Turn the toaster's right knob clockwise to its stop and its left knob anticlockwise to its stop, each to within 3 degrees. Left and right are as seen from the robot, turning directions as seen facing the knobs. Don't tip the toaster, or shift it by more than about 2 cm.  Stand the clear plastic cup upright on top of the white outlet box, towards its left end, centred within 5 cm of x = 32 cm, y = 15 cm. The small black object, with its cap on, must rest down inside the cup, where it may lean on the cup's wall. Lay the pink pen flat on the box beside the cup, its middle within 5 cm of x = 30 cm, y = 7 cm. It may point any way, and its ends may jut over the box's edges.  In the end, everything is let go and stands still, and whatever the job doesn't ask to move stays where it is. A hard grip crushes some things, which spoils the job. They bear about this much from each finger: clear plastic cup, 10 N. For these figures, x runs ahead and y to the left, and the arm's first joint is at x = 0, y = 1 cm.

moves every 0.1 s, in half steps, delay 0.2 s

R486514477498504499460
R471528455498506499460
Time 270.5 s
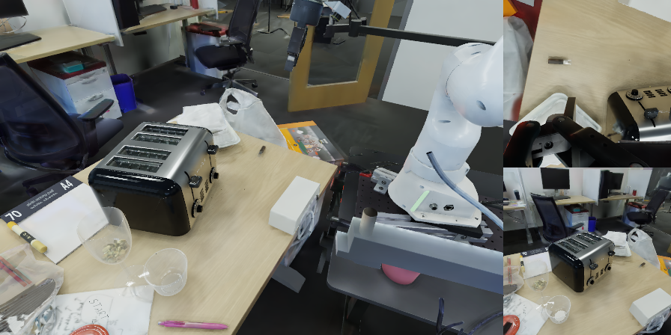C539 R526566442479597486477481405088e637471388

R459540433497510498460
R462536439497510498460
R461538437496510500462
R460538436496512500472
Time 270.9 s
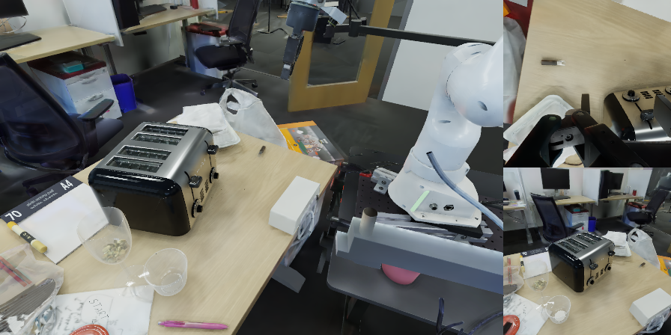C539 R522570436480597486475481405054e635471388

R455542428496514500482
R464536440496512500493
R462538439496512500500
R460538436496514500500
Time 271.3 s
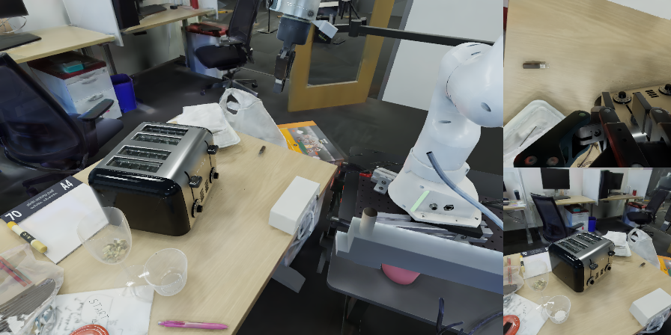C539 R517574428481597486471480406026e632470389

R455542428496514500500
R464536440496512500500
R463538438496512500500
R461540437496514500500
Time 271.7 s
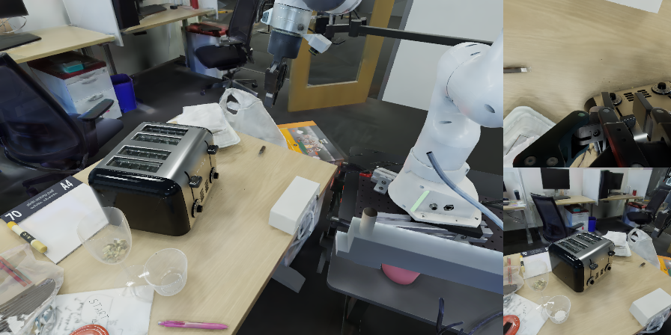C539 R511580418480597485467479408027e627469389

R457544429494514499500
R465536441496512500500
R464538440496512500500
R459538437496514500500
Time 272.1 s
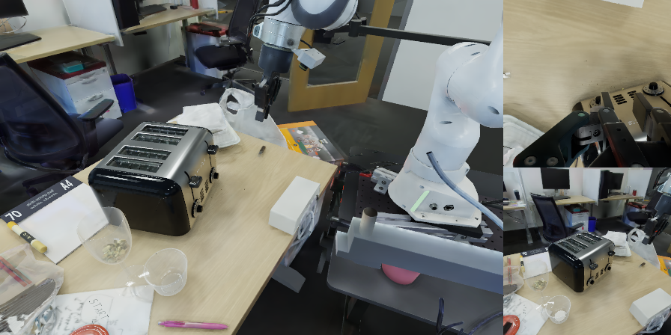C539 R506585409480597484463478410027e621469389

R454542430494514499500
R461534441494512499500
R456536441495512497500
R453536439495514497500
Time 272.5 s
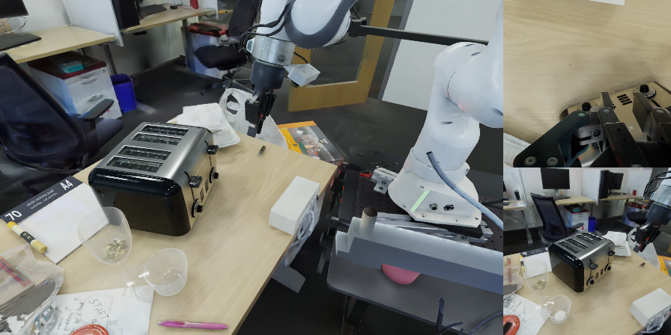C539 R501592399480597483458476412027e613469389

R448540428494514499500
R455534440496512500500
R455538440496512500500
R452540436495514497500
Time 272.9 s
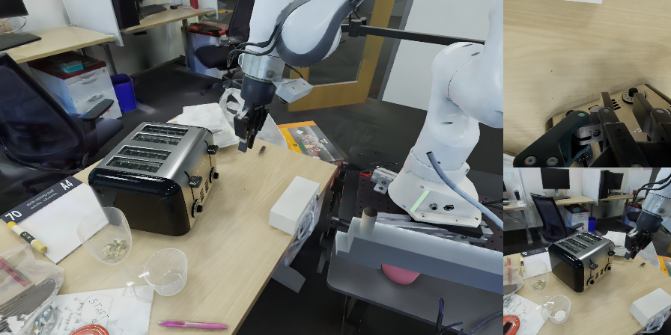C539 R495597390480597483454475415027e605469388

R448542428494514499500
R455534440494512499500
R455538440494512499500
R452540436495514497500
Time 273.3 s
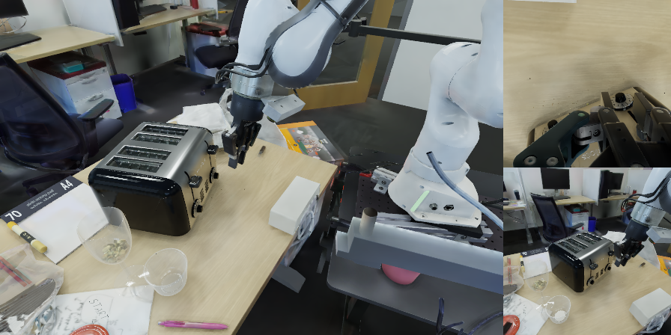C539 R490601382480596483450475417027e597471387

R448544428495516497500
R456536438495512497500
R456540438494512499500
R454540437494512499500
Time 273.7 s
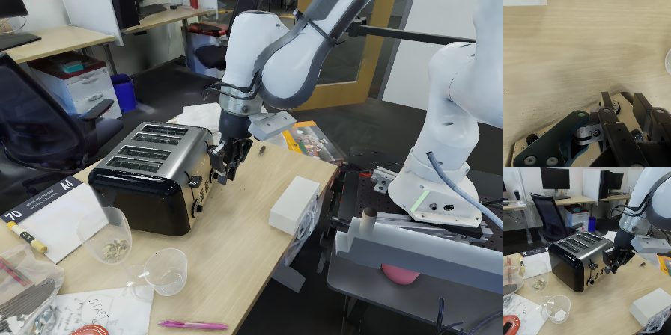C539 R484607373481596482446474420027e589473386

R449544429494514499500
R456536441495512497500
R454540437495512497500
R452542436497514498500
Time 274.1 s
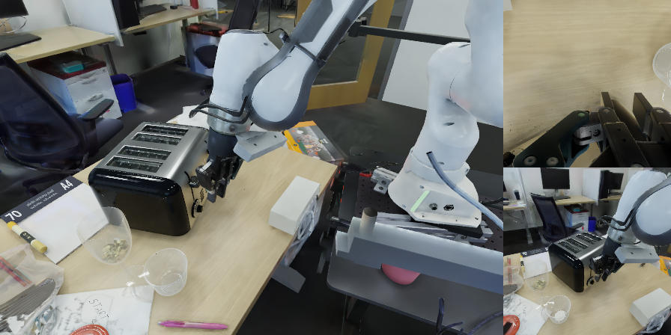C539 R478613363481596481442473423027e580477383

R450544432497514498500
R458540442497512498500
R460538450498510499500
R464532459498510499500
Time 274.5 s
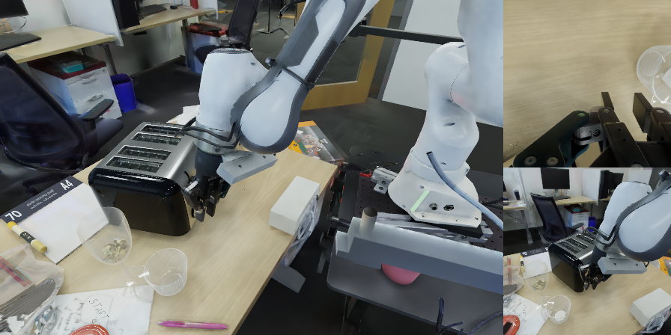C539 R473617354481596479439472426027e573481380

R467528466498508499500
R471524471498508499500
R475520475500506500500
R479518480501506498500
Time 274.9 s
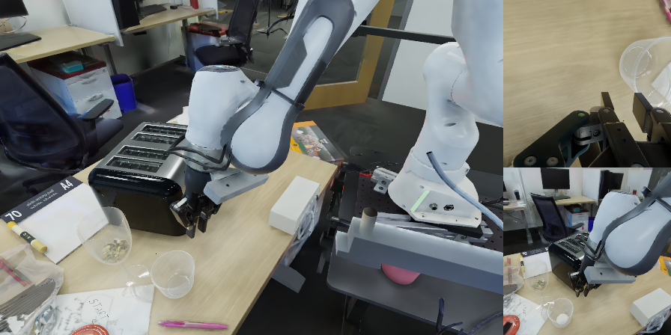C539 R469622347480596479436471429027e568485378

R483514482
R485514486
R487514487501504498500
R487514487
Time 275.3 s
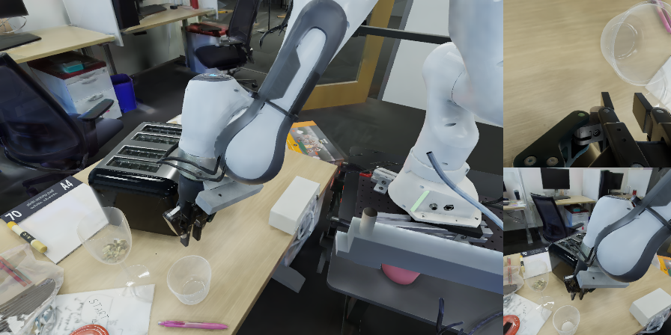C539 R467624344480596478435471430027e565487376

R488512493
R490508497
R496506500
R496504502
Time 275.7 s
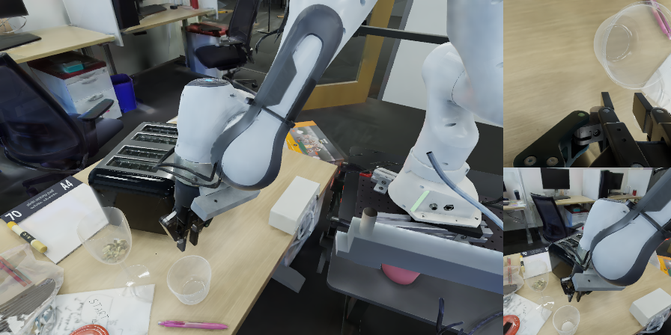C539 R465625342480596478434470431027e563489375

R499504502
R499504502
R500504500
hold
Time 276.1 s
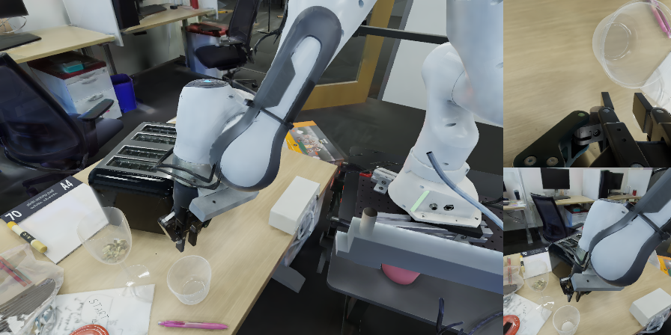C539 R465625342480596479434471431027e563489375

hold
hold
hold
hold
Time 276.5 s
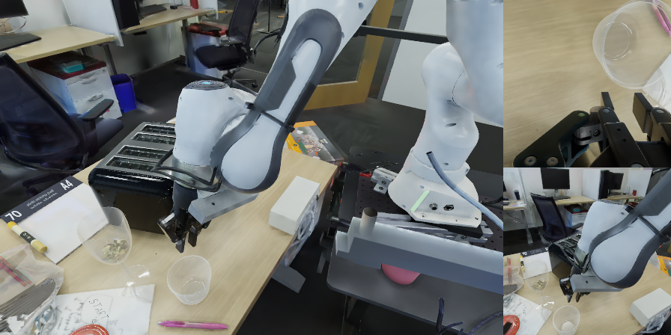C539 R464626342480596479433471431027e563490374

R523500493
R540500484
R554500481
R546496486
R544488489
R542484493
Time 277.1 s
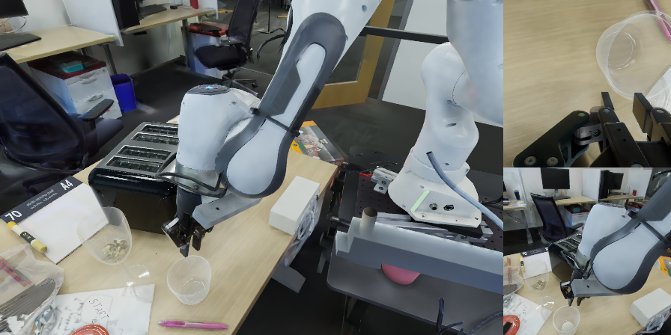C539 R468627340482596479433473431027e563489373

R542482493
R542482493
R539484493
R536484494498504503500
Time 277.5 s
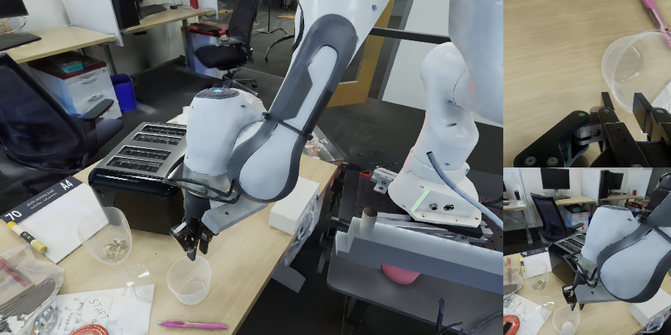C539 R472628338482596480434473430027e565488373

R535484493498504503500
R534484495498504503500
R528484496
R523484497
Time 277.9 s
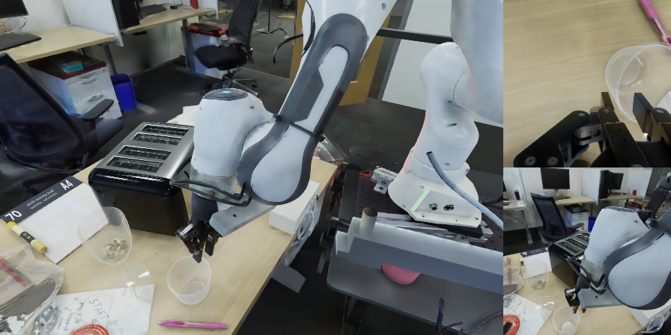C539 R475628337482596480433473430027e566487372

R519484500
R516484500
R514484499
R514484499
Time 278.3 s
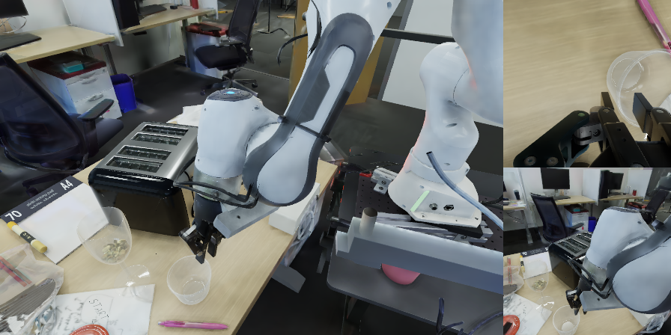C539 R476627337482596480433473431027e567486372

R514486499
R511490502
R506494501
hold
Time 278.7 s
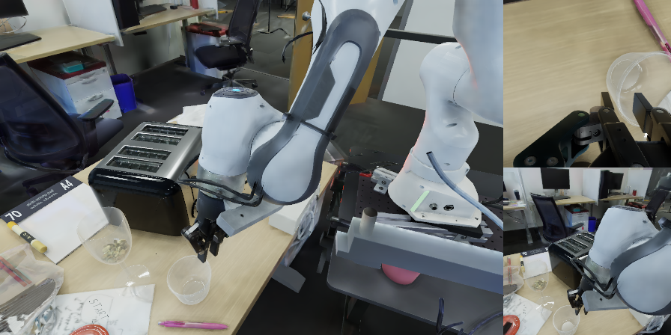C539 R478626336480596480432472432027e569485372

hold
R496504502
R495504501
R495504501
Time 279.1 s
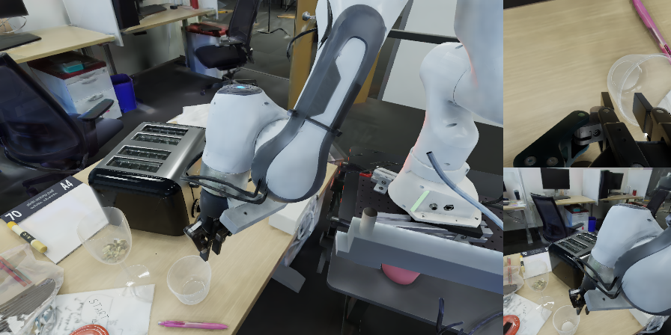C539 R478625336480596480432471432027e570485373

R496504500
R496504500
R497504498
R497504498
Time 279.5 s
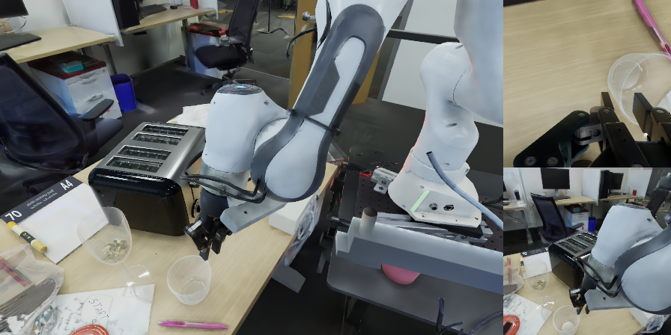C539 R478625337480596480433471432027e570485373

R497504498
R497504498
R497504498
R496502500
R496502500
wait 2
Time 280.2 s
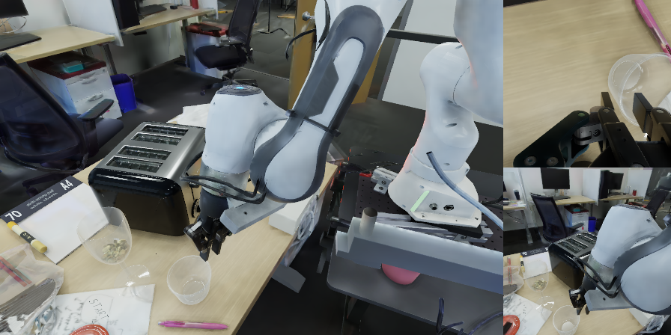C539 R478625337480596480433472432027e569485373

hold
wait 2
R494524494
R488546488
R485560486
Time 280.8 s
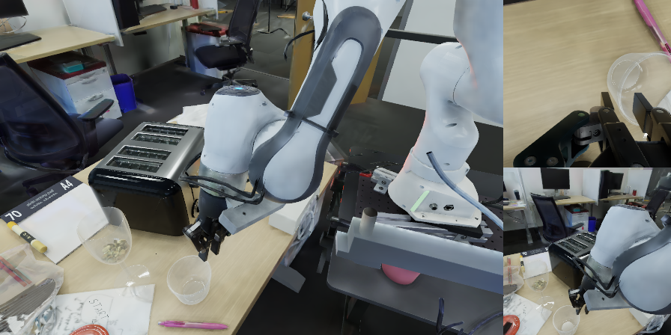C539 R478626337480596479433471432027e568486372

R482564487
R483550490
R484534492
R487518494
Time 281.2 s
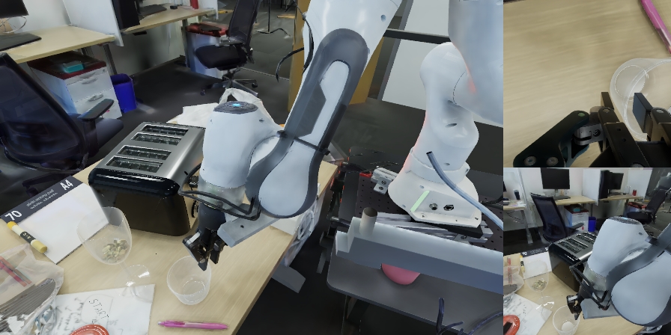C539 R476634335481596480433472432027e564490371

R491506495
R495500497499500502483
R498498499499500502483
R500500500499500502487
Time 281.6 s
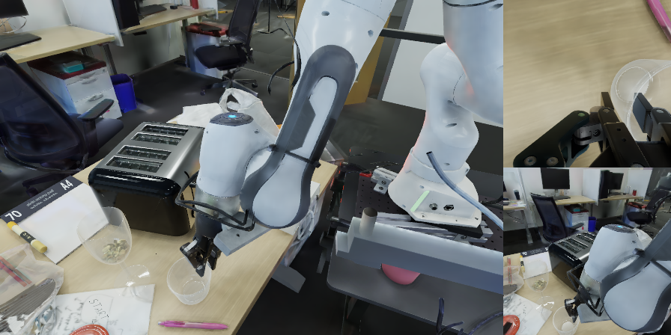C539 R475637334480596479433472432023e561492370

hold
hold
hold
R503486502
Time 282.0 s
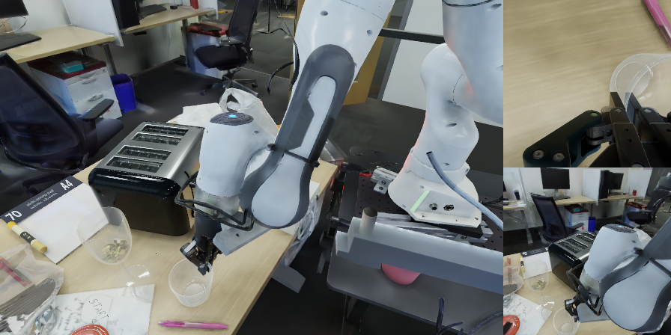C539 R475636334480596479433471432010e561492371

R503470502
R507454504
R510438506
R521426515
R535420524
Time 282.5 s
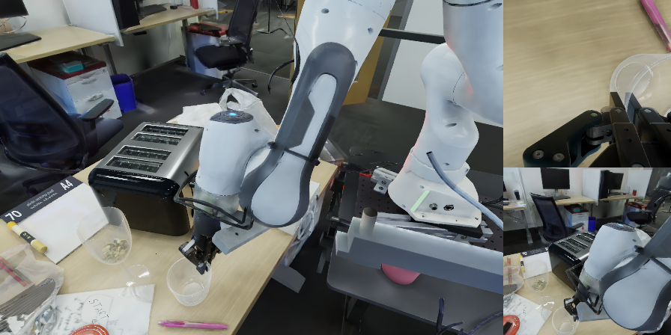C539 R473634334478595478433469432010e562491371

R536436522
R534454518501500494500
R529474513501500494500
R524486510501500494500
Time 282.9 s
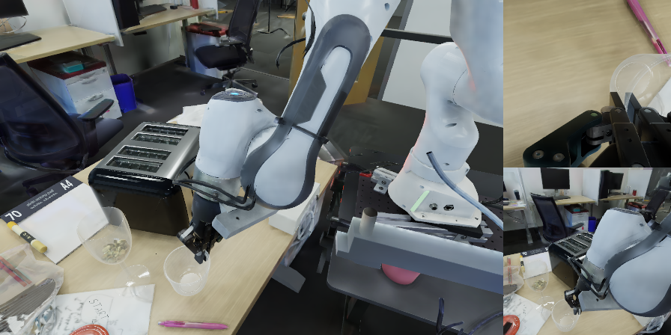C539 R474625335478595478434469432010e567487373

R521490508
R518490509
R515488507
R510488503
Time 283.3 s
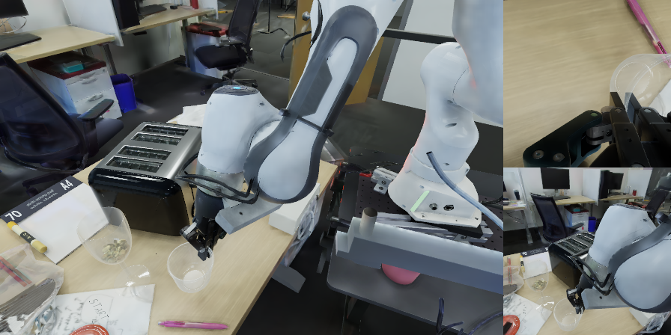C539 R476625336479595478433470432010e568485373

R507492500
R504496498
hold
hold
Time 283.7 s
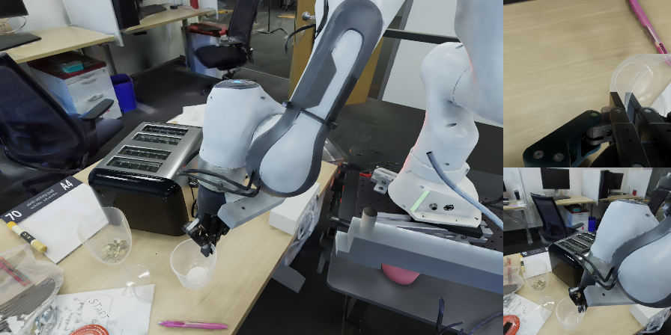C539 R477623337480596478433471432010e570484373

R497504501
R496504502
R497504501
R497504501
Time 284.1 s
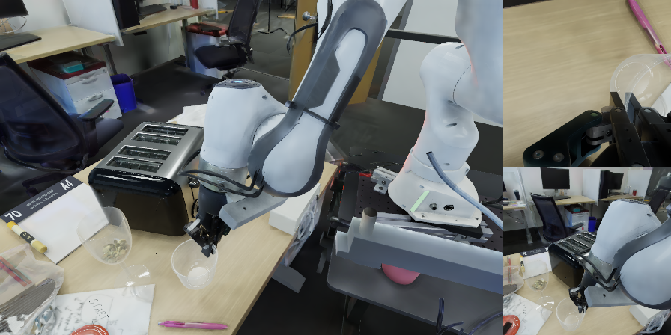C539 R478623336480596478433471432010e571484373

R497504501
R497504501
R496504500
R496504500
R496504500
R496504500
R496502500
R496500500
R496500500
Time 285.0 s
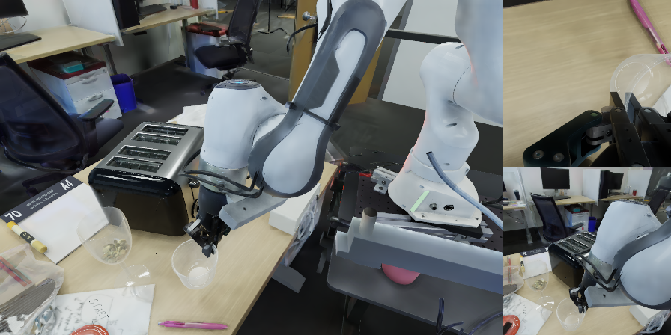C539 R478624337481596479433471432010e571484373

R494500499
R515488518502494501500
R535478538502488501500
R556468555500482500500
R574460566499478502500
R587452569497476501500
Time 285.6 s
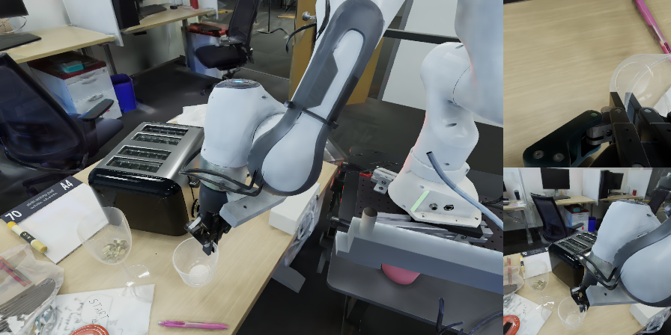C539 R479623340481596479435472429010e572483375

R595448567498476499500
R599452565498476499500
R599456565498476499500
R600462563497474501500
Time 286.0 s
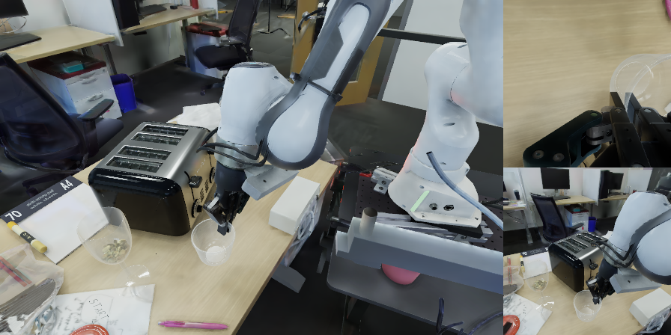C539 R488619351483596477442472423010e579478380

R597470564497474501500
R597474564497474501500
R595478563497476501500
R593480563496476502500
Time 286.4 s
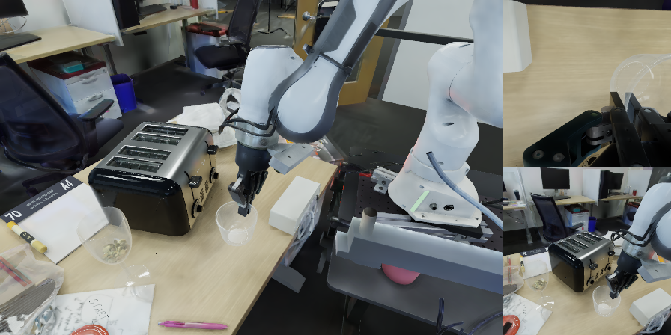C539 R498617360486596476450472418010e588474383

R592482565496476502500
R590484564496476502500
R590484564496476502500
R588484563495476504500
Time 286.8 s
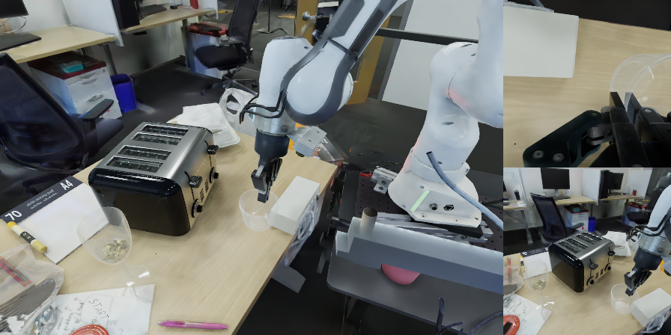C539 R510617372490596475460473412010e596471385

R585484561495478504500
R563482538497484505500
R557488533497484505500
R552494527497484505500
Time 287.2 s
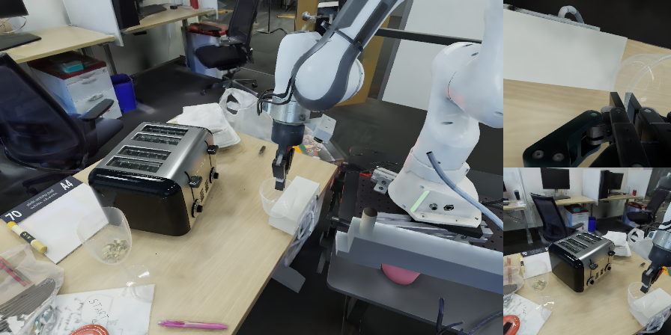C539 R520617381493596474467473410010e602470387

R550500530497484505500
R545500530495484504500
R538498523495488504500
R526500511495490504500
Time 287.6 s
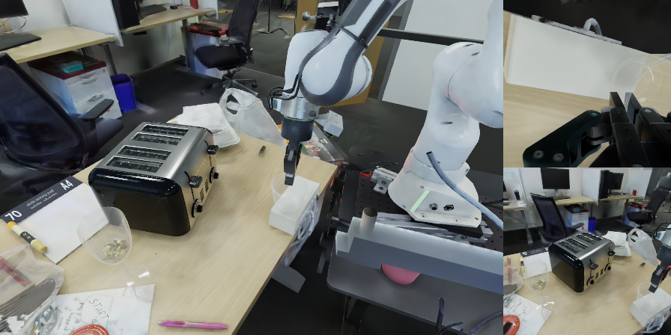C539 R527619387494596473473473408010e606469388

R518502501498494503500
R514506497498494503500
R509510496497496505500
R508514498497496505500
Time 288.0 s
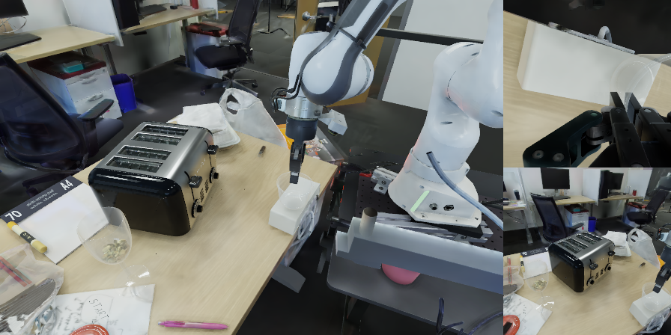C539 R529620389495596473476473407010e606469388

R505518499
R504516500
R503510499
R499506497
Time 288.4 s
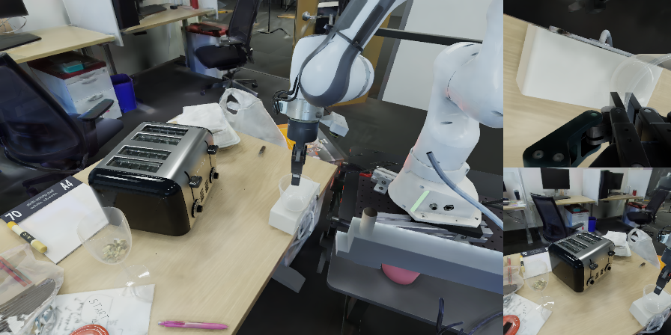C539 R530622389495596472476471407010e604469389

hold
R497498498
R497498498
hold
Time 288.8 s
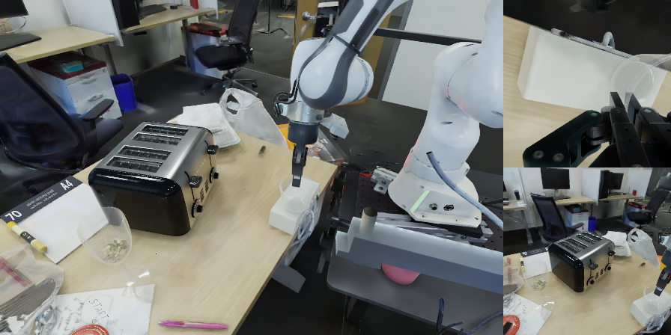C539 R530623389495596472477471407010e603469389

hold
hold
hold
hold
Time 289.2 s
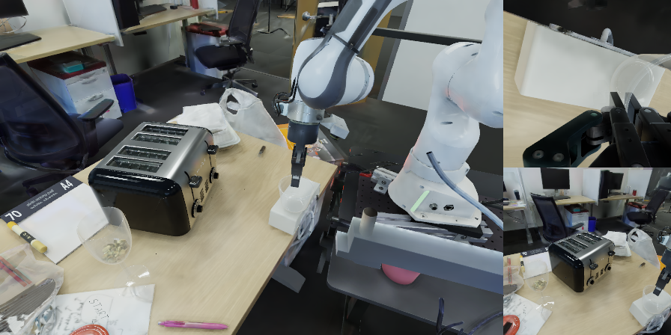C539 R530623389494596471478471407010e603469389

hold
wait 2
R501498498500500500517
R501498498500500500517
R501498498500500500513
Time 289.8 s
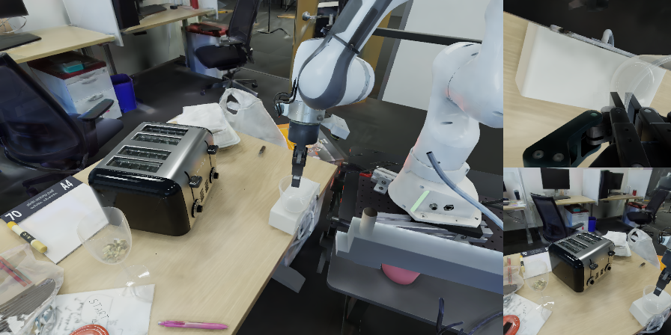C539 R530623389494596472478471407014e603469389

hold
R501466510
R505436519
R502426539498512496500
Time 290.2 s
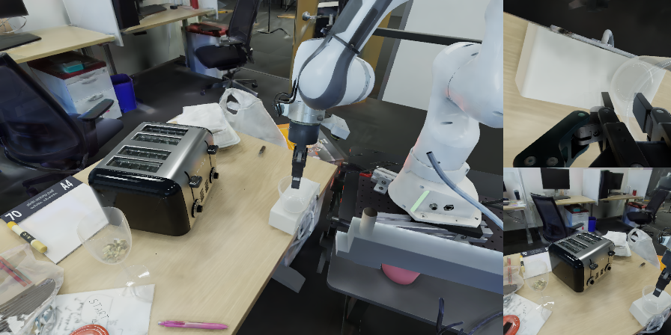C539 R530623389494596472478471407027e604469389

R503428556495524492500
R499454574494536487506
R496480584493544481506
R488500589490548478500
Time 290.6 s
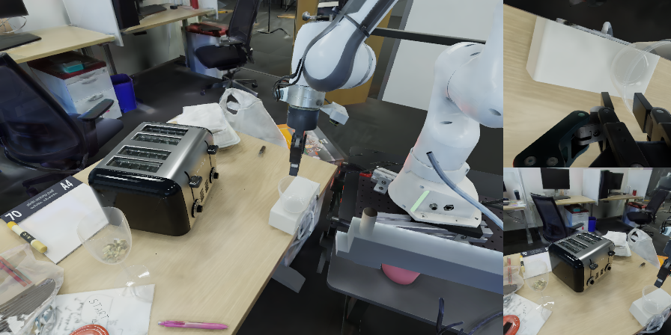C539 R529614394492595471473470408028e612469389

R482510592490550475500
R475518595491550473500
R474524597489552472500
R473528598489552472500
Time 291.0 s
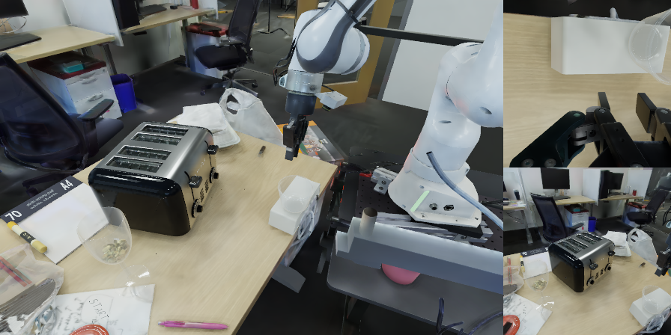C539 R527612408490594469448468421033e611469391

R473530598489552472500
R474532597489550472500
R475536595489550472500
R475540595487550471500
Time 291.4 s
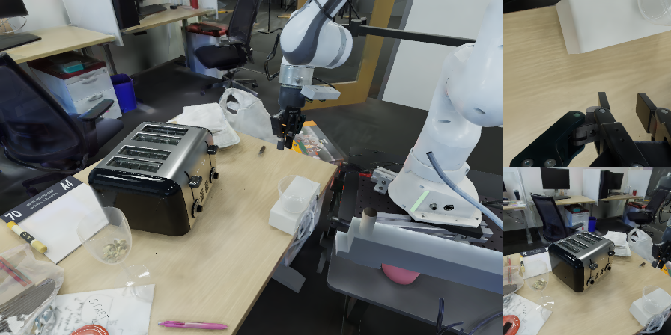C539 R523614421489594467426470439033e602470396

R476544593487552471500
R476548593486552473500
R475552590486552473500
R475556588485554475500
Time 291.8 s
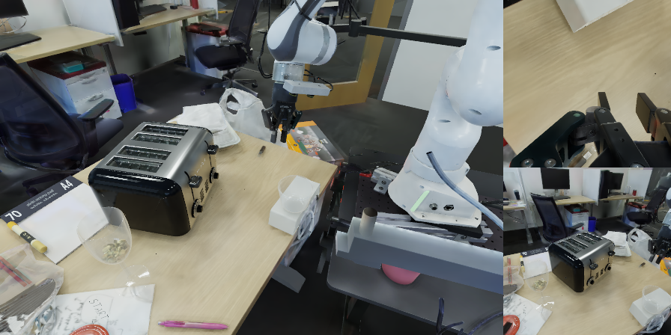C539 R520617434490593465411476461033e592473402

R474558585485554475500
R475564583484554476500
R475568583484554476500
R477568577484552476500
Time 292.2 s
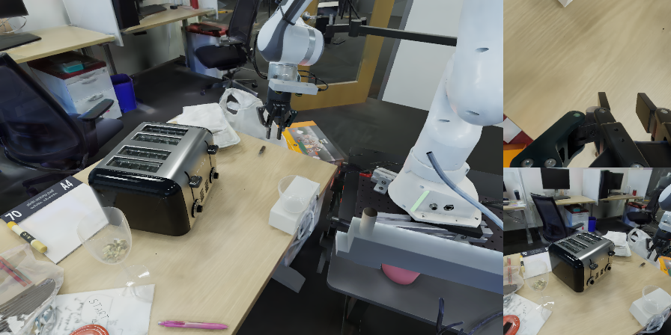C539 R517623446488592464402483487033e583478409

R479564569486546477500
R481558559486538480500
R486544538488526486500
R490538531489524487500
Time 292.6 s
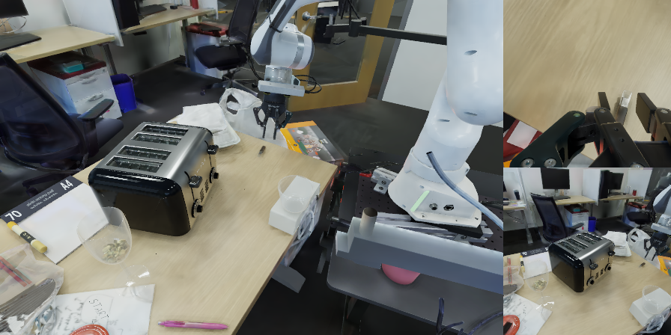C539 R514629457487592463401490510033e575484414

R493534526490522489500
R494532525490520489500
R497532524490518489500
R498532522490518489500
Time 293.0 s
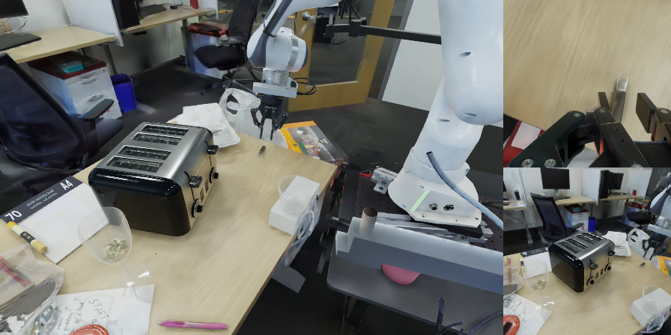C539 R513632460486592462402493519033e572487417

R497530520490516489500
R499530518490516489500
R499530518492514490500
R502528513491512492500
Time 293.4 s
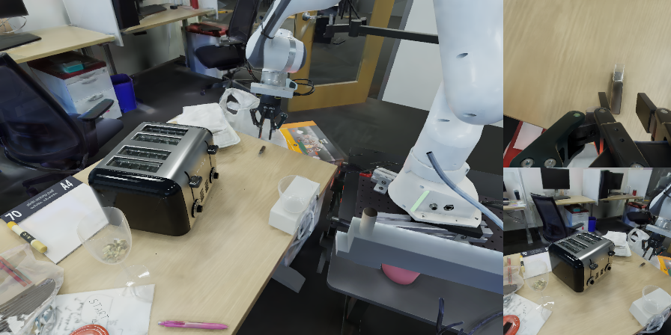C539 R512634463486591462403496525033e570489419

R502524508492508493500
R504522505492506493500
R503518502492506493500
R504518500492506493500
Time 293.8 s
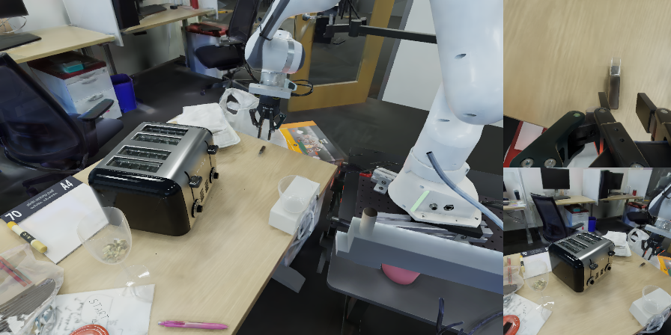C539 R511635465486591462404497528033e569491420

R504518500491506495500
R505518503493504496500
R503514502
R499508502
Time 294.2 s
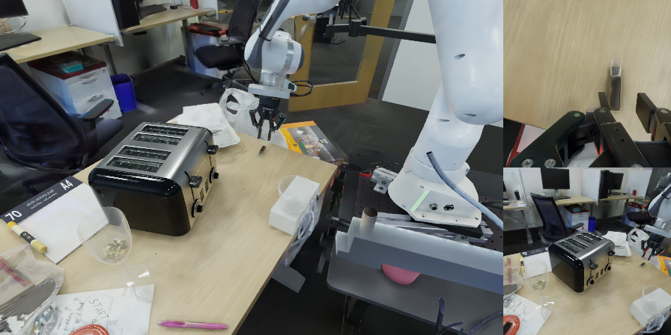C539 R512636465486591460405499530033e568492421

hold
R496496495
R498496496
R502496497
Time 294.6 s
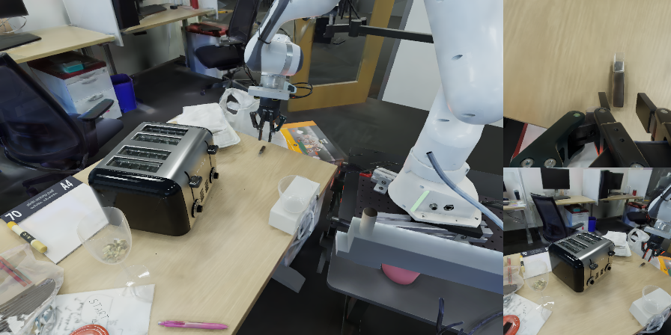C539 R512638466487590459405500531033e567494422

R503496499
R503496499
R503496499
R501496498
R502496497
R502496497
R501496498
R503496499
R504498498
R504498498
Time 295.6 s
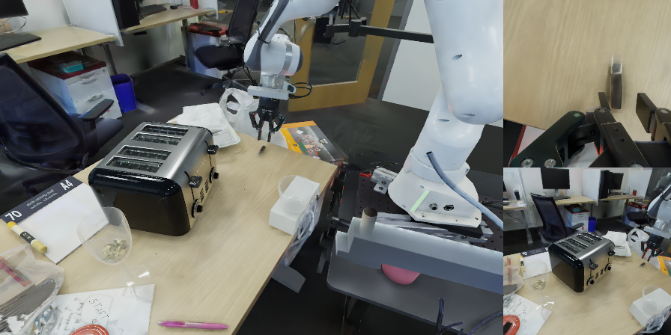C539 R511638465487590459405500531033e567494422

R504500498
hold
hold
hold
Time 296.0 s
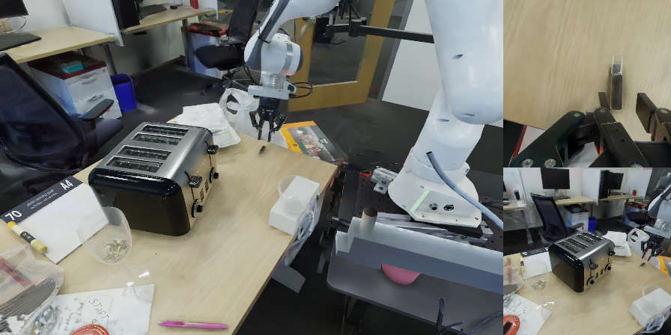C539 R511637465487590459405500531033e567493422

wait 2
R494506499
R488510497501504498500
R485528491
R483544485
R484558483
R486564484
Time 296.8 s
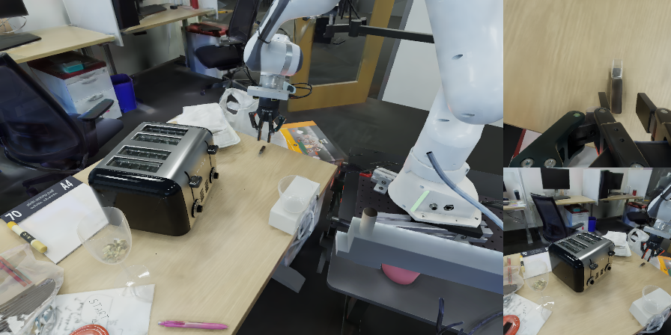C539 R510638463487590459405500531033e567494422

R489558491
R490548497
R490534501
R490524505
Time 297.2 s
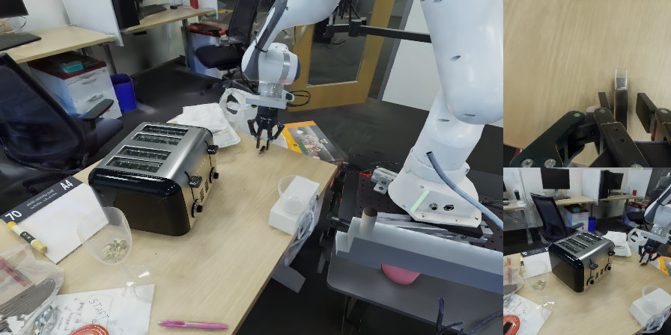C539 R510644460487590459405501532033e565496422

R489520507
R489518507
R489518507503500502467
R490516508502498501467
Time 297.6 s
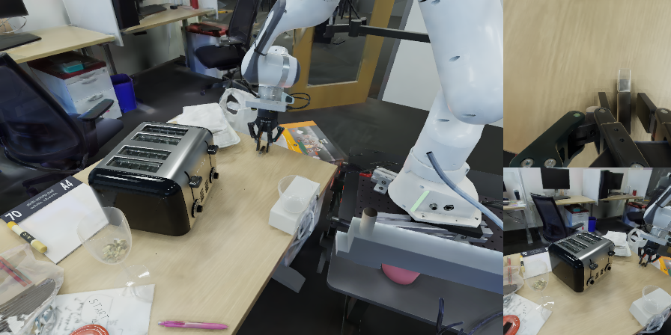C539 R510646460487590459406501533033e564497423

R492510505502498501472
R496502502500498500482
R500486500500498500489
R501468498500498500489
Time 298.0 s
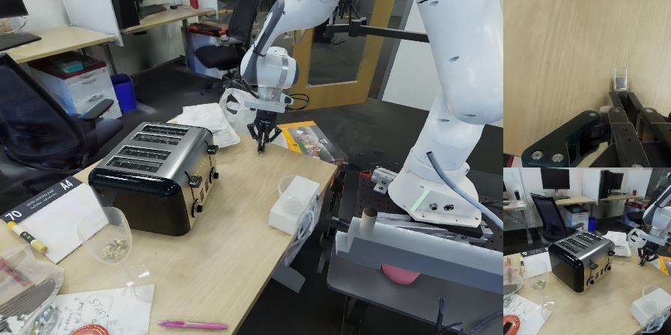C539 R509646460486590460406500533012e563497423

R504436486500498500489
R509402473
R513410471
R519430472
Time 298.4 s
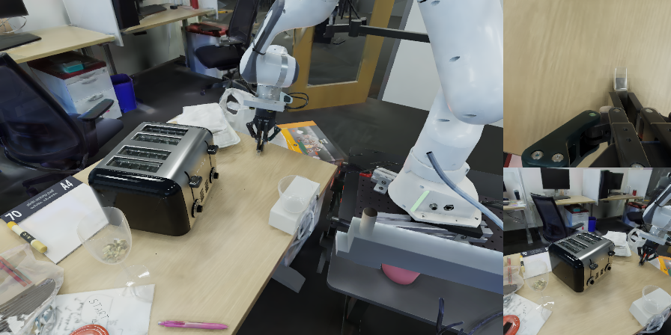C539 R507643461485591461405498532012e565495421

R525458478497502493490
R528478484497502493490
R526486488498500492490
R520488491499500495490
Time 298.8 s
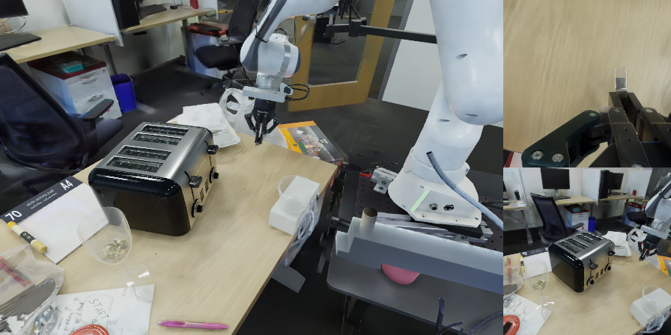C539 R506635459484590461405497532012e568491418

R509488494
R502490497
R498494499
hold
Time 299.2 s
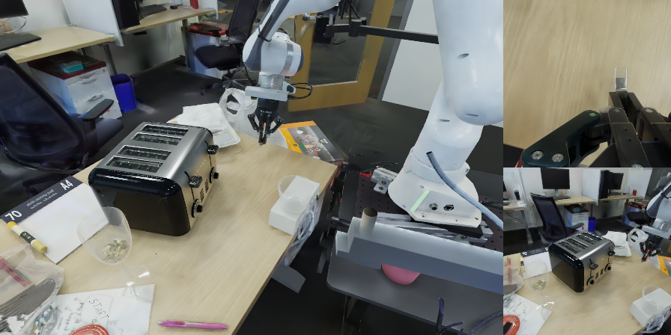C539 R509634457486591460405500532012e569489417

hold
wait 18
R507474469506484501490
R516450435510470503490
R523424404516458505490
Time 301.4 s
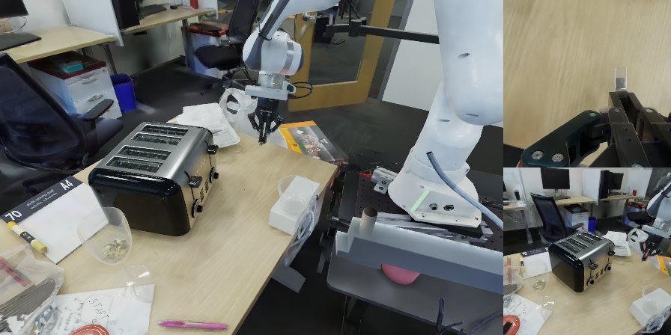C539 R509634457487591460405500531012e570488416

R530404385518452509490
R539394378522450511490
R547392376522448511490
R551394377521450512490
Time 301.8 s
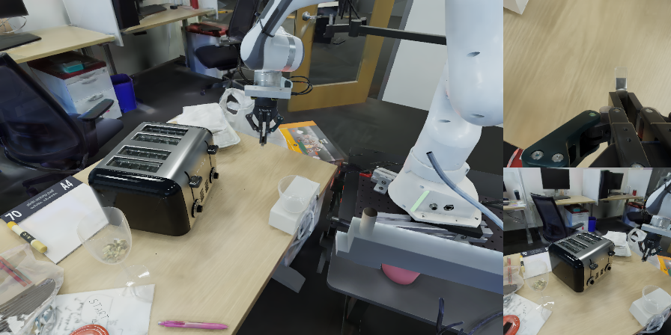C539 R510625444496593465400499509012e577481408

R550396379519452511490
R550400376519452511490
R548402375522454511490
R547418381519458511490
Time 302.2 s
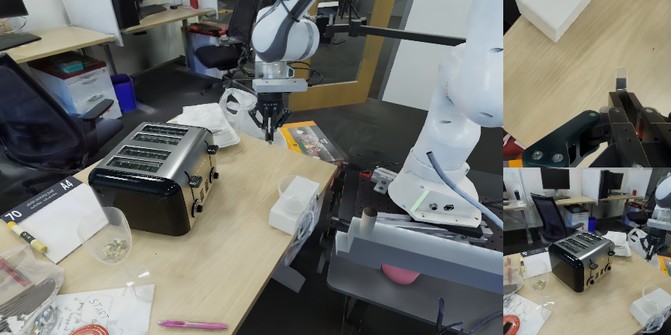C539 R515611427501596473402496480012e593473398

R546432390517462510490
R544448408514466508490
R544460412514468508490
R542466411515466507490
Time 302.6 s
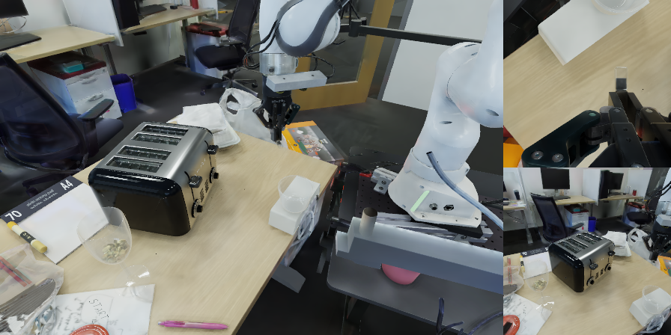C539 R518601411503598482409495459012e610469392

R539472416513470506490
R539478413513468506490
R540484412513468506490
R538488418513470506490
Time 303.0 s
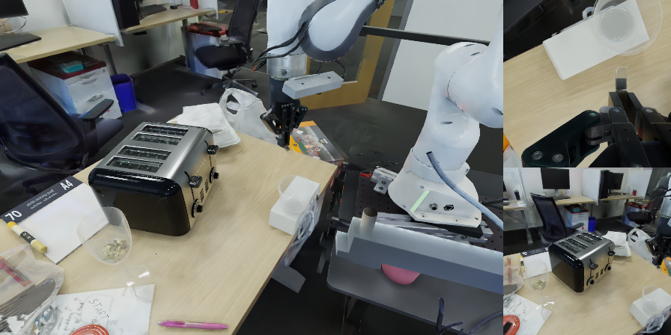C539 R522598398503599489418496443012e619469389

R538498415515466507490
R535506416516462508490
R529508433514470508490
R523534455509482508490
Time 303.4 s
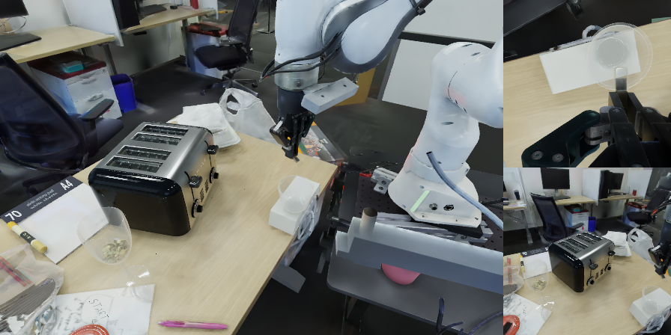C539 R526597385504600495430499429012e624469387

R515560476506490506490
R511558490504496505490
R505574499
R501578503
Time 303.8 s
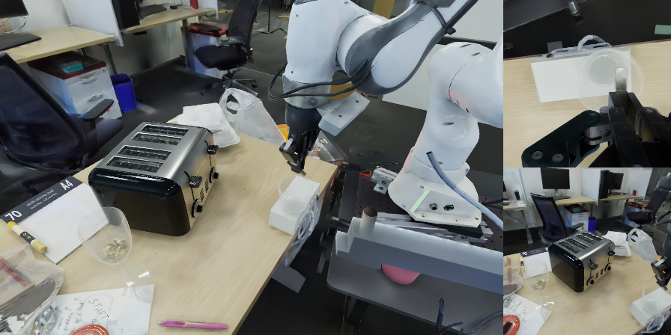C539 R528603379502600499436500423012e623469386

R500572504
R500568504
R500558504
R498550503
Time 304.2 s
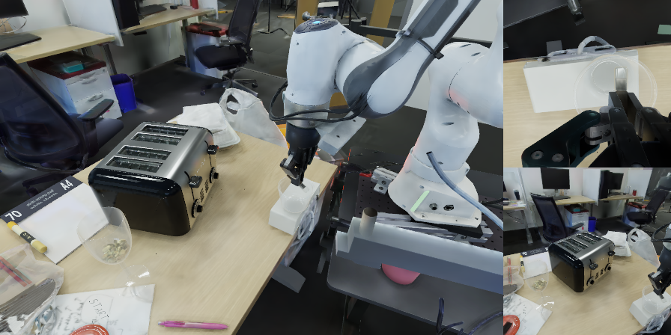C539 R529612379502600499437501423012e615469386

R501534503
R501528503
R501522503
R498520503
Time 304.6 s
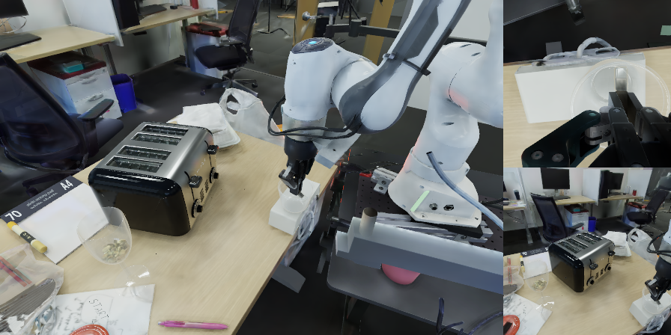C539 R529620379502600499437501422012e606469385

R500520504
R501520503
R501522503
R499518502
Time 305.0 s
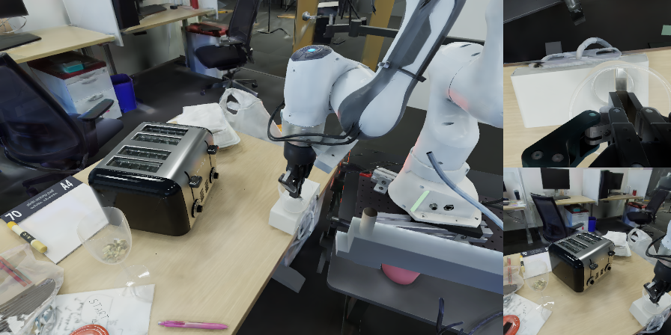C539 R529622379502600500437501422012e603470385

R499512502
R499506502
hold
hold
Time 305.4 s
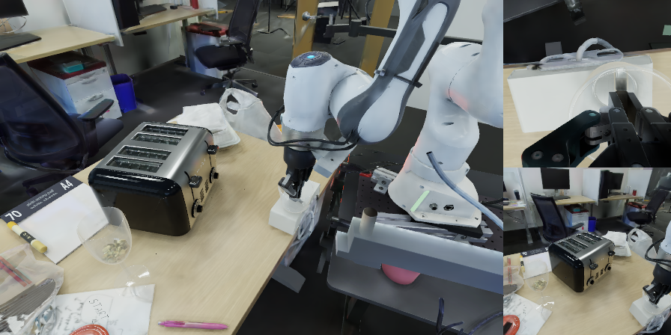C539 R529625379502600500437501423012e600470385

hold
hold
hold
R504500500
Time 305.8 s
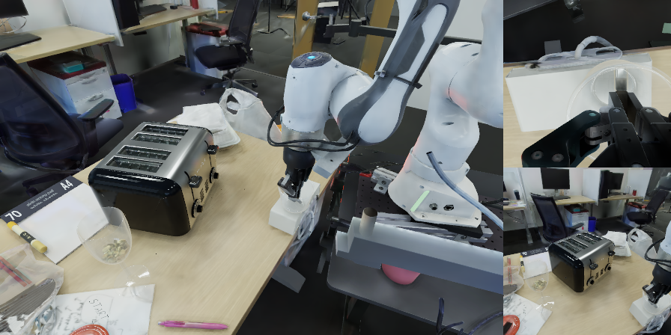C539 R528625379501600500436501423012e599470385

R504500500
hold
hold
hold
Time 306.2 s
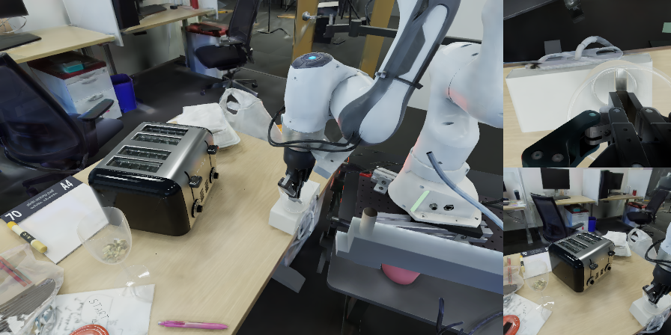C539 R528625379501600500436501423012e599470385

hold
R500498500500500500514
R500498500500500500508
R500498500500500500508
hold
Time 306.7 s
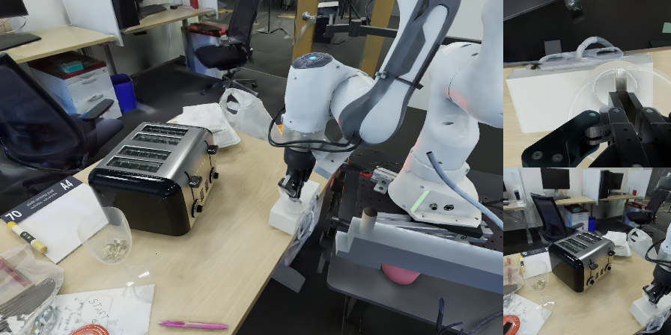C539 R528625379501600500436501423017e599470385

R500466500
R500434500
R497406493
R494388487
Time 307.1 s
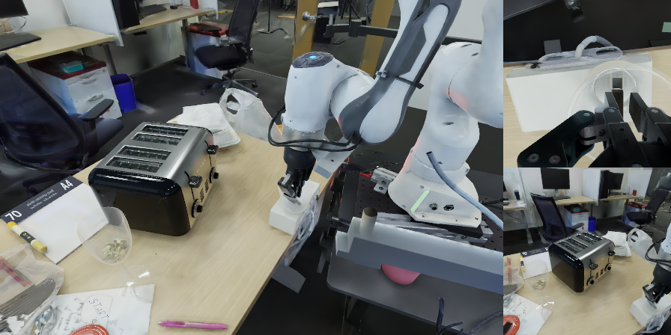C539 R528623379501600500436501423020e603470385

R477410460497492501500
R464442436497486501500
R456472419497480498500
R449498411497480493513
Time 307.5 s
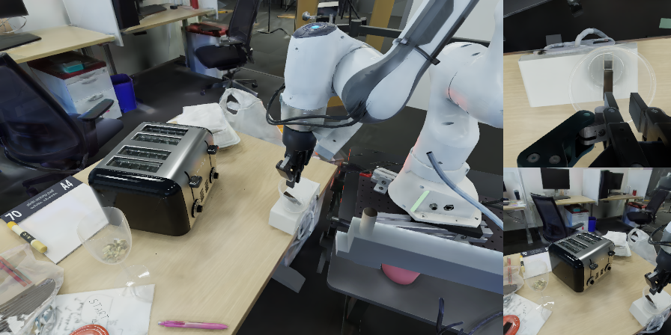C539 R525610377498600502439500421020e613469385

R443516409495480492513
R438528409496480491509
R451528430496486491500
R448532431496484491500
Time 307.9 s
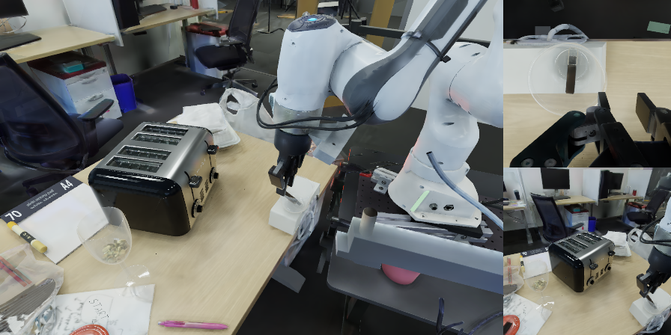C539 R519608367497600502446500416033e611469384

R445534429498482492500
R437536419500478493500
R449532434499482495500
R447536433499484495500
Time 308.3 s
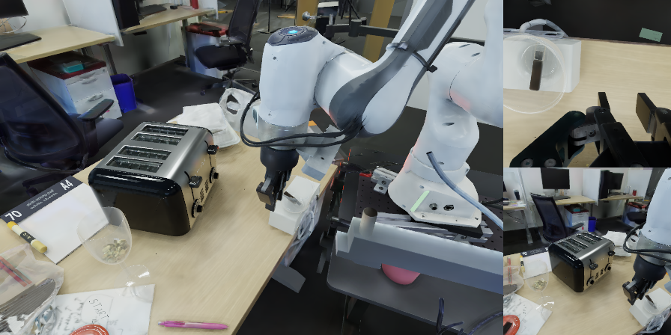C539 R511611357498600501455500411033e600470382

R444540431499484495500
R438544420499482495500
R451540435499486495500
R450544432499486495500
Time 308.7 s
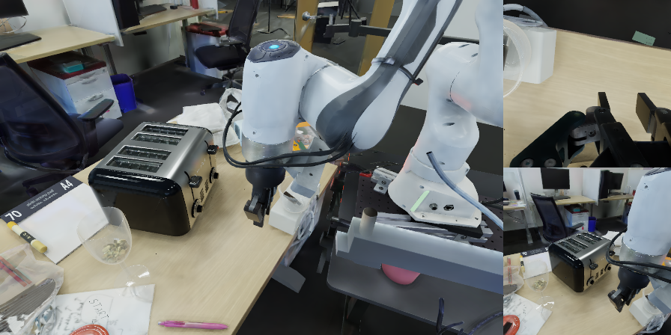C539 R504613348498600501463500407033e590473380

R446548432499484495500
R439550423499482495500
R451544438500486493500
R451550435500486493500
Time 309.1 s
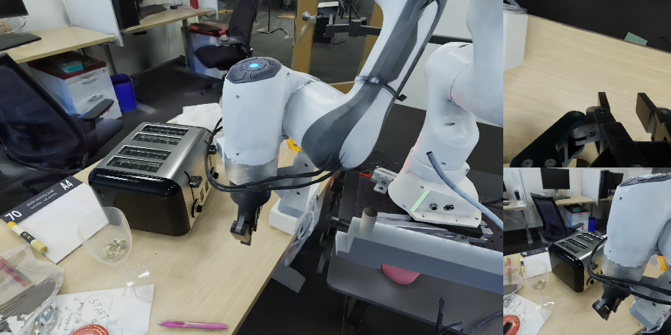C539 R497617339498600500470499404033e581477378

R449554434501484494500
R444556426501482494500
R457550443502486492500
R455554442502486492500
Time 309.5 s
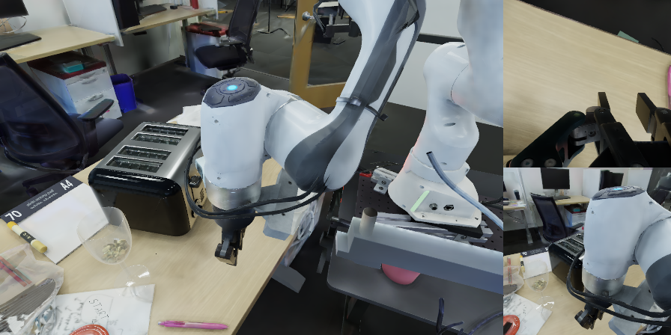C539 R490621330497600499478499403033e573482375

R451558442502484492500
R447560437504482493500
R457556448504482493500
R460554454504482493500
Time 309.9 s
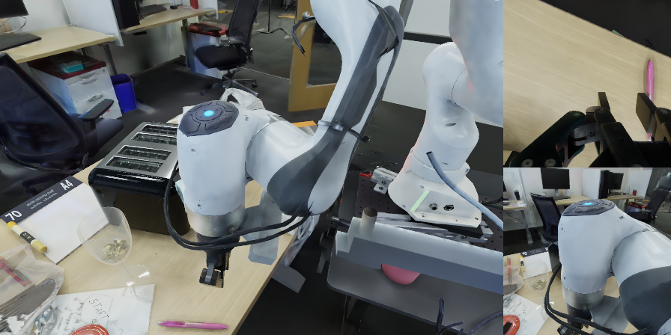C539 R484625321498600499483499401033e565488372

R465552462504484493500
R466548468504486493500
R470544472503486495500
R477542477503486495500
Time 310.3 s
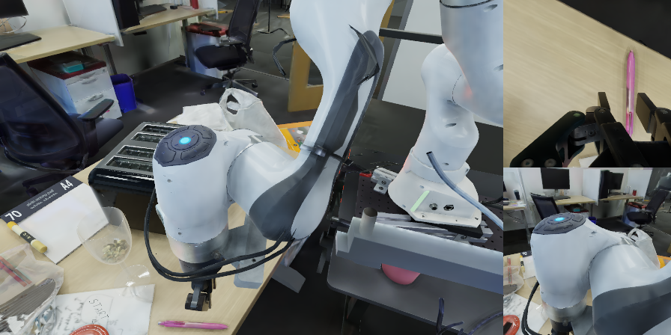C539 R479629315498600499489499401033e560494369

R483540482504488493500
R485538486506488494500
R487536487506490494500
R488536488506490494500
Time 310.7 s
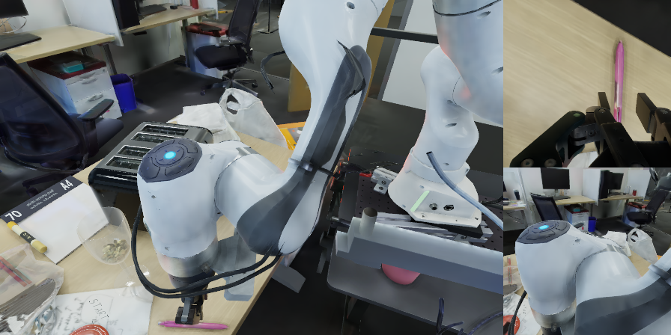C539 R476631311498600498492498400033e557498367

R488536488504490493500
R492534493503490495500
R497532498503492495500
R500530500505492496500
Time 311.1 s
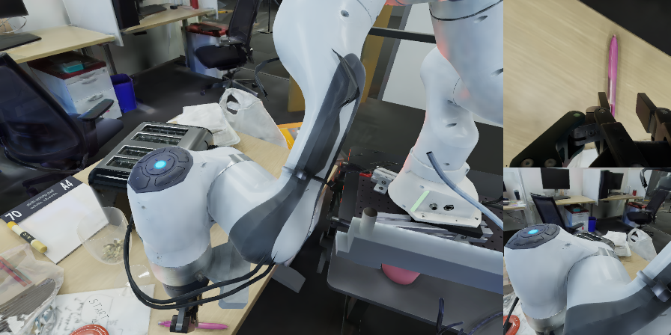C539 R474632309498600498494498400033e555500366

R502528501505494496500
R502526501505494496500
R502528504505494496500
R502524501503494495500
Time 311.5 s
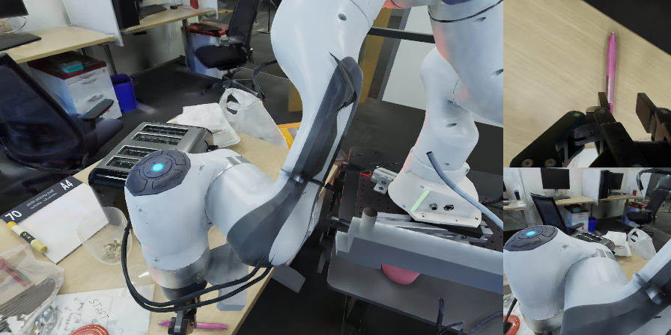C539 R474633309498600499494499400033e555501366

R500518500502496497500
R500508500
hold
R503496499
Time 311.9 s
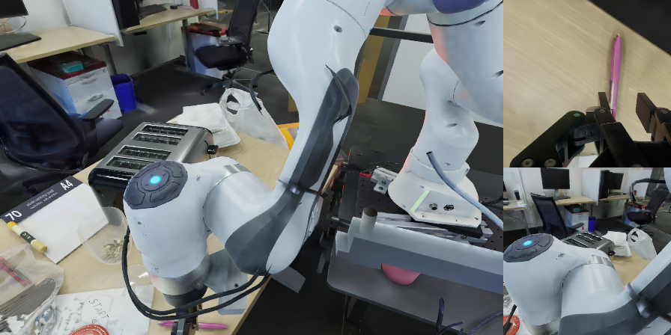C539 R474637309500600501497501400033e554503365

R503494499
R503496499
R504496500
R504496500
R504496500
R504496500
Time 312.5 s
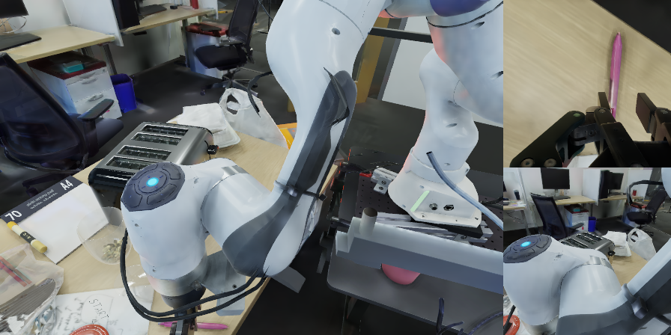C539 R473637309500600501497501400033e554503364

R503496502
R503496502
R503496502
R503498502
R503498502
R503498502
R503500502
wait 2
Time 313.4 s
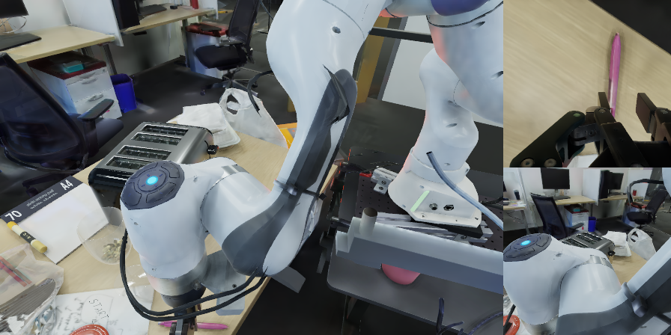C539 R474636309500600500497500400033e554503364

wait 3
R487514502500504500500
R477528503500508500500
R477546503500508500500
R480564497500506500500
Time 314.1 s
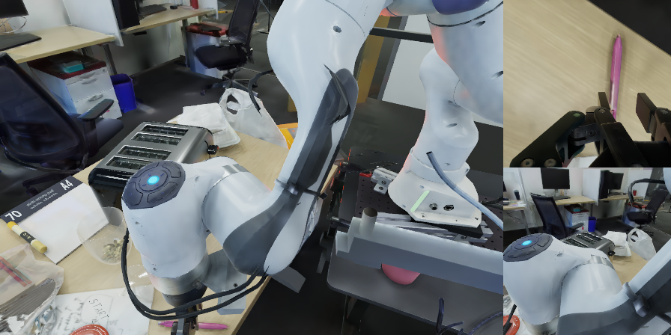C539 R474636310501600501496501400033e553503364

R481572489
R480574483
R478562482
R477550484498504503500
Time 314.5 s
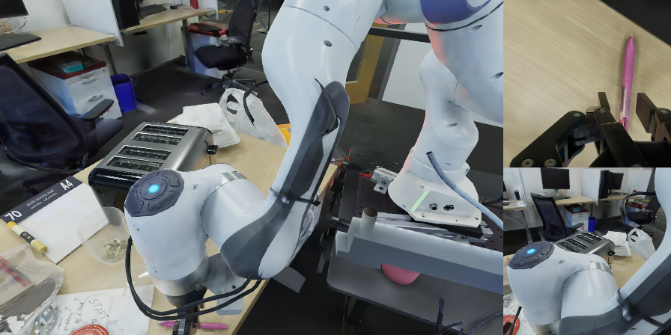C539 R474642312502600502495502400033e552506364

R477536484498504503500
R476526485498504503500
R479522488498504503500
R481524489
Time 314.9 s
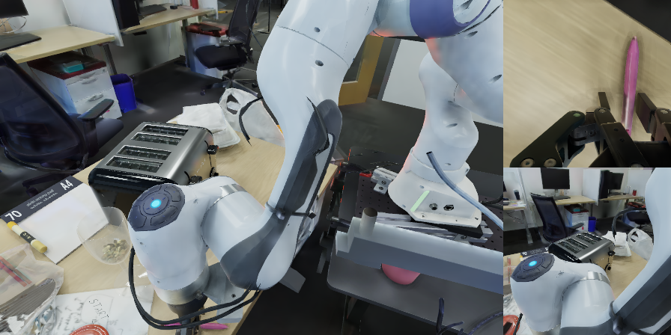C539 R474647311503600501495501400033e550509363

R482522487498504503467
R482522487498504503467
R486518489498504503472
R490516494499504502482
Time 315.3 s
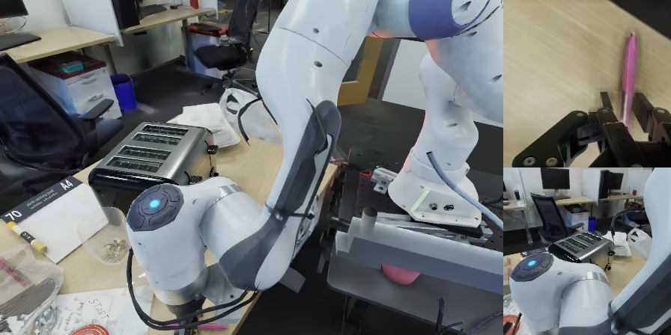C539 R473647311502600501495501400024e550509363

R492500498499504502490
R492486498499504502491
R501460510499504502491
R511434521
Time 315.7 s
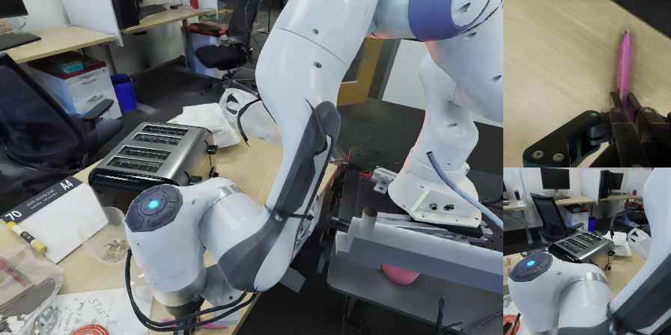C539 R472647310501600501495501400010e550509363

R514440523
R518454520
R519474514
R517490510
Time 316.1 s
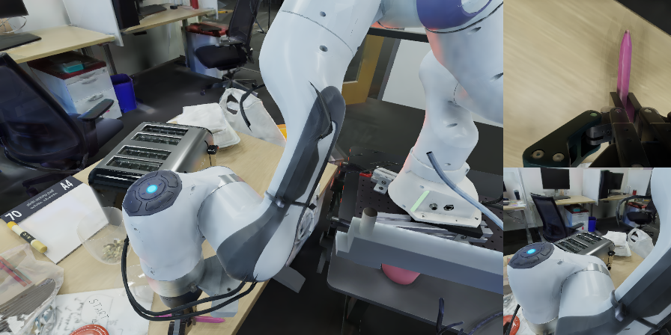C539 R471641311500600500494500400010e552506364

R516496508
R513496506
R510494503
R506492501
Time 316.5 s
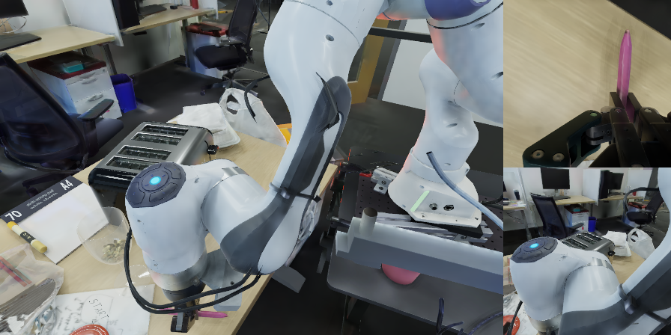C539 R473639312500600500494500400010e553504364

R503494499
hold
hold
hold
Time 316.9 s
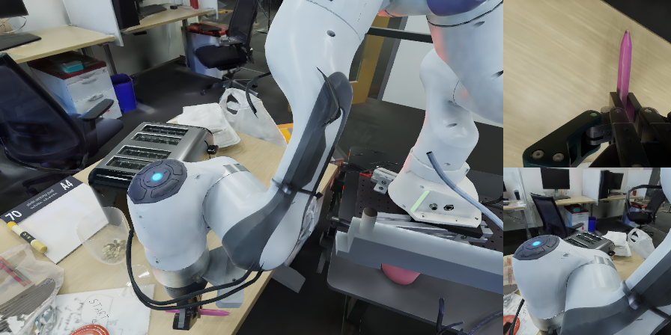C539 R474638313501600500494500400010e553503365

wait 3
R522476532500496500491
R548450564497492501491
R568426593496488500491
R579408609492486502491
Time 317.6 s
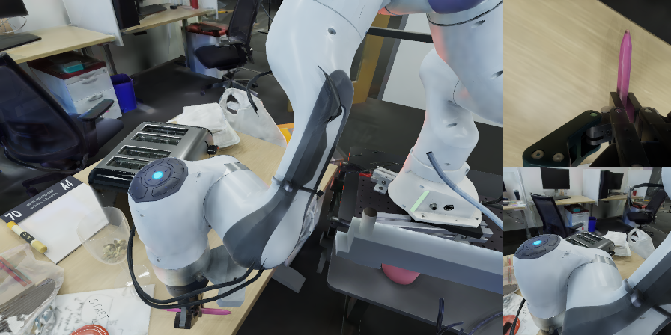C539 R476637315502600500494500400010e556499368

R586400613493484503491
R592400614492484505491
R584414600494484506491
R575428588494486506491
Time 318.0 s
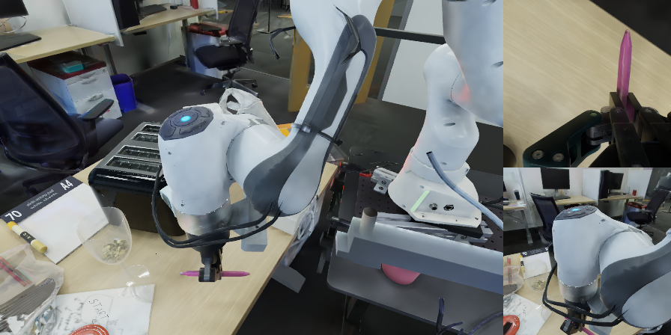C539 R486625331504600497500497400010e566487376

R565438577494486506491
R543454552496488507491
R539460552495490509491
R539462554495490509491
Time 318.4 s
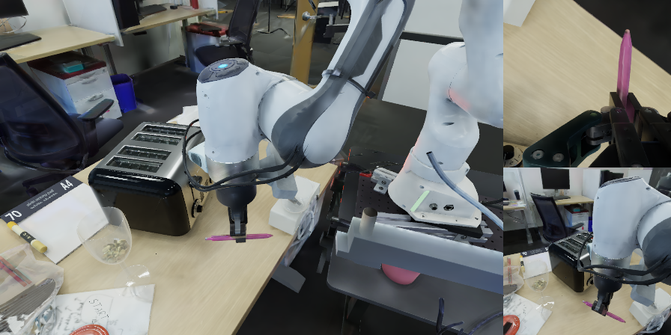C539 R497616344505600495505495400010e580477381

R543460564493488508491
R532464552495490509491
R532464555498490508491
R536464560498488508491
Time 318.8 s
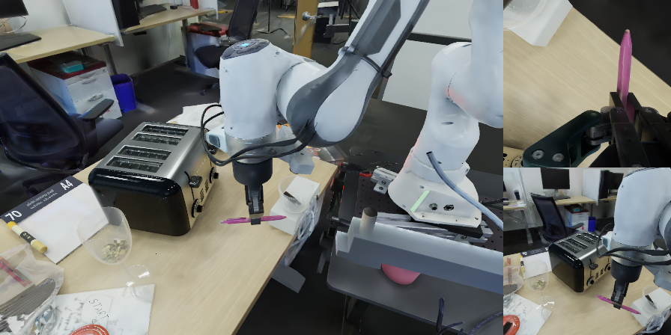C539 R505612353506600493508493401010e590473382

R543464568496488507491
R531468556496490507491
R534470560496490507491
R539472563497490505491
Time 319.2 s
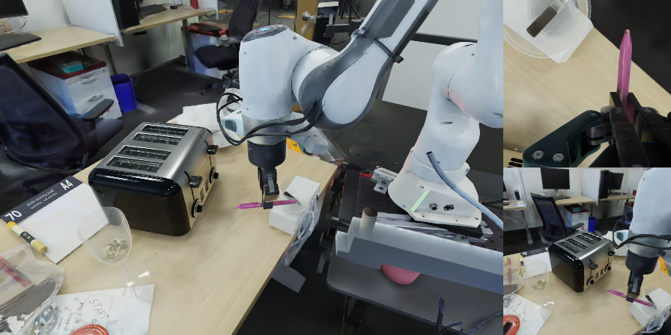C539 R511610360505600492512491401010e598471383

R545474572497488505491
R533476557497490505491
R534476560496490507491
R535478561496490507491
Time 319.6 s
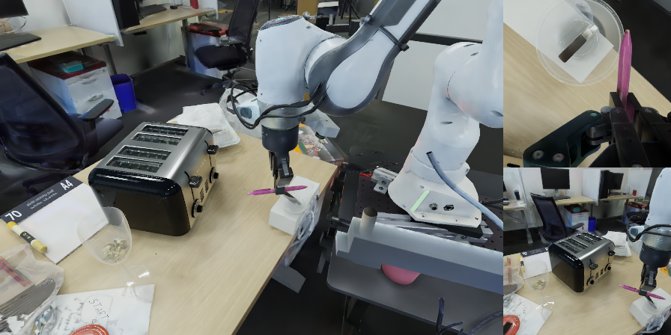C539 R519609371506599490515490402010e607469383

R542480570496488507491
R531480556497490505491
R532480559496490507491
R533480562496490507491
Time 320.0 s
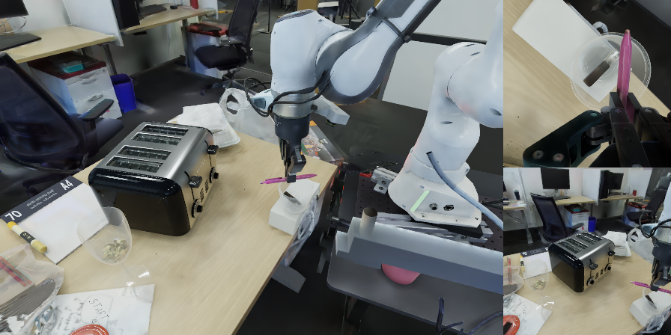C539 R525608379506599489518488402010e613469384

R539480571496488507491
R528480557496490507491
R529488560496490507491
R532496564499488506491
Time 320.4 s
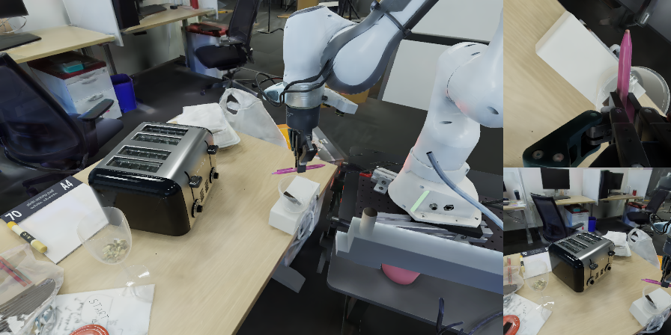C539 R534608390507599487522485403010e620469385

R537504574499486506491
R525500559500488504491
R510524546501492505491
R497546531503492507491
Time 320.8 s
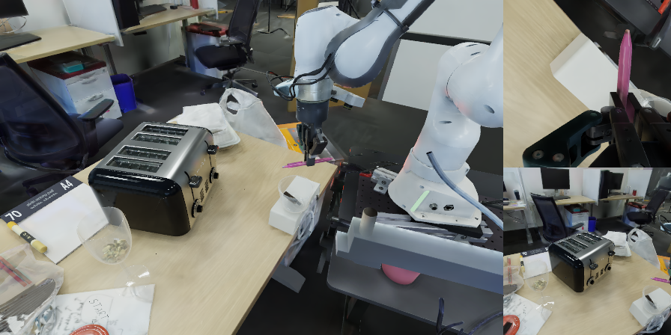C539 R541610398507598484525483405010e623469385

R489558526505494508491
R485570521504494505491
R477568514502496504491
R472562511501496505491
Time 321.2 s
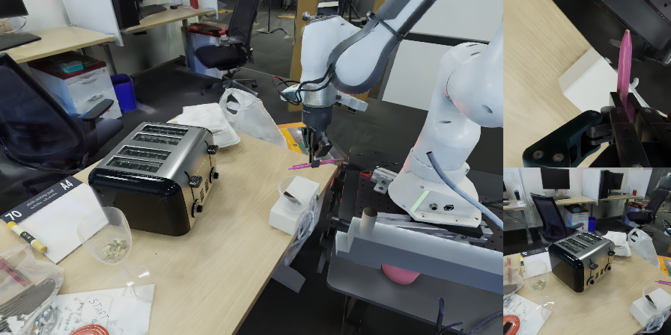C539 R544617401507599485526483405010e619469387

R469550509501496505491
R469542509501496505491
R466534510501496505491
R463528510503496507491
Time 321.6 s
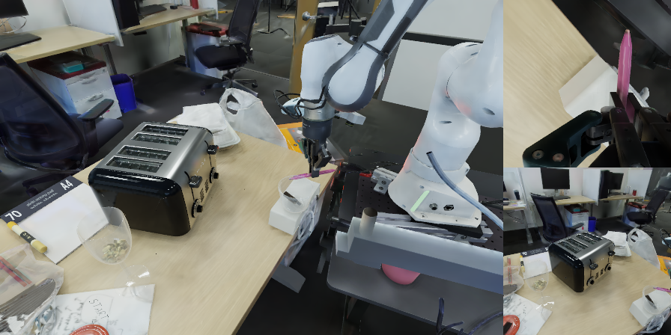C539 R545626401507598484526483405010e608469390

R462524512503496507491
R463522510503496507491
R465520511503496507491
R465520511503496507491
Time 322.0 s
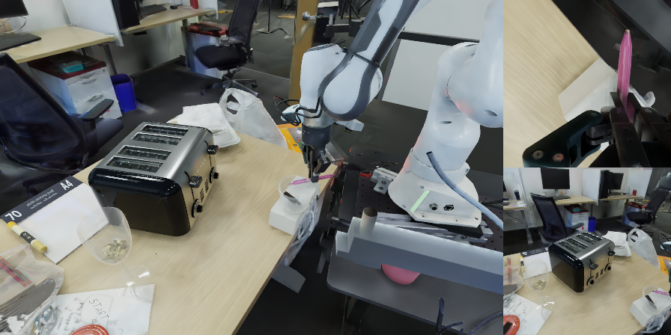C539 R545629400507598484526483405010e603470391

R465516511503496507491
R465512511503496507491
R465506511503496507491
R465502511503496507491
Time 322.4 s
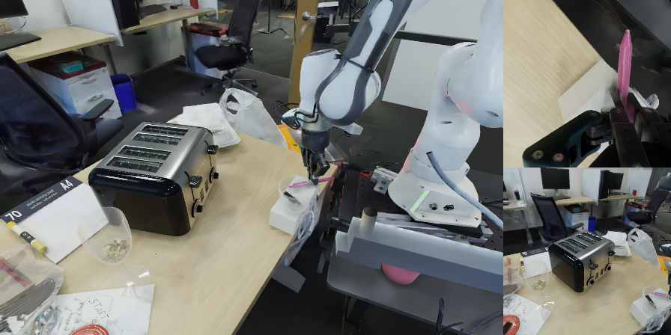C539 R545632400507598484526483405010e599470391

R465500511503496507491
R465500511503496507491
R465500511503496507491
R471502508
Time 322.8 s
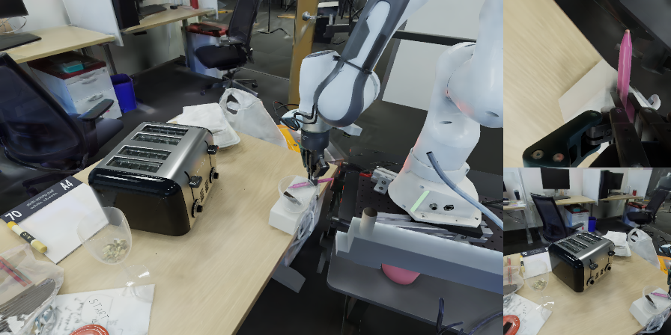C539 R545632401507598484526483405010e598471391

R482502506
R491502504
hold
hold
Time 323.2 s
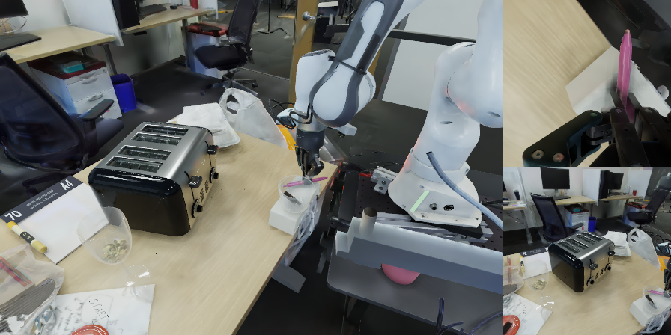C539 R541632402505599485528485405010e596471391

hold
hold
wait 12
R503498499500500500518
R503498499500500500518
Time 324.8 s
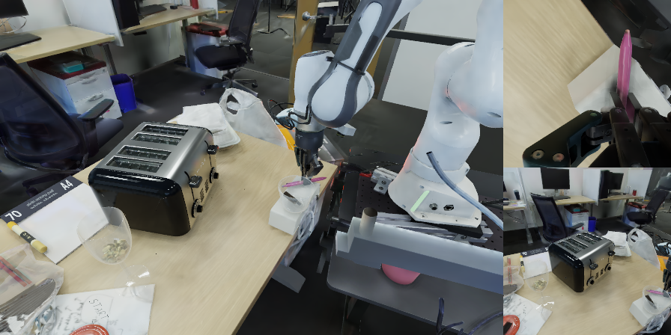C539 R540632402505599486528485405010e595471392

R503498499500500500516
R503500499500500500507
R500468504
R495434511
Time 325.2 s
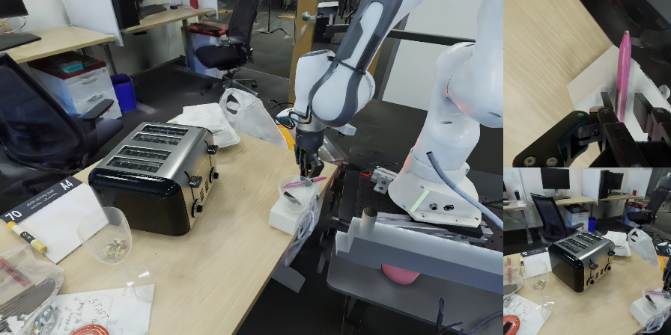C539 R541632402505599486528485405027e597471391

R478420513493510503500
R462414517489520507500
R441436516482530510517
R425458515477538512517
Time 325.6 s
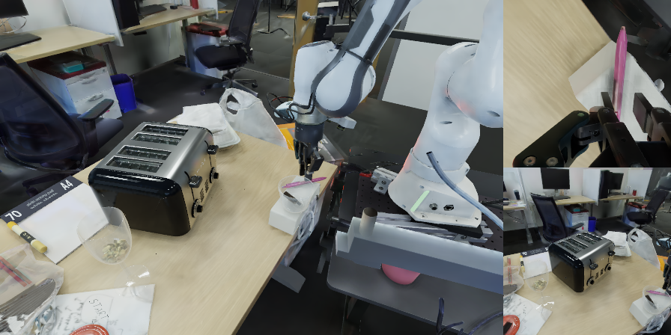C539 R538624403503599483527483405027e603469391

R413478513474542512513
R404492512471542513500
R399502511471542513500
R397510512471540513500
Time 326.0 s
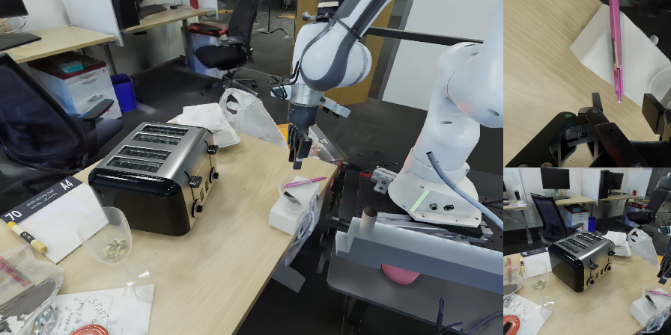C539 R529618404491596474510475404045e608469392

R394516517482534515500
R390518520495528516500
R401520517503522514500
R400524519514520516500
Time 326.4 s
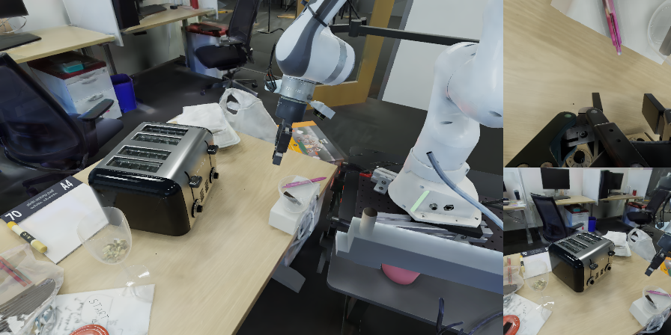C539 R516616405475591466493463407045e601470393

R396526517519518519500
R413526515518514513500
R417532517519512511500
R418536520521514512500
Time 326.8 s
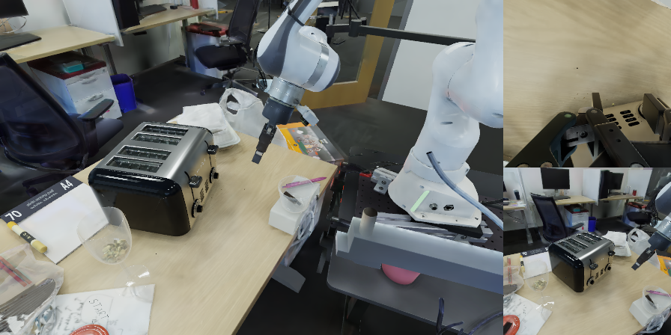C539 R501616407461588474486467407045e592472392

R417542522526514511500
R419548518530512509500
R429554517538506500500
R439560516546502493500
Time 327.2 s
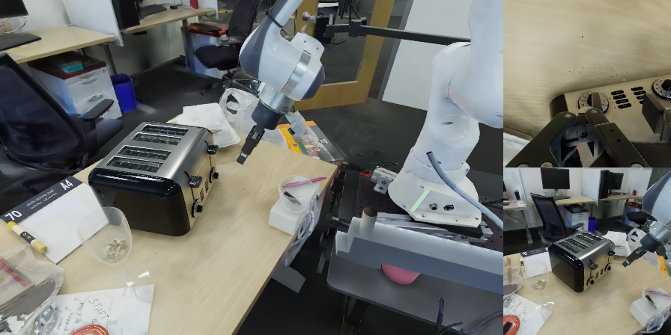C539 R492617409453587485481473405045e584475390

R448564515549500488500
R455568517553500486500
R457570521556500485500
R457570525560498483500
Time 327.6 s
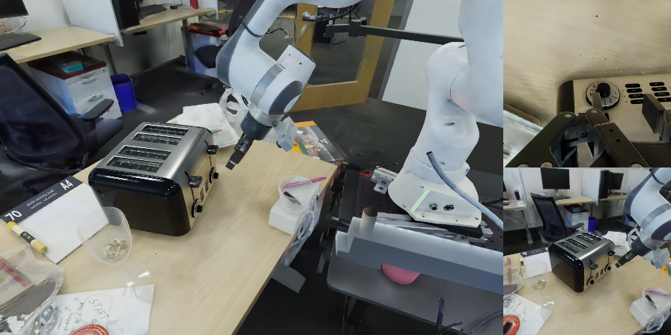C539 R485621409452588503479492403045e573481384

R457568528560498483500
R459562529556498485500
R462556531549500488500
R471542532537502492500
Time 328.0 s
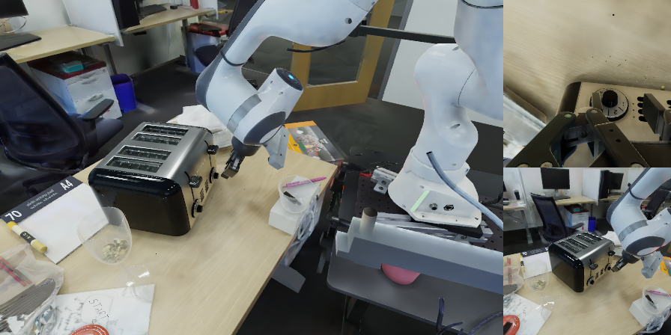C539 R481628409458588524480517403045e564492366

R474534531531502495500
R475528529528504496500
R477524526526504495500
R476524520526504495500
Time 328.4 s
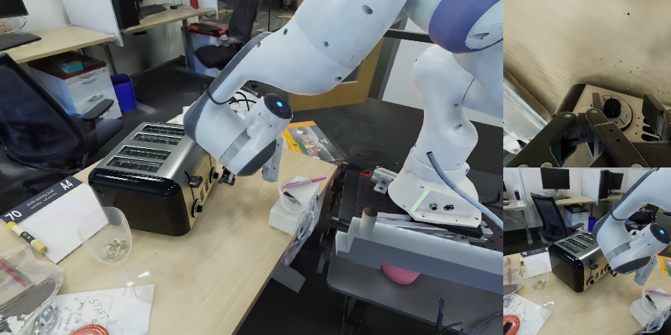C539 R478633411461584539482535408045e558504353

R478528517526504495500
R482528515523502497500
R487526511515502498500
R491520511513502498500
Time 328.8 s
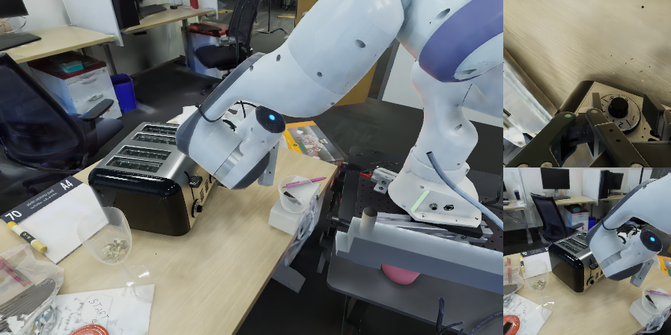C539 R476635412463580547483543412045e556510349

R492514514510502499500
R492510514507502500500
R492508514506502501500
R494508510
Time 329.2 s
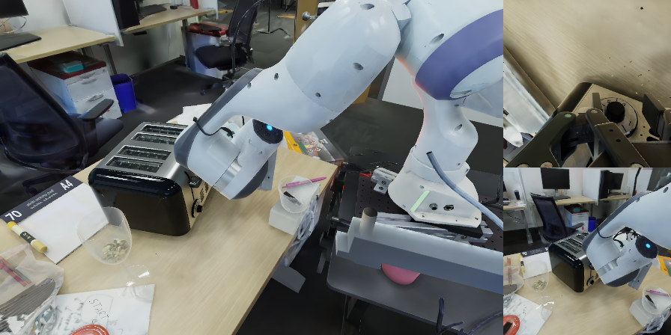C539 R476636412464579549483546413045e555514347

R496508507
R499506502
hold
hold
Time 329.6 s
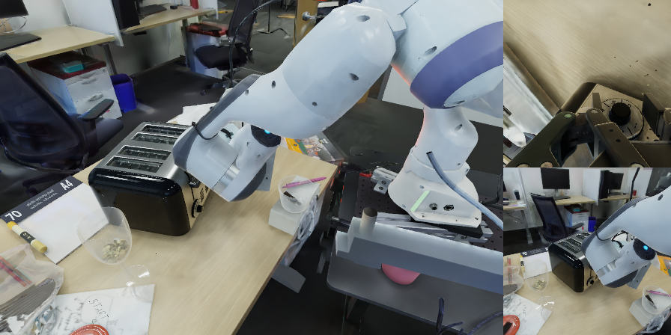C539 R475637413464578551482548414045e555516347

hold
hold
hold
hold
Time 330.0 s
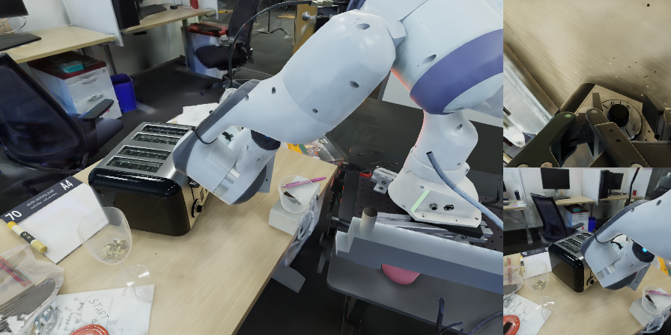C539 R475637414464577552482548414045e555517346

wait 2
R498498499498500499460
R497498501498500499460
R497500501498500499460
R497500501498500499470
R498504496482500503480
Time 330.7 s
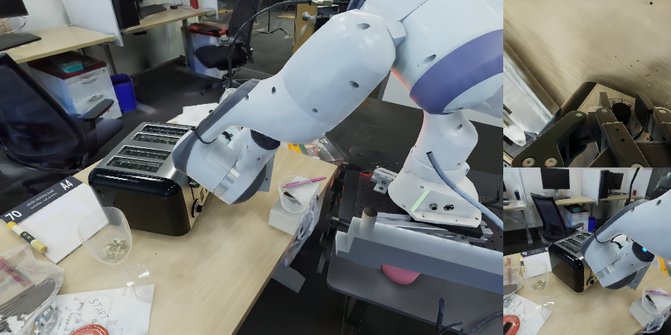C539 R475637414464577552482549415026e555517346

R494506494466500505480
R495506492451500508480
R494506491440500510490
R494504491436500513490
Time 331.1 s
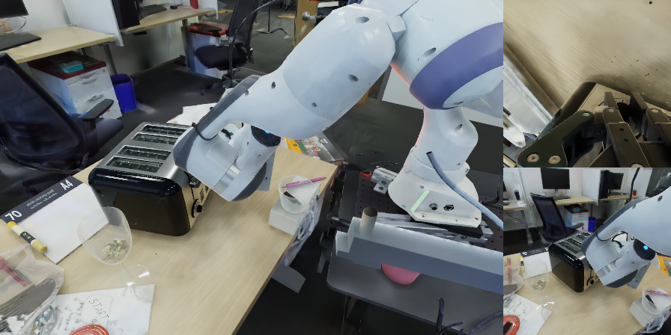C539 R475637414463579549481545413020e555514349

R494504491435498514490
R494502491440496515490
R494502491442496514490
R495502492445496513490
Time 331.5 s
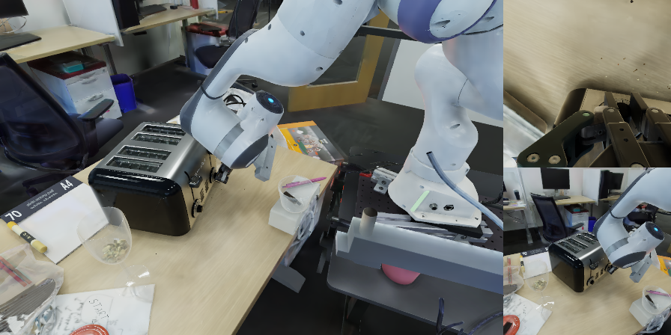C539 R475637413459588523478515404020e555501367

R494502494445496513490
R494502494444496515490
R494502494444498515490
R494502494442498514490
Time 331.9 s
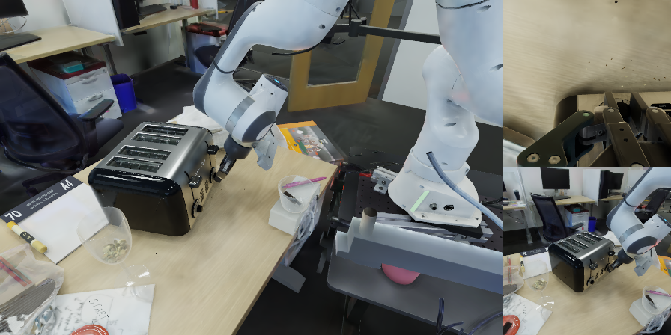C539 R474637412454589499478488403020e558493384

R494502494443498512490
R493502496445500513490
R491502495445500513490
R490502497446500512490
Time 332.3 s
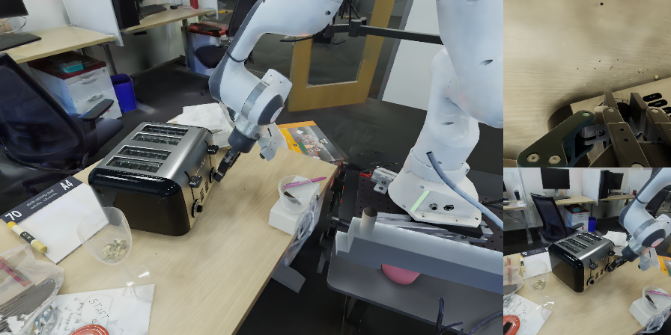C539 R474637412449583477480463409020e560491394

R489502495446500512490
R488502497446500512490
R488502497446500512490
R488502497446500512490
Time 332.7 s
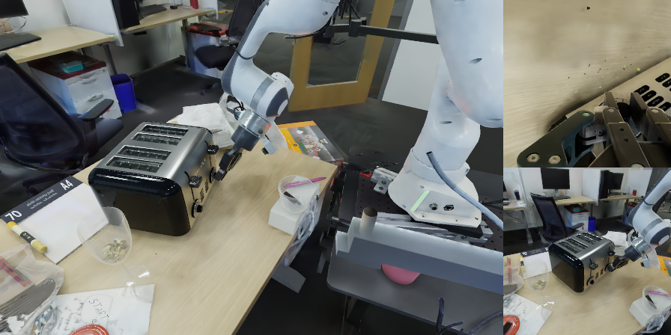C539 R474637411444571456484439422020e560492403

R487502499446500512490
R489502498443500512490
R491500499443502512490
R494502499460502508490
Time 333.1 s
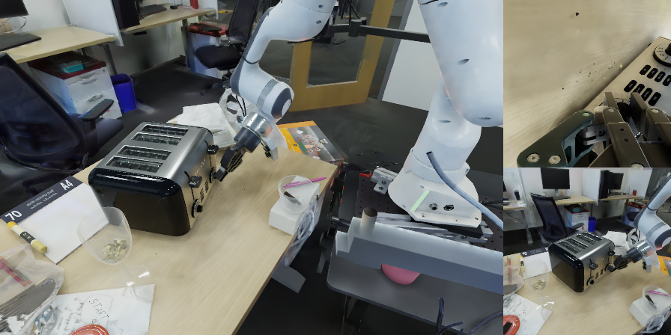C539 R474636411441551438488418444020e557498413

R496504500474502505490
R497502501486500501537
R497498501491500499537
R497500501493500500535
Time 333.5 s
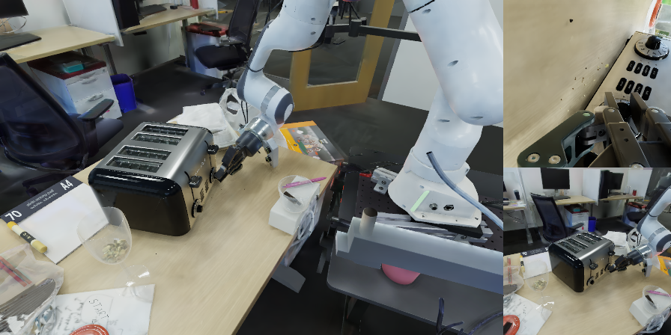C539 R474636410439539431491410457021e556504419

R497500501495502501525
R520490486495502501516
R540482473495502501506
R533480445
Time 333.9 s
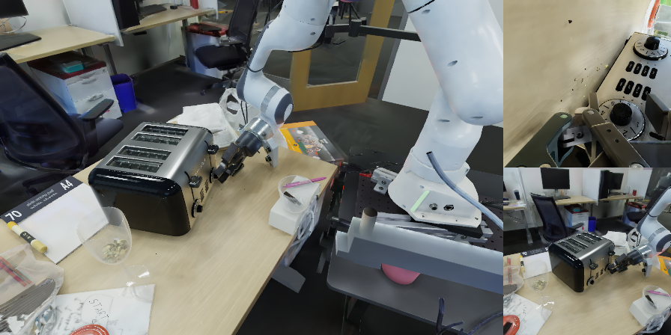C539 R474636410439539431491410457057e556503419

R516474423
R497472412
R483476408
R479484408505504503500
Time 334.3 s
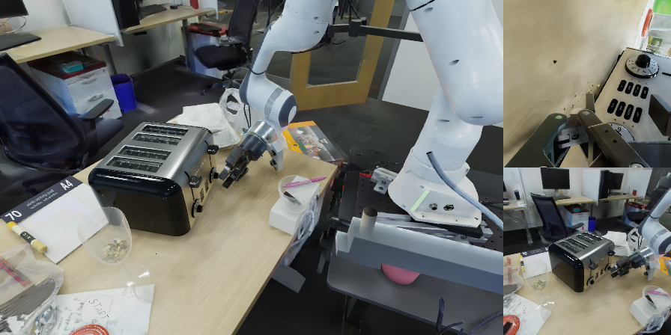C539 R478635401440537429491409460057e556502417

R479488412506504501500
R484490441505506503500
R483496455505506503500
R480500467503506502500
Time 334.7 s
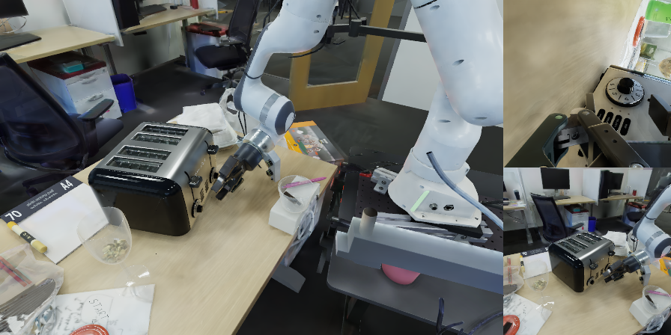C539 R474634388441537428491409460057e556500412

R478504470503506502500
R480504476502506504500
R477508479502506504492
R476510485502506504492
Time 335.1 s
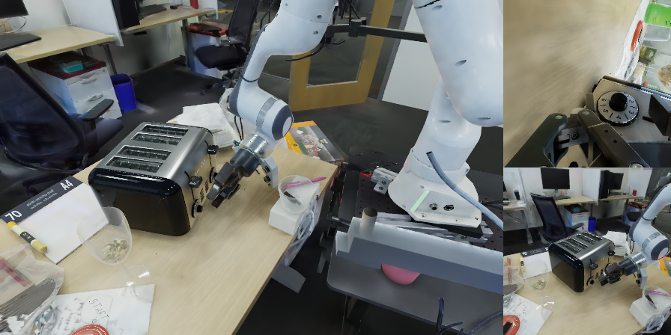C539 R472633381441538429491409460057e555499409

R477514488503506502495
R476516490503506502500
R476518490503506502500
R476520490502506504500
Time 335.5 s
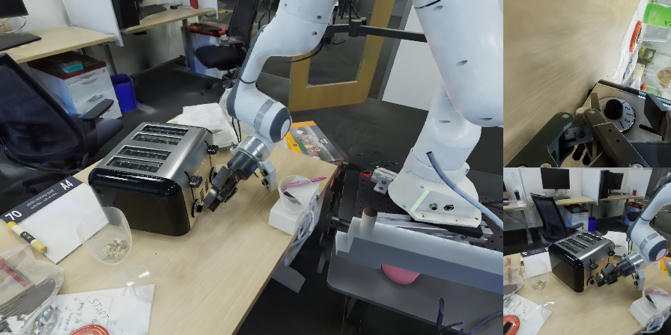C539 R471633378441538429491409459048e554499408

R476520490502506504500
R480520495502506504500
R482518499502506504500
R485514502503506502500
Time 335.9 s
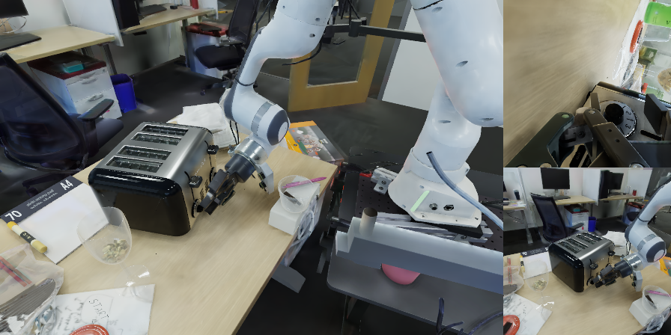C539 R469634376441538429491409459048e553500407

R486512503503506502500
R488512504503504502500
R489510503
R490510501
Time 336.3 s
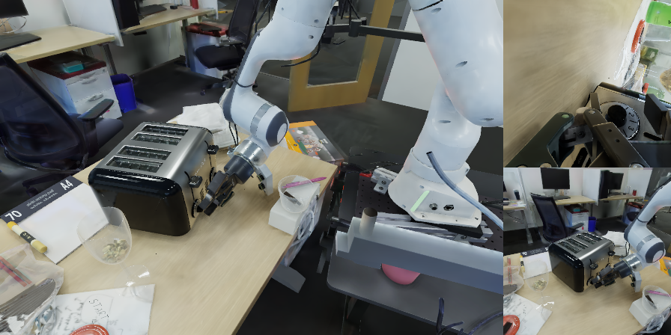C539 R468635376440538429491409459048e553501407

R493508500
R497506501
hold
hold
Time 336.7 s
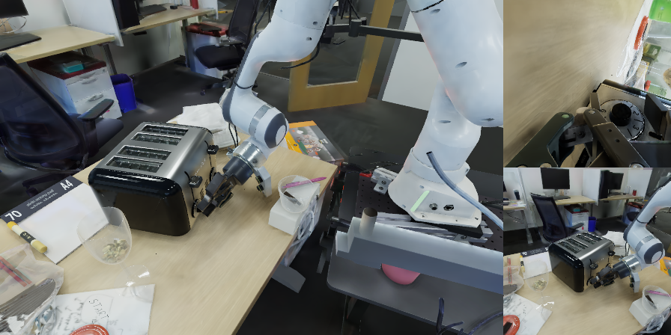C539 R467636376439538431491410458048e552502406

hold
hold
R499496502500500500460
R499496502500500500460
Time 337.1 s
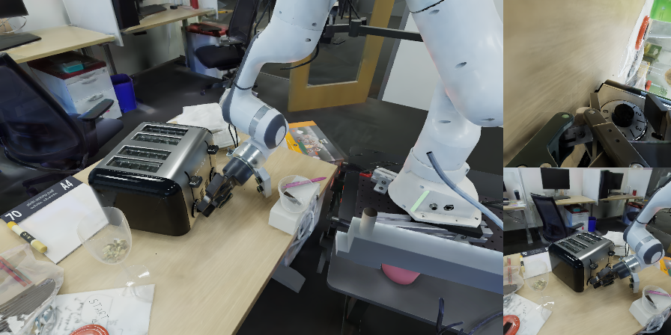C539 R467636376439538431491410458048e552502406

R499496502500500500460
R499498502500500500467
R500502504515500498476
R499508506533502492480
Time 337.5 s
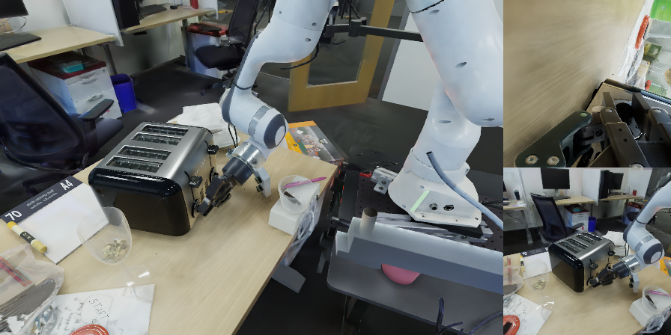C539 R467636376439538431491410458020e552501406

R499510509548502490480
R499510509557502488480
R499510509559502487490
R498510511559502487490
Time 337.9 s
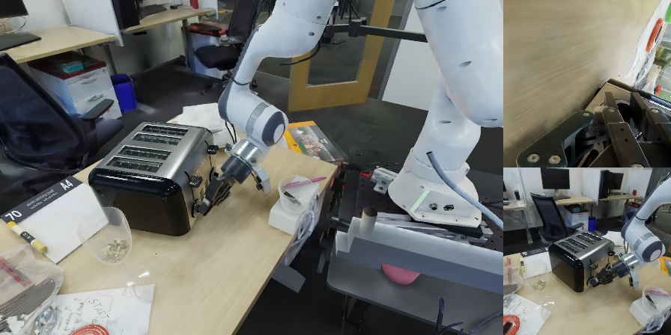C539 R467636376441552438488419443020e554498401

R497510510557502488490
R495512511556502489490
R494512510554502488490
R493512512554500488490
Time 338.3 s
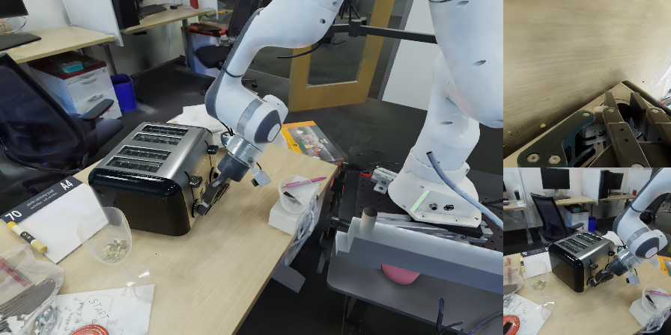C539 R467637376444570455484438423020e557493392

R493512512554500488490
R493512512555500491490
R491510511555500491490
R491510511556500489490
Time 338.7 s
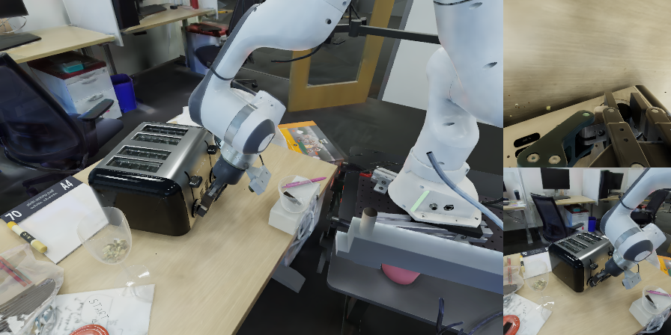C539 R467637377450584480480467408020e557494380

R491508511557498488490
R494506510557498488490
R496506507540498492490
R498504503525498497490
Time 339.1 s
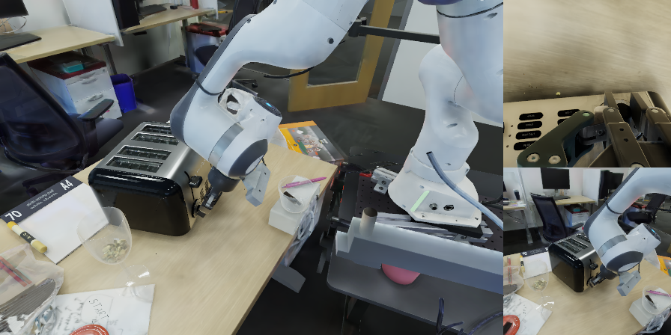C539 R467638378455589505479495402020e556499368

R504498493493500503536
R509492482470500507536
R507490481452500510535
R506482490442500514525
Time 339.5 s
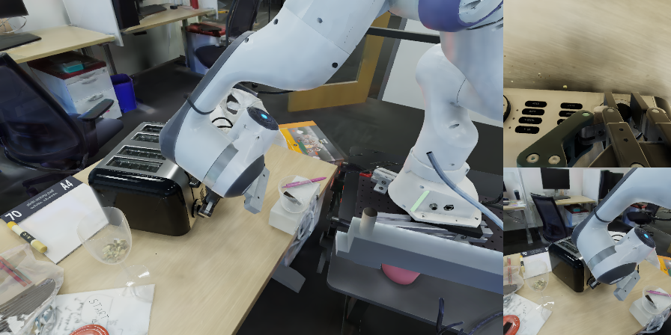C539 R467639377456589511479501402031e555501364

R503476499440500515516
R503472502439500516506
R508476495438498514500
R512480488438496514500
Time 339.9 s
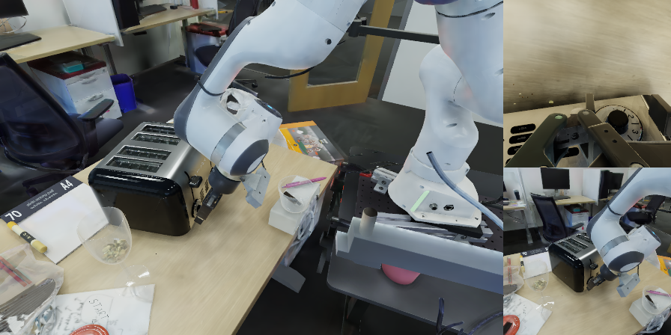C539 R466639377450586487479474406057e556497375

R514482485439496512500
R515484483439496512500
R514484485440498510500
R511484486440498510500
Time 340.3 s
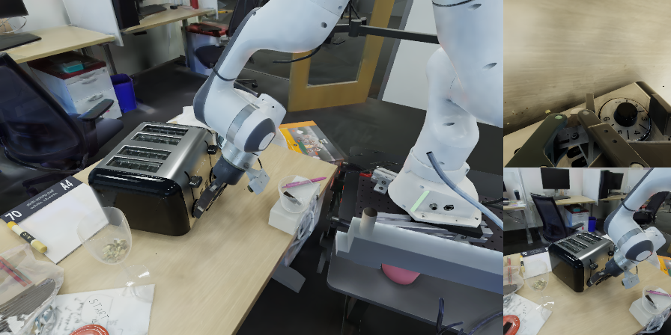C539 R465638377444574463482446417057e556494386

R508486486438498509500
R506492487438496509500
R512498491438496509500
R518502494439496508500
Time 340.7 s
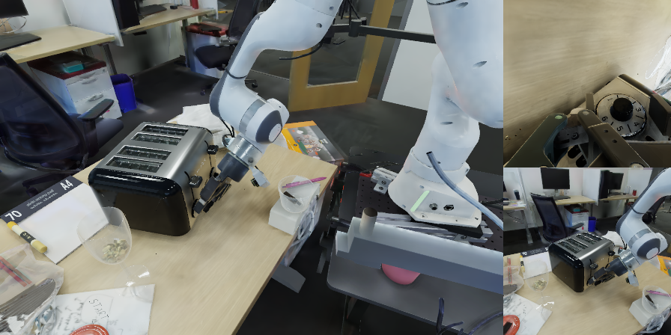C539 R465636377440559447486427434057e556495394

R516502493456496504500
R511502493471496501500
R503496488484496500500
R499490483489494498500
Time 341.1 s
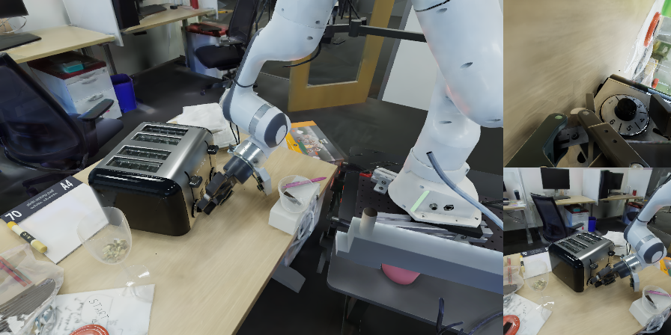C539 R467637378437541434491412454057e552501403

R499488483491494499500
R503490488492496498500
R503494495494498499500
R504498498
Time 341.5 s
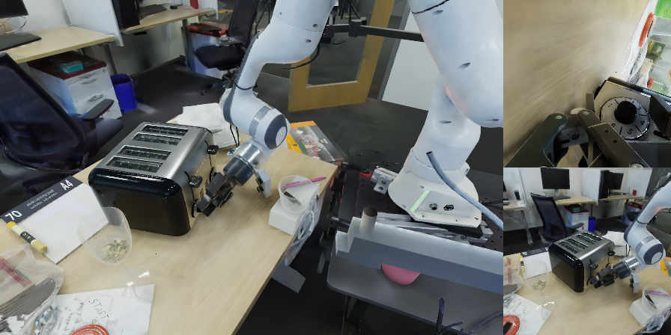C539 R467636376438539432491410457057e552502404

R503498502
hold
hold
hold
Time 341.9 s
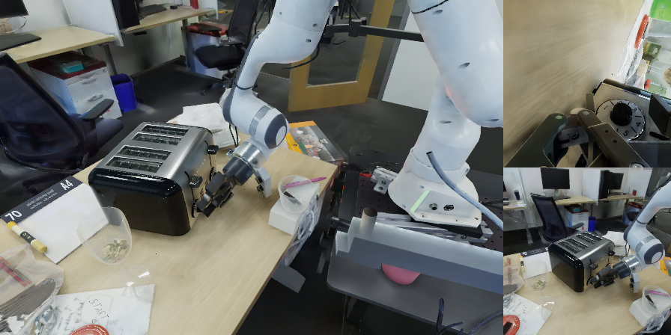C539 R467636376438538431491410458057e552502404

hold
hold
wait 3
R500500500500500500460
R497500501500500500460
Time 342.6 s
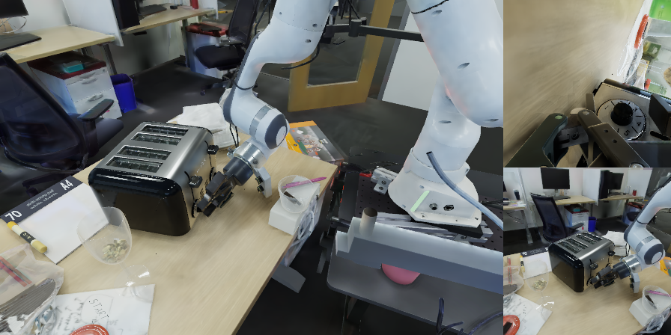C539 R467636376438538431491409458057e552502404

R497500501500500500460
R497500501500500500460
R496504502516500496468
R495508504532500494478
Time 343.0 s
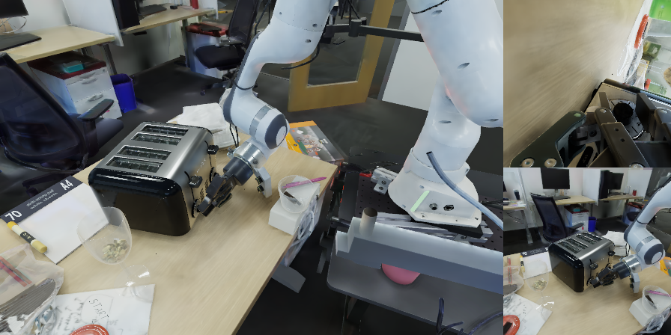C539 R467636376438538431491409458027e552502404

R496512507548500490481
R498512508559500487481
R497512510564502487481
R495512509566504488490
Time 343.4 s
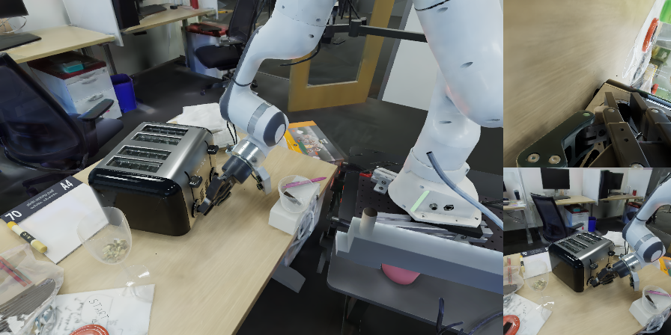C539 R467636376441547435489415449020e553499401

R495512509563504489490
R494514510563504489490
R491514511560502490490
R491514511560502490490
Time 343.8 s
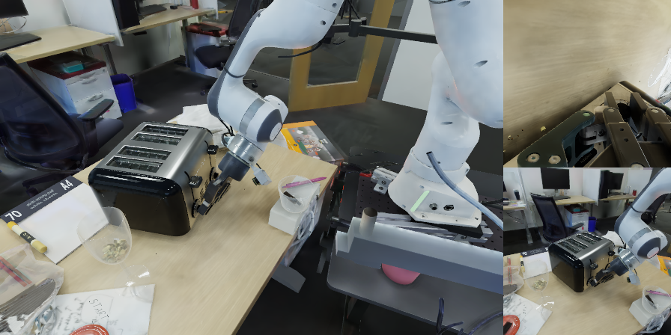C539 R467637376444568452484435426020e557493391

R491514511560502490490
R490514513560502490490
R488512512558500489490
R488512512558500489490
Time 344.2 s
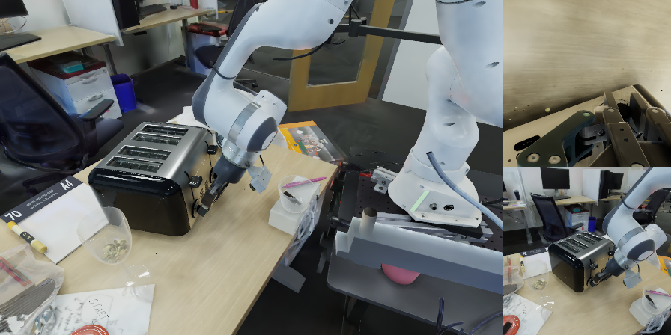C539 R467637377449582474481460410020e558493382

R491510511560500490490
R491508511560500490490
R493508508545500492490
R497508505528500496490
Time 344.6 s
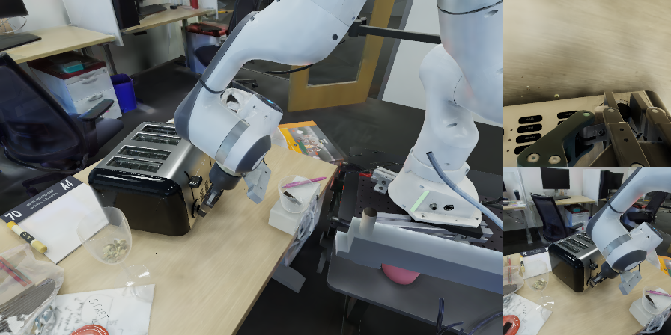C539 R467637378454589501479490403020e557497370

R501500494498500503537
R507494485475500506537
R505492484459500510535
R508484491449502511525
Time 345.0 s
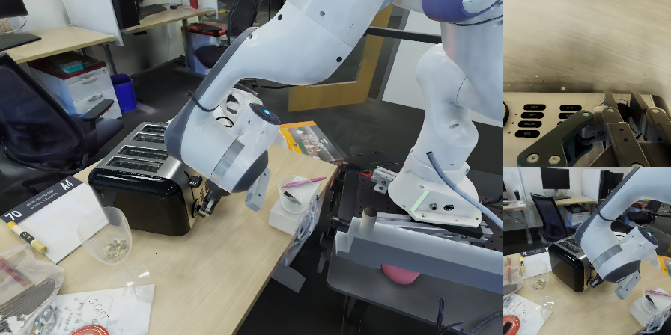C539 R467638377455589506480496402031e556500365

R509474496445502513516
R510470495443500512506
R512470491443500512500
R514476488444500511500
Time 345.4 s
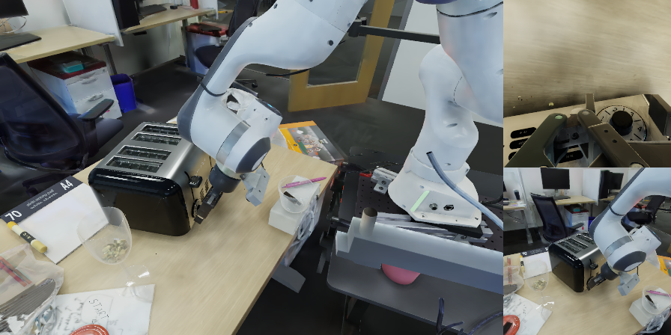C539 R466640377450585483480470407056e556496374

R514478485446500512500
R514482485447500510500
R510482487447500510500
R506482490447500510500
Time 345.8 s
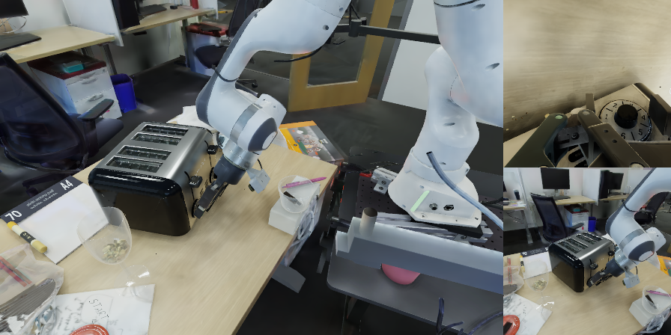C539 R466639377445575463482446417056e557494384

R502486492445500509500
R501494494445500509500
R504500498445500509500
R507504500447500510500
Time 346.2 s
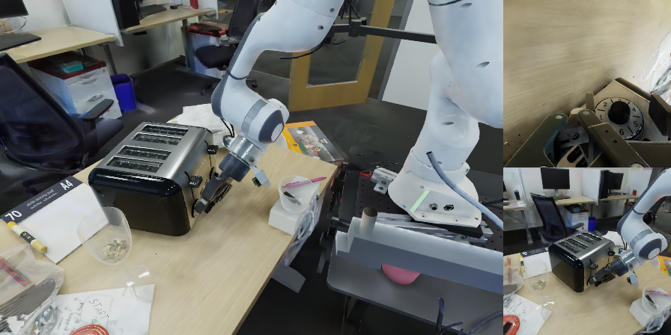C539 R466636376441555442487422439056e555496394

R505506499464500506500
R500506500480500502500
R491502495493498500500
R487496490
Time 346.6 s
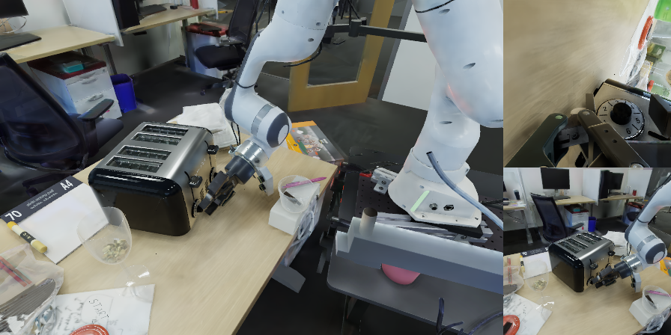C539 R469636377438540432491411456056e552500401

R488494493
R490496497
R494500499
hold
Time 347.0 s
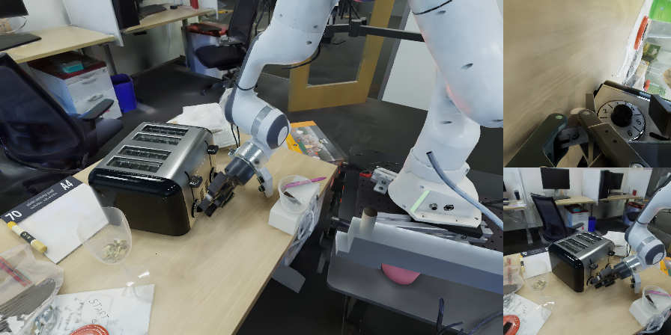C539 R468636376439538431491410458056e551502402

hold
R500504500
R500504500
R502504501
R502504501
R501504503
R501504503
hold
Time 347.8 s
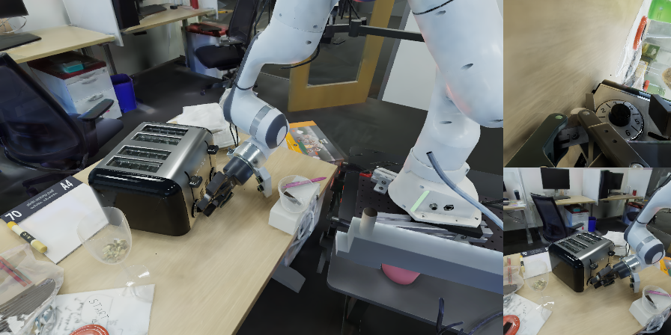C539 R467636376439538430491410458056e551502402

hold
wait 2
R497500501500502500460
R497498501500500500460
R497498501500502500460
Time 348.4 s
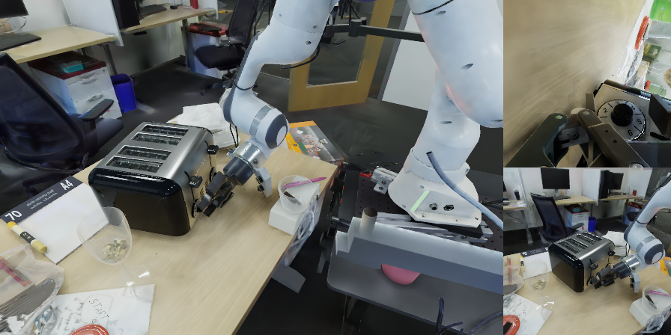C539 R467636376439538431491410458054e551502402

R497500501500502500460
R496504502514502497469
R495508504530502493479
R496510507546502490481
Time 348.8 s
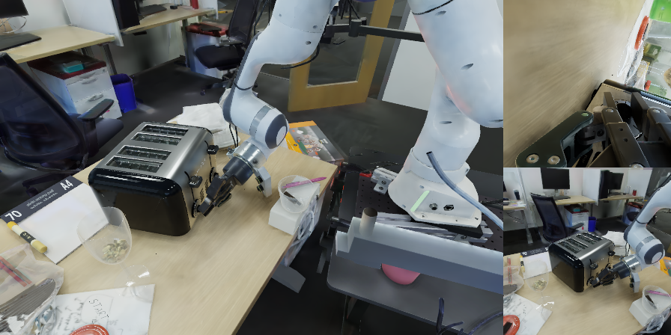C539 R467636376439539431491410458020e552501400

R498512508554502488481
R498512508557504490481
R495512509556504492490
R495512509556504492490
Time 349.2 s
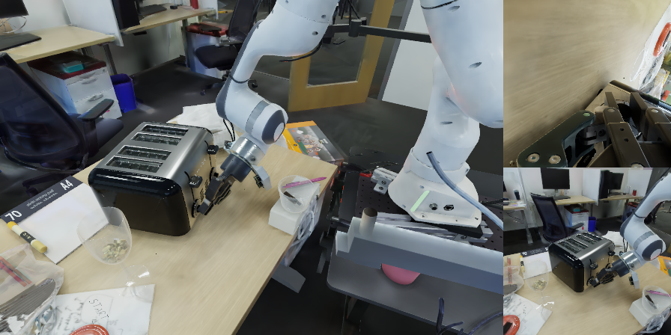C539 R467636376442554439487420441020e554497395

R494512510554502493490
R492512509554502493490
R491512511554500493490
R491512511554500493490
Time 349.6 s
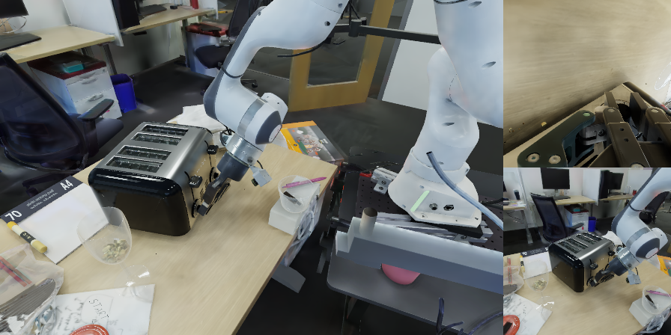C539 R467637377446573458483441421020e558493386

R491512511552500492490
R490512513552500492490
R490512513552498492490
R491510511552498492490
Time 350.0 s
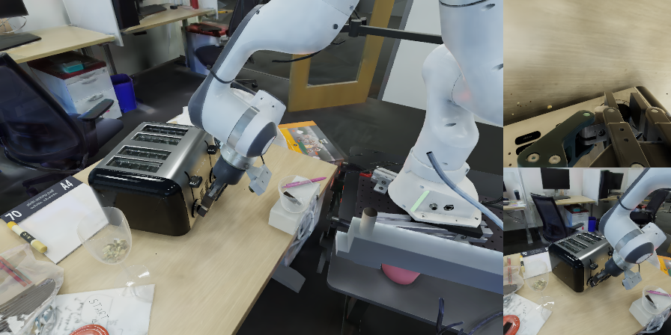C539 R467637377451585482479469407020e558494375

R491508511552498492490
R495508509538498495490
R497506505523496497490
R498502503512496500537
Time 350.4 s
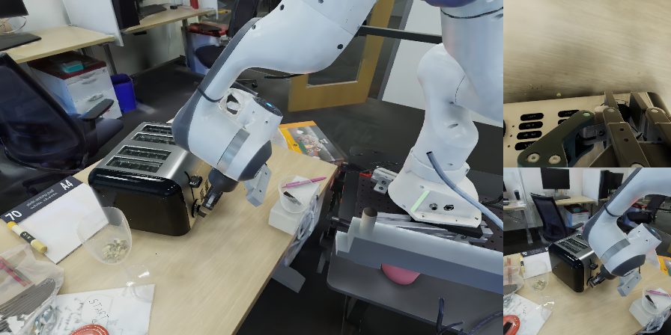C539 R468637378454589502478491403020e557498367

R498500503504496500537
R501498503503496499536
R505500503501496498526
R524480498501496498516
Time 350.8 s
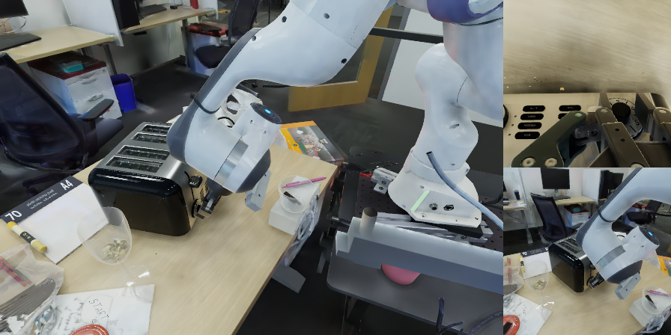C539 R467637378455589508478497403040e557500362

R543462495501496498507
R563424489
R581392486
R569406486498494499500
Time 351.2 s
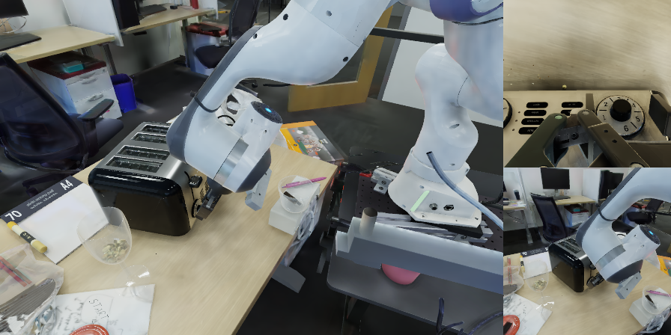C539 R469634378455589510477499403057e559497363

R554432488496494500500
R538464495496492500500
R532488501497492498500
R527500502498492496500
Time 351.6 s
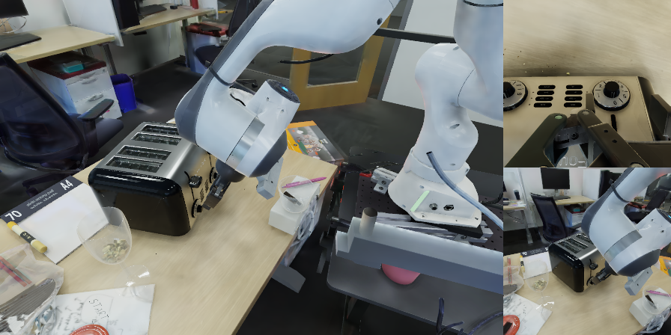C539 R474622376454588510476499403057e566490365

R522502499498492496500
R514500497497494498500
R505494499
R502492497
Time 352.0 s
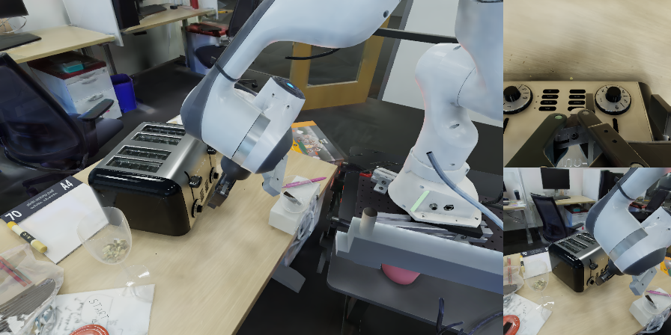C539 R477623377455589510478500402057e567488366

R500494496
R500498496
R499502497
R498504499
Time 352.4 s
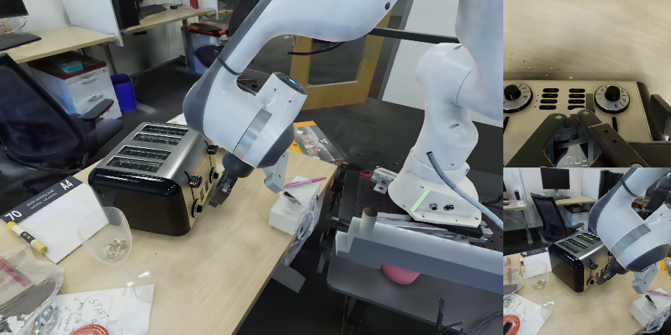C539 R478622376455589508480498402057e568487368

R499506502
R499504502
R499504502
R499504502
R499504502
R499504502
R499504502
R499504502
R499504502
R497504501
R497502501
R496500500
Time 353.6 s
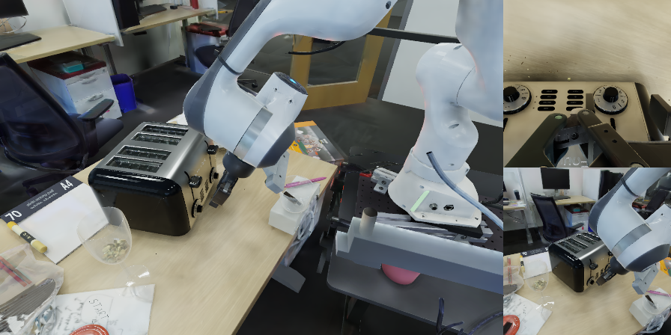C539 R478622376455589508480498402057e568487368

R496500500
R496498500
R496498500
R497498498
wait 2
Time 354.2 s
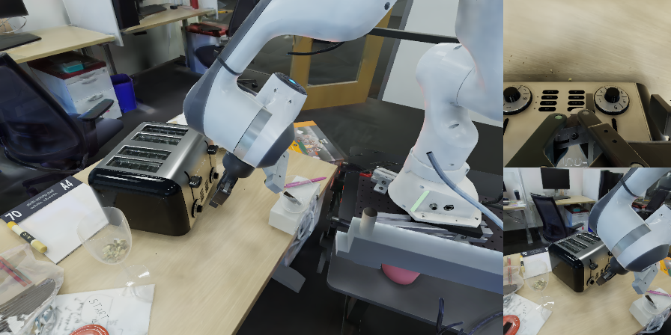C539 R478622376455589508479498402057e568487368

hold
hold
hold
hold
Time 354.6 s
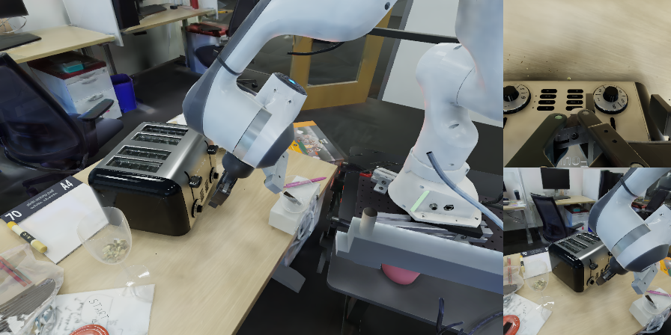C539 R477622376455589508480498402057e568487368

hold
hold
hold
hold
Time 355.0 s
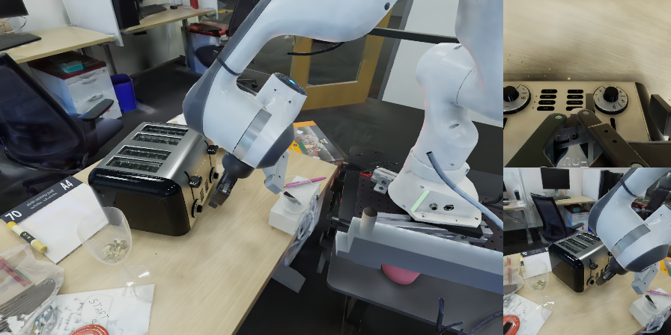C539 R477622376455589508480498402057e568487368

done
